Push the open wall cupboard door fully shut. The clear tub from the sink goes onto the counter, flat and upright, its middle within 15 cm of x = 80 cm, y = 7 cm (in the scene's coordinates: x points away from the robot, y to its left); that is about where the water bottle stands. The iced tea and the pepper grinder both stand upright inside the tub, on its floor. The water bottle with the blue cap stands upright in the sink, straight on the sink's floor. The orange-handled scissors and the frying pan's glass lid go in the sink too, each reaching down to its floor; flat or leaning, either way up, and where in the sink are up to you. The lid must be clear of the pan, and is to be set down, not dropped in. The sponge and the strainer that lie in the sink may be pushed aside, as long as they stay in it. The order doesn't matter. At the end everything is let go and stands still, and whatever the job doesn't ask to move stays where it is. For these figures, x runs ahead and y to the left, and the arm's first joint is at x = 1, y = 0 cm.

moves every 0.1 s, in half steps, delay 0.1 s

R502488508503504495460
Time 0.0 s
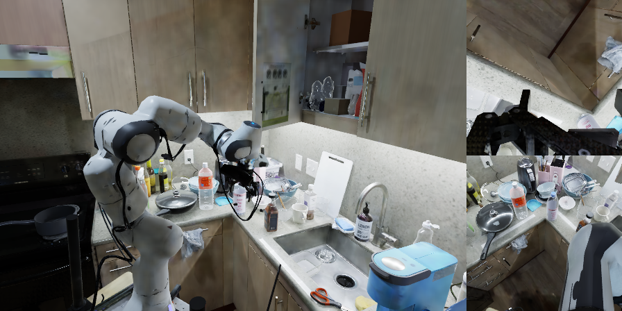C517 R509629517489596525417477551088e432538420

R504476519505508489460
R506452538512516479460
R508430549516522470460
R507414553521528463460
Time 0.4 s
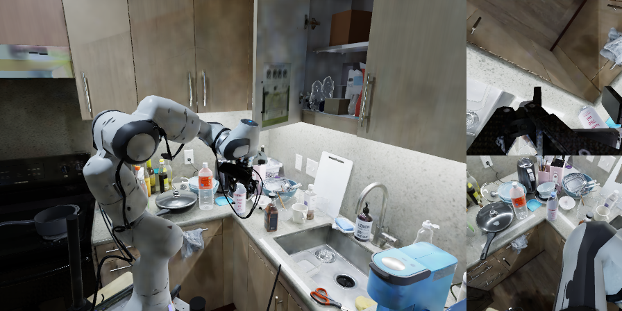C517 R511626521494596528418480553062e431538419

R505408552521530459460
R505408549523532460460
R505410549523534460462
R508410549524534458471
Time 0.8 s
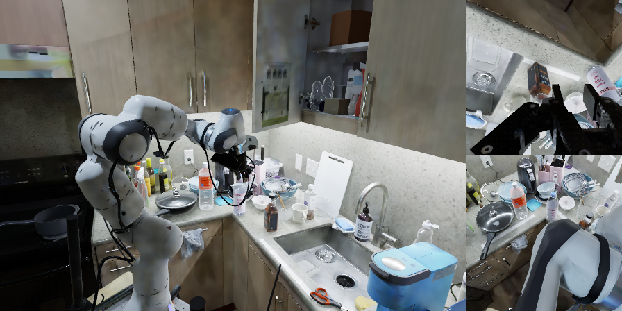C517 R512612532517591537423489562024e425539417

R509412550522534457480
R509412550522534457490
R510412548523532460500
R513408548523532460500
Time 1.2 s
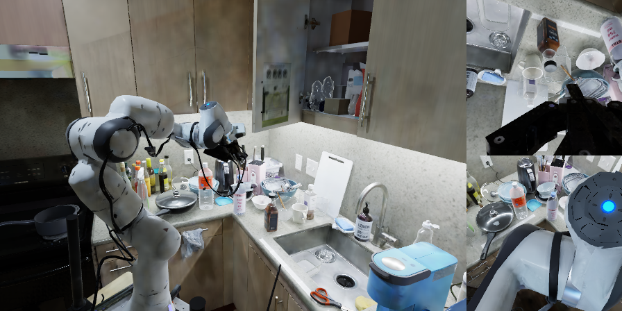C517 R513599542542580543432496573000e417540419

R518402549523532460500
R522390549524534458500
R524380550524534458500
R528366544523532460500
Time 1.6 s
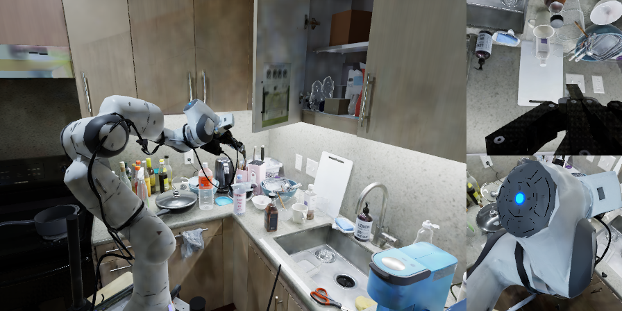C517 R515585551563564543443500582000e409541426

R533354537523532460500
R543368515518526466500
R548388497515522471500
R548428480510514482500
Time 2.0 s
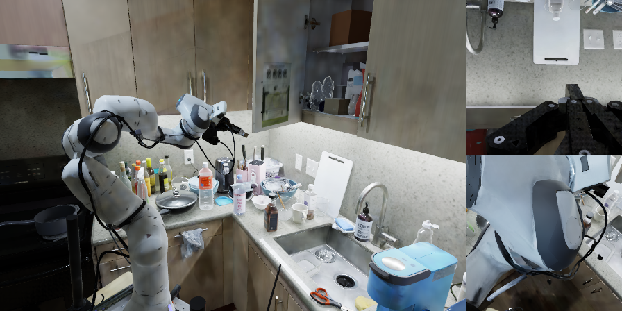C517 R519567556579547539456500590000e402543436

R544458472506510487500
R543478466503506492500
R546484461502504494500
R552488456
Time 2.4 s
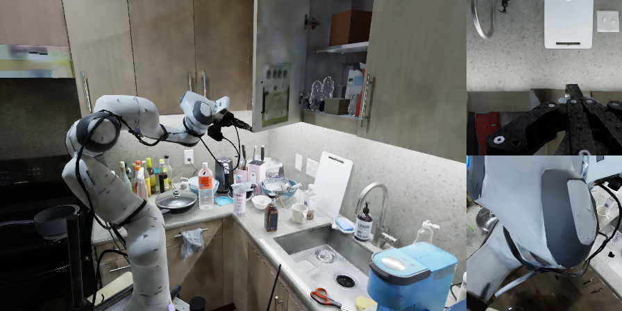C517 R526561553583542536460500592000e401544439

R558494450
R572498445
R582500445
R585500447
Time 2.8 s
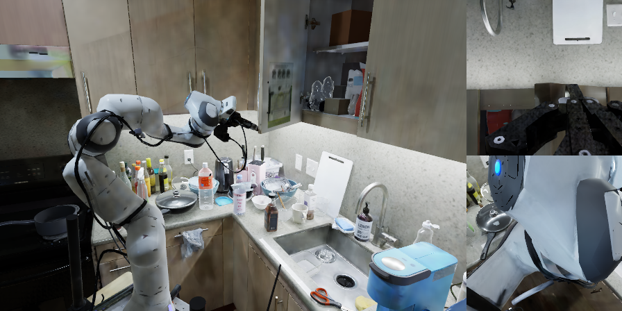C517 R534560546584541535462498592000e403543438

R587500451
R589500455497496498500
R587500458497496498500
R591498463498496496500
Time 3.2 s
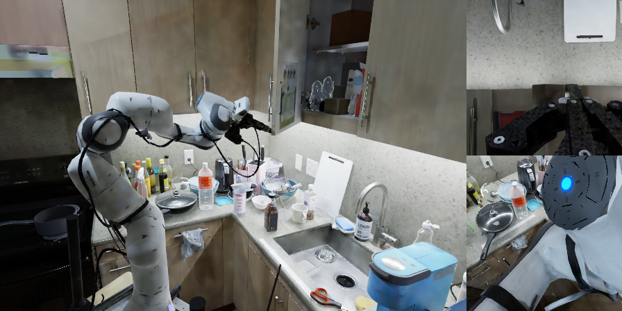C517 R546560538584541535462498593000e409541438

R595494468498496496500
R597492472496496495500
R602492476495496497500
R606490481495496497500
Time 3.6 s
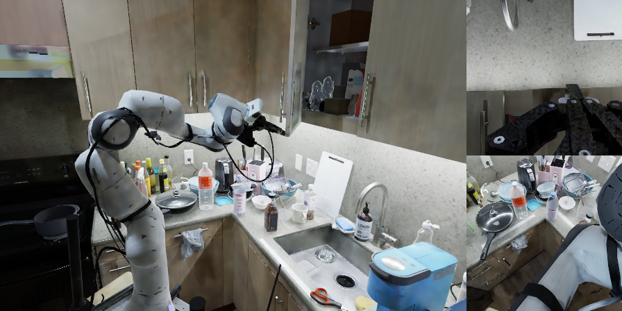C517 R557561532584541535462498593000e415539439

R606490483498496496500
R609490490498496496500
R611490494498496496500
R610490496498496496500
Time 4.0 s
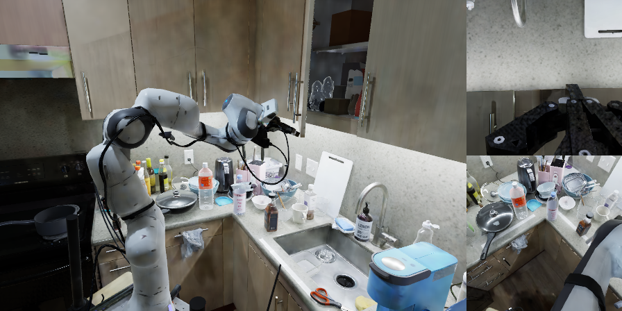C517 R571561528584542535462498593000e425537440

R612488500498496496500
R614488503498496496500
R612488507498496496500
R613488512498496496500
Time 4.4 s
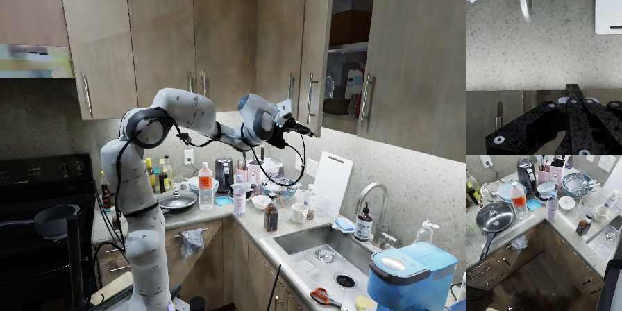C517 R587561526584542535462499593000e439537443

R613488515
R612490517
R615490521
R612490524
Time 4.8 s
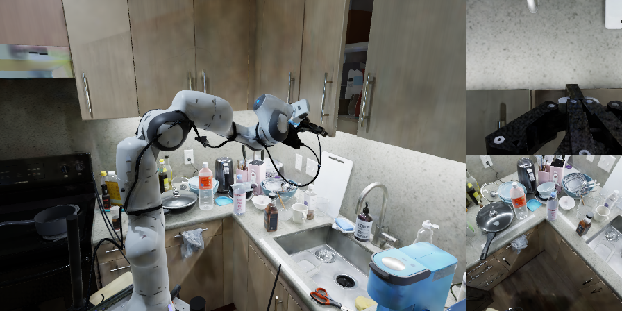C517 R599561526584541535462499592000e450539445

R607490525
R586492520
R574492519
R562492519
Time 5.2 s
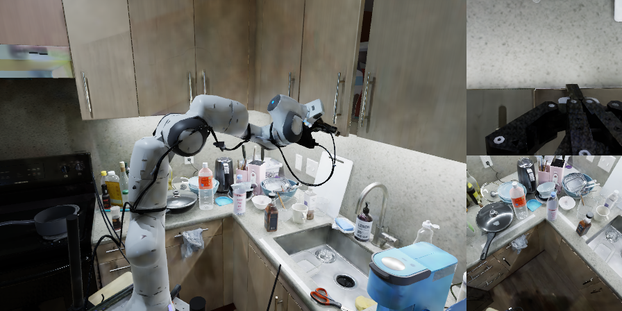C517 R614561529584540536461499592000e463543448

R552490519
R545492519
R539492517
R530494513
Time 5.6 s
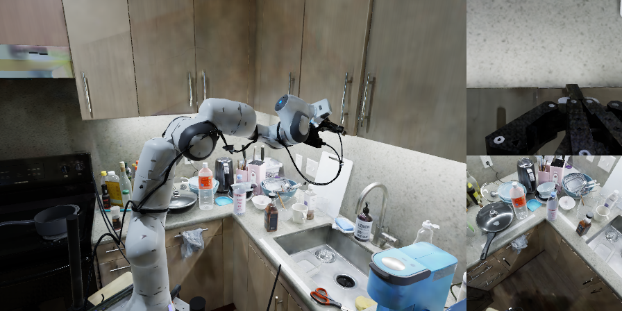C517 R620561530584540536461499592000e470546450

R525494513
R525496513
R525496513
R525496513
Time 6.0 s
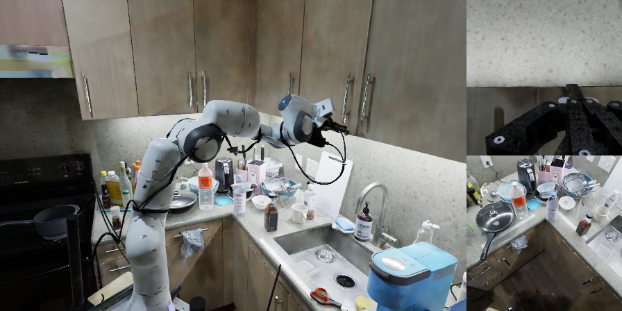C517 R623560531584540536461499592000e473548451

R521496512
R518496510
R512496508
R508496506
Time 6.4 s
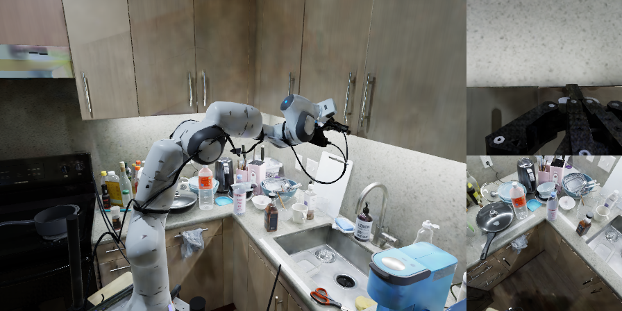C517 R626560532584540536461499592000e475549452

R507496505
R507498505
R505498503
R505498503
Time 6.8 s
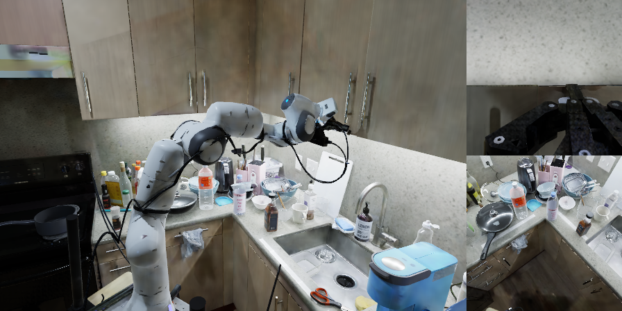C517 R626560533584540536461500592000e475549452

hold
hold
hold
hold
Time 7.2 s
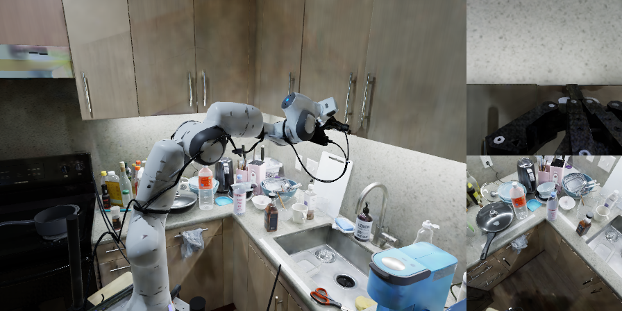C517 R626560533584541536461500592000e475549452

hold
R484504491
R464506482
R438516470502500501500
R414526455501502503500
R398532444499504504500
R393544433499508509500
R394558429499512512500
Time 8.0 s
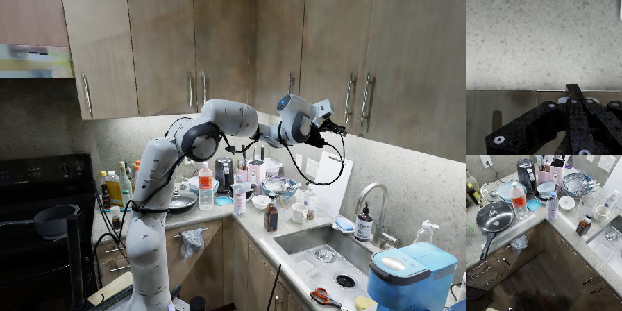C517 R620562530584542536460501592000e470546450

R396566428498516513500
R406576428499518516500
R413584425499520519500
R420586426499520519500
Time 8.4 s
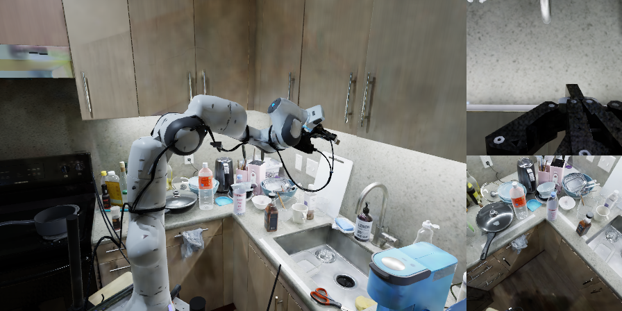C517 R611570523583548530465501594000e460542447

R430588425500522522500
R439590426501524523500
R445590428501524523500
R453590431503524524540
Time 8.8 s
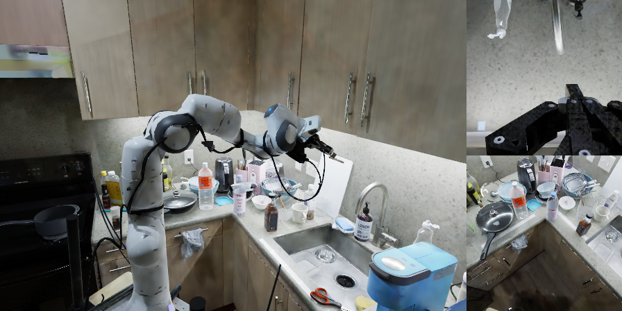C517 R606582514579557522474498597000e455540445

R458590430503526524540
R463588433505526525540
R465588435506526526534
R468588437506526526526
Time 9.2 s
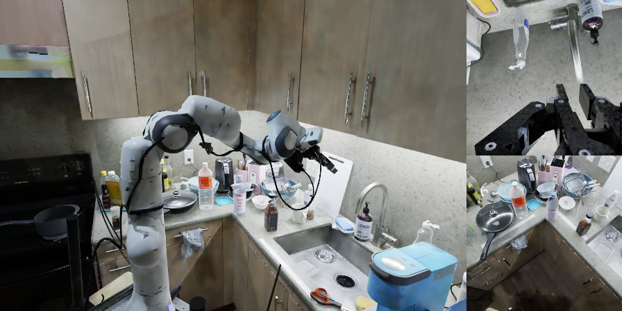C517 R604594507574565515484496599020e455540445

R472590439506526526517
R476592440506528526508
R479594442506528526500
R481592443506528526500
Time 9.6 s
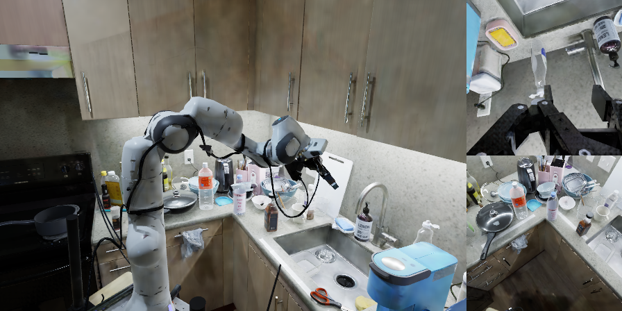C517 R602607497565576507497494600047e456540445

R484592443507528525500
R484590443507528525500
R486588442506528523500
R488586440505528525500
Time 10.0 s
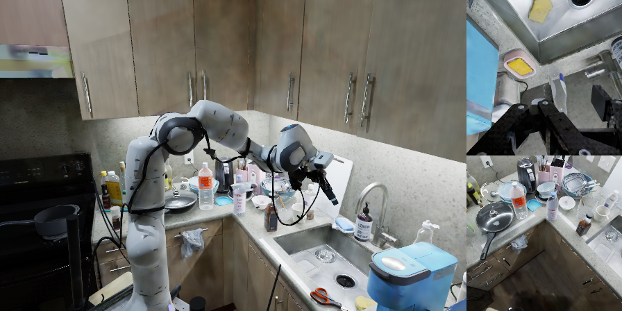C517 R601621490555584502509492599046e460541445

R489586442505528525500
R494582442506530523500
R496582442506530523500
R496582442505530525500
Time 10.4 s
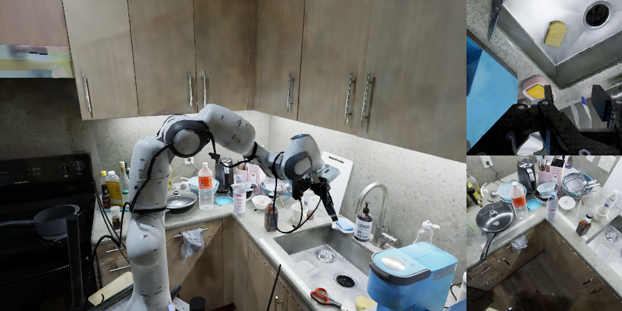C517 R600634482543590498520493598046e465543446

R498582443505530525500
R500582444505530525500
R500582444505530525500
R500582444504530522500
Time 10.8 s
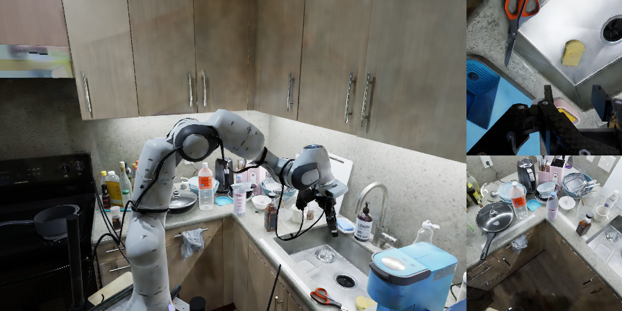C517 R599647474530595495532495595046e472547446

R501582442504530522500
R500582440504530522500
R500580440505528521500
R503580439506528519500
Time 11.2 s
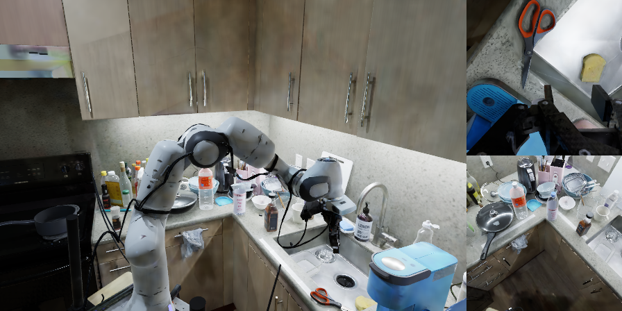C517 R599659467517598495542497591046e480551446

R501574442506526519500
R500566447506524516500
R502554455505520513500
R500544461505516511500
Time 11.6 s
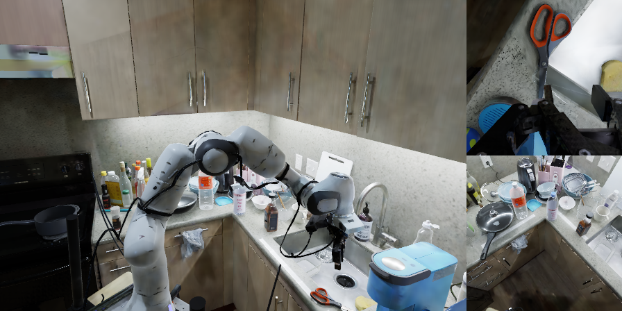C517 R600671459508600497552499586046e487556445

R499534466503514509500
R497526469503512507500
R497522473503510507500
R495518475503508507500
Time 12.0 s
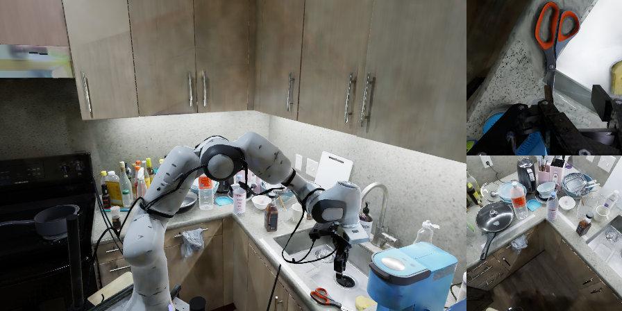C517 R600676456504600498556499583046e491560444

R495516475502508504500
R494512477502506504500
R494512477502506504500
R494512477502508504500
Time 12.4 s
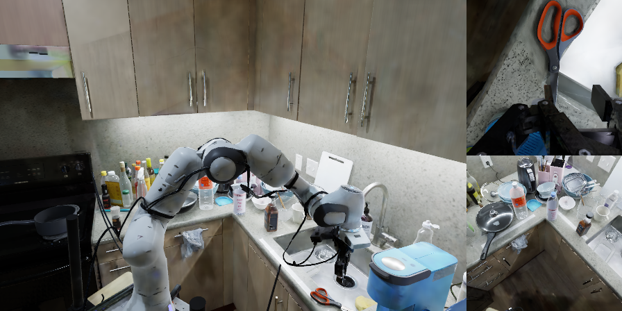C517 R601679455502600500557499582046e492561444

R493510478502508504500
R494506481501506503500
R493502483
R493500485
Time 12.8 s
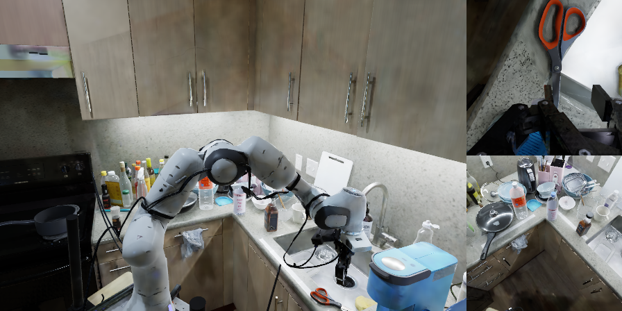C517 R601680454501600500558499581046e493562443

R491498484
R491498484
R492498487
R492498490
R492498497
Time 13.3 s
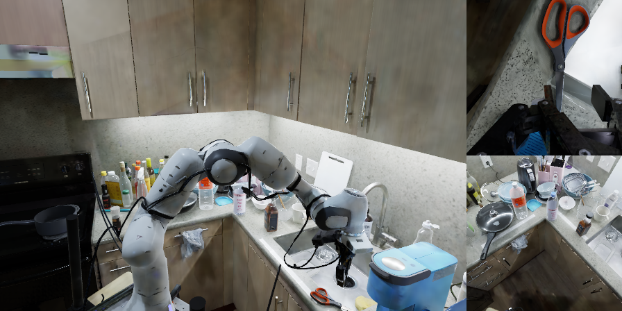C517 R601681452500600500559500581046e493562443

R494498501
R493498503
R493498503
R494498501
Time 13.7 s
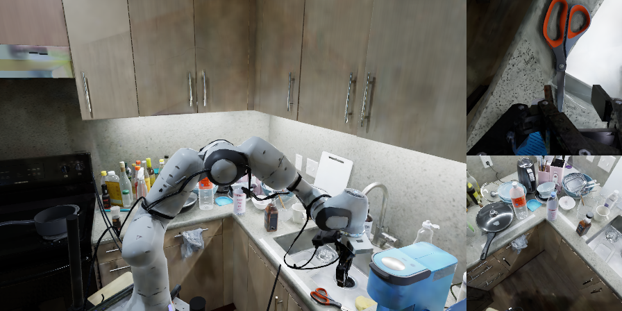C517 R600681452500600500559500581046e493562443

R494498498
R494498498
R494498498
R496496499
R498496499
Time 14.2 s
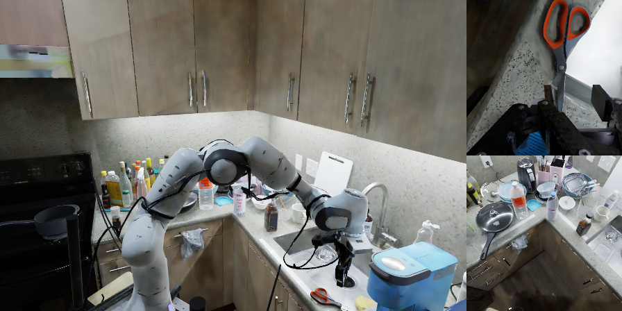C517 R600681452500600501560500580046e493562443

hold
hold
hold
hold
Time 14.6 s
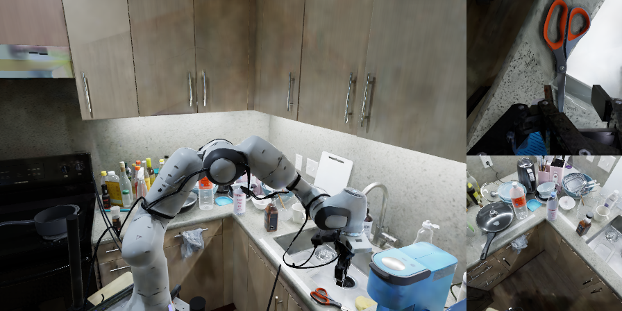C517 R600680452500600500560500580046e493562443

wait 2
R502522501
R503542502
R506570502
R512594504501498498500
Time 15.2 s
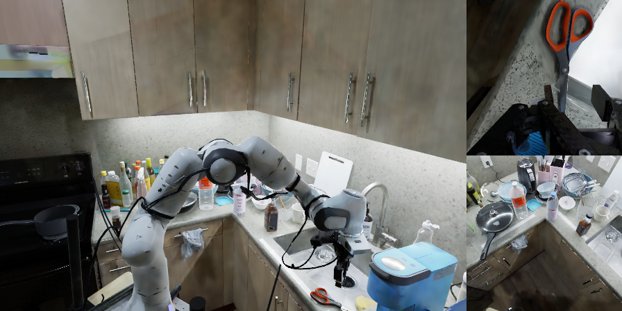C517 R599682452499600500560500580046e493562443

R517604504
R518610505501496498500
R520610506
R522596508
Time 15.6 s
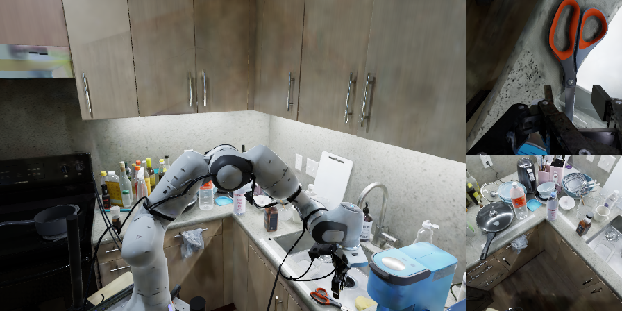C517 R598695451499600500560501580046e497567443

R523576506
R525558505
R527538507
R529526508
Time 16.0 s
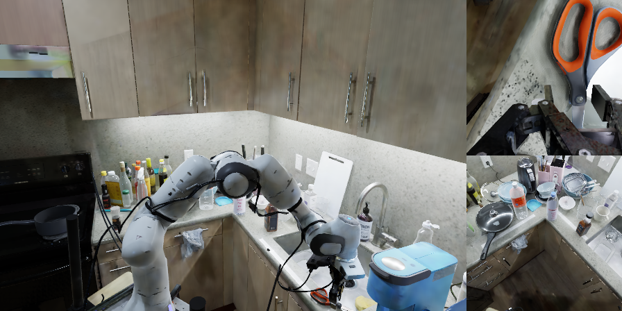C517 R597706451499600500560501580046e501572443

R527518507
R527516507
R524514507
R524516507
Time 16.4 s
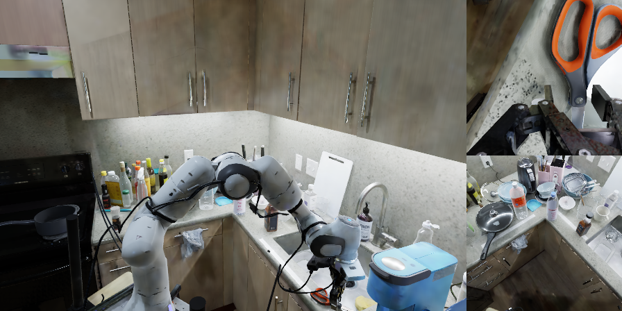C517 R598706451499600500560501580046e502573444

R520516506
R514512505
R509506501500498500460
R505500496498498499460
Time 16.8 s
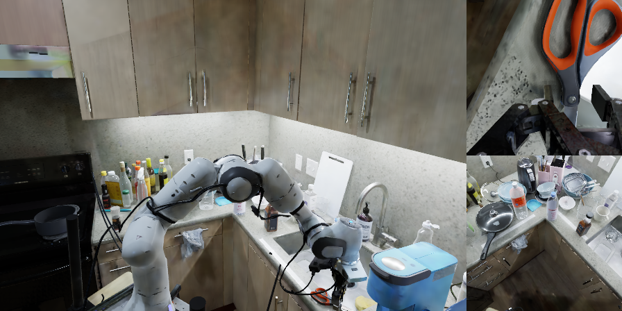C517 R600709453500600501559500581045e503575444

R501496496498500499460
R497496498500500500466
R494498498500500500476
R494498498500500500479
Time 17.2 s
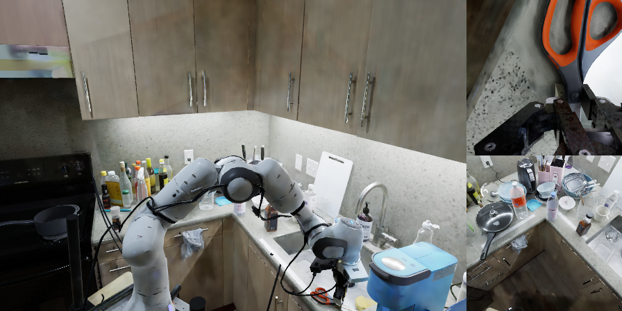C517 R601709452500600500558500581021e504576445

R494478501500500500479
R494458505500500500479
R492434519
R490416532
R484424530
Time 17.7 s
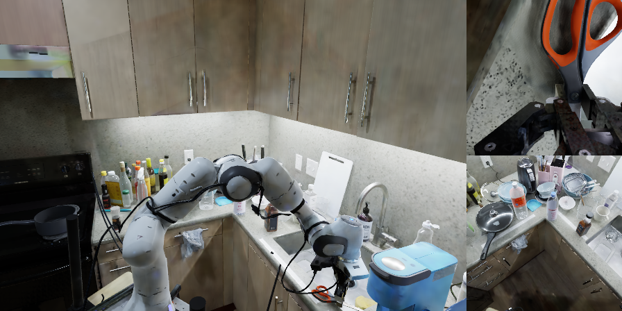C517 R602705454502600500558499582021e503575445

R480440522
R479464510499504504490
R477480499498506506490
R476488496498506506490
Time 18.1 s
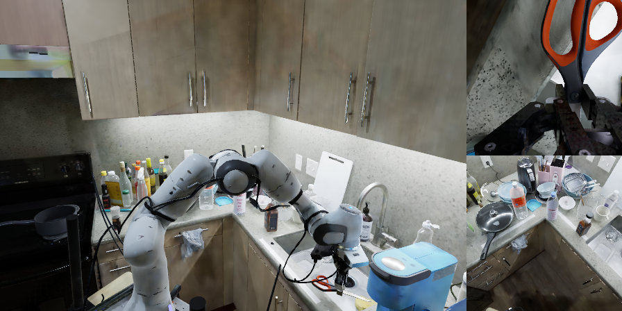C517 R603698458503600501556498583021e500571446

R479488495498506506490
R480488498499506504490
R480488498499506504490
R482488497498506503490
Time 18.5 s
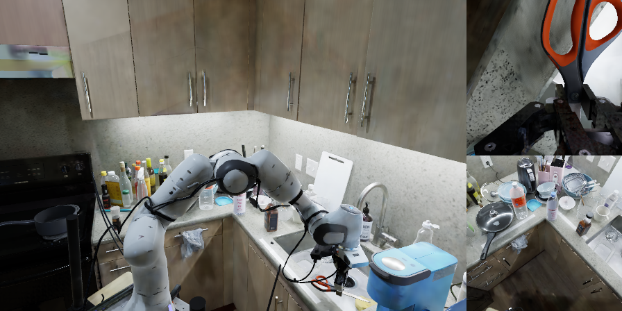C517 R602698457501600501556499583021e500571446

R486488500
R489492498
R494496498
R498500496
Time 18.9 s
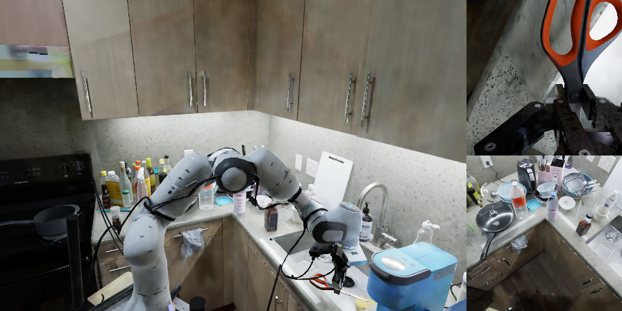C517 R600696458500600501559500581021e499570446

R501502496
R502502497
R504502498
R503502499
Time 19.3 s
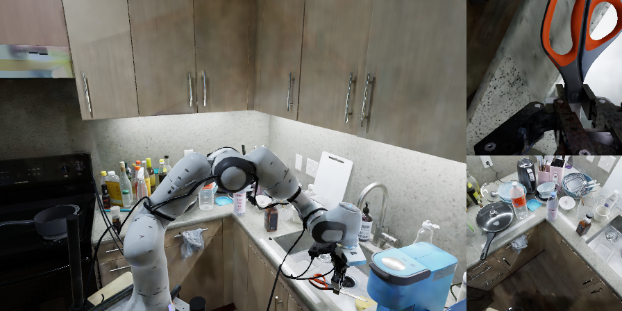C517 R600696457500600500559500581021e499569446

R504502501
R504502501
R504502501
R504502501
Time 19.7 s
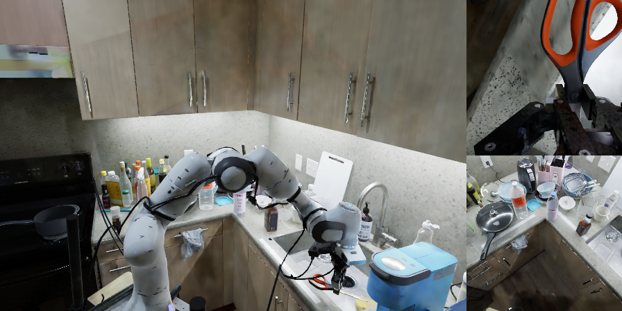C517 R600696457500600500559500581021e499569447

R504502501
R509500508501492498490
R513500516499484497490
R523498533501470496490
R535496548502458494490
R544496560501450491490
R551498564501444491490
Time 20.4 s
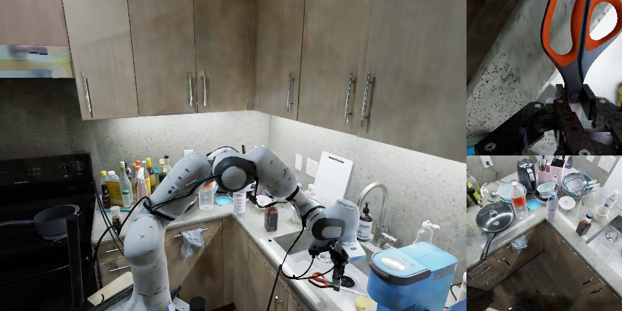C517 R601695461501600498548501588021e499569448

R552502565501442491490
R557506566501440491490
R558508564501440491490
R559508565501440491490
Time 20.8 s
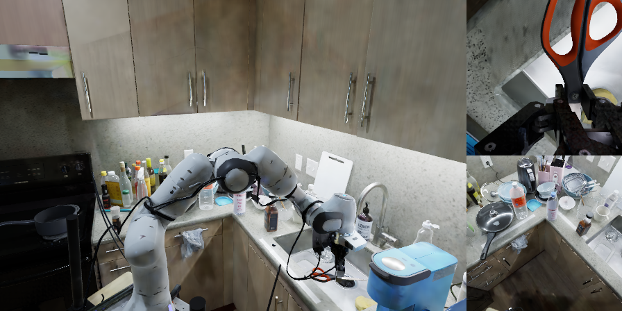C517 R605693471505600498523501597021e500571450

R559508565501438491490
R559506565501438491490
R558510567501438491490
R558512567501440491490
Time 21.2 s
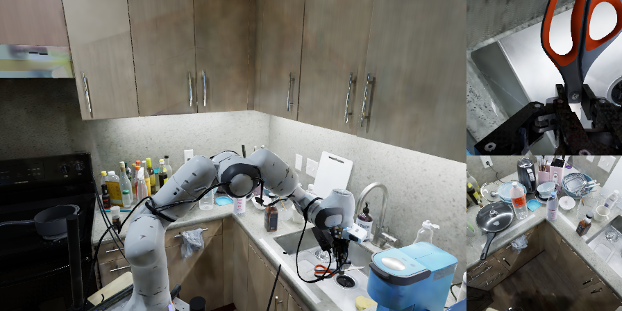C517 R611692480510600499495501600021e502575452

R558524564503440492490
R558536564503442492490
R551564552502452494490
R548586540502462494490
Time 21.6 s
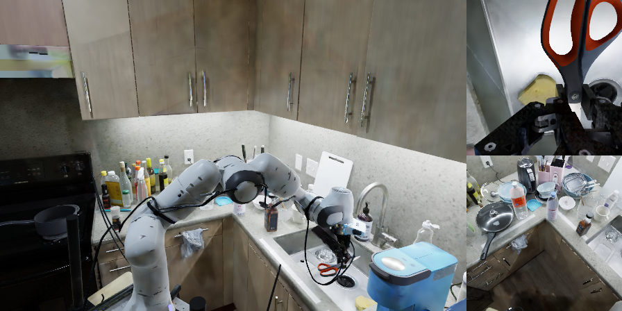C517 R616694489513599502468503595021e505581453

R542598531503470495490
R536604522503478495490
R533606516505484496490
R530604509505490496490
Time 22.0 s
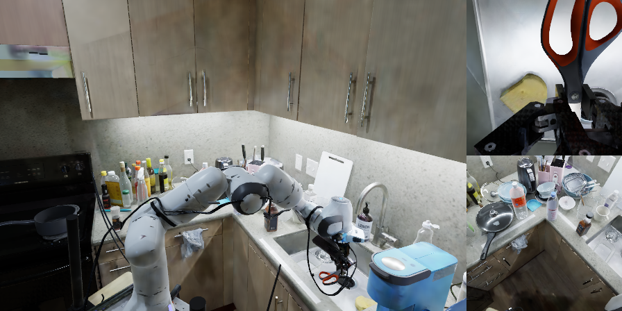C517 R618707493513599502457503590021e509591455

R529604508505492496490
R527604507503494495490
R527602507503494495490
R527602504503494495490
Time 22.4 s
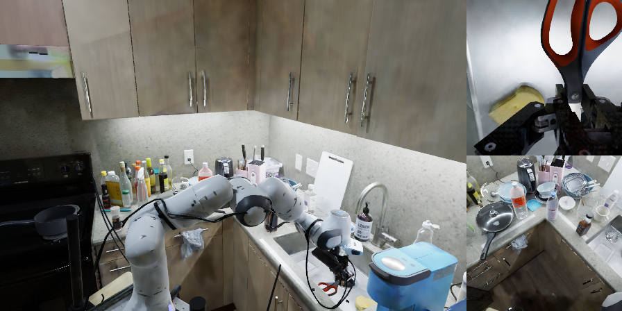C517 R618721493512599503455503589021e511602456

R528594502503494495490
R529584500503494495490
R527572499503496495490
R526560501502496494490
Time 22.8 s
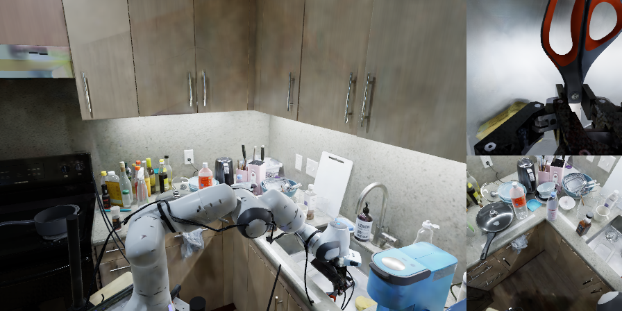C517 R618734493512599503455503589021e513612457

R525550503503496495490
R522542503503496495490
R522532500503496495490
R520528499503496495490
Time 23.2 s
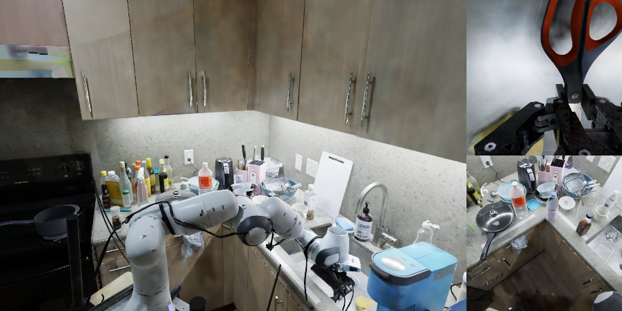C517 R619741494513599503455503589021e513619457

R518526498503496495490
R518528498503496495490
R516530499502496497490
R516528499504496498490
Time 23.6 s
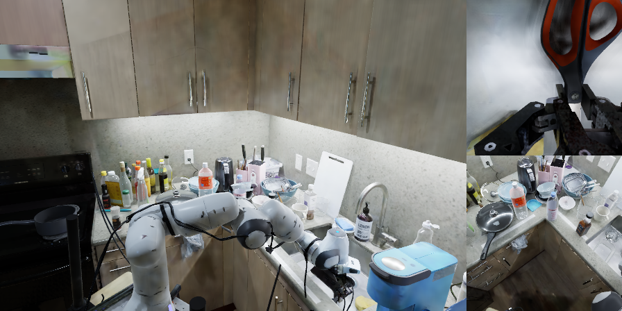C517 R620743494513599503455503589021e513622458

R514524497504496498490
R512520496
R509516497
R509516497
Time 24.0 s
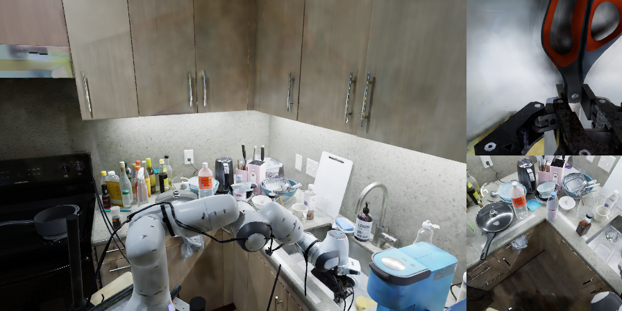C517 R621744494514599503455504589021e512625458

R508514496
R508514496
R505514496
R505510496
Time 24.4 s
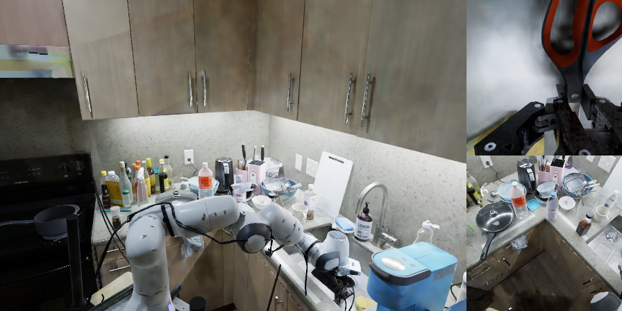C517 R621745494515599504454503589021e512626458

R502506497
hold
hold
hold
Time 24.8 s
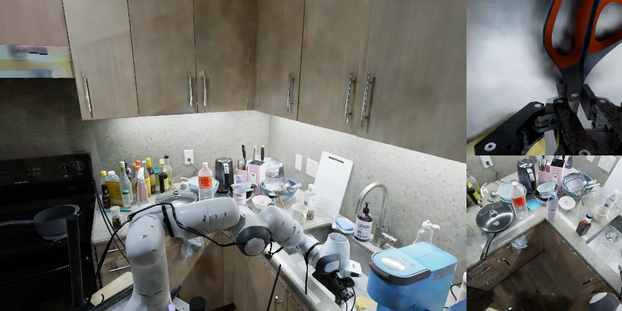C517 R622746494515599505453503588021e512628457

hold
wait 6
R499496502500500500523
R499496502500500500523
R499474502500500500523
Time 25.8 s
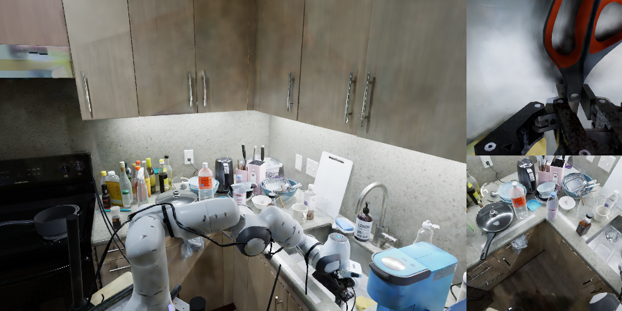C517 R622747494515599505453503588021e512628457

R499452502500500500515
R497412501500500500506
R488380499
R480354501501498503500
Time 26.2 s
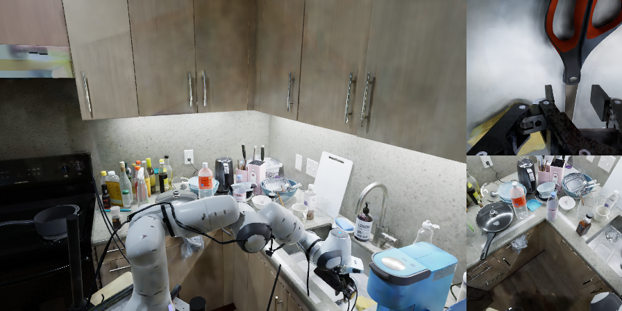C517 R624742494516599505453503588044e513625457

R472340502501496503500
R461336507501494503500
R454336510502490501500
R444342517502488501500
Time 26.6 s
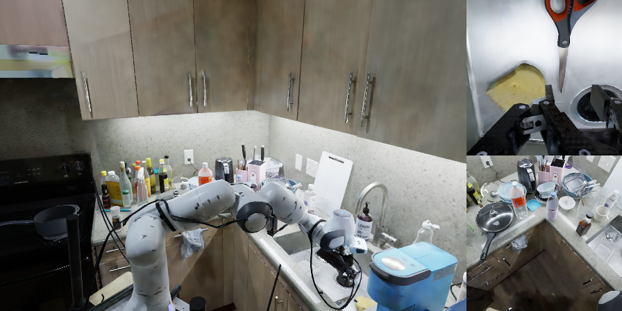C517 R626719496518598506452503588044e512607457

R438346520503486499500
R421356530503484499500
R409362537504484498500
R397384541504484498518
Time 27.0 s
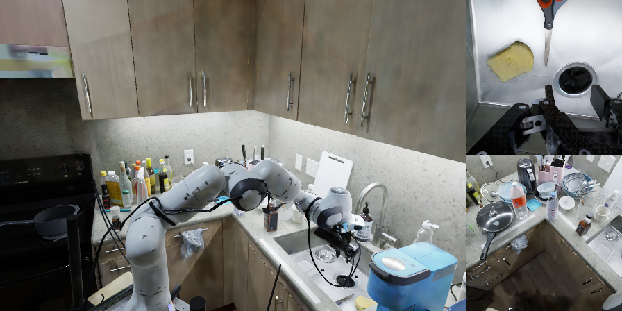C517 R622692502520598510446503584044e506585457

R394400541505484496518
R399420537506484495515
R406434535506484492506
R412442532506486492500
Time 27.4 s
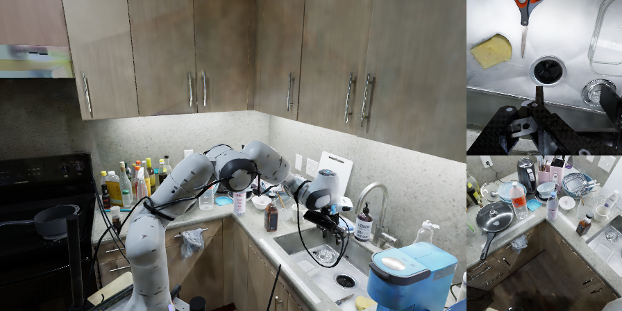C517 R609677511519597514439501579062e497570456

R417444533506486492500
R421442533506488492500
R425440535506488492500
R426438537507488490500
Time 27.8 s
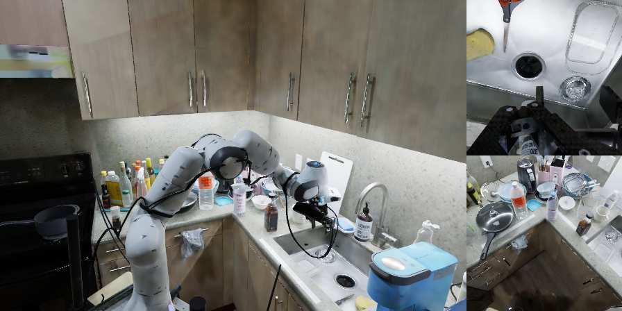C517 R599668517520596518433500575062e489561455

R428438538507488490500
R427442539507488490500
R427444542505488489500
R428446545505488489500
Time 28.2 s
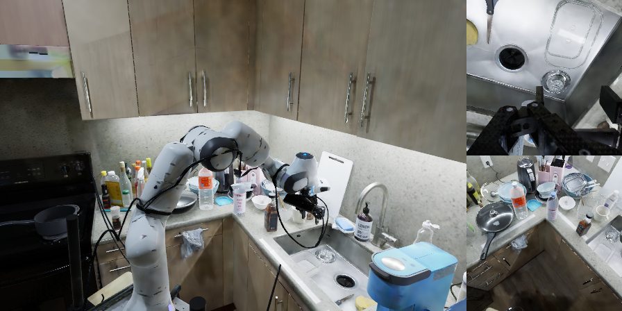C517 R589660524521595523429499570062e481554454

R428448548505488489500
R430450549507488490500
R430450552507490490500
R433452551507490490500
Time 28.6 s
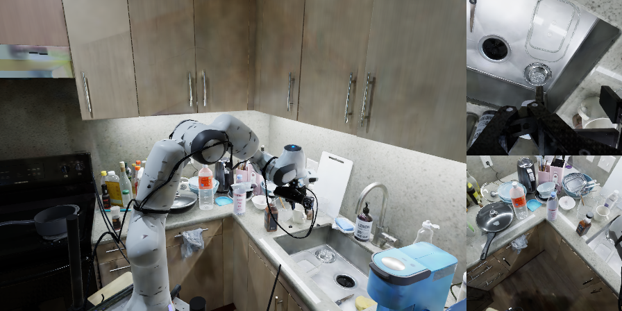C517 R579653533521594526424499565062e474549454

R434456554507490490500
R434460557507490490500
R436462558507490490500
R436464561507492490500
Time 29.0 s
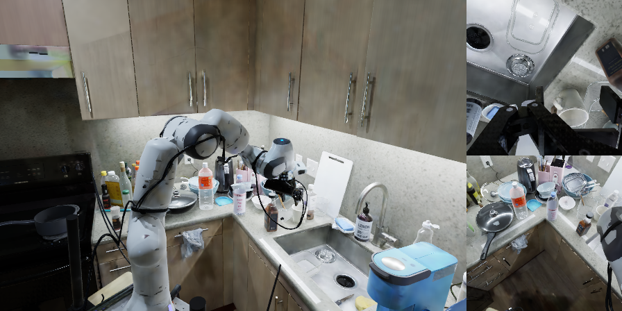C517 R568647542521593530420499560062e468546454

R438466562508492491500
R440468563508494491500
R440472566507496493500
R441474568507498493500
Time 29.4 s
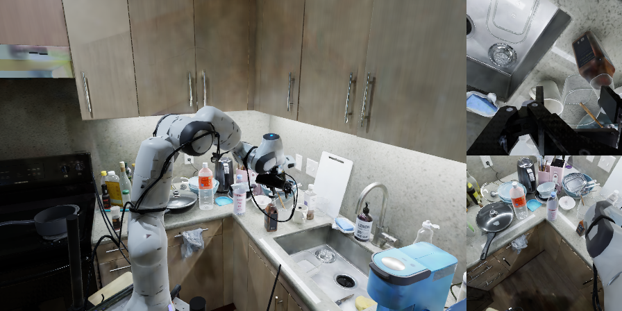C517 R560643551521592533417500555062e463545455

R442476570509498494500
R443478572507498493500
R446480572507500493500
R447482573507500493500
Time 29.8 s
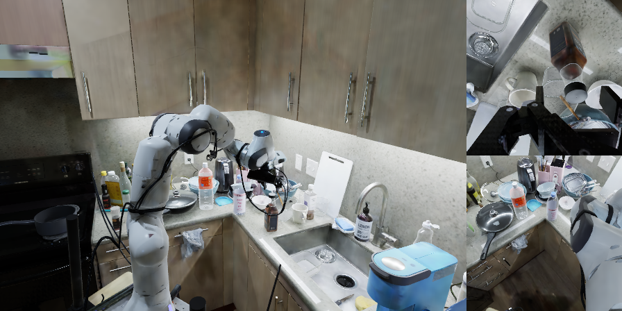C517 R550640561520591536414499551062e461544457

R451482575507500493500
R451482578507500493500
R454480580507500493500
R455480586507498493500
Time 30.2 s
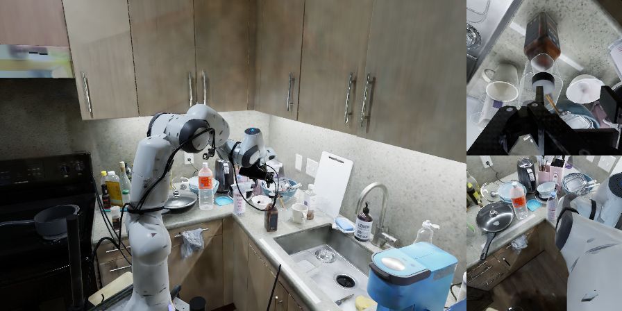C517 R539638573520590539412499548062e459544459

R456482589509498494500
R459484591509498494500
R461488595509498494500
R461490599508498496500
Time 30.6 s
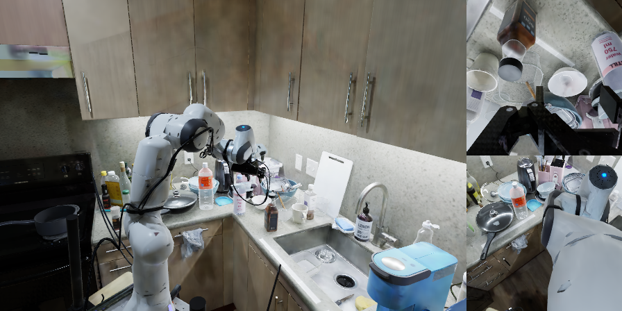C517 R530636583520589541410500544062e457544462

R461490599509498497500
R460490601509498497500
R461490599509498497500
R461490599509500497500
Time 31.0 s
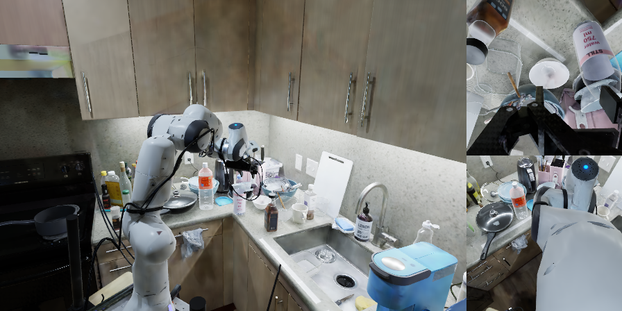C517 R522634593519588543409500541062e458546465

R463490596508500496500
R469492588508500496500
R477494576508500496500
R485496565507502497500
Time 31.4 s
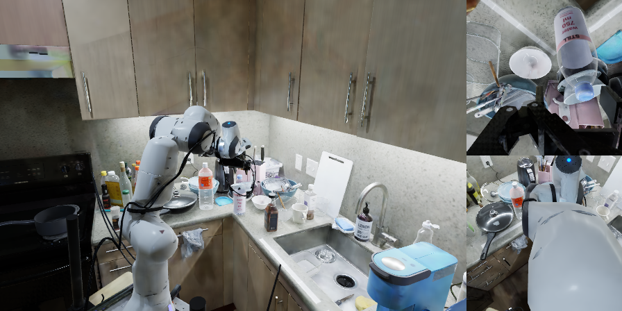C517 R513633606519587546407500538062e459548470

R490496556505502496500
R497496547505504496500
R500496542
R501498537
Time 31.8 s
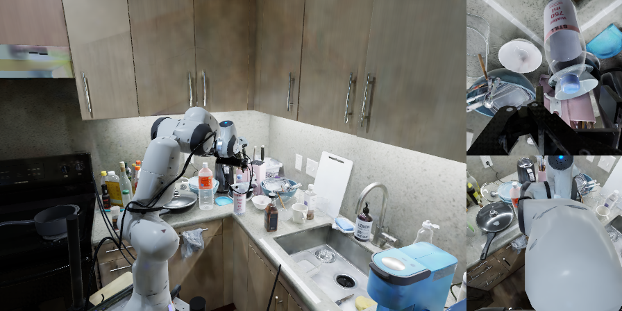C517 R509632611518586548407500536062e459550473

R501498534504504498500
R499498533
R499498533
R499500533
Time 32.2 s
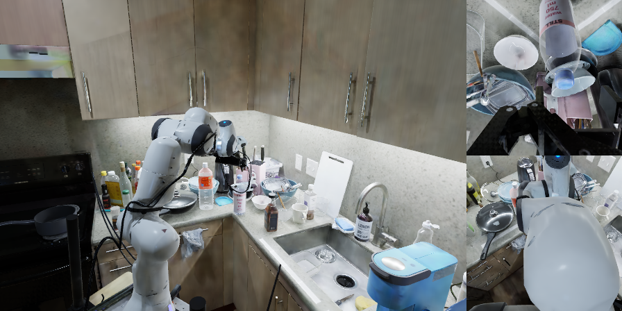C517 R507632614518585549407499536062e459551474

R502500528
R506502523
R509502518
R510500517
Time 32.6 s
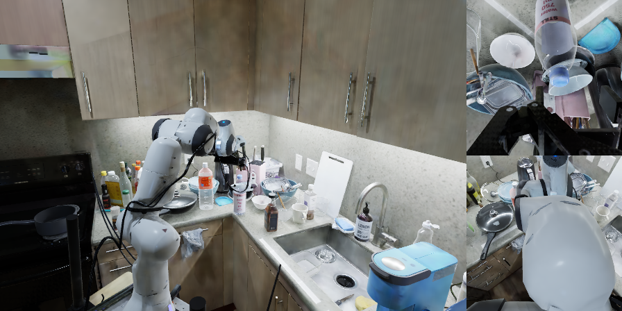C517 R506632616518585549407499536062e459551475

R510500517
R510500517
R507502515
R505502511
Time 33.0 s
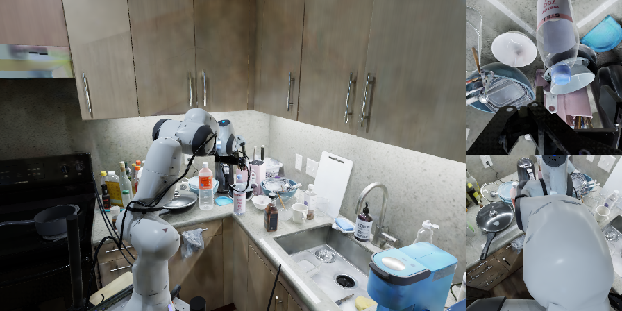C517 R507631617519585549407500537062e459552476

R503502507
hold
hold
hold
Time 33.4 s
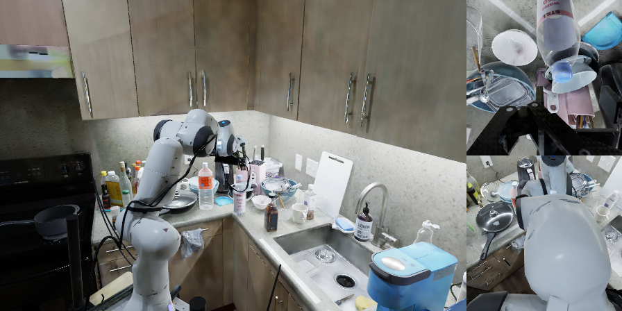C517 R508632618520585549408500538062e460553477

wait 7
R504516508500498500494
R509532518500498500494
R515556535
R521574551
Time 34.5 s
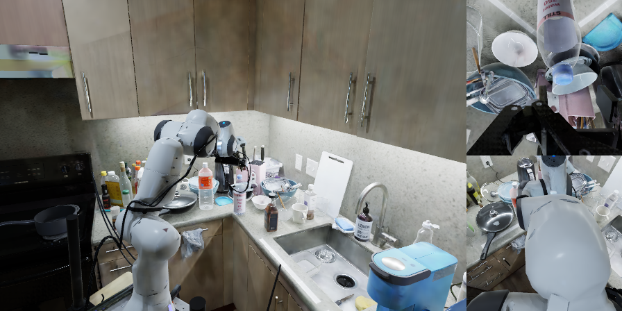C517 R508634618520585548407500538056e460554479

R524578560
R523572562
R522562559
R518542549
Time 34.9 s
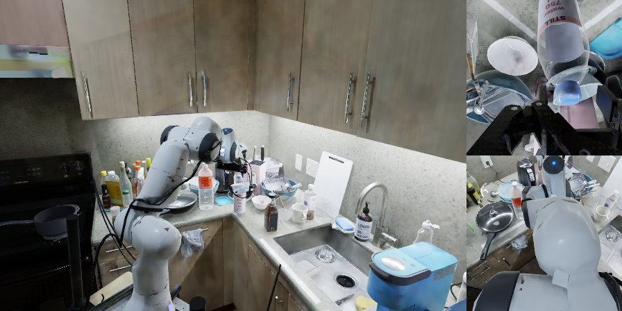C517 R510644622519586547407501537056e463559484

R514524539506500499500
R511510530
R510500521
R506498516
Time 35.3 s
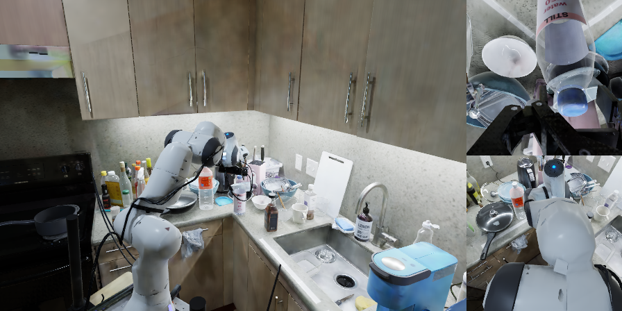C517 R511650627519586547407500537056e465565489

R505498513
R505500511
R505502511
R505502511504500501460
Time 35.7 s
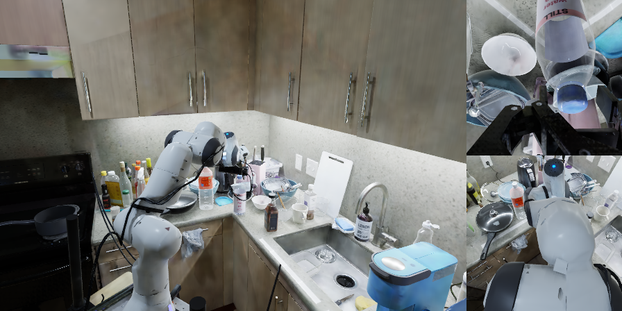C517 R512649628519586548407500537056e465565489

R504502508503500499460
R504500505503500499460
R501498503502500501460
R500498500500500500466
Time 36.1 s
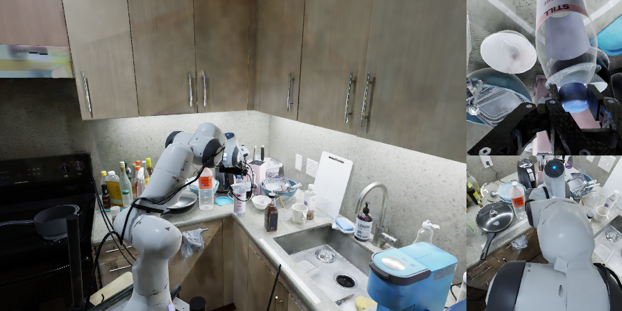C517 R512650629520585549407500537033e466566490

R498498499500500500469
R498480499500500500469
R498460499500500500469
R494442488
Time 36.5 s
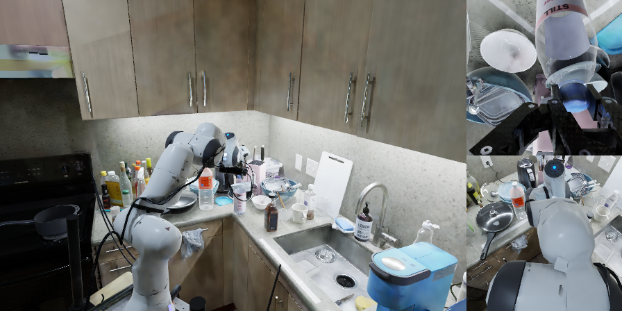C517 R512650629520585549407500537031e466566490

R488430472
R483440464
R480454462495500504490
R479476464494500505490
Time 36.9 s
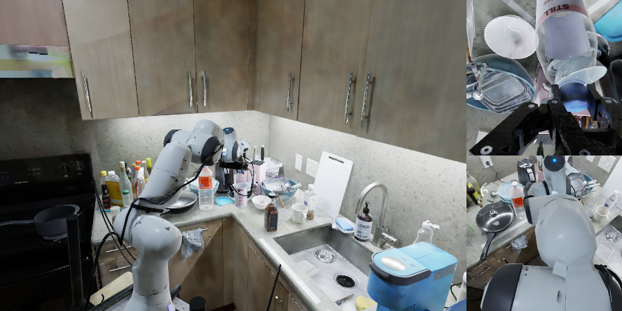C517 R513640630522583551407501538031e465564488

R481494465494500505490
R482502466494500505490
R483504469494500505490
R483500469494500505490
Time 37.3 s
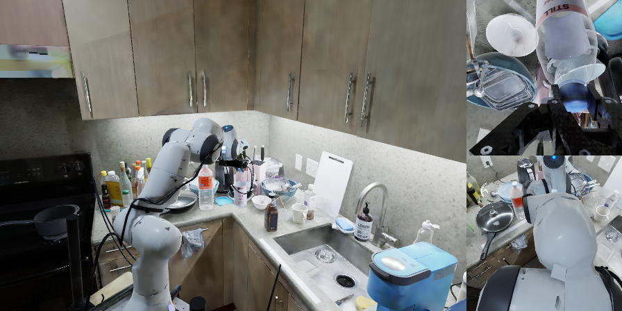C517 R513639629522583551407501538031e464562487

R484498470494500505490
R485496473495498504490
R490496479
R495500487
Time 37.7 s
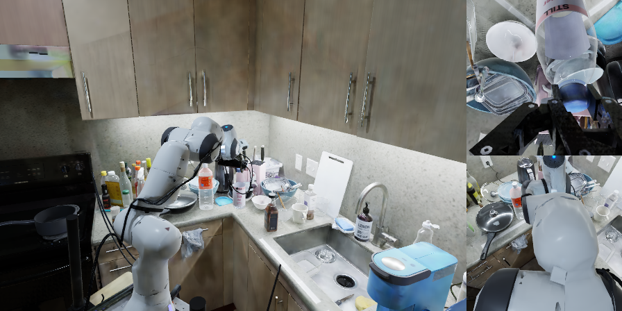C517 R511638627521584550408500538031e463561486

R497502493
hold
R502502504
R503500507
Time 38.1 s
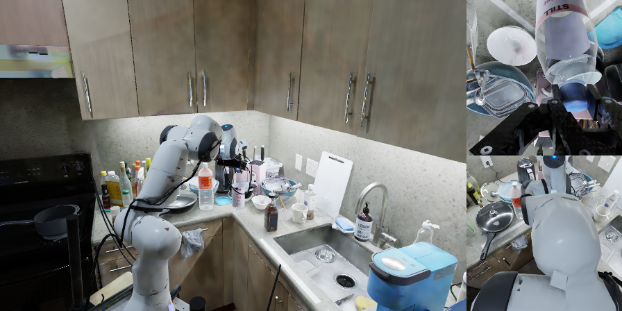C517 R510638625520585549407500538031e463559484

R503500507
R503500507
R503500507
R503500507
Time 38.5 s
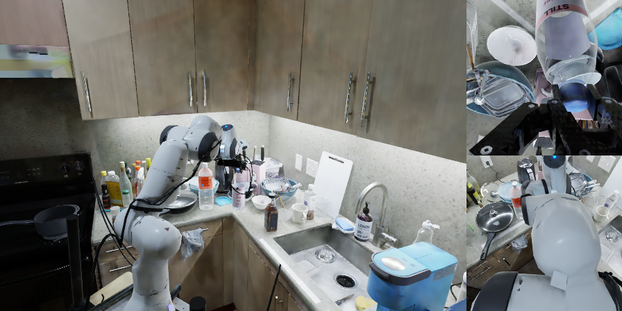C517 R511639625520585549407500537031e463559484

R503500507
R503500507
R507500486502504501490
R514500466502508501490
R522500437502512501490
R522498411501514498490
R521496395501516498490
R519494384501518498490
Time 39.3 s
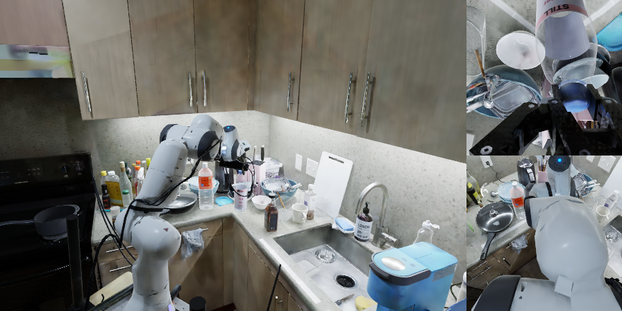C517 R514639621520585548408499540031e463558482

R518494379500520500490
R518494379500522500490
R518494379500522500490
R519494382503522499490
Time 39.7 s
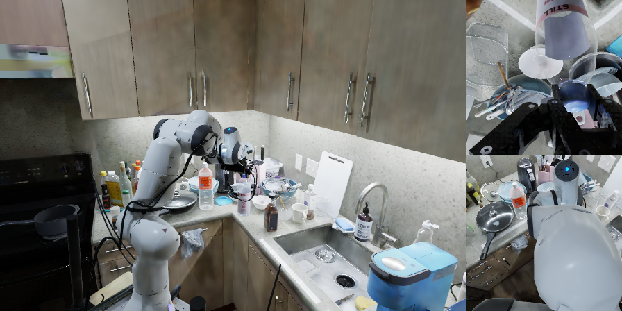C517 R519639607524585547411500545031e460551474

R517494383503522499490
R521494385503522499490
R522494387503522499490
R524494391503520499490
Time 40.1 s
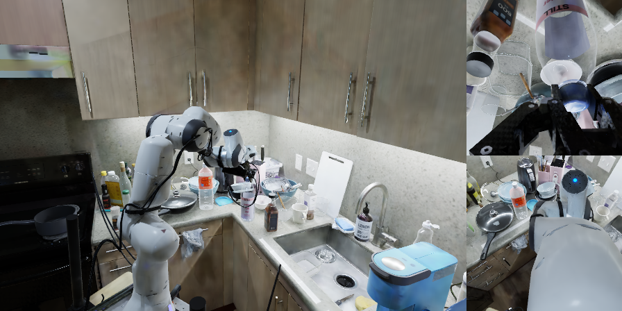C517 R524639590528585544415501553031e456545466

R528494393504520501490
R531492395504520501490
R533492396503520499490
R538492400501518498490
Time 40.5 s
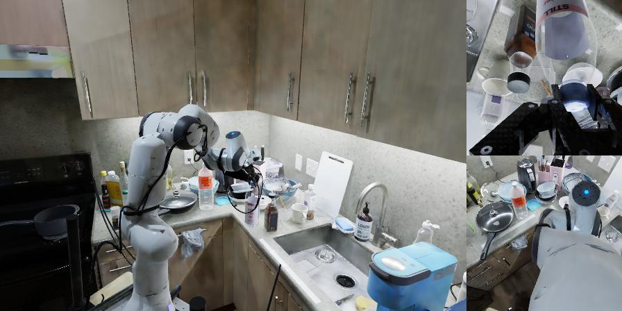C517 R530639576531586541421500561031e452542459

R539492401502516497490
R540492406504516498490
R544492409504514498490
R547492411502514497490
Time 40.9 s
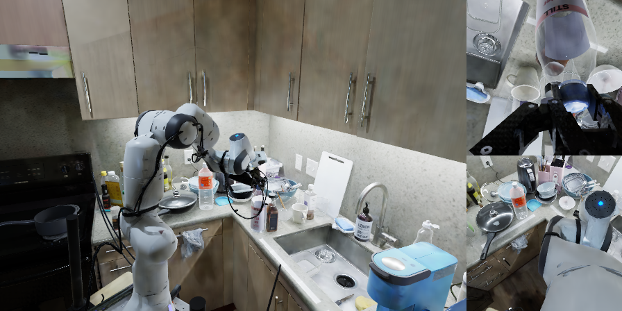C517 R537639563535586538426500567031e450540455

R549492412502514497490
R551492416502514497490
R554494418501514498490
R555494421501514498490
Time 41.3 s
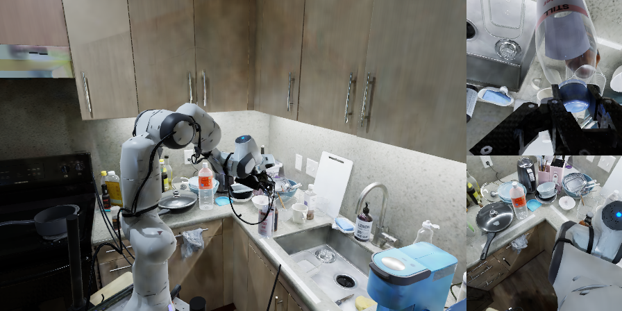C517 R546639551538585536432500573031e449540452

R558494423502514497490
R560494427502514497490
R560494430502514497490
R562494431501512498490
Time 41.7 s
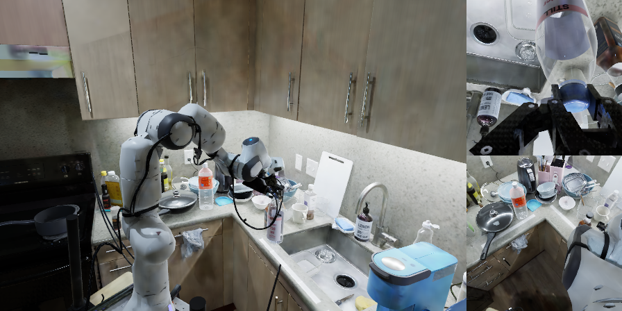C517 R556639540541585532437500578031e450539450

R565494433501512498490
R569494436501512498490
R572496438501514498490
R577496441501514498490
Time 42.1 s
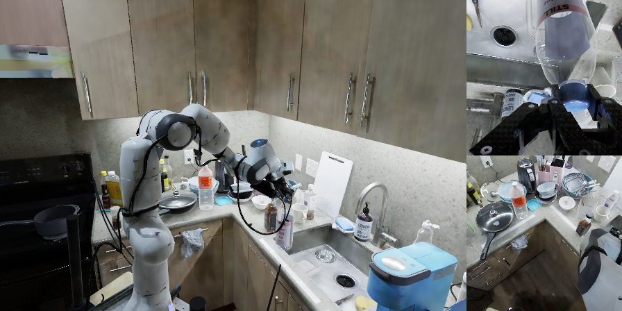C517 R564639530542585530442500582031e451539449

R579500445501514498490
R582500445501512498490
R585502444501512498490
R585502444500512500490
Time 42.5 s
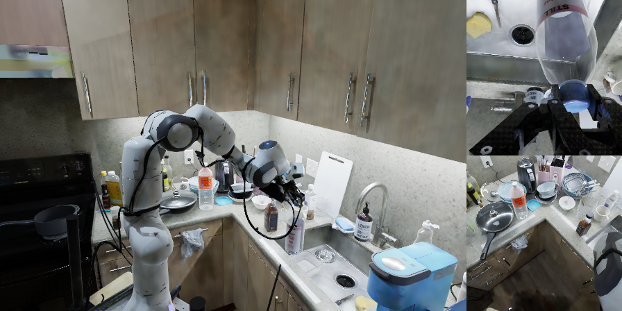C517 R575639518545585527449500586031e454540448

R586502445500514500490
R585502444500514500490
R584502446500514500490
R583502443499512502490
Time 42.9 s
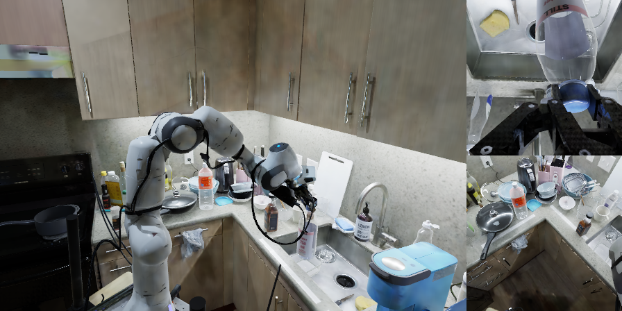C517 R585639510547585525455499589031e458541449

R583504443497512501490
R585502444497512501490
R586504443499514502490
R586504443499514502490
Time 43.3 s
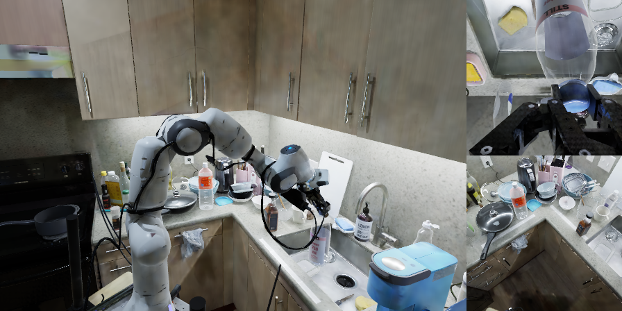C517 R596639500549584521461500592031e463543449

R586504443499514502490
R587504441499512502490
R589504442500512500490
R589504442498512499490
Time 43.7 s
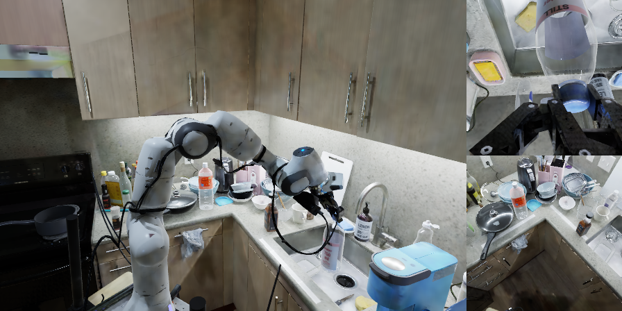C517 R608639489550585517469499595031e470546450

R586512443497512501490
R585522444497512501490
R584528446499512502490
R574550456499510502490
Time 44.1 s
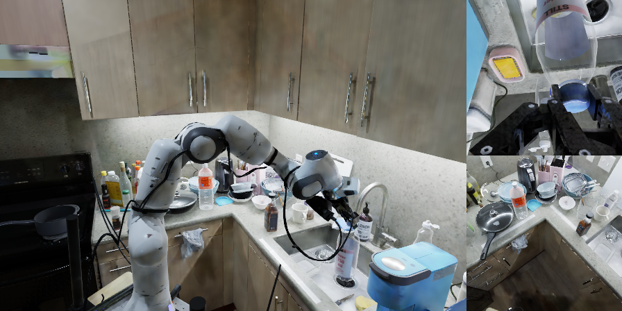C517 R618640479552585514475499597031e477550450

R564568464497508501490
R555580473497506501490
R543588486
R535592495
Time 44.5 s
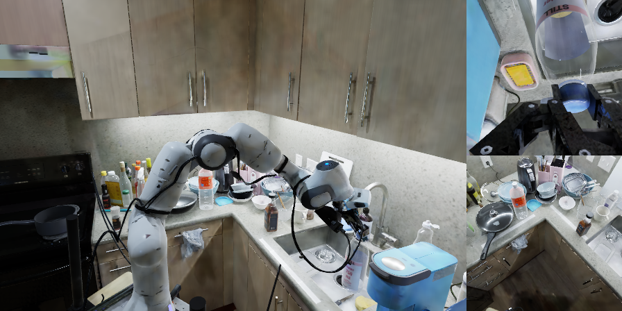C517 R624650473550586511480499598031e484556451

R529594500
R524594504
R521594505
R519590504
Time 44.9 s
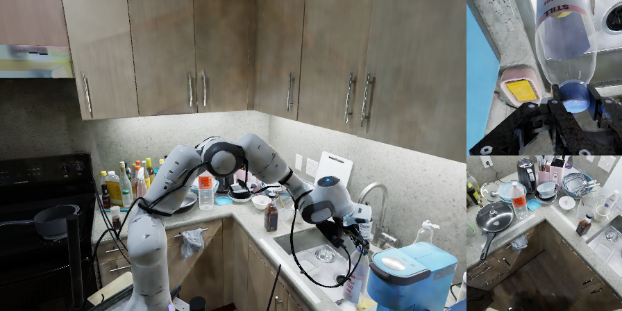C517 R626665472550586510480500598031e491562452

R519562504
R519554504
R520548506
R518546505
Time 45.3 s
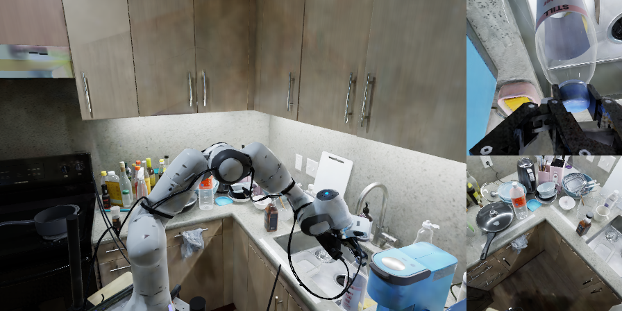C517 R626676472550586510480500598031e495567453

R518544505
R517538504
R517530504
R515524506
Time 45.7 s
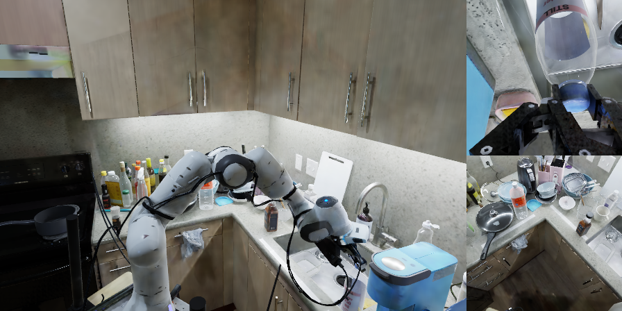C517 R626683472550586510480500598031e498570453

R515520506
R515520506
R515520506
R515518506
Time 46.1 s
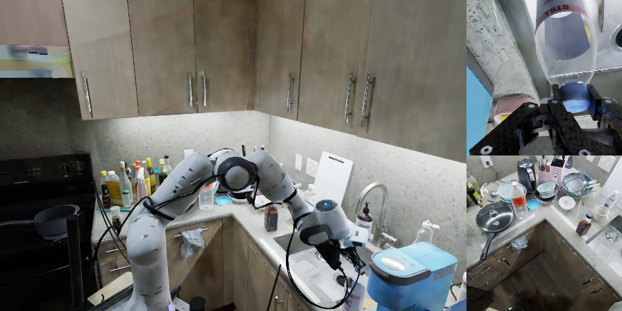C517 R626685472550586510480500598031e499572453

R515514506
R514508505
R514504505
R514500505
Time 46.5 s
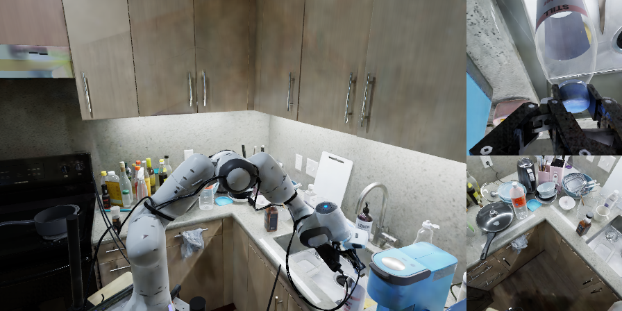C517 R627688472550586510480500598031e500573454

R514500505
R514500505
R511502502
R508504503
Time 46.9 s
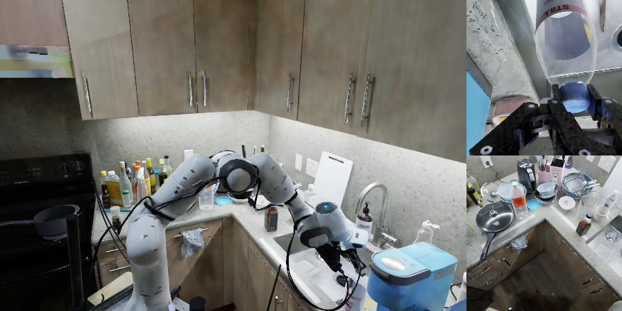C517 R628687472551585510480500598031e500574454

R504502501
hold
hold
hold
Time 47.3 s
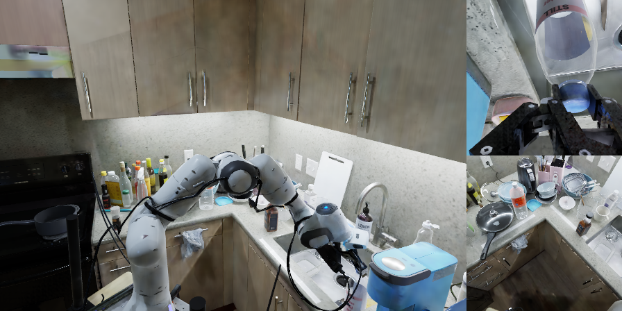C517 R629688472552585510480500598031e501575454

hold
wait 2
R497500501500502500527
R497498501500502500527
R487480498500500500527
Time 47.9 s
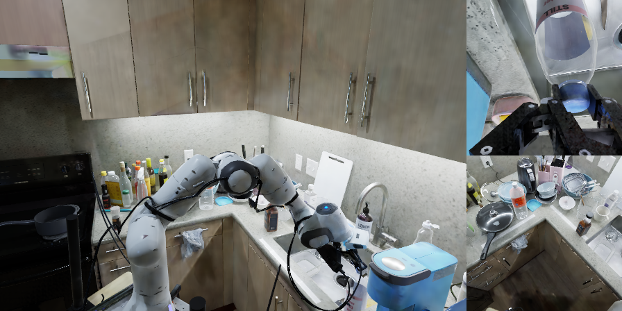C517 R629688472552585510480500598034e501575454

R473462496500500500520
R454442507499498504511
R433426517499494509500
R423442544496488519486
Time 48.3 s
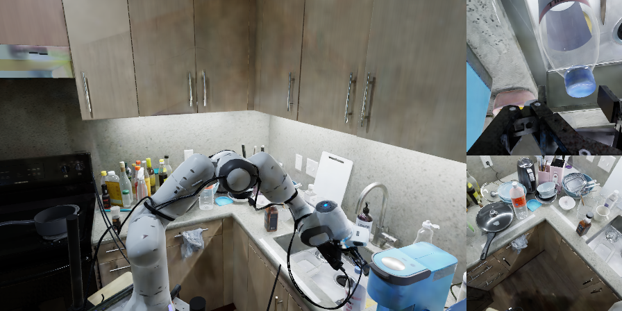C517 R629684473553584511480500598058e499572454

R419464565493482527486
R426482573491480530489
R434498574488480531500
R447506573488480531500
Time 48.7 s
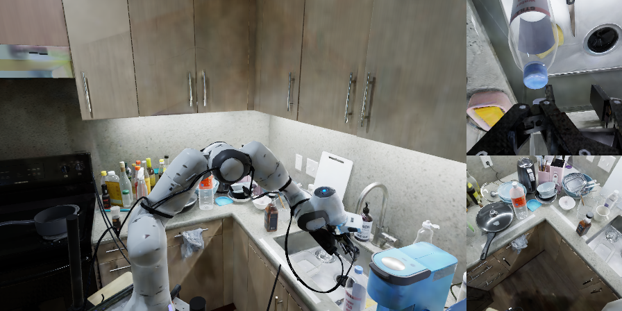C517 R620678485543589515471497596044e494566455

R458508571487480530500
R466508571488482528500
R473514574488482528500
R478520575488482528500
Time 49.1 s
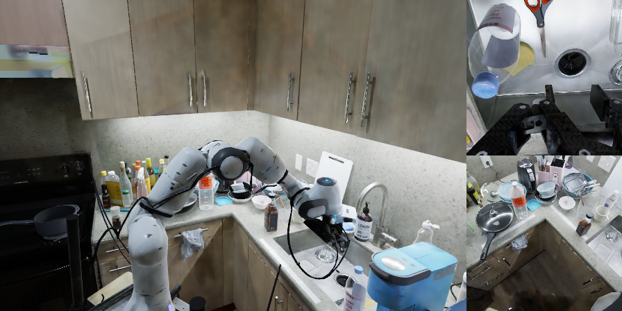C517 R612678498527595517461495592044e493567459

R479532576487482525500
R482542575486484524500
R484548572487484523500
R487560564488488518500
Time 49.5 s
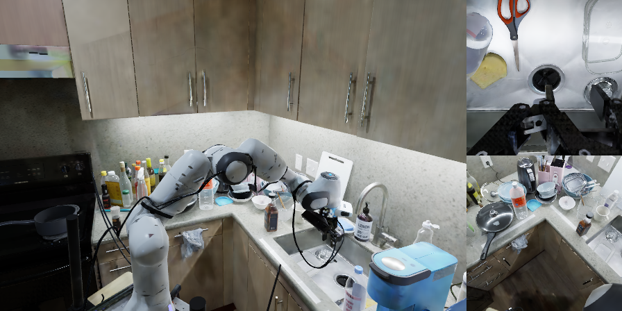C517 R607681511513598517452491587044e496572463

R489570558489490516500
R490574549488492514500
R492582540489496509500
R493588534488498506500
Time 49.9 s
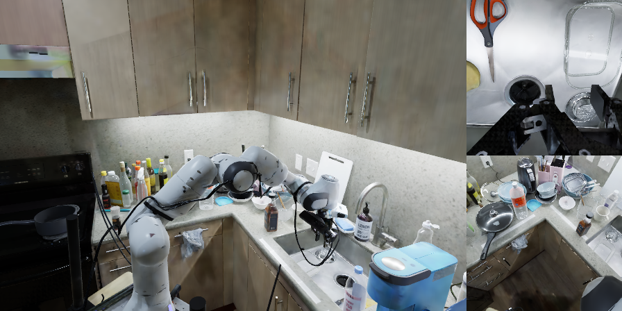C517 R604690522504599516447488584044e499581468

R493590527489500505500
R496588524491502503500
R499580519492504502500
R503568514491504499500
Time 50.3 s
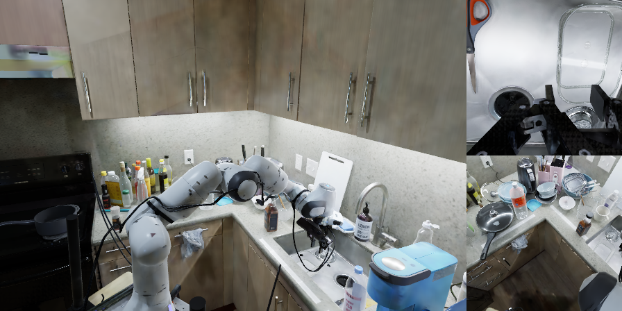C517 R601703527500599515445488582044e502590471

R504556512492506497500
R505546511492506497500
R505534506492508497500
R507528505492508497500
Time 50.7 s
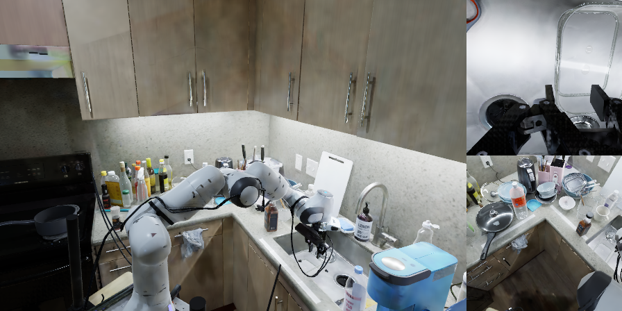C517 R600711530499599514444488582044e503596473

R506524502492508497500
R504524501492506497500
R504526501492506497500
R504526501492506497500
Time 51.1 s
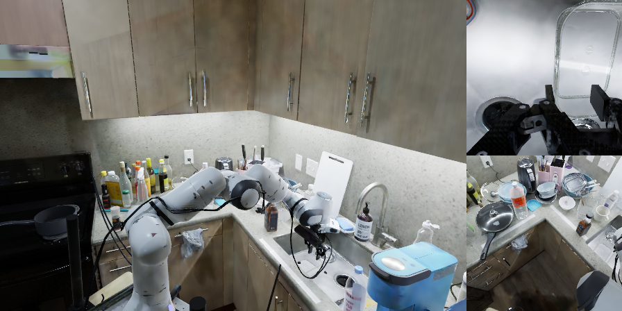C517 R600713531500599514444488582044e504598474

R504524501492506497500
R504520501492508497500
R504514498492508497500
R505510496492508497500
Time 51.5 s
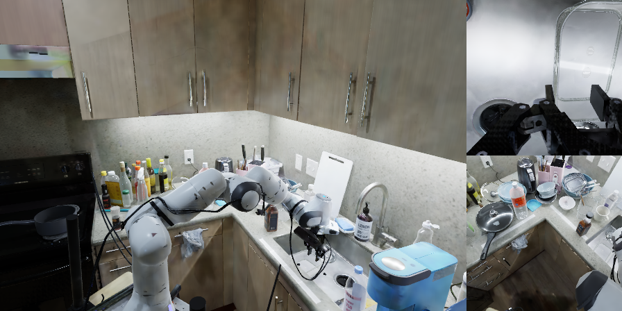C517 R600716532500599514444488582044e504600474

R506506495494506498500
R506506495494506498500
R505506493494506498500
R503508492494506498500
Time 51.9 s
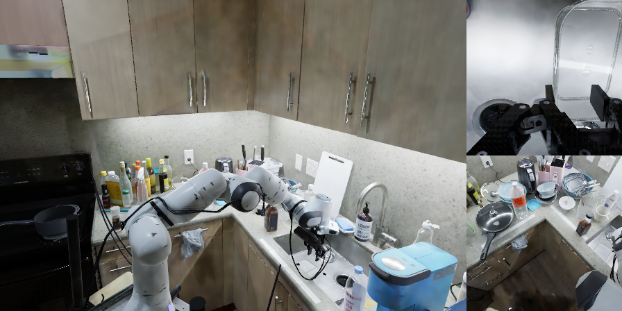C517 R600716532500599514445488583044e504601474

R502506494494504498500
R502502497
hold
hold
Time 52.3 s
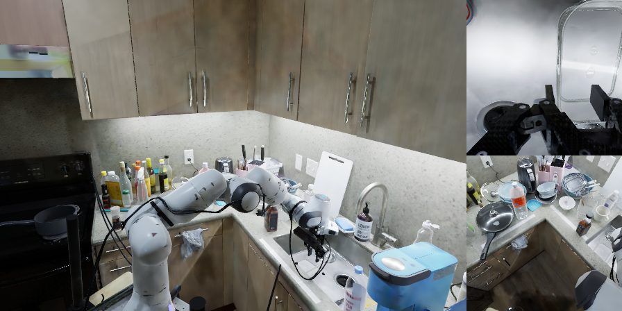C517 R600717531501599512447490584044e504601475

hold
hold
hold
hold
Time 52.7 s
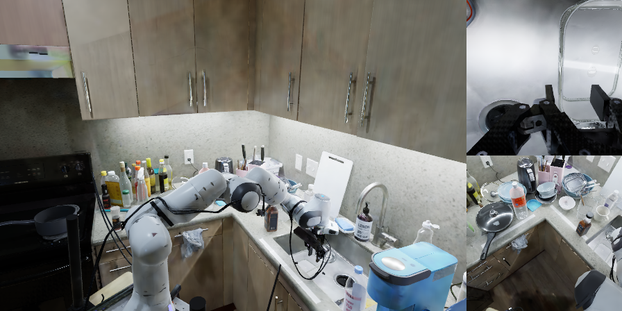C517 R601717531501599511447491584044e504601475

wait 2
R498520503500498500492
R497538505500498500492
R499566509500496500494
R501586513
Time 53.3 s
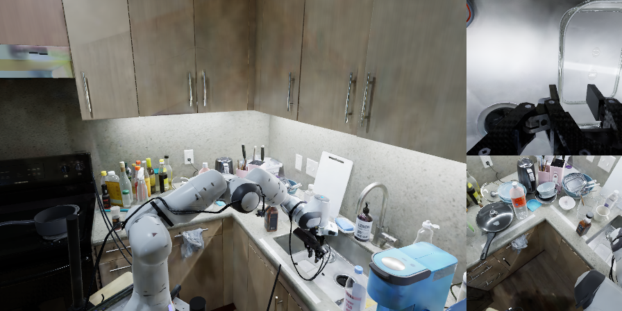C517 R600720531501599511447491584036e504603475

R506588516501494498500
R509580516
R513566514
R514544512
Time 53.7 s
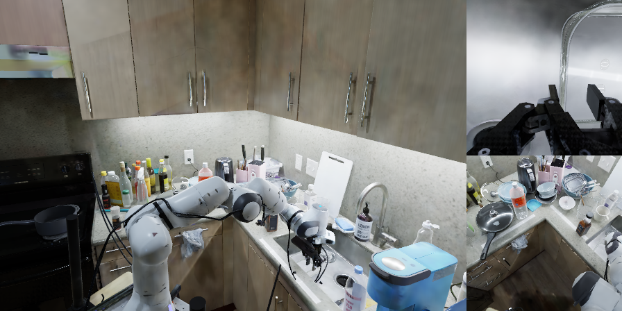C517 R599732532500600510446492584036e505613476

R515528510
R514514507
R513504506
R509500504
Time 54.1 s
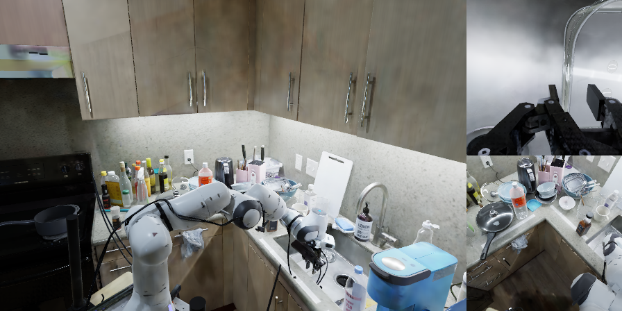C517 R599737533500599510445492583036e505619477

R506500502
hold
hold
R501500498502498501464
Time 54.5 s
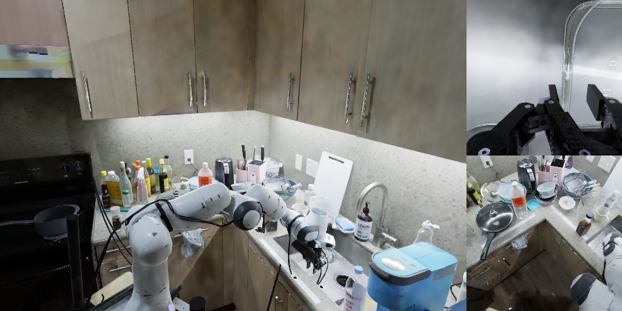C517 R600737534501599511445492583036e505620477

R501500498502498501464
R501500498502498501466
R499500497502498501476
R498500499502498501485
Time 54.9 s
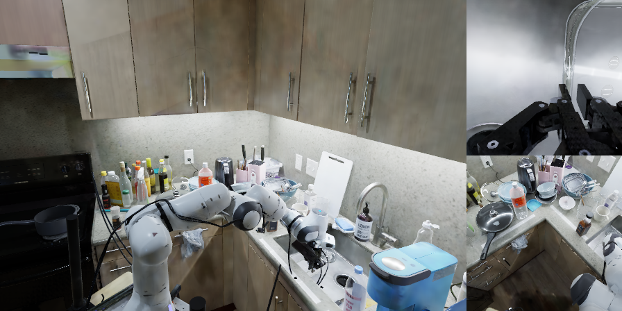C517 R601737534501599511445492583010e505620477

R497498501502500501494
R496480499
R497460501
R497428501
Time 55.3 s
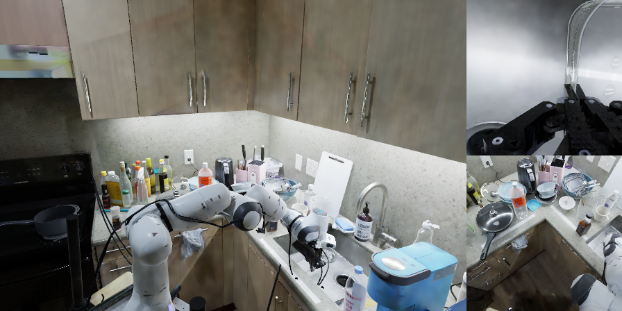C517 R601737533502599511444492583004e505620476

R494396501
R488392496
R480400494
R475432490498500506497
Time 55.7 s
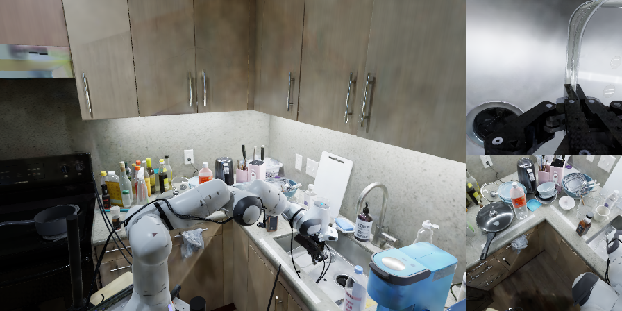C517 R604726535503599512444492583004e505614476

R473460486498500506497
R473480486
R476488489
R480486491
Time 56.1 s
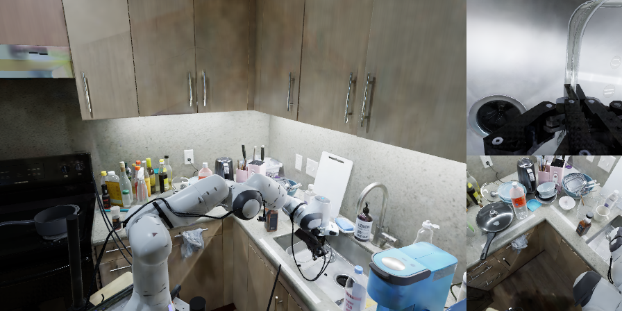C517 R603721535502599512444491582004e504609476

R483482493
R483484493
R481492492
R481504492
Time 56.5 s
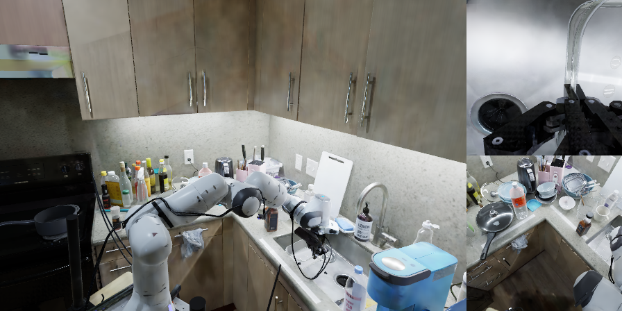C517 R603719534502599512444491582004e504607476

R486512495
R493514500
R499510504
R503504507
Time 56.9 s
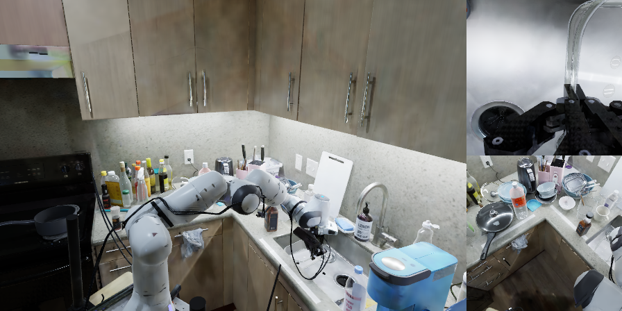C517 R600719533500599511444491583004e504604476

R507502507
R505502506
R505502503
R506502502
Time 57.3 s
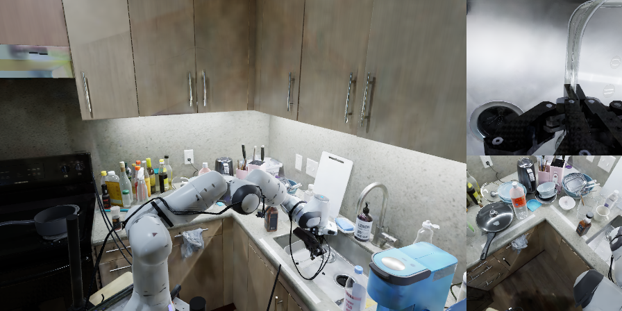C517 R600719533500599511445491583004e504604476

R504502501
R504502501
R504504501
R504504501
R504504501
R504502501
R504502501
R504502501
R504502501
R504502501
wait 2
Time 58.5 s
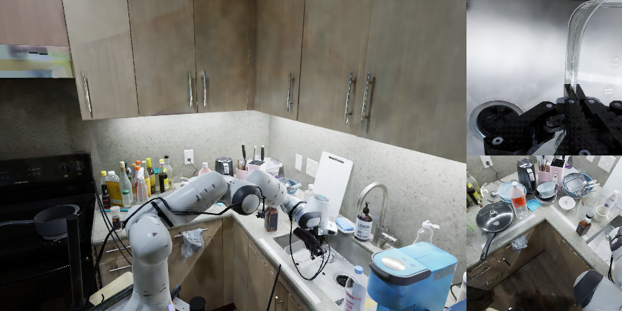C517 R600719534501599512444491583004e504605476

hold
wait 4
R498478499
R498456499
R496412499
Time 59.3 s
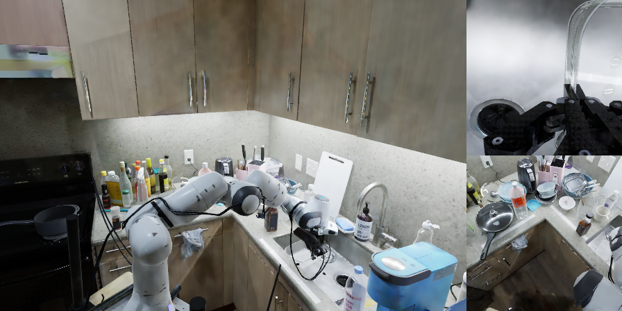C517 R601719534501599512444491583004e504604476

R492376497
R471348492498506503497
R451336486497514505497
R418370478497526505497
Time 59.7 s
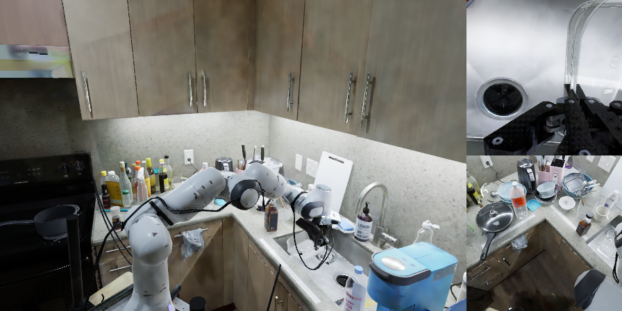C517 R604704535503599513444491583004e502597475

R391404471495538507497
R371448465495546507497
R364474462497550505497
R362488461498552503497
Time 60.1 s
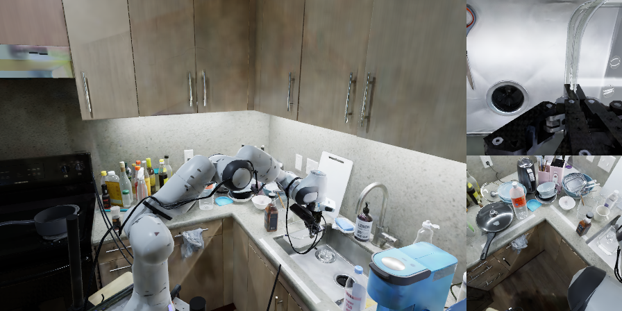C517 R595690535504599512458490590004e495581475

R361490458498552503497
R363486459498552503497
R363482459499554502497
R364480462499554502497
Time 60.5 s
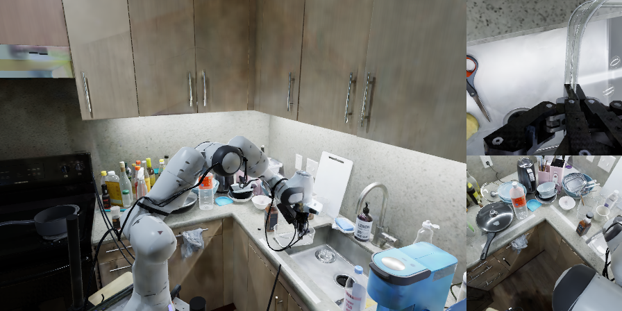C517 R581690533505599510480491598004e486569476

R365482463500552500497
R364482465500552500497
R366482466500552500497
R367482467500552500497
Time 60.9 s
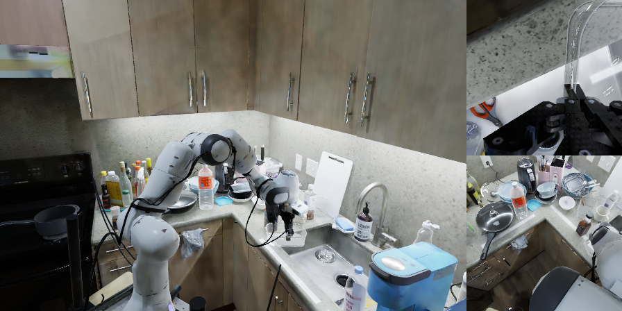C517 R566690530507599508505491600004e476561475

R369482468500552500497
R371484469501550498497
R371484472501550498497
R373484480501548498497
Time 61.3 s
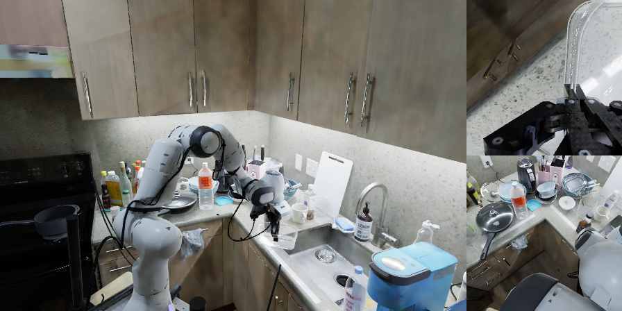C517 R553689528509599506527491596004e468555474

R373484490500548500497
R378484508500546500497
R385484523501544498497
R392486533501540498497
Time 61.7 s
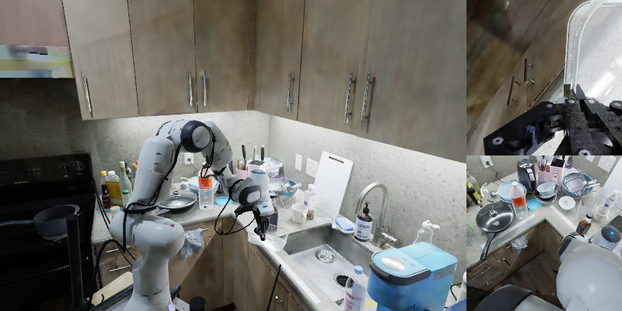C517 R536689530510599504552492585004e459550473

R404488543501534498497
R416488554499530497497
R427490557499528497497
R437490563498526499497
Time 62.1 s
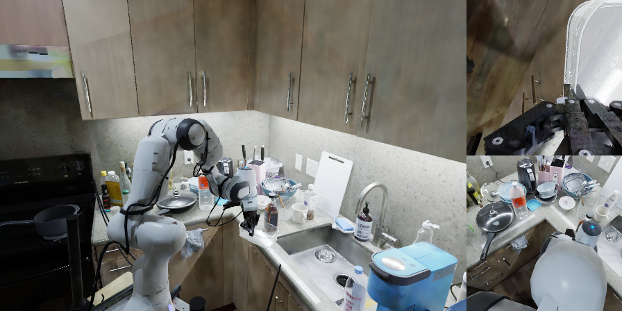C517 R523689539511599503565491575004e453549474

R444492571498524499497
R452496574496522499497
R455500576496520499497
R455504579494520498497
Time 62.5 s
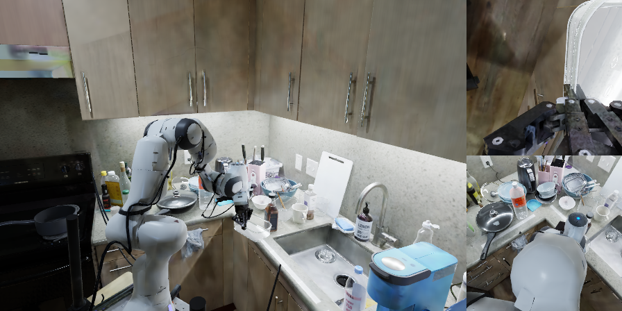C517 R515687550511599503573490568004e450550477

R455506579494522498497
R453508582496522499497
R453508582496522499497
R453508582496522499497
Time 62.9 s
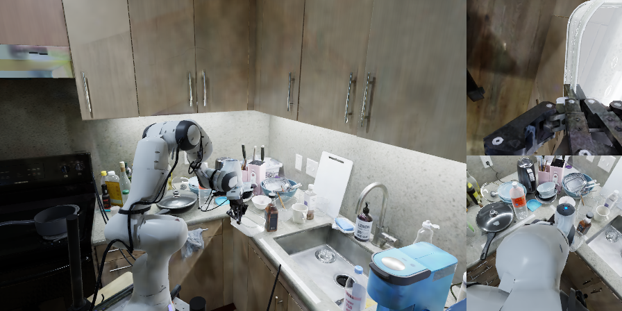C517 R509687563511599502579490561004e447553483

R452508584494522501497
R450508587496522502497
R450508587496522502497
R454510587497524501497
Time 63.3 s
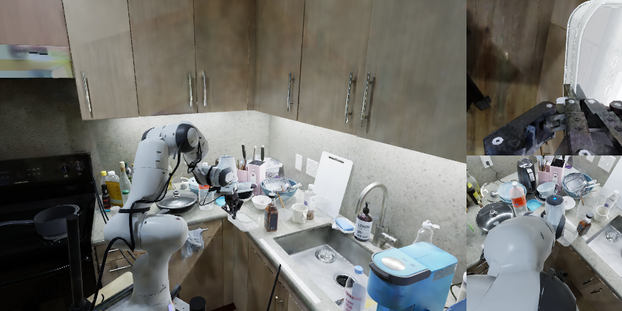C517 R503687576512599500584490554004e444558490

R456510589497524501497
R459510588497524501497
R487514586496520502497
R518516583496516502497
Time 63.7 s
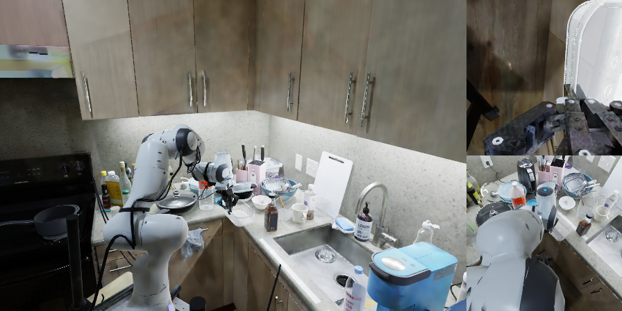C517 R498687587512599500588490547004e442563495

R538518575497514501497
R558524564497512501497
R563528553497510501497
R558528543496508502497
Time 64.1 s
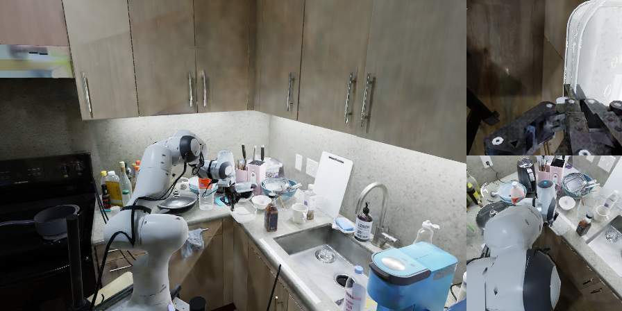C517 R502688599512599499590490542004e444573503

R548526536498506503497
R531520529
R517524521
R505526513
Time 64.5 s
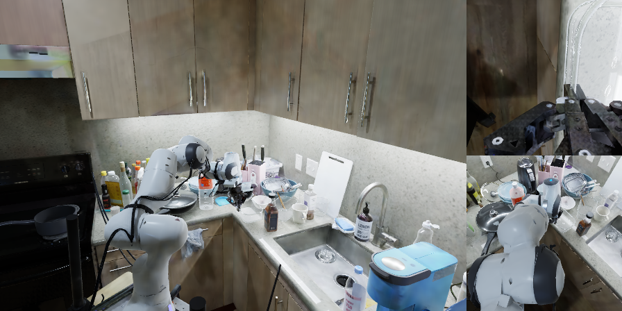C517 R511691604513599498591489540004e449582507

R500528507
R499528504
R499526502
R499520502
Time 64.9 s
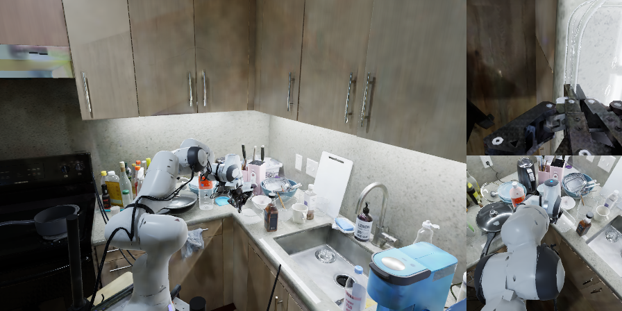C517 R512694605513599498591489540004e450585508

R497518501
R497518501
R496516499
R496512499
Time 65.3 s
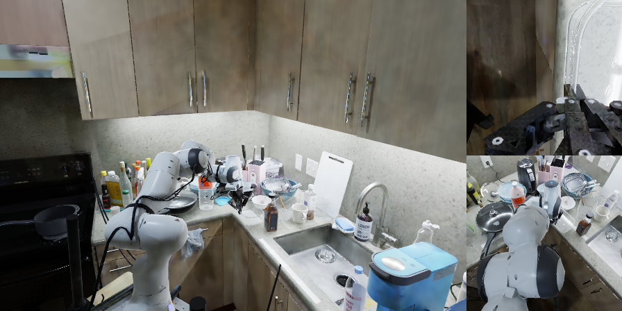C517 R512697605513599497591489540004e450587509

R496508499
R496504499
R496504499
R497504498
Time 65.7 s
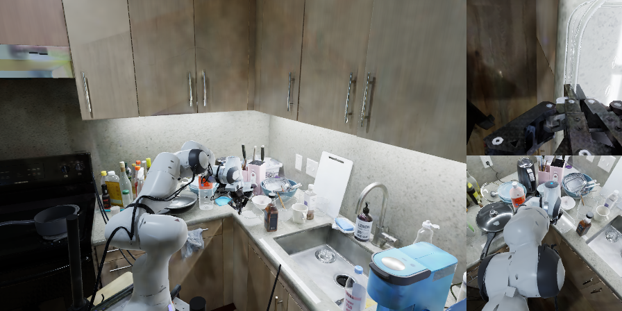C517 R512698606512599497591490540004e451588509

hold
R498502496
R498502496
R496502495
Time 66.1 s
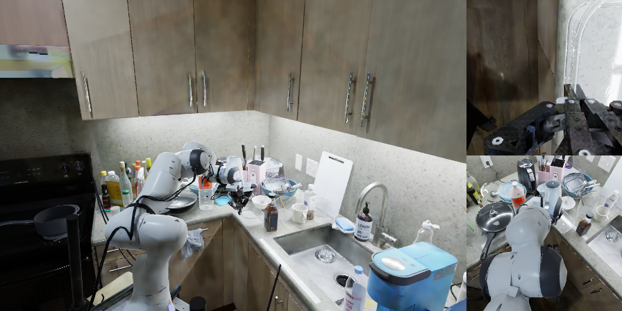C517 R512698606511599498591491539004e452588509

R496502495
R498502496
R498500496
R498500496
R498500496498500499528
R499500497498500499528
R497478498498500499527
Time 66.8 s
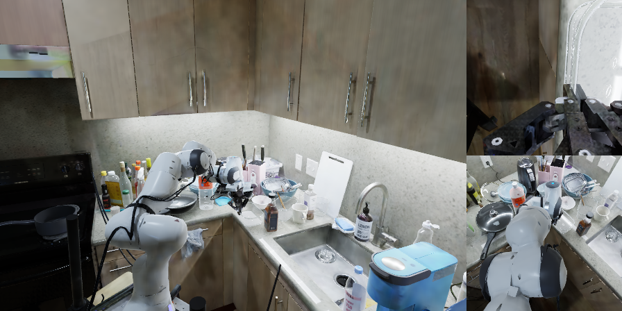C517 R511698606510599497592492539010e452588509

R499456502499500497518
R502422497498488496509
R504394491497478493500
R509394484496464492534
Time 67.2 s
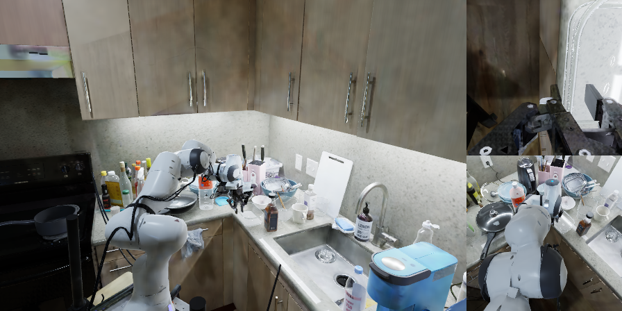C517 R511694606511599496590492542032e452586508

R511406474494454491534
R512424465492450490531
R514438459491448489522
R512444457491446489513
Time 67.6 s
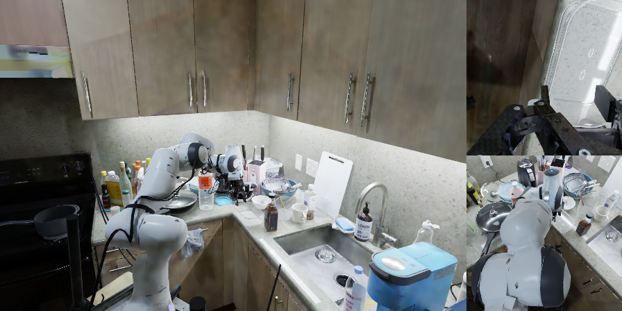C517 R514680605516599497579489560057e451579505

R512444457491446489505
R513442460494444488500
R513440463495444489500
R513440463495444489500
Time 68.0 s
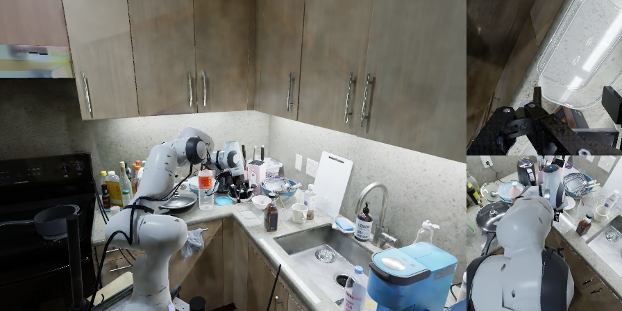C517 R517673601522598496559490580066e450573501

R512440462495444489500
R512442462496444488500
R512444465496444488500
R513448463498444489500
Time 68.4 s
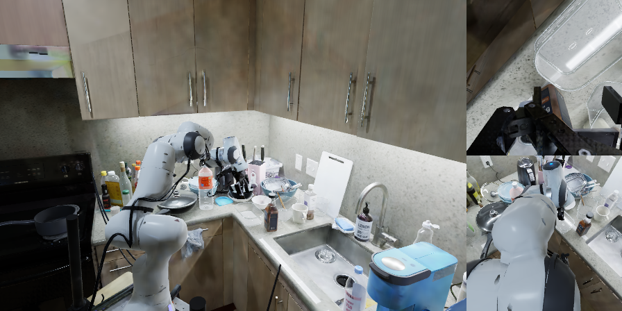C517 R520664598527596499535491593066e449566496

R514448461498444489500
R518452459498442489500
R524452458498442489500
R527454458500442490500
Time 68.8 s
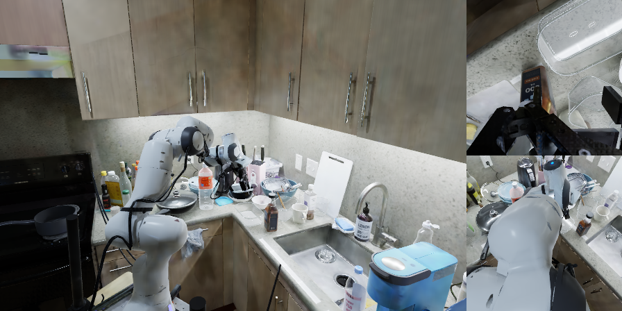C517 R523658595532595503512493599066e449560491

R528456459500444490500
R528460459502444489500
R530462460502442489500
R531464458502442489500
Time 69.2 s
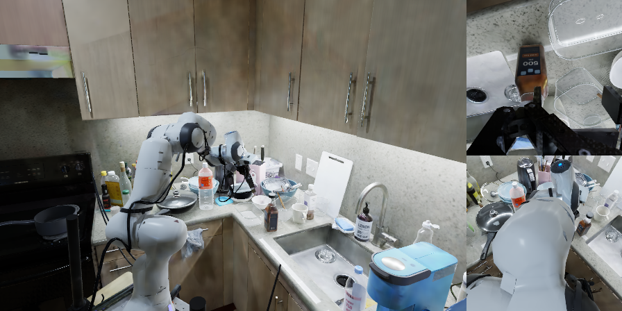C517 R529652590535593510484495599066e450555485

R535464456504442488500
R538466456504442488500
R540468457505442489500
R538472458507444490500
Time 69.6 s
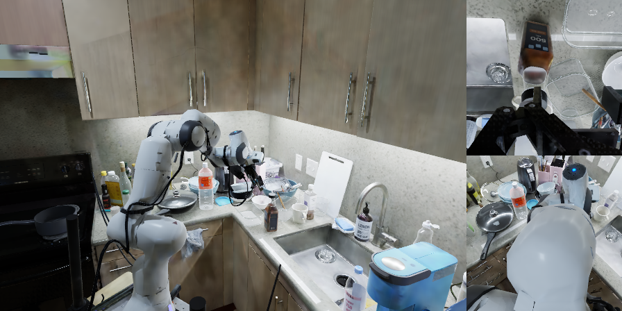C517 R536648586536591520457497590066e453551478

R535476463508450491500
R527480468507460493500
R521484473507466493500
R515486479507472493500
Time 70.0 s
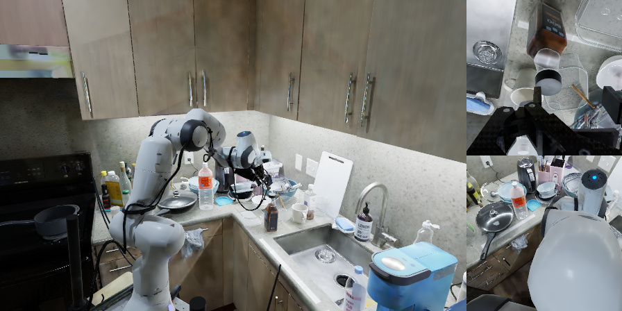C517 R544645580533589530434499575066e456549473

R512486482506476495500
R512488482506480495500
R511486484508482496500
R511486484508484496500
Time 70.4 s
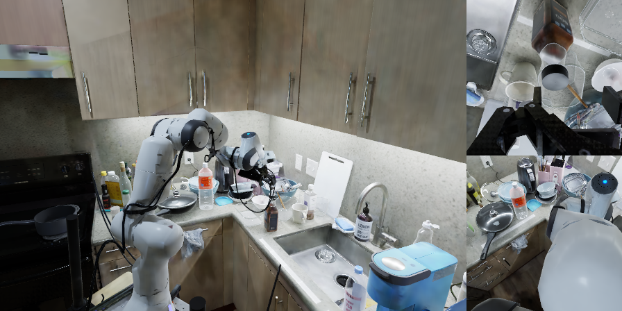C517 R547644579531589534426500567066e458548471

R512488482506484495500
R512488482506486495500
R507490486506490495500
R504490488507494497500
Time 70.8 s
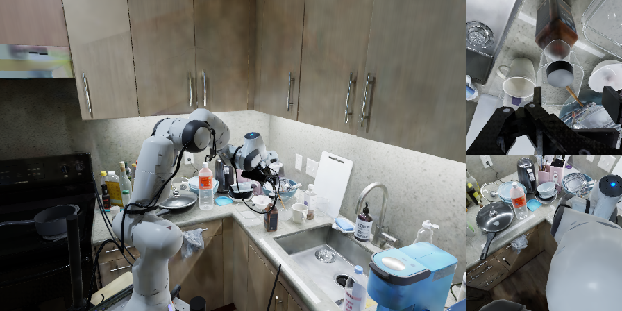C517 R549643577529588537421500561066e459548470

R500490490507498497500
R500490490507498497500
R500492490505500496500
R500492490
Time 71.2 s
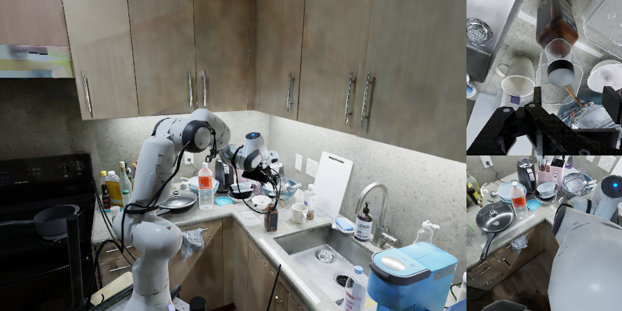C517 R549643577529588538420500560066e459548470

R498494489
R500494490
R500496493
R502498497
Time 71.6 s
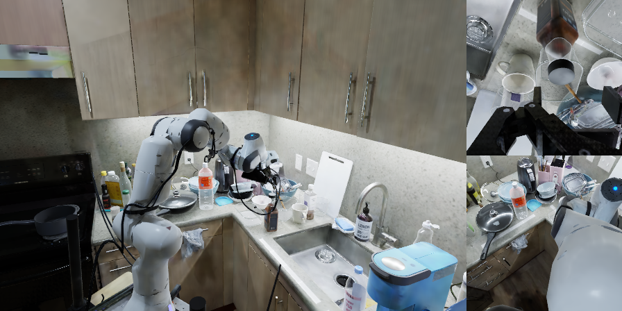C517 R549642576530587540420500560066e458547468

hold
hold
hold
hold
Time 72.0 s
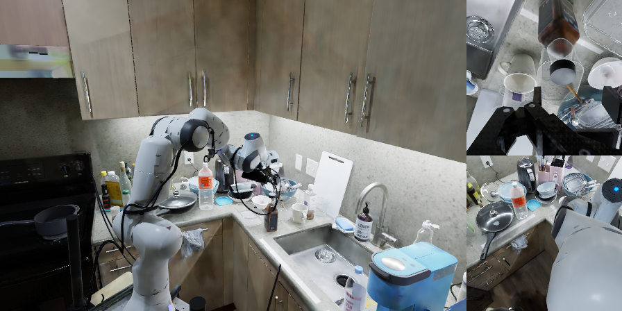C517 R549642576530587540420500560066e458547468

R501502503
R501502503
R501502503
hold
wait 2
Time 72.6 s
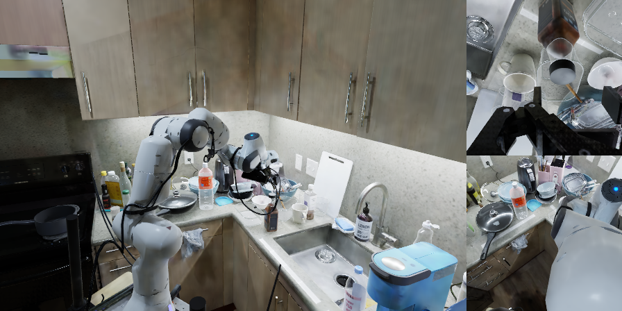C517 R549642576530587540420500560066e458547468

hold
R508520510500500500494
R514538519500500500494
R523562530500500500495
R532578542
R536580549
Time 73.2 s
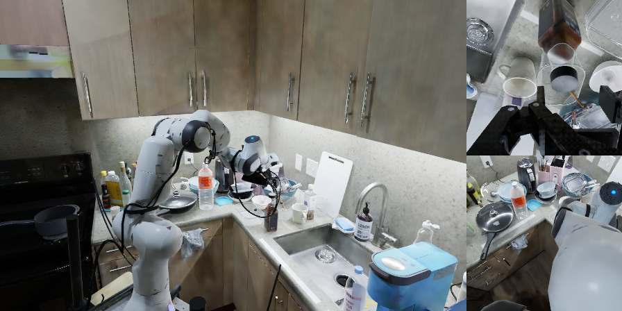C517 R550647576530587539420500560060e459549471

R537572552
R534562550
R527542543
R522526535
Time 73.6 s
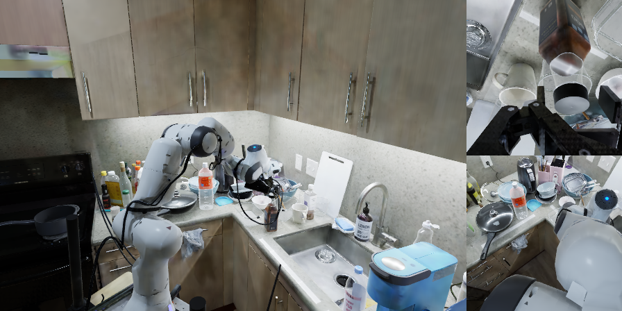C517 R553658581531587539420501560060e464555478

R516510526
R512502521
R510498517
R509498516
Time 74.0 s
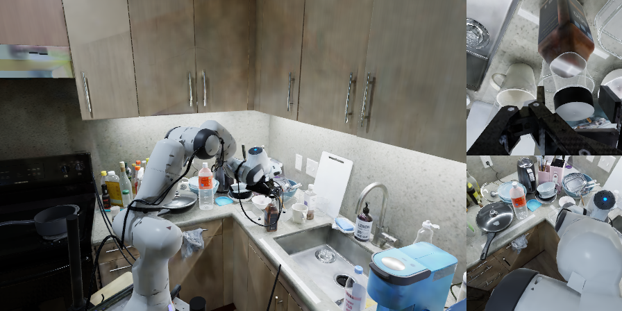C517 R555661583531587539420501560060e466557480

R508500513
R506500512
R506502509503500502460
R505502506502500501460
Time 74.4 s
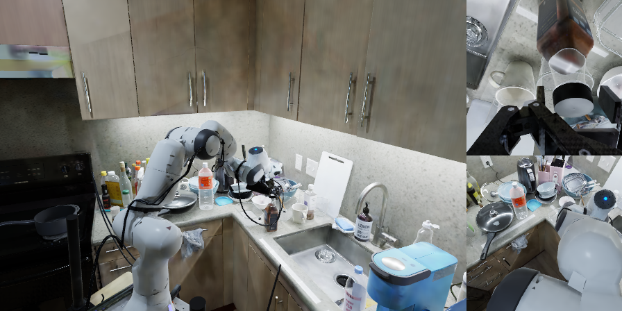C517 R555660584531587540420501560059e466558480

R503500502502500501460
R502500501500500500460
R499500502499500502461
R497500501499500502461
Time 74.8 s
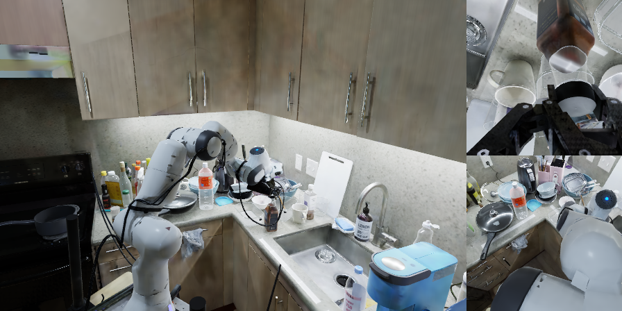C517 R556661585530586540420500560039e467558480

R498478499499500502461
R497458498
R497418498
R497376498
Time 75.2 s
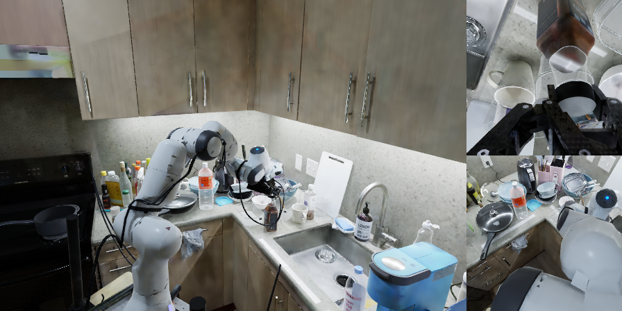C517 R556660585529587540420500560039e467558480

R491350503
R481340506501498498490
R461376524
R446418540498496496490
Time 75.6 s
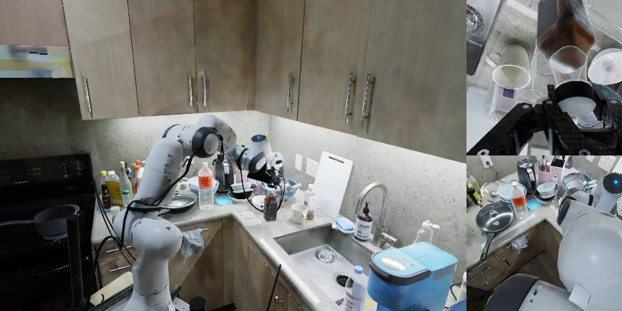C517 R556647587528587541419498559039e465555477

R440454548
R438476554498500496490
R442482560499500497490
R450482558
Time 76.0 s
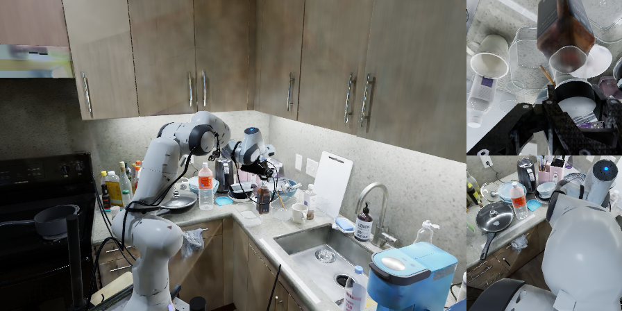C517 R545639596526587542416498554039e461554478

R454482563499500497490
R453480567498500496490
R455480566
R457480565501502496490
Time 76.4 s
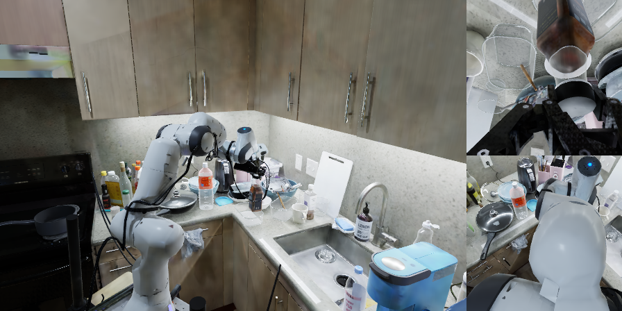C517 R536640604524587543414498551039e459555481

R463478557501502496490
R471478548
R480476540501502496490
R486476534501504496490
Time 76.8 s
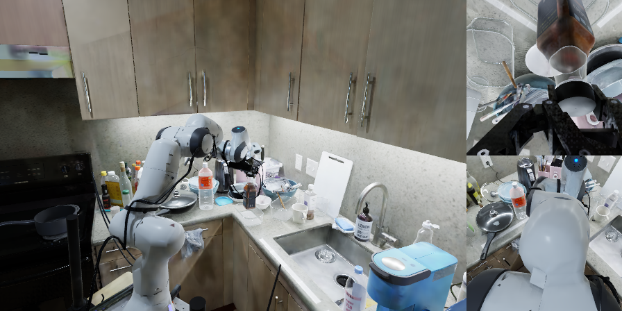C517 R527641614522587544413498549039e458558486

R492476526501504496490
R492476522499506494490
R495474518499506494490
R493474517501506496490
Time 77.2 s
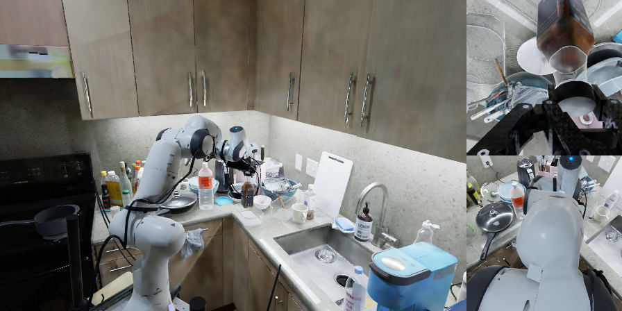C517 R525642618522587544412498547039e458560488

R494474515501506496490
R494474515501506496490
R495474514501506496490
R500474510499506497490
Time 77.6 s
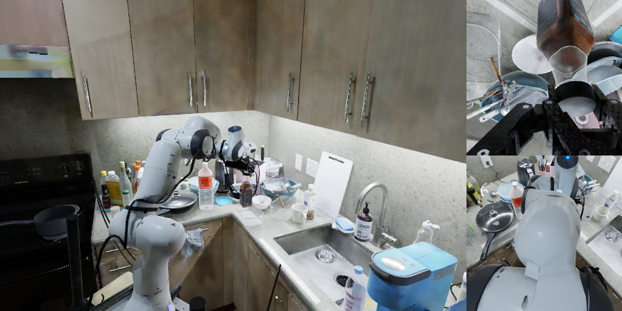C517 R523642620522587544412498547039e457561489

R504474505499506497490
R505474503501506496490
R506474502501506496490
R506474502501506496490
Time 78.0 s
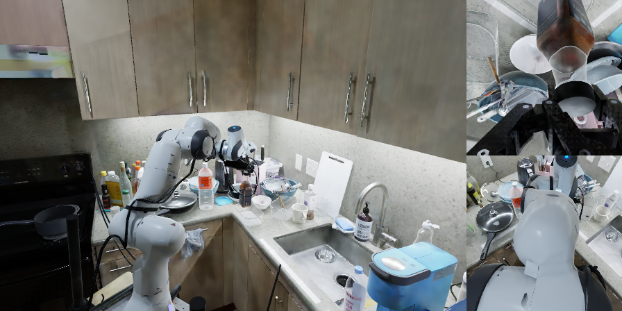C517 R522642621522587544412498547039e457561489

R504476501499506497490
R503482499
R501490496
R501496496
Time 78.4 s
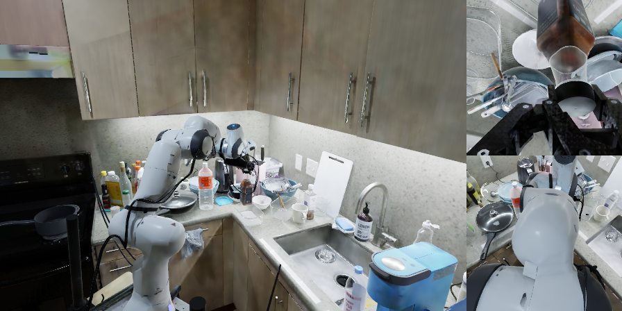C517 R523639622524587544412499548039e457561490

R500500493
R499500494
R499500494
R498500496
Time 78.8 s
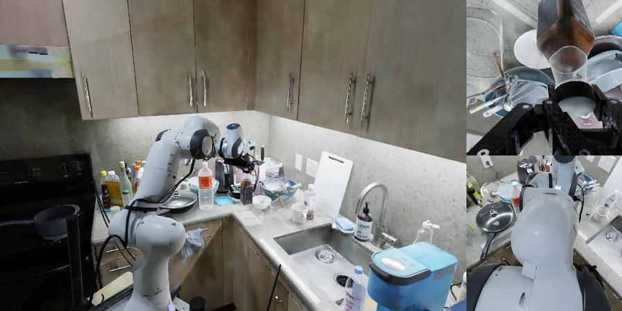C517 R523639622524587543413500549039e456561490

R498498496
R498498496
R498498496
R498500496
R498500496
R498502496
R498502496
R497524498
R497544498
R498564499
R501572506
R504572512
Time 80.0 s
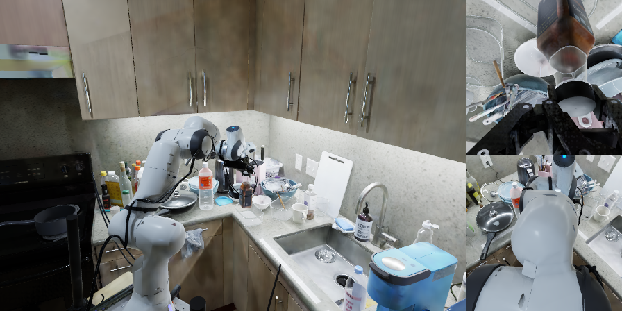C517 R522644619523588541413500549039e456561490

R506566516507500497490
R506554519507500497490
R506538519507500497490
R506530519
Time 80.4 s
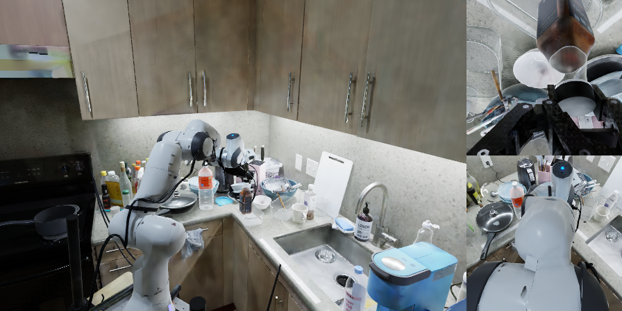C517 R522652619524588541413500549039e457563491

R507524517
R507524517
R507526517
R507524517
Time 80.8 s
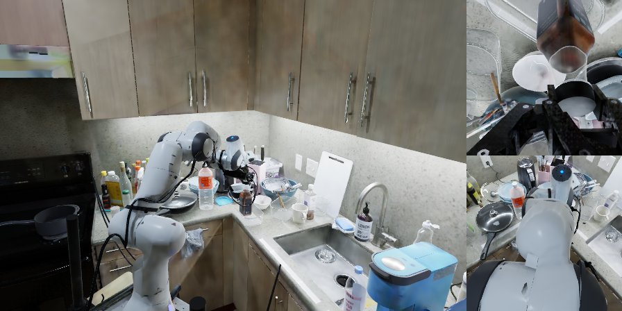C517 R522655619524588542413501549039e457564492

R507526517
R507526517
R507520517
R507516517
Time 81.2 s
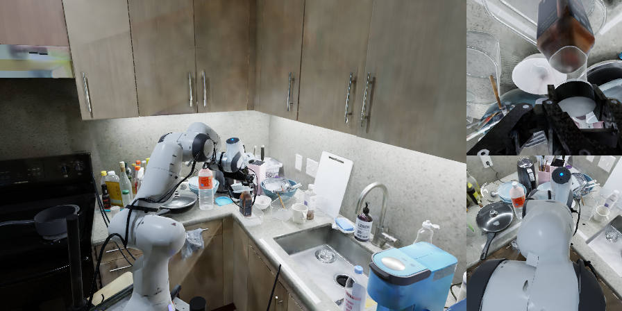C517 R522658619524588542413501549039e458565493

R506512519
R506508516
R506508516
R504508515
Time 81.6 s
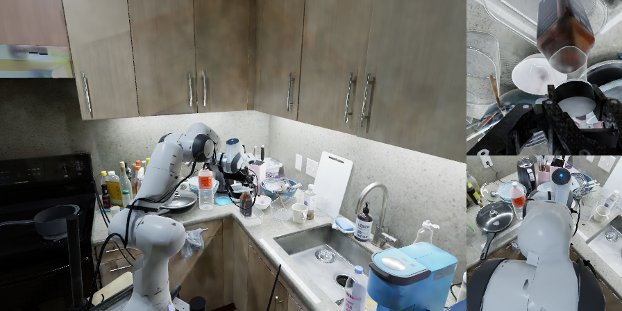C517 R522659619524587542413501549039e458565493

R505508513
R505506513
R504506512
R503504509
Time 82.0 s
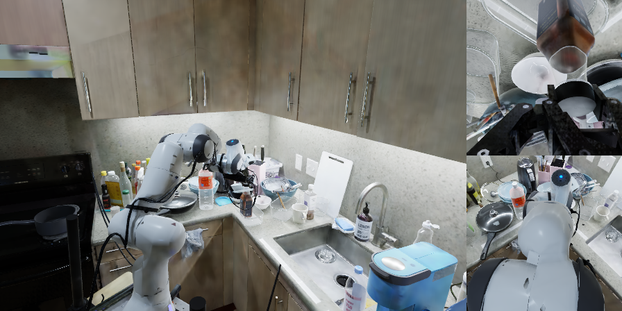C517 R523659620525587543413501549039e458566494

R502500508
R502500508
R501500506
R501500506
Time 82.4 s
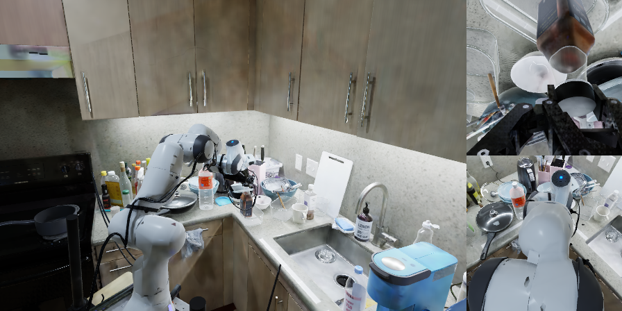C517 R523659621525586544413500549039e458567494

hold
hold
hold
hold
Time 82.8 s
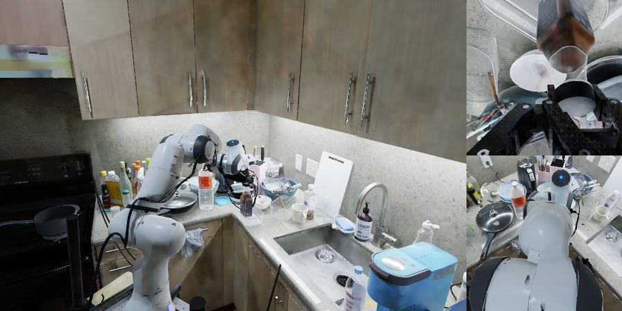C517 R523659621525586544413500549039e458567495

hold
R498500496499500502525
R498500496499500502525
R494482488499500502525
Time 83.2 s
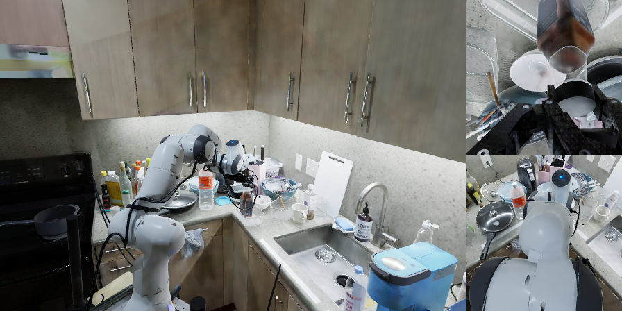C517 R523659622525586544413500549042e458567494

R488468475497500501518
R467454456496496502510
R447444439496492502500
R420460430496482502508
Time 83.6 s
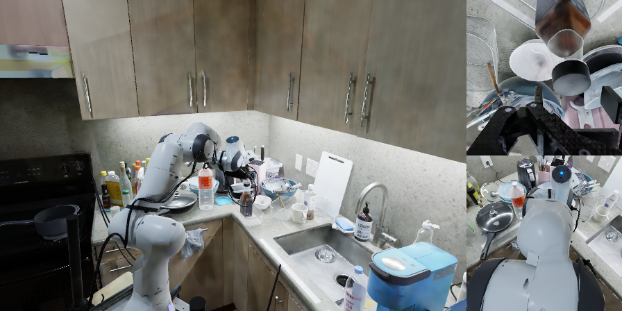C517 R523652623525585547413499549064e457565493

R401482425496474502508
R393500426497468501506
R394514429498464499500
R395520430501464496500
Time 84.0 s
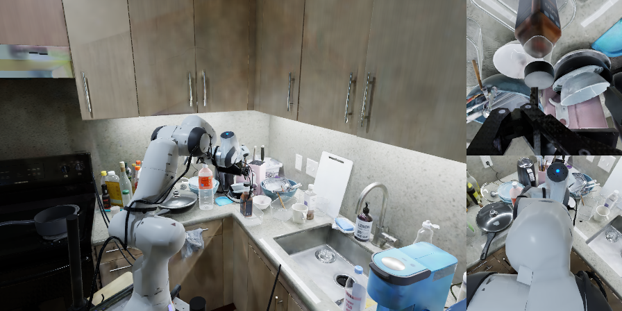C517 R510646619519585550408497540072e454557486

R398520432501464496500
R399520435502464497500
R399518435503462495500
R403516436503464495500
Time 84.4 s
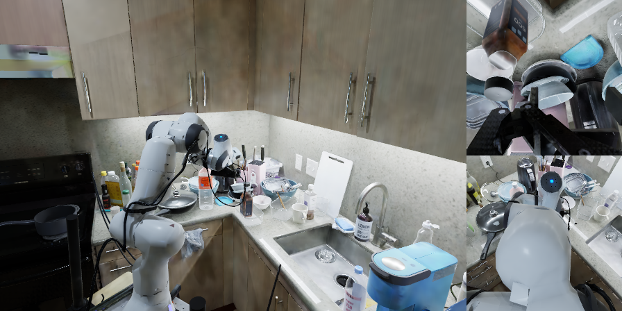C517 R495647615510583555403496524072e452552480

R405518434502464494500
R405518434503464492500
R408518436503464492500
R408518436503466492500
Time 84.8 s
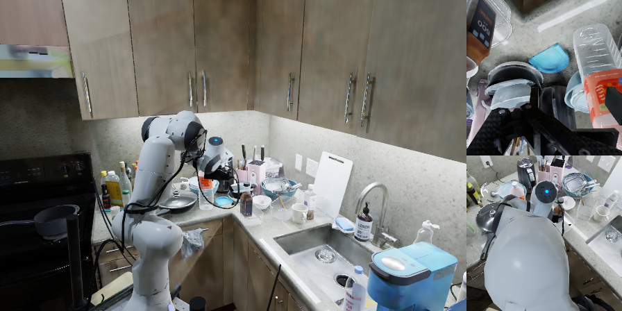C517 R480648611500581558400495507072e451549475

R409520438503466492500
R414520438504466491500
R414522438504468491500
R416522439502468489500
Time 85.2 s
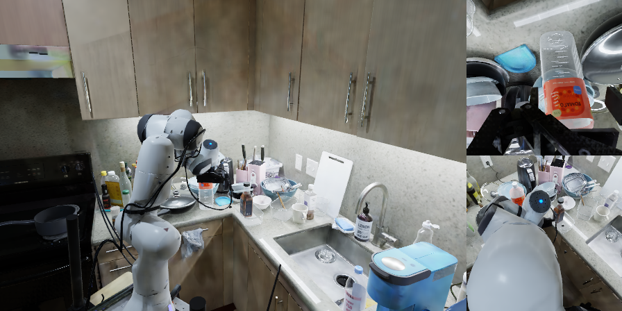C517 R465648608489579561401494490072e450546471

R418522439502470489500
R419524442502470489500
R420524440504470491500
R423526442502470489500
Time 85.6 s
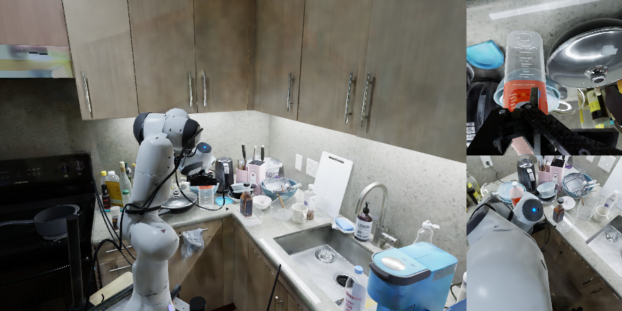C517 R450650604480577561403494475072e448545469

R423526442501470491500
R423528442501472491500
R422528444503472492500
R422528444502472494500
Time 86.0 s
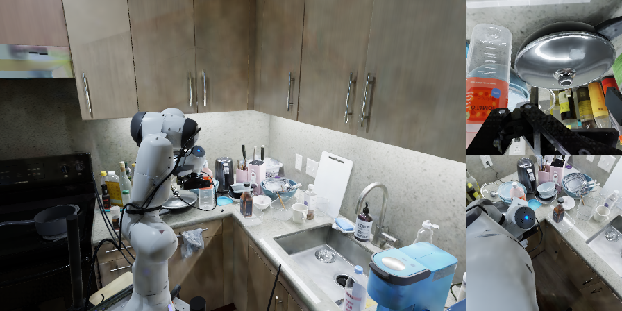C517 R438651601472575560407495463072e446544468

R422530444502470494500
R424530445500472493500
R424532445500472493500
R421532445502472494500
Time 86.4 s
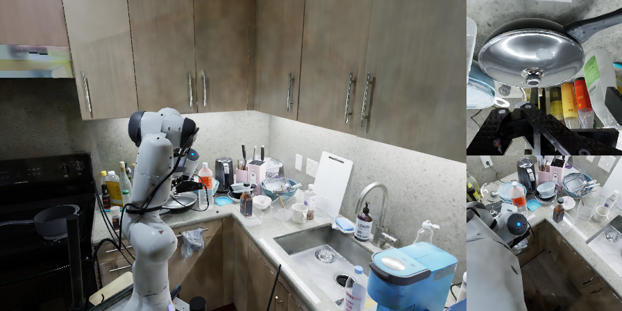C517 R423653597464573558413496451072e445544468

R421534448501472496500
R420536450501472496500
R419538452502472497500
R418540453502474497500
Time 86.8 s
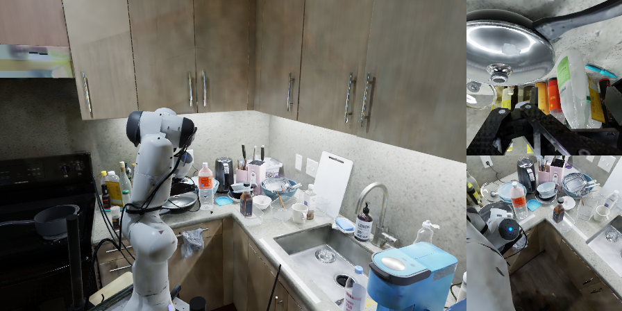C517 R408655592456572554420497439072e444544468

R417542455502472497500
R416544457502472497500
R417544458502474497500
R416544459502474497500
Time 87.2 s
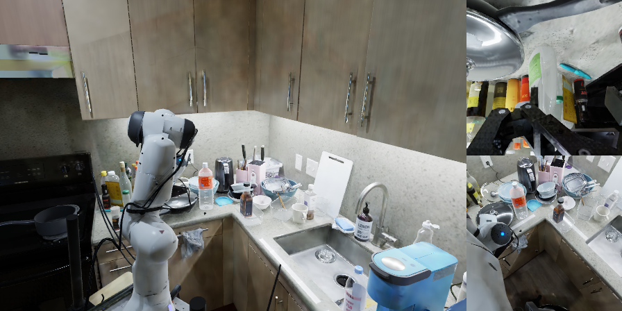C517 R394657588448570549429497430072e444545470

R417542462502474497500
R419540466502476497500
R418538468505476496500
R416538471505476496500
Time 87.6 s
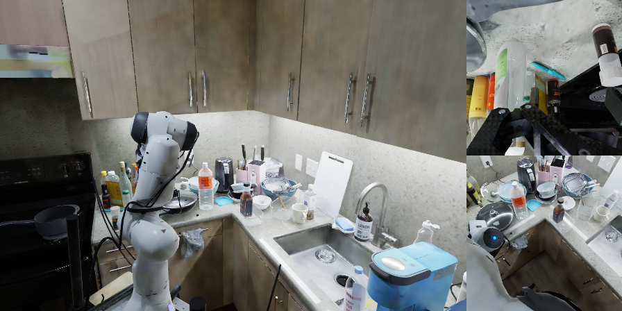C517 R380661583441569542438496421072e445547474

R417538472505476496500
R421538474505476496500
R431536477505478496500
R443534480505480496500
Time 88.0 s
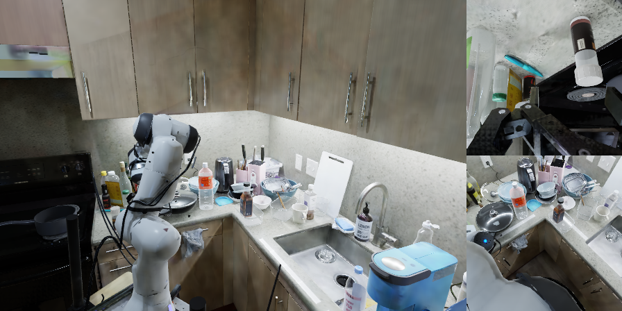C517 R366663579436567537448496415072e445550479

R455534484506484495500
R467532487505486493500
R476530489505488493500
R481528489505490493500
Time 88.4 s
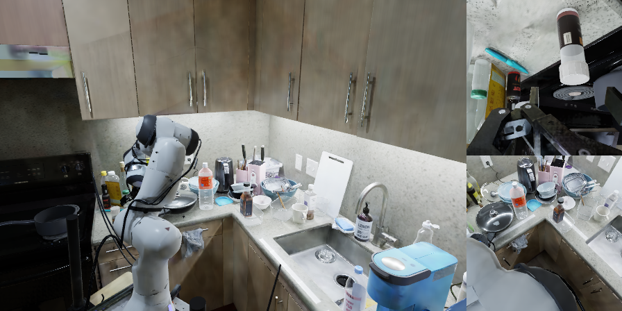C517 R358664577432566533453497412072e445552483

R487528491505490493500
R487528491503490492500
R488526489503490492500
R486526488503490492500
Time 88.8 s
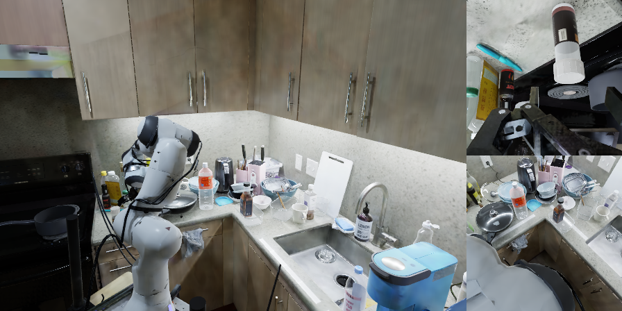C517 R355665577431565531456497410072e445554484

R489528488503492492500
R495528489503494492500
R501526491503494492500
R506526495503496492500
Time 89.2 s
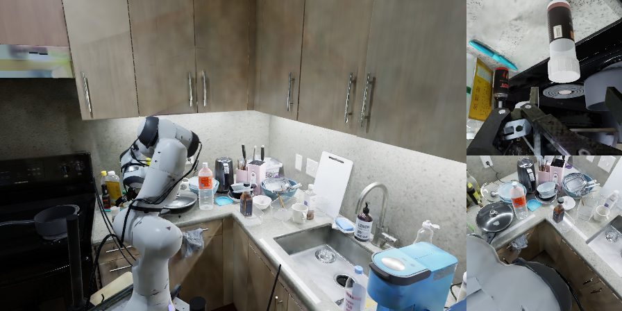C517 R353665576430565530458497409072e445555485

R506524495504496491500
R507524493504496491500
R507524493504496491500
R506522492503496492500
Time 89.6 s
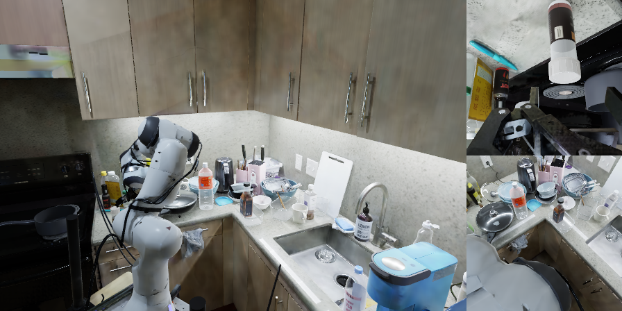C517 R353666576430565530459498409072e445555486

R505518493501496496500
R505512493
R505506496
R503502495
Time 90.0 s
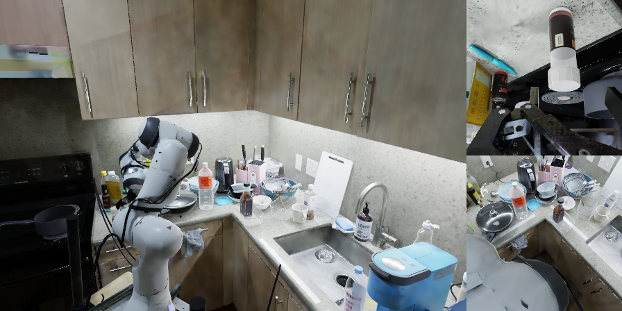C517 R353668576431566530460500408072e445556487

R501500496
R501498496
R501498496
R499498497
R501496498
R501496498
R501496498
R501496498
R501496498
R488508504
R472520510
R451538518
R435556531
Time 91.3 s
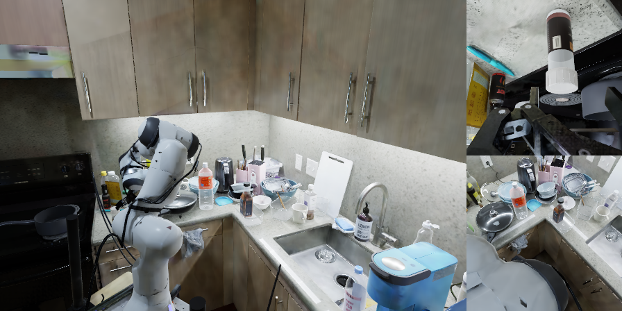C517 R352669575431567529461500408072e444557488

R431562540
R432568546
R438570547
R452562545
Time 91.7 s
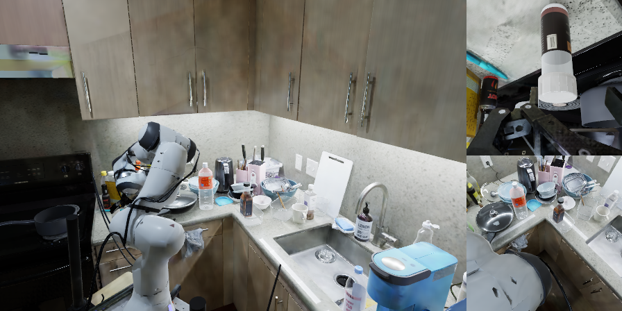C517 R343675577432567528462500408072e441563495

R463552540
R476540535
R485530529
R491522523
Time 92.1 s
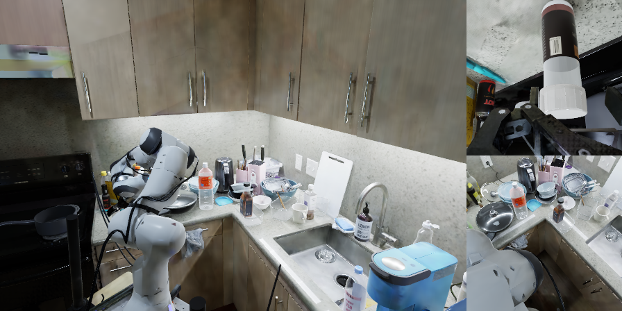C517 R338681579431567528462499408072e439570501

R495518521
R496518517
R497518515
R497518515
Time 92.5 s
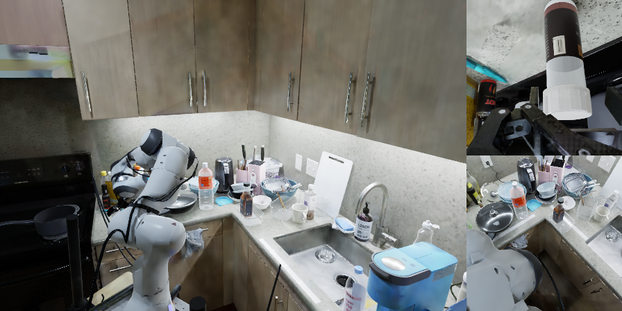C517 R337681580431566528461499408072e439571502

R496516512
R496512509501502498460
R498506506500502500460
R499500504500502500460
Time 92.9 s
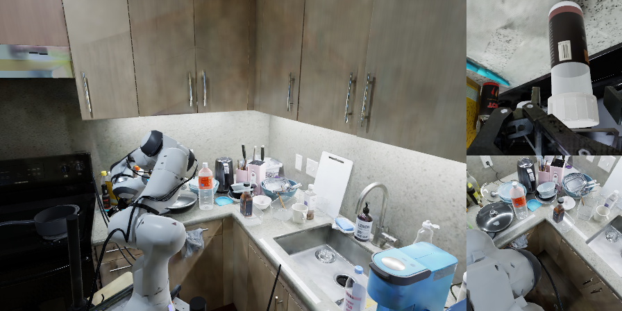C517 R337683582432567529460500408064e439573503

R502498501500500500460
R501496498500500500460
R502496497500500500460
R502474497500500500460
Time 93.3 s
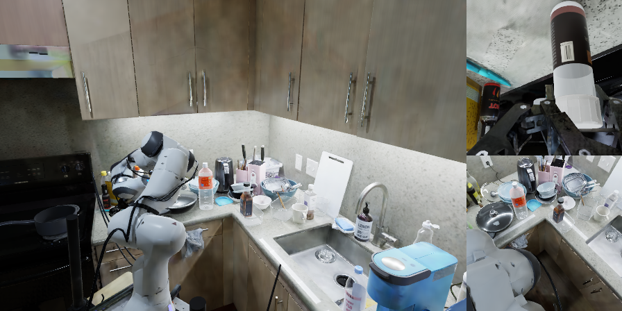C517 R337684582432567530460500408043e439574504

R502452497500500500460
R517412500
R533378498498504499490
R559364495497506498490
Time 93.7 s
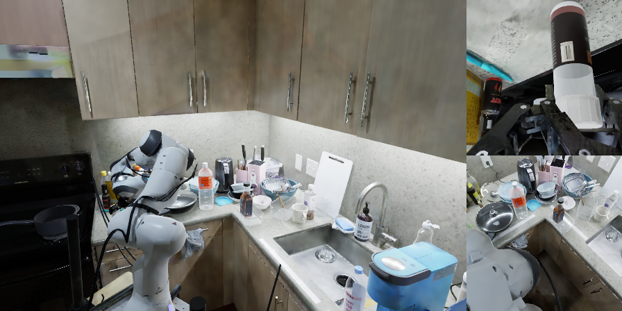C517 R337679584431566531460501408043e438571501

R582366486495508497490
R601396477493508495490
R613428474493510495490
R614456472491510496490
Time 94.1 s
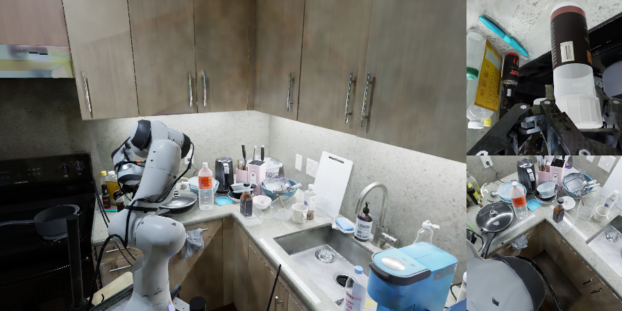C517 R345660589432564535456503410043e437557490

R613478474489510498490
R608486477490512500490
R604492479490512500490
R603494481493512500490
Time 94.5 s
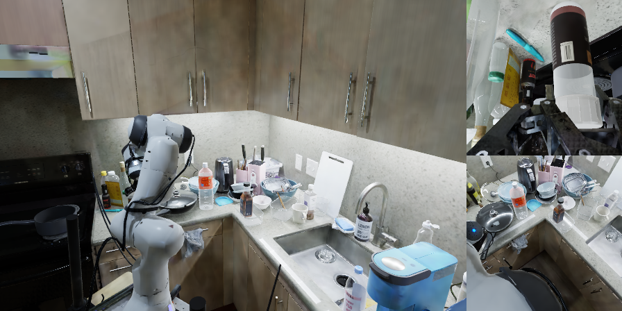C517 R359657589435566537453503412043e439551482

R602494483494510501490
R601494484494510501490
R601494484496510499490
R601496484497510501490
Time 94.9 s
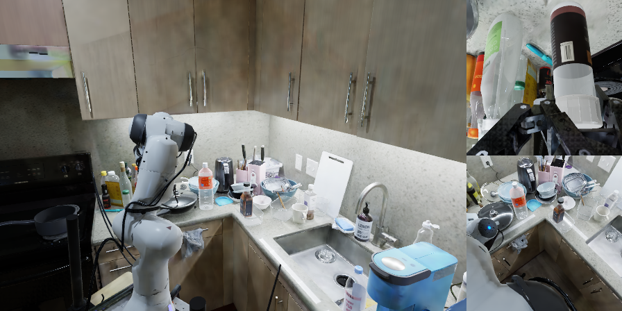C517 R376657592437566541446501416043e442549478

R598496485497508501490
R598496485497508501490
R598494485497510501490
R595494485497510501490
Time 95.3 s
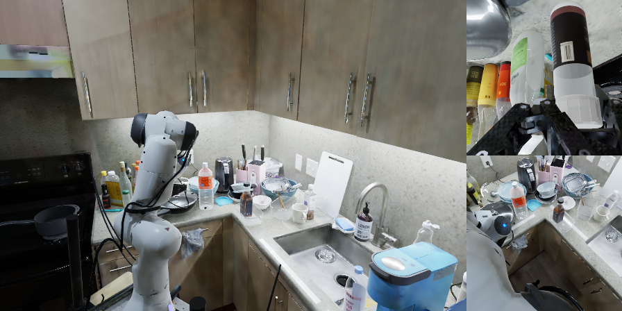C517 R389657593440567544442501418043e444547475

R595494485496508502490
R595494485498508503490
R593496484498508503490
R593496484499508502490
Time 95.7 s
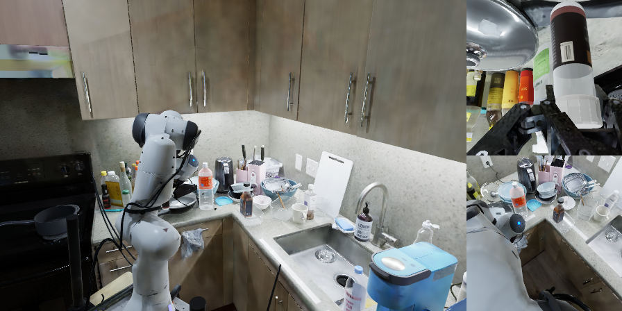C517 R404657595442567547437501422043e446547473

R592496486497508501490
R590496486496508502490
R590494489496508502490
R592494490498508503490
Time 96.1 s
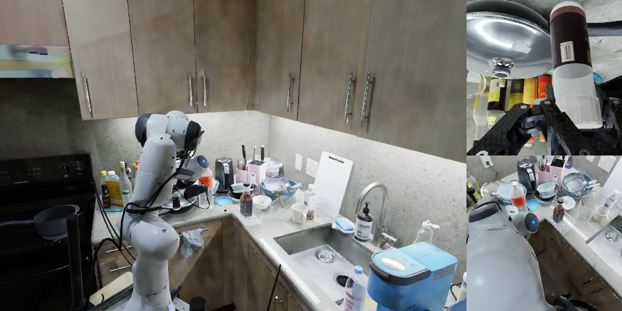C517 R419658597446567551433501426043e448547472

R589492494498508503490
R589492494498508503490
R589492494498508503490
R588494495498510503490
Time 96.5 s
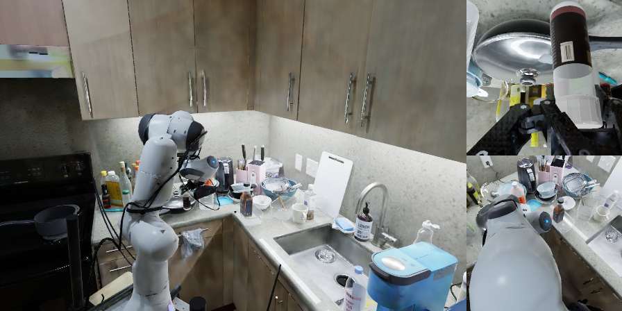C517 R435658597450567554428502431043e452547471

R588496495499510504490
R587498497498510506490
R587500497498510506490
R588502500498510506490
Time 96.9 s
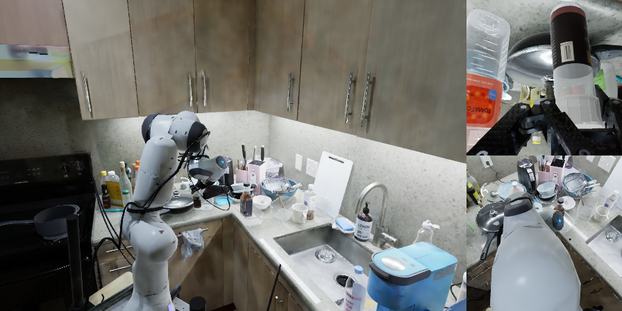C517 R450658598454568558423503436043e454547470

R589504501497510508490
R587506501497510508490
R589506501497510508490
R589506501497512508490
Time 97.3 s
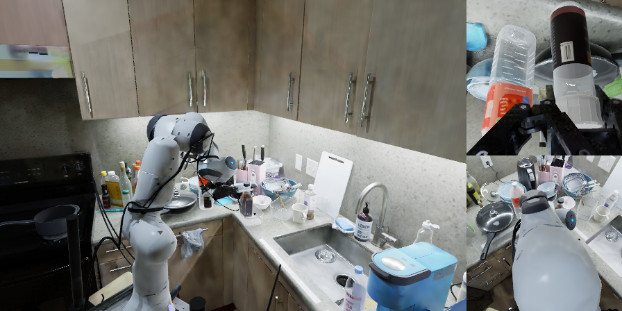C517 R465658598458568561420504440043e458548471

R588506500496512509490
R588506500496512509490
R588504500498514511490
R588504500498514511490
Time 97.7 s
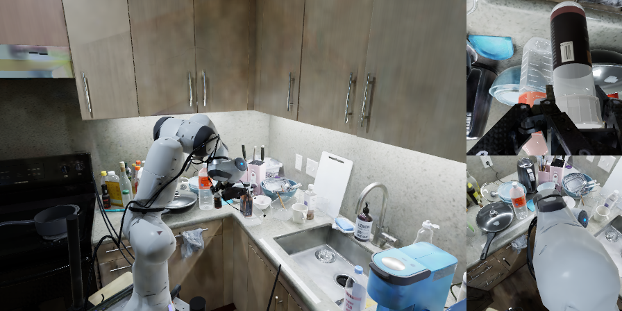C517 R480659599463568563416505446043e462550471

R588506500498514511490
R589506498498514511490
R586506499496514512490
R588506500496514512490
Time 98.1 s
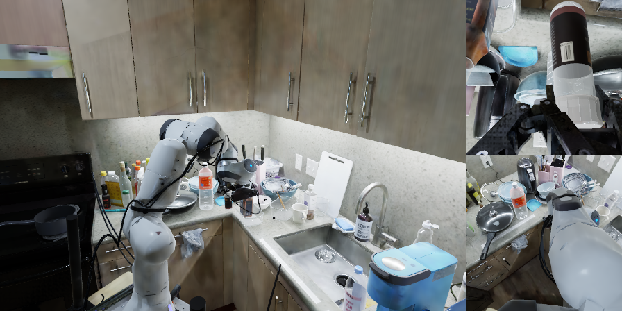C517 R494660599467567566412505452043e466553472

R589506501498514511490
R588506503498514511490
R589508508498514511490
R584508512498512511490
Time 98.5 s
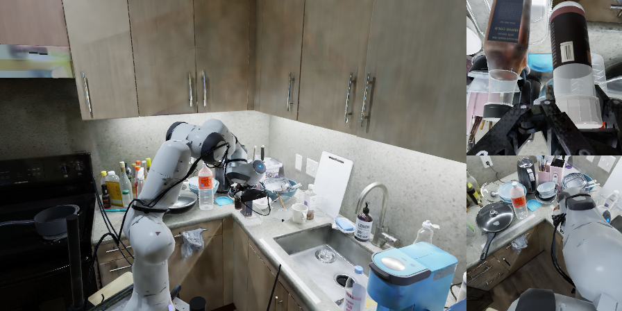C517 R509660599472567568409505459043e471556473

R575510515498512511490
R560510512498510511490
R546510515498508511490
R536508515498506511490
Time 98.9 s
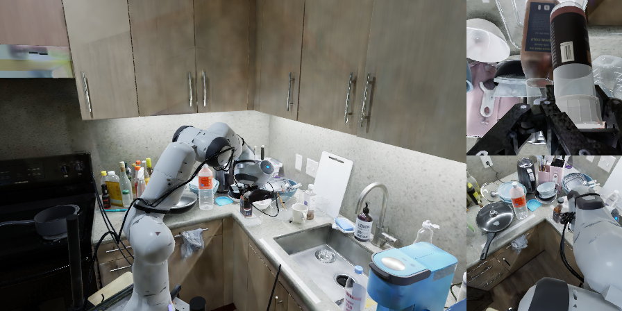C517 R520661601476567570407505464043e475559475

R529506515498506511490
R523506513498504511490
R518506512498504511490
R515508510498504511490
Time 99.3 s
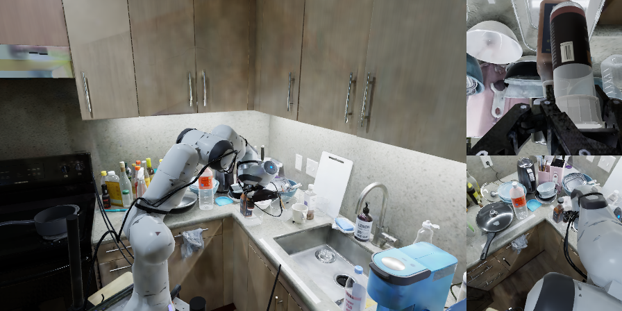C517 R525661603478567571406505466043e477562476

R512508508498504511490
R510508507496504509490
R510506507496504509490
R505506506496502509490
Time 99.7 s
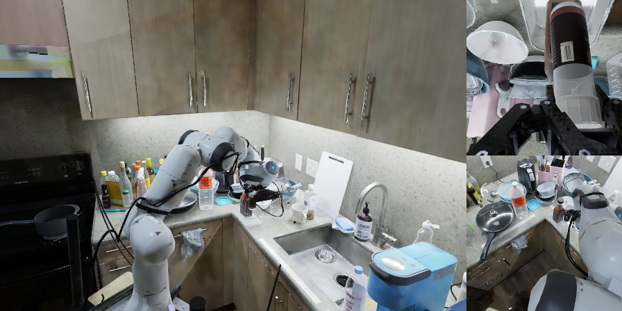C517 R528662605478567571406504467043e478564477

R502506504496502509490
R500506500496502509490
R498506496496502509490
R496504495496502509490
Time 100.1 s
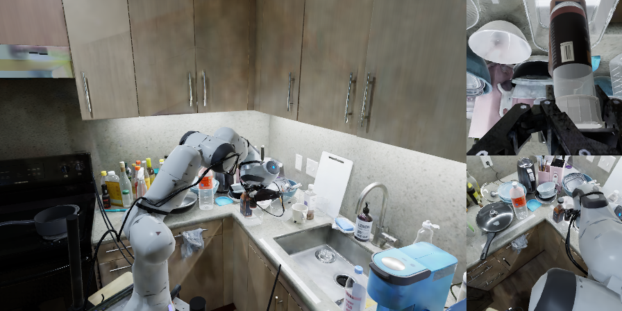C517 R529662606478567571405504468043e479565478

R496504495496500509490
R498504496497500508490
hold
hold
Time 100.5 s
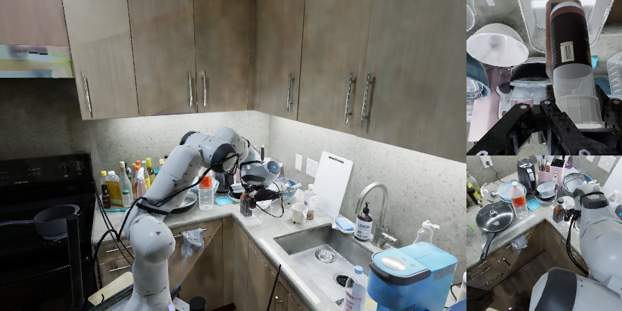C517 R528662605476567570405500468043e479565478

hold
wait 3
R500520500
R498540499
R500562500
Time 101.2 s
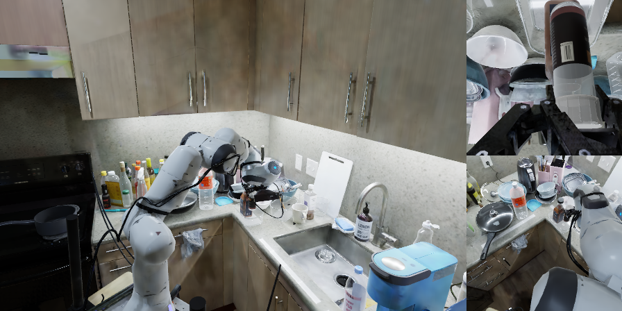C517 R528664605476567570405499468043e480566479

R502570501
R505566503
R508556506505500493490
R508542510506502495490
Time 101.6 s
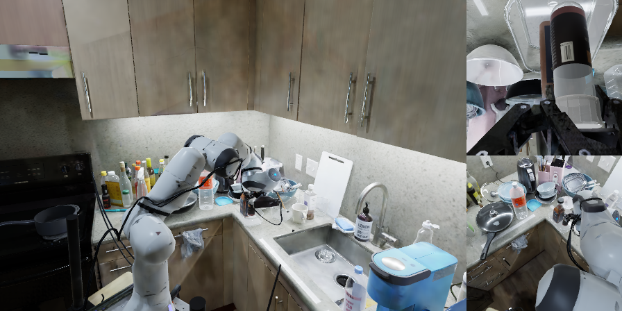C517 R528674604474568568406496467043e482570480

R506524512507502493490
R505518511509502494490
R503514509508502496490
R504516508506502495490
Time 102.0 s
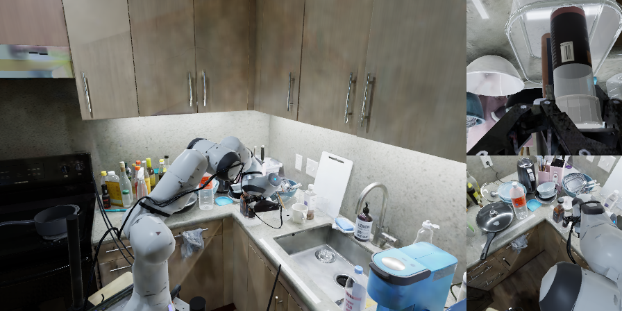C517 R528678604474568568405497468043e484573482

R504516508506502495490
R504512508506502495490
R504512508506500495490
R504512508506500495490
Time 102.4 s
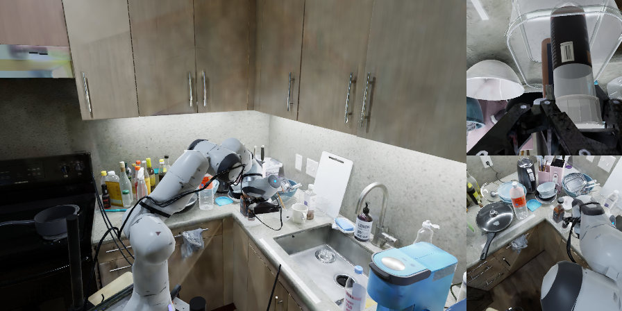C517 R528681604474568568405497468043e485574482

R504510508506502495490
R503506507506502495490
R503502507506502495490
R503500507506502495490
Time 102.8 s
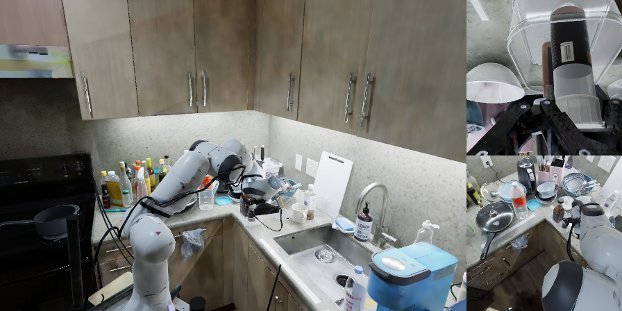C517 R528683604474568568405497468043e485575483

R503500507506502495490
R503500507506502495490
R501500506505500496490
hold
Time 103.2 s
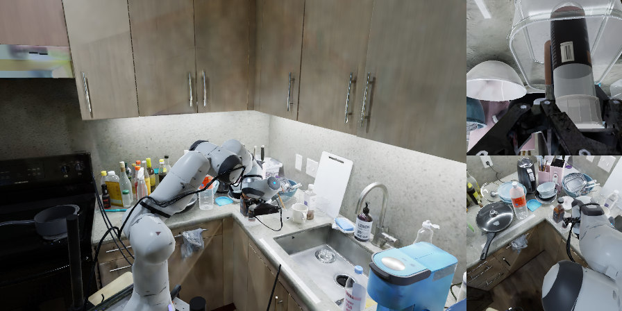C517 R528683605475568569405498468043e485575483

hold
hold
hold
hold
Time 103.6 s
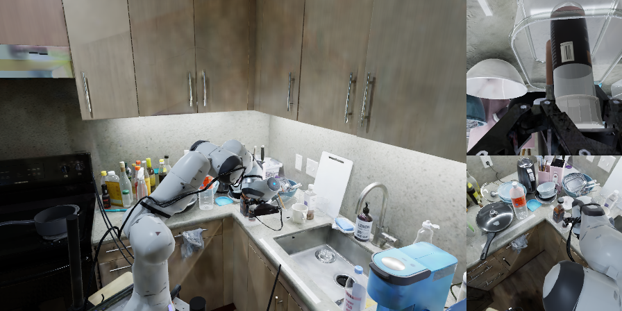C517 R529683605476567570405500468043e485575483

hold
R498500499500500500523
R498500499500500500523
R504486483500500500523
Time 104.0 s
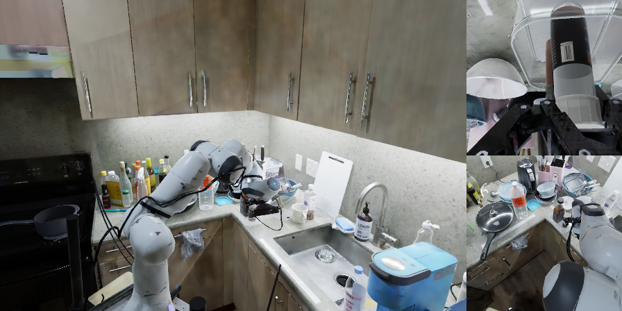C517 R529682605476567570405500468046e485575482

R508472467500500500517
R508446440497500498508
R500424415494500498500
R466422411487502498506
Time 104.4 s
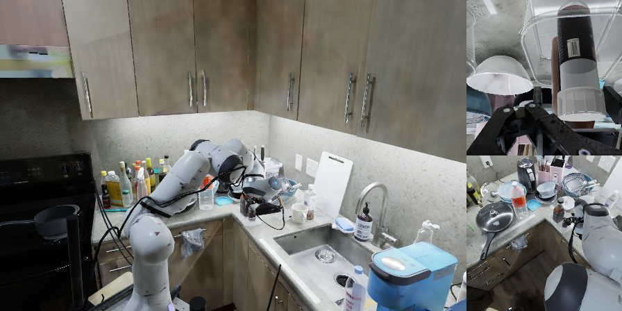C517 R532679603478566571405501469066e485573480

R435426414481502499506
R405442427476506500506
R391456437470508501500
R392468442468510497500
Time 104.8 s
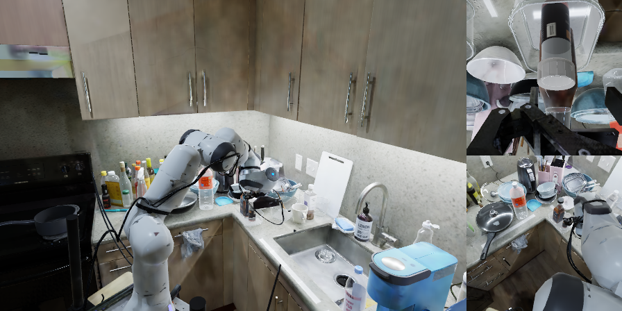C517 R528669596479569570405502470072e479563475

R394476456469510496500
R399480467472512495500
R406484474473512496500
R409488484476510496500
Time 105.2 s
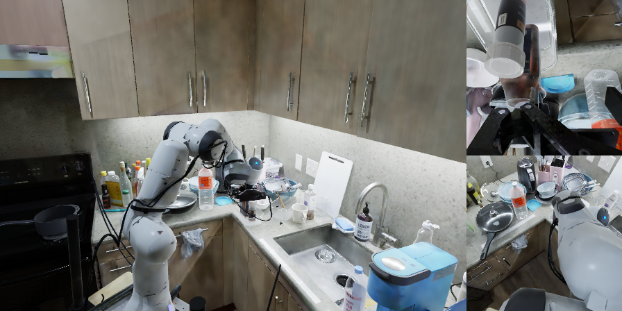C517 R512664595482576562404499472072e468554474

R412492493478510497500
R416494498481510496500
R418496506481510496500
R419498512483510496500
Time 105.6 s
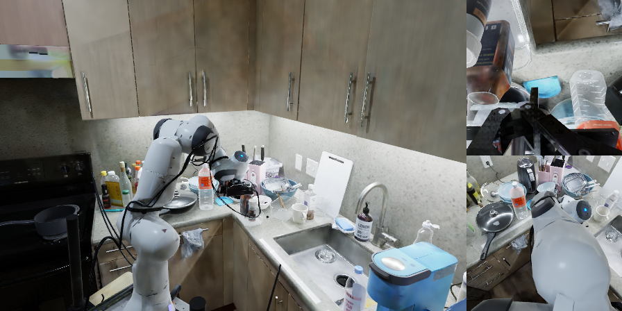C517 R496663597484582555403498475072e460551475

R422498514483510496500
R424500518485510497500
R425500521485510497500
R428500523486510495500
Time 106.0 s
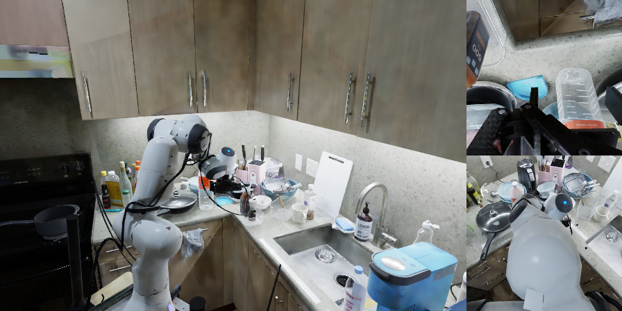C517 R482663603486585550403498476072e454551477

R428498530488510496500
R429498536488510496500
R431500540488510496500
R432504543488510496500
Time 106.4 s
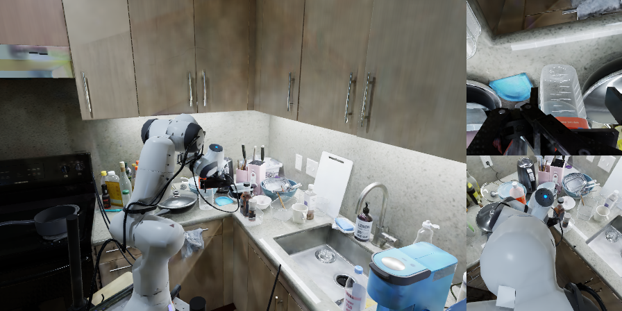C517 R469662607488588547402498478072e449551480

R429508546487510498500
R432512546487508498500
R433514548485508497500
R433514548485508497500
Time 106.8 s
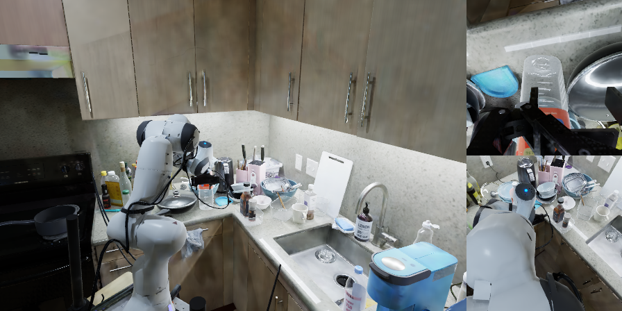C517 R456661614490589544402498480072e444553484

R435512548485510497500
R434512549486510495500
R434512549486510495500
R434512549485510494500
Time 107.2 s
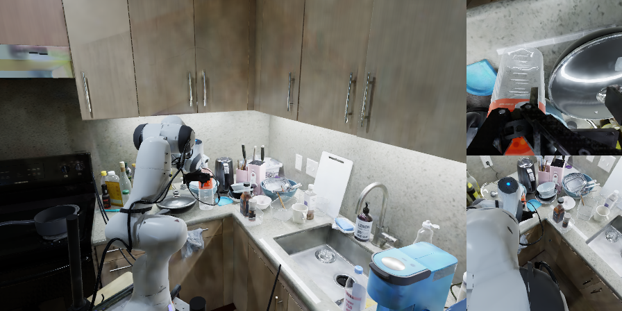C517 R444662621490591540402498482072e440556488

R434514549485510494500
R435514552486510493500
R438514552486510493500
R438514554486510493500
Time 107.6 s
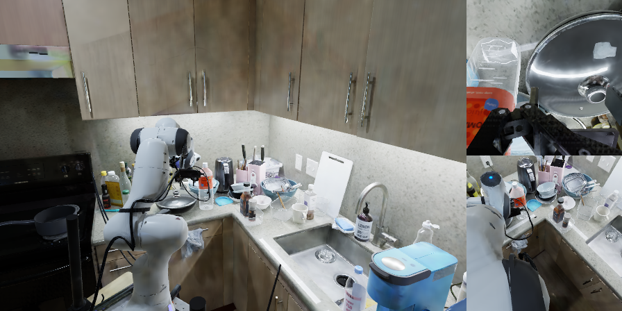C517 R432662626491593537402497483072e435560493

R442512552487510491500
R452512549488510492500
R463512543490510490500
R475512536491510492500
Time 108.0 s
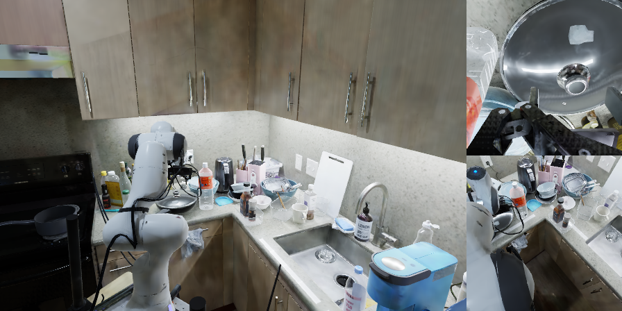C517 R420662633491594532401496484072e431566498

R484512530492510490500
R490510525492508490500
R494510520492508490500
R496508517492508490500
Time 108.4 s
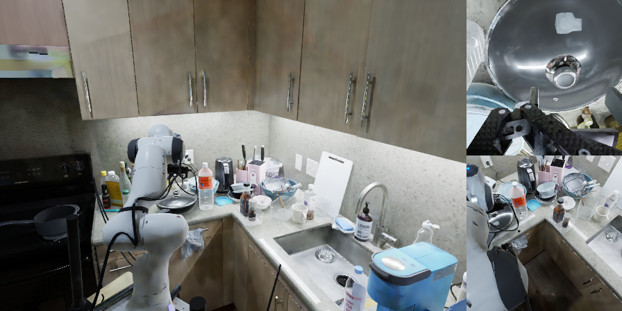C517 R413663637491595530401496485072e428572502

R498508513492508490500
R502508511495508489500
R503508509495508489500
R502510508495510489500
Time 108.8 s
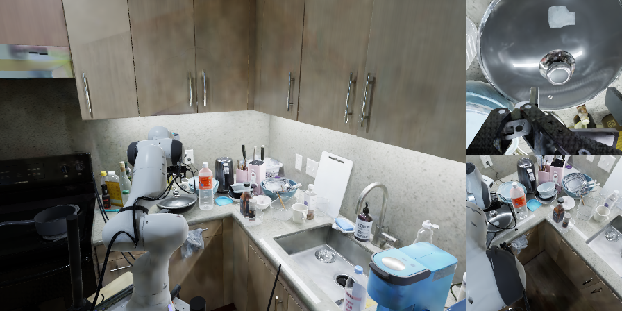C517 R411663639491595530401496485072e427575504

R505508506494510491500
R509508504494508491500
R513508502495508489500
R517508500495508489500
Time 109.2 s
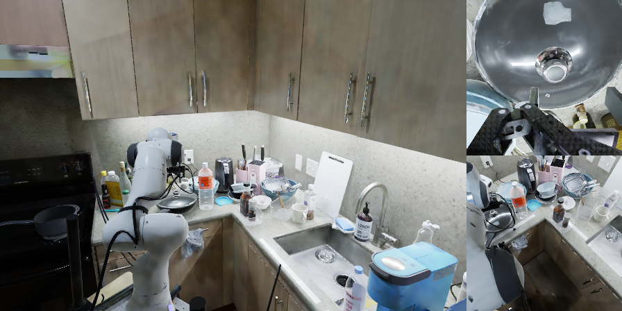C517 R409663640491595529401496486072e426576505

R516508499495508489500
R516508499495508489500
R510506500496506492500
R506504499496504495500
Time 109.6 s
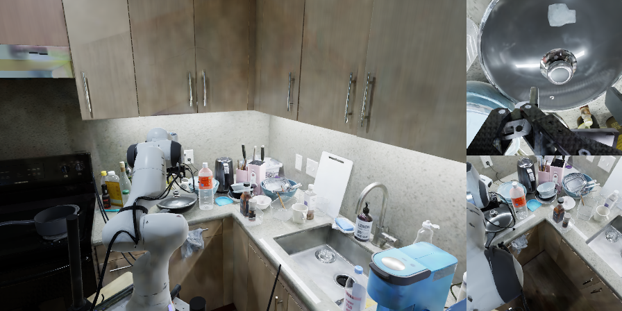C517 R410663640495596528401498487072e426577505

R504502501
hold
hold
hold
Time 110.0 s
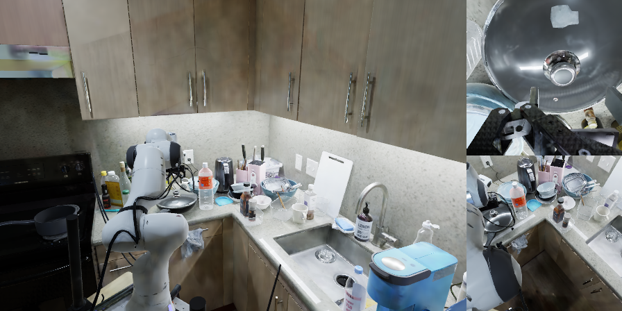C517 R411664640497596527401500489072e425578506

hold
hold
R499520504502500501494
R498538511502500501494
R496566519
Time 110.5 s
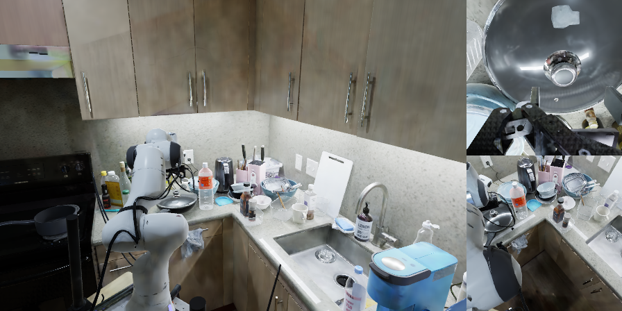C517 R411665640497596526401500489068e425579506

R497584529
R497588537
R496580538
R497566537
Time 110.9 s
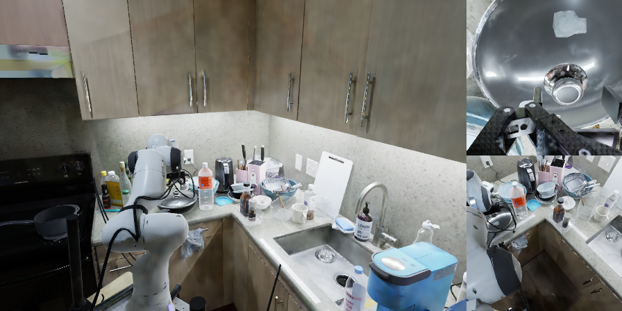C517 R411675641498597525401500489066e424584509

R499544533506500502500
R500526529505500503500
R501510523505502503500
R502502518
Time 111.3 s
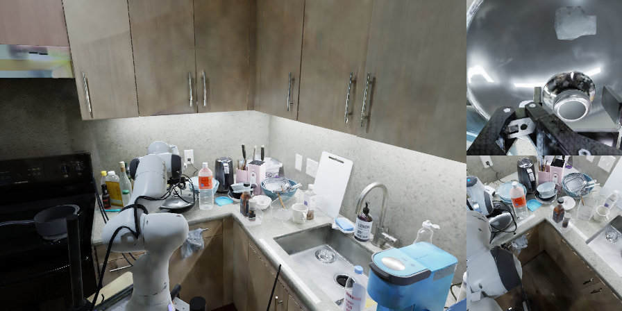C517 R410684644498597525401501488066e424592512

R501498513
R502498508
R503498507
R503500507
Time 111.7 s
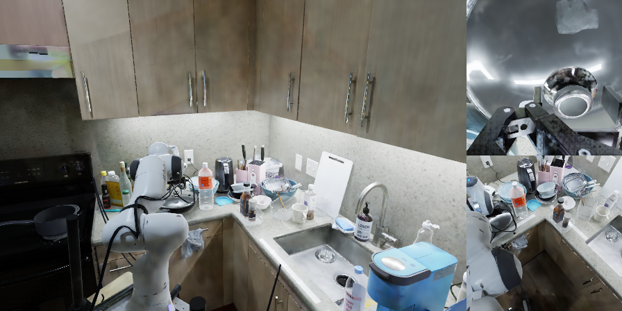C517 R410684645498597526401501489066e424594513

R501500506503500502460
R499500504503500502460
R498500503503500502460
R496500502501500503460
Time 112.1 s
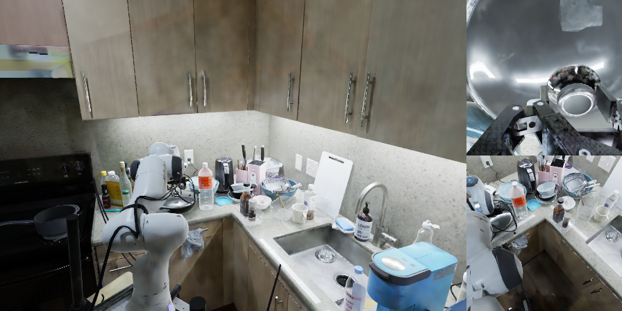C517 R411684646498596527401501489049e424594513

R498500499501500503460
R501502498499500502460
R501484498499500502460
R499468497499500502460
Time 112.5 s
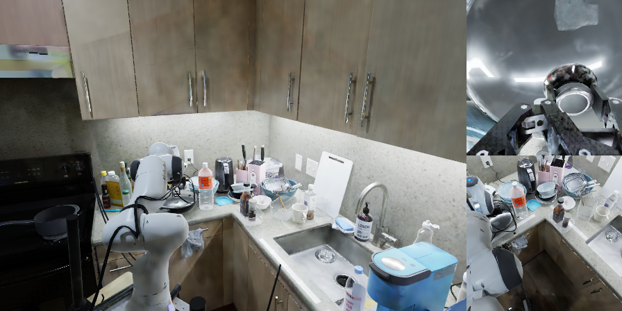C517 R411684646497596527401500489042e424594513

R496442492
R490416486
R486404481
R485398475
R490414476
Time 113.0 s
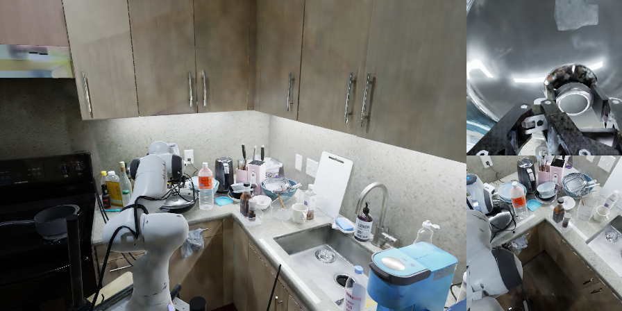C517 R410681646497596527401500489042e424593512

R494434477
R498450479
R498460479
R498462479
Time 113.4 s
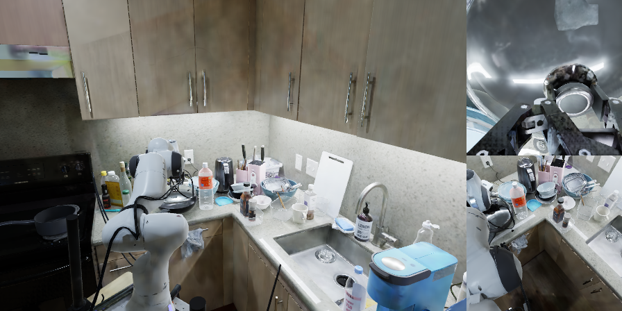C517 R409675646496596528401499489042e424589511

R498462482
R497466486
R500476493
R502488497
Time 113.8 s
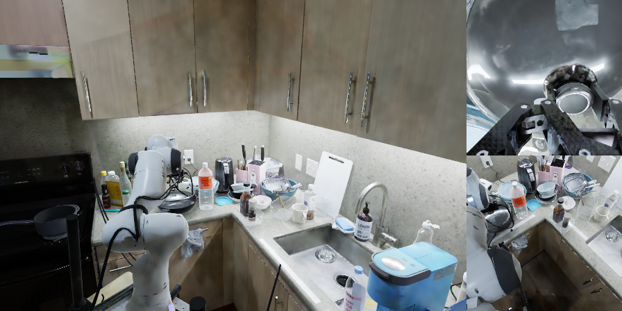C517 R408671643496596527401499489042e424586510

R504500501
R502508504
R501508506
R499504509
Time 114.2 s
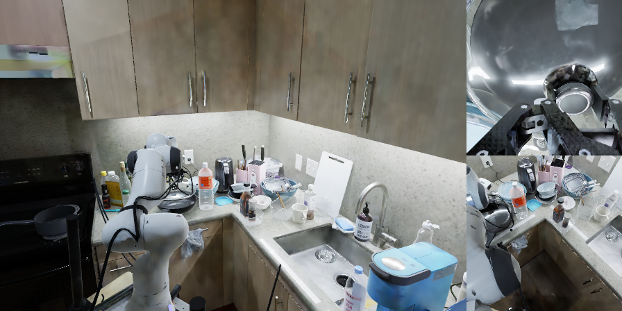C517 R409670642497596526401500489042e424584509

R498502511
R498502511
R498502511
R498502511
R500502510
R502502489
R507500468
R511502435
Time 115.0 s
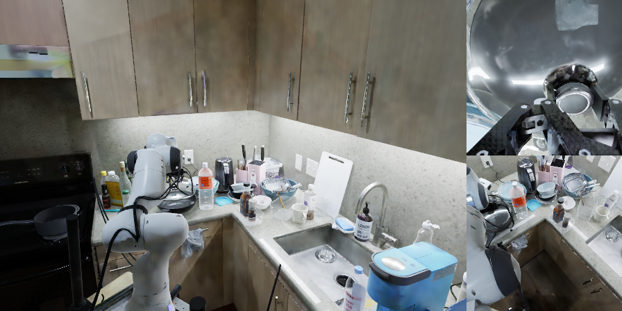C517 R409670643497596527401500489042e424583508

R515498404
R519492382
R520486366
R522484359
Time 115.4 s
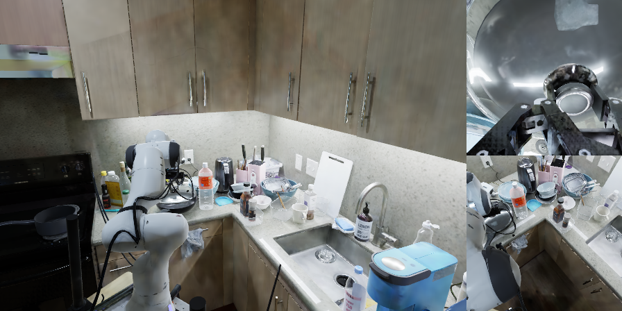C517 R411672636497596528400500490042e424576504

R521484357
R530484358498500499490
R538486361
R543486367498502499490
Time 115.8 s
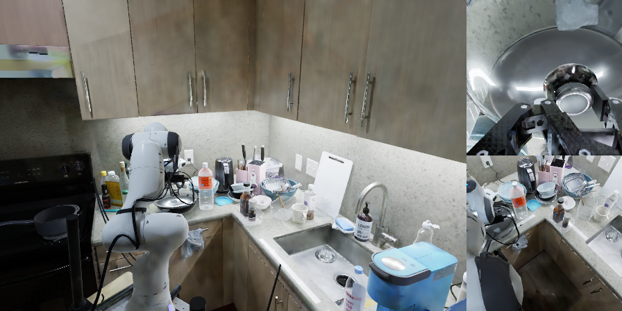C517 R414672624497596528400500491042e426565497

R552486375498504499490
R559486383500506500490
R562484392500506500490
R566484397501508503490
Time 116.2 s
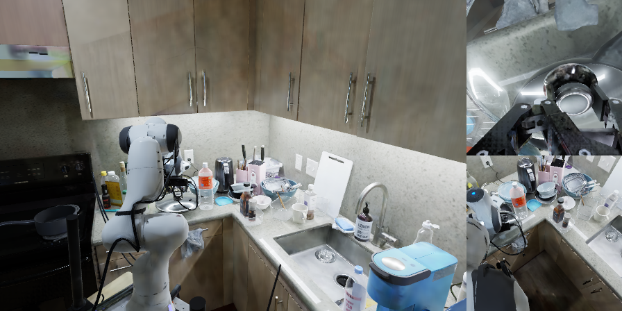C517 R423672609499596527400501496042e428556488

R566484400501508503490
R566484405501508503490
R566486407502508501490
R566486412502510501490
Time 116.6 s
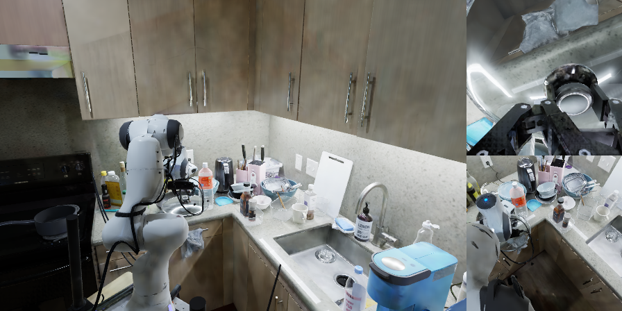C517 R435672598501596527400501503042e432551481

R566488415502510501490
R568488418502510501490
R569488421502512501490
R568488426502512501490
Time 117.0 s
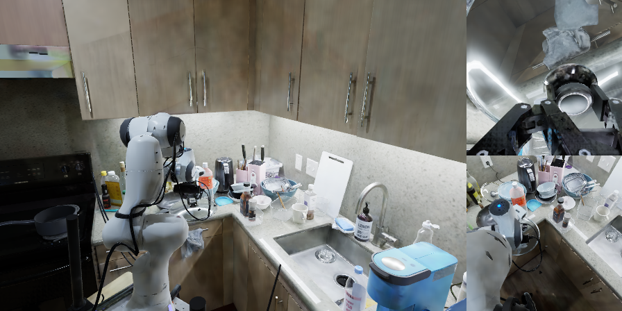C517 R447673589504596526401501511042e434547476

R570490430502512501490
R571490432503512502490
R569492436503512502490
R569492438503512502490
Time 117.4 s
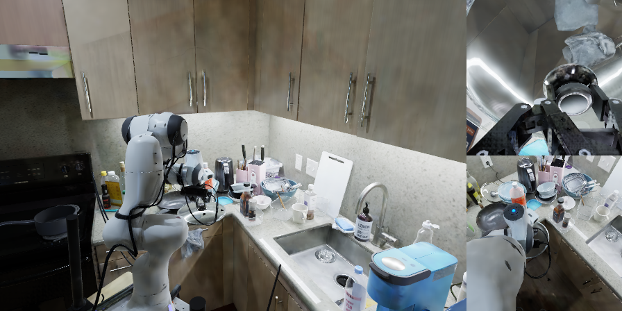C517 R460674582506596526402501520042e437545472

R571492440502512501490
R570492441502512501490
R571492442502512501490
R570492444503512502490
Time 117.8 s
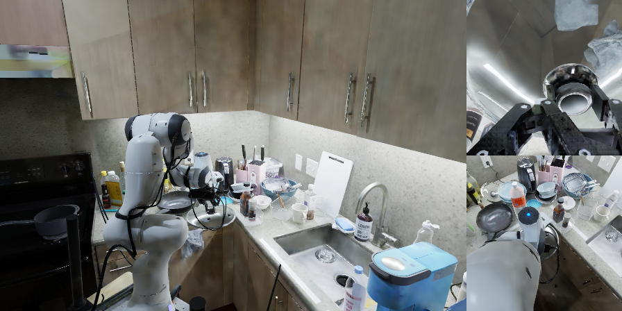C517 R474675575509596525405501530042e440545471

R569492446503512502490
R569492446503510502490
R570492444503510499490
R569492446503508499490
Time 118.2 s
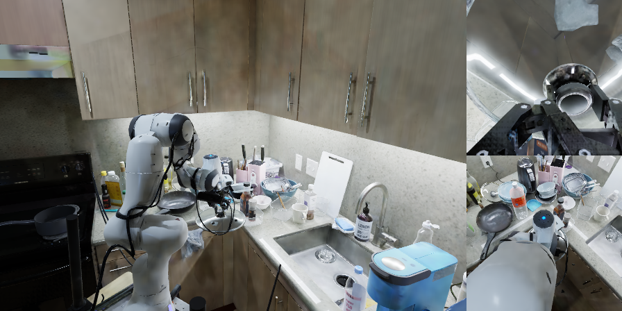C517 R487676568511596524409501540042e443544470

R569494446503508499490
R570494448503508502490
R570496451503510502490
R573498453503510499490
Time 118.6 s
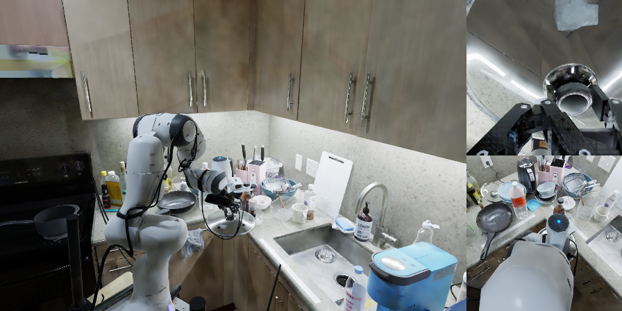C517 R500677562513596523413500549042e446544469

R576500457503508499490
R576504460501508498490
R578508464501508498490
R584508470501508498490
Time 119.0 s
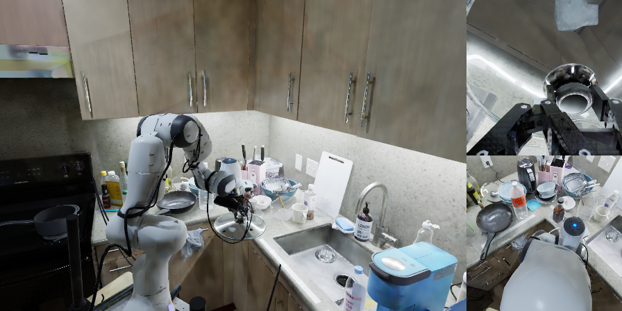C517 R512677555515596522418500557042e449545468

R585508476501506498490
R590510479501506498490
R593510482501506498490
R592512483500506500490
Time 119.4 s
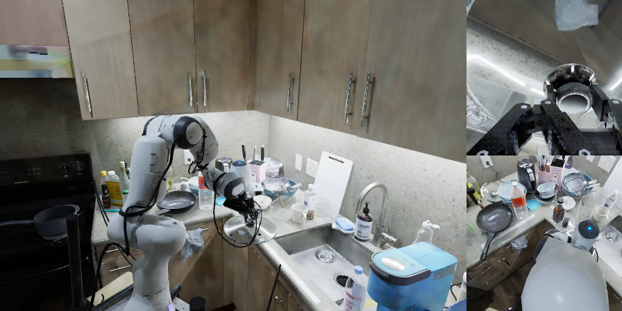C517 R525679549517596521423500564042e452546470

R591512485500506500490
R591514488499506502490
R587514490499504502490
R589514491499504502490
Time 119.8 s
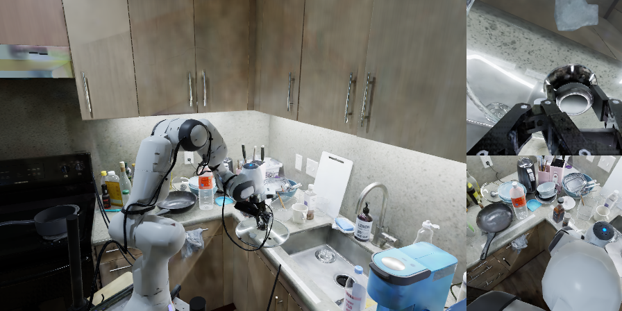C517 R540680545520596520428500570042e457550473

R588514493499504502490
R587516494498504503490
R588516495499504504490
R591518495499504504490
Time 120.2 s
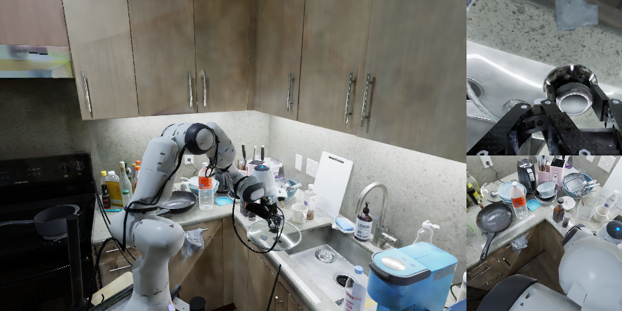C517 R552682542522596519433501574042e462553476

R591518495501502503490
R592520498501502503490
R592520498501502503490
R589520501499504504490
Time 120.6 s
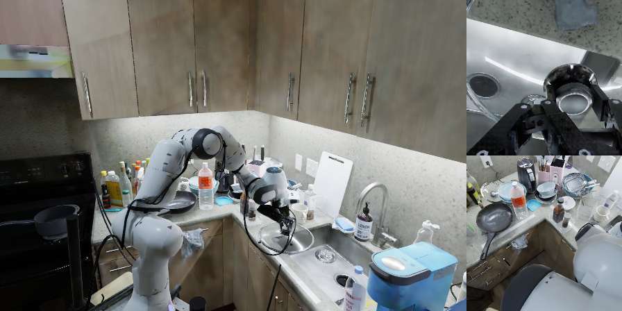C517 R568684539523596517438501578042e469559480

R592520500499504504490
R592520500501504506490
R593522499502504504490
R594522497502506504490
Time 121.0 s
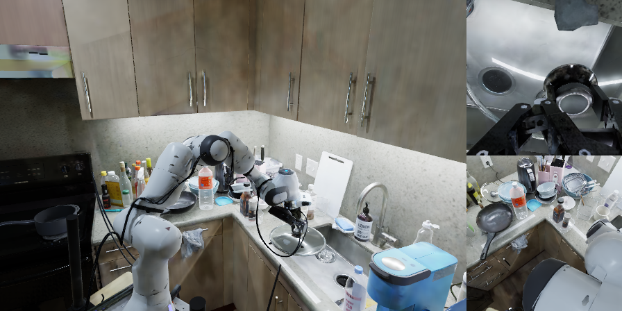C517 R582686537524596515442501582042e476566482

R596524498502506504490
R594524497501506506490
R593532499501508506490
R594538497502510504490
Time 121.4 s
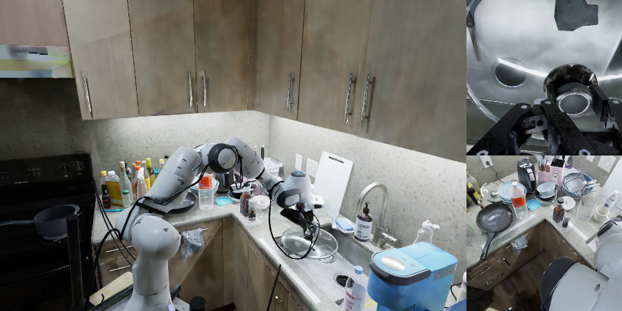C517 R596688535525596514446501584042e484574483

R589544498502510504490
R568566501502506504490
R547586503502504504490
R528598505
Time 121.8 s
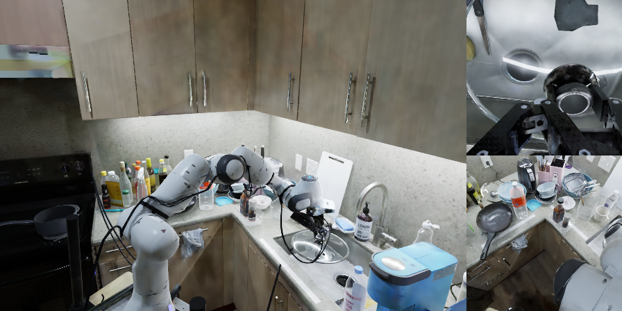C517 R608693533526596513450502586042e491585484

R513606506
R507606507
R505602506
R505600506
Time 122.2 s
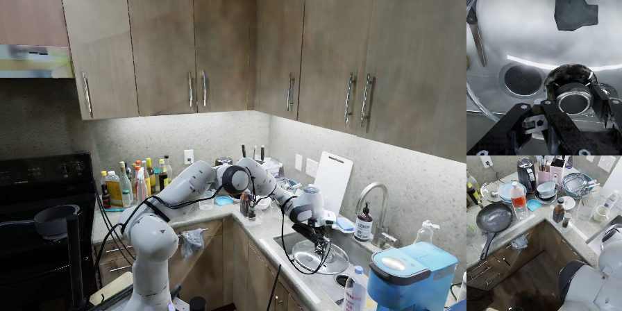C517 R609706533524596512450502587042e495594485

R505600503
R505596503
R506570502
R508562503
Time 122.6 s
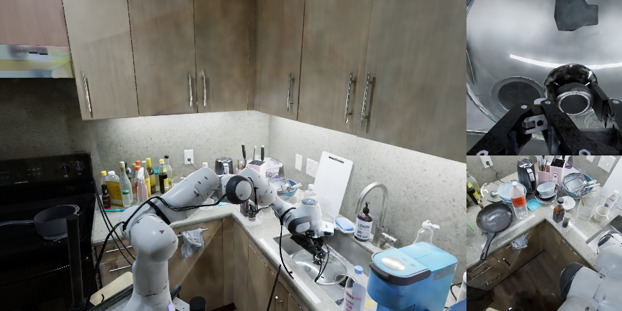C517 R608722533524596511450502587042e497605486

R507552505506502502490
R507548505506502502490
R505544503506502502490
R506542502506502502490
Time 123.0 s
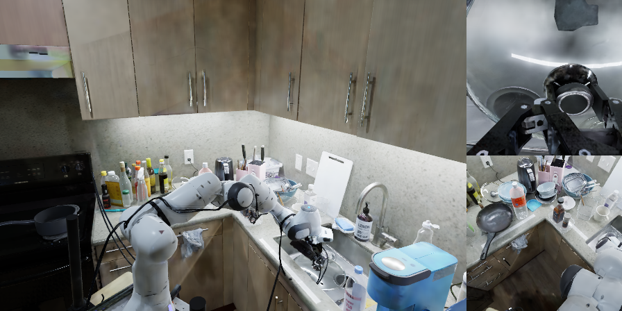C517 R608730533524596511450502587042e498611486

R506536502506502502490
R506532502506502502490
R506530502506502502490
R504526501506502502490
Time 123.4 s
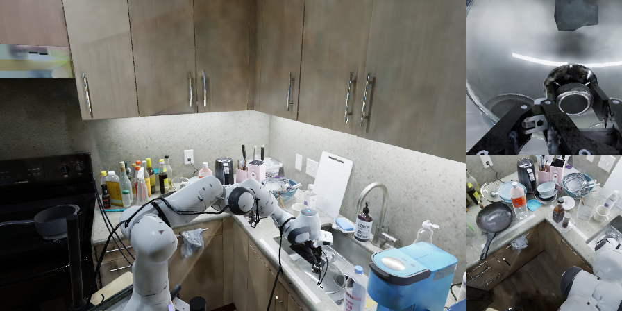C517 R608734533524596512450502586042e499615485

R506524499
R504526498
R504520498
R504516498
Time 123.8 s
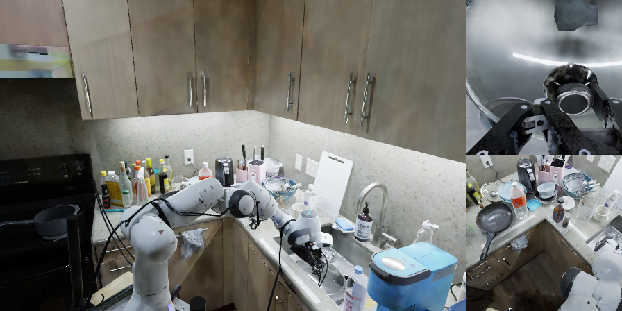C517 R608737533524596512450502586042e499617485

R503512499
R503510499
R503508499
R501508498
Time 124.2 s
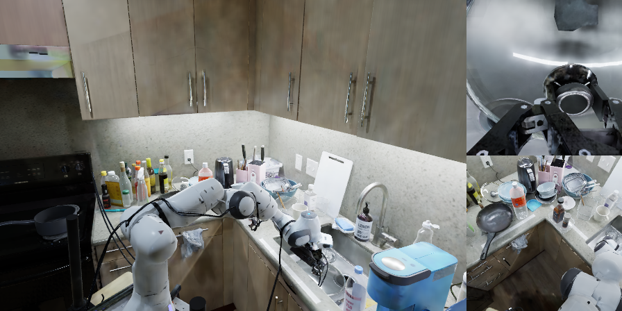C517 R608737533524596512450502586042e499618485

R502508497
R502506497
hold
hold
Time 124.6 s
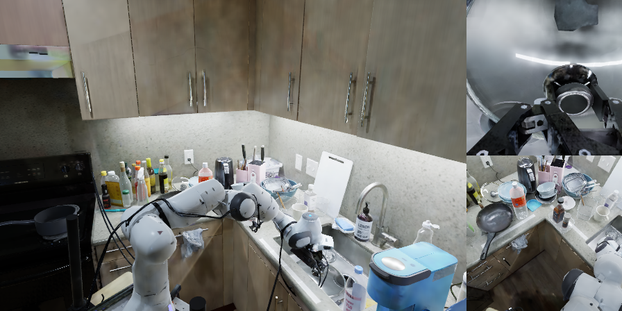C517 R609738533523596514451500587042e500619484

R498500503
hold
hold
hold
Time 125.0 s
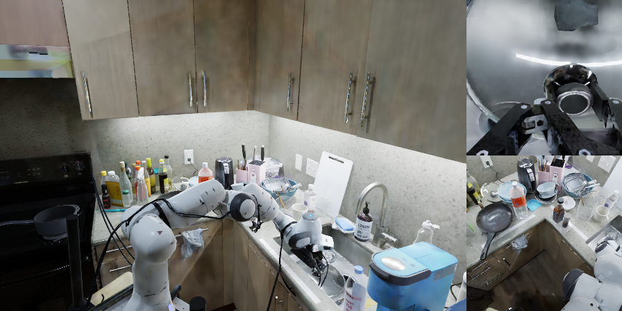C517 R609738533523596514451499587042e500619483

hold
R498498499498498499531
R498498499498498499531
R493478495498498499531
R481464489497498501523
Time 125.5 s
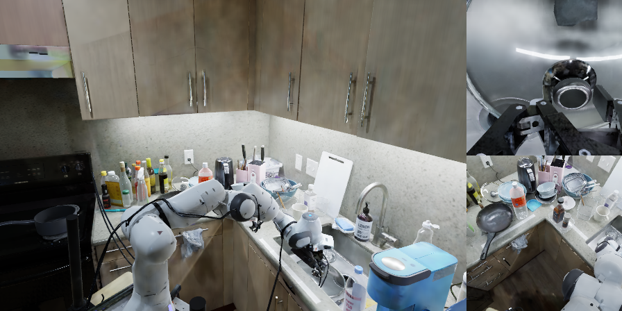C517 R610738534524596515451499587049e500619483

R464430478497500505514
R447404468495500507506
R430378457493500510515
R416362449492502512516
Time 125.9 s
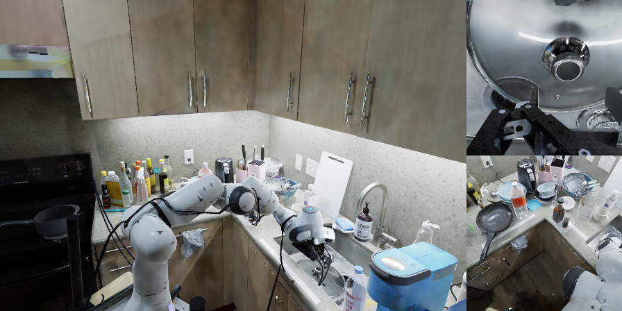C517 R611729535527595516450499587072e500612484

R406358442491502516513
R410404448491502516500
R405408444490500518500
R404404441490500518500
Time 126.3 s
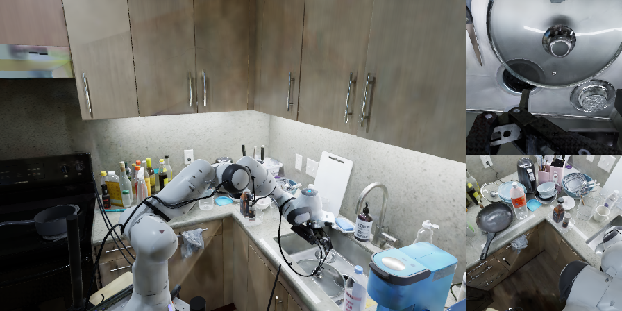C517 R607705532526595516451499587088e494590483

R404388439489500516500
R401370439489500516500
R398362440489500516500
R400368441490502518500
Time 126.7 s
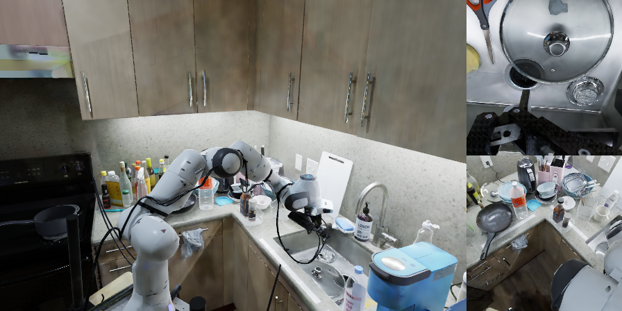C517 R601686528523596513450500586088e486575480

R402378442490504518500
R414410448491506516500
R424438455491506513500
R440474464493506510500
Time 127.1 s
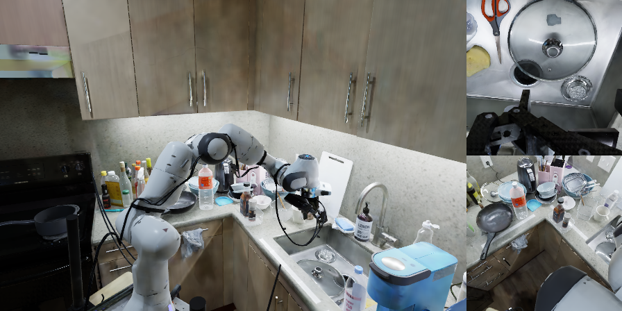C517 R593665523519597512448499586088e478561474

R453500470493506510500
R461516476493506507500
R465520476493506507500
R469518478493506507500
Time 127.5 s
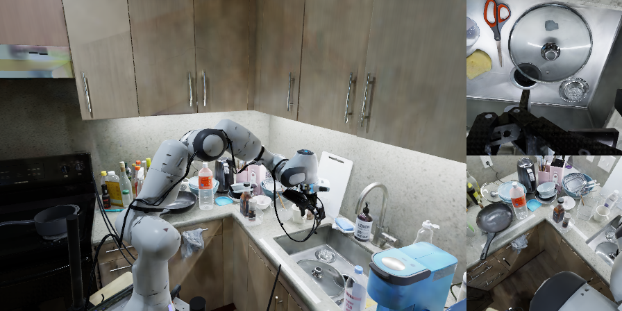C517 R590662522517598512448498586088e475558472

R472514481494506505500
R475508483494506505500
R481502489497504505500
R490498493
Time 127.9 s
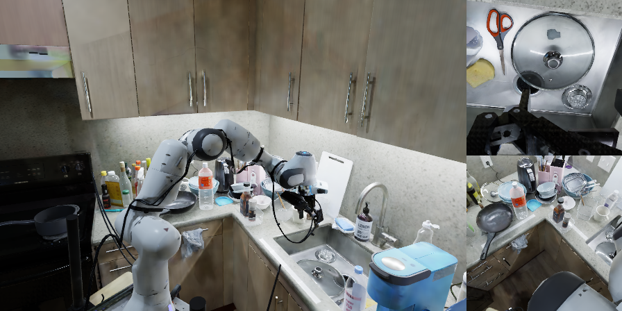C517 R587664520516598509450500587088e474557472

R497498498
hold
hold
hold
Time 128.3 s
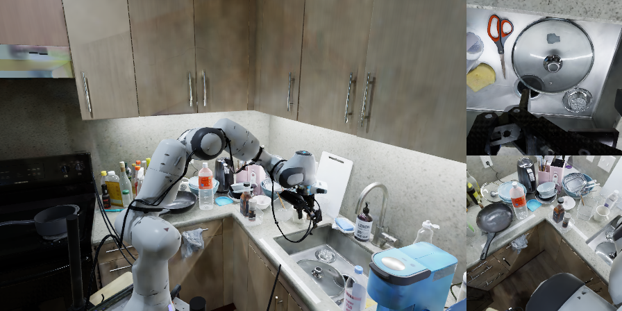C517 R586663519514599509451499587088e474556471

hold
hold
hold
hold
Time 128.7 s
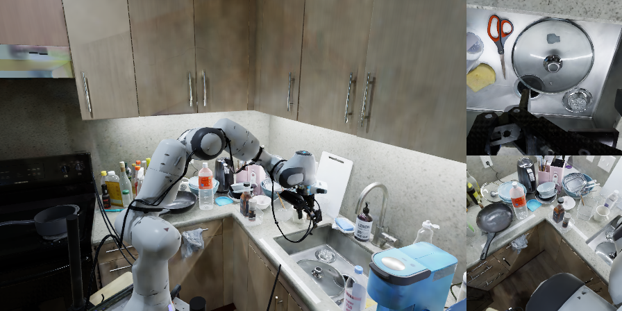C517 R586663519514599509451499587088e474556471

hold
hold
hold
hold
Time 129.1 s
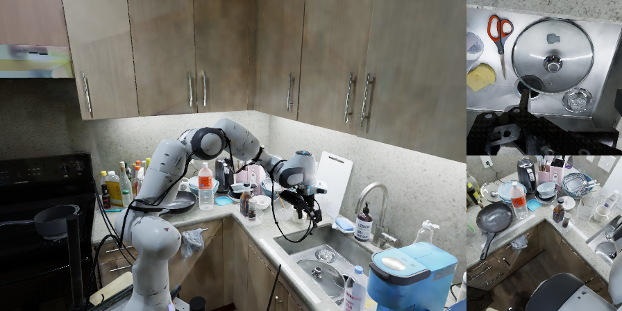C517 R586663519514599509451499587088e474556471

hold
hold
hold
hold
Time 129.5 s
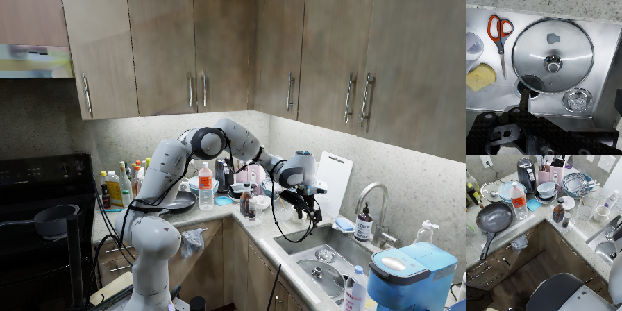C517 R586663519514599509451499587088e474556471

done
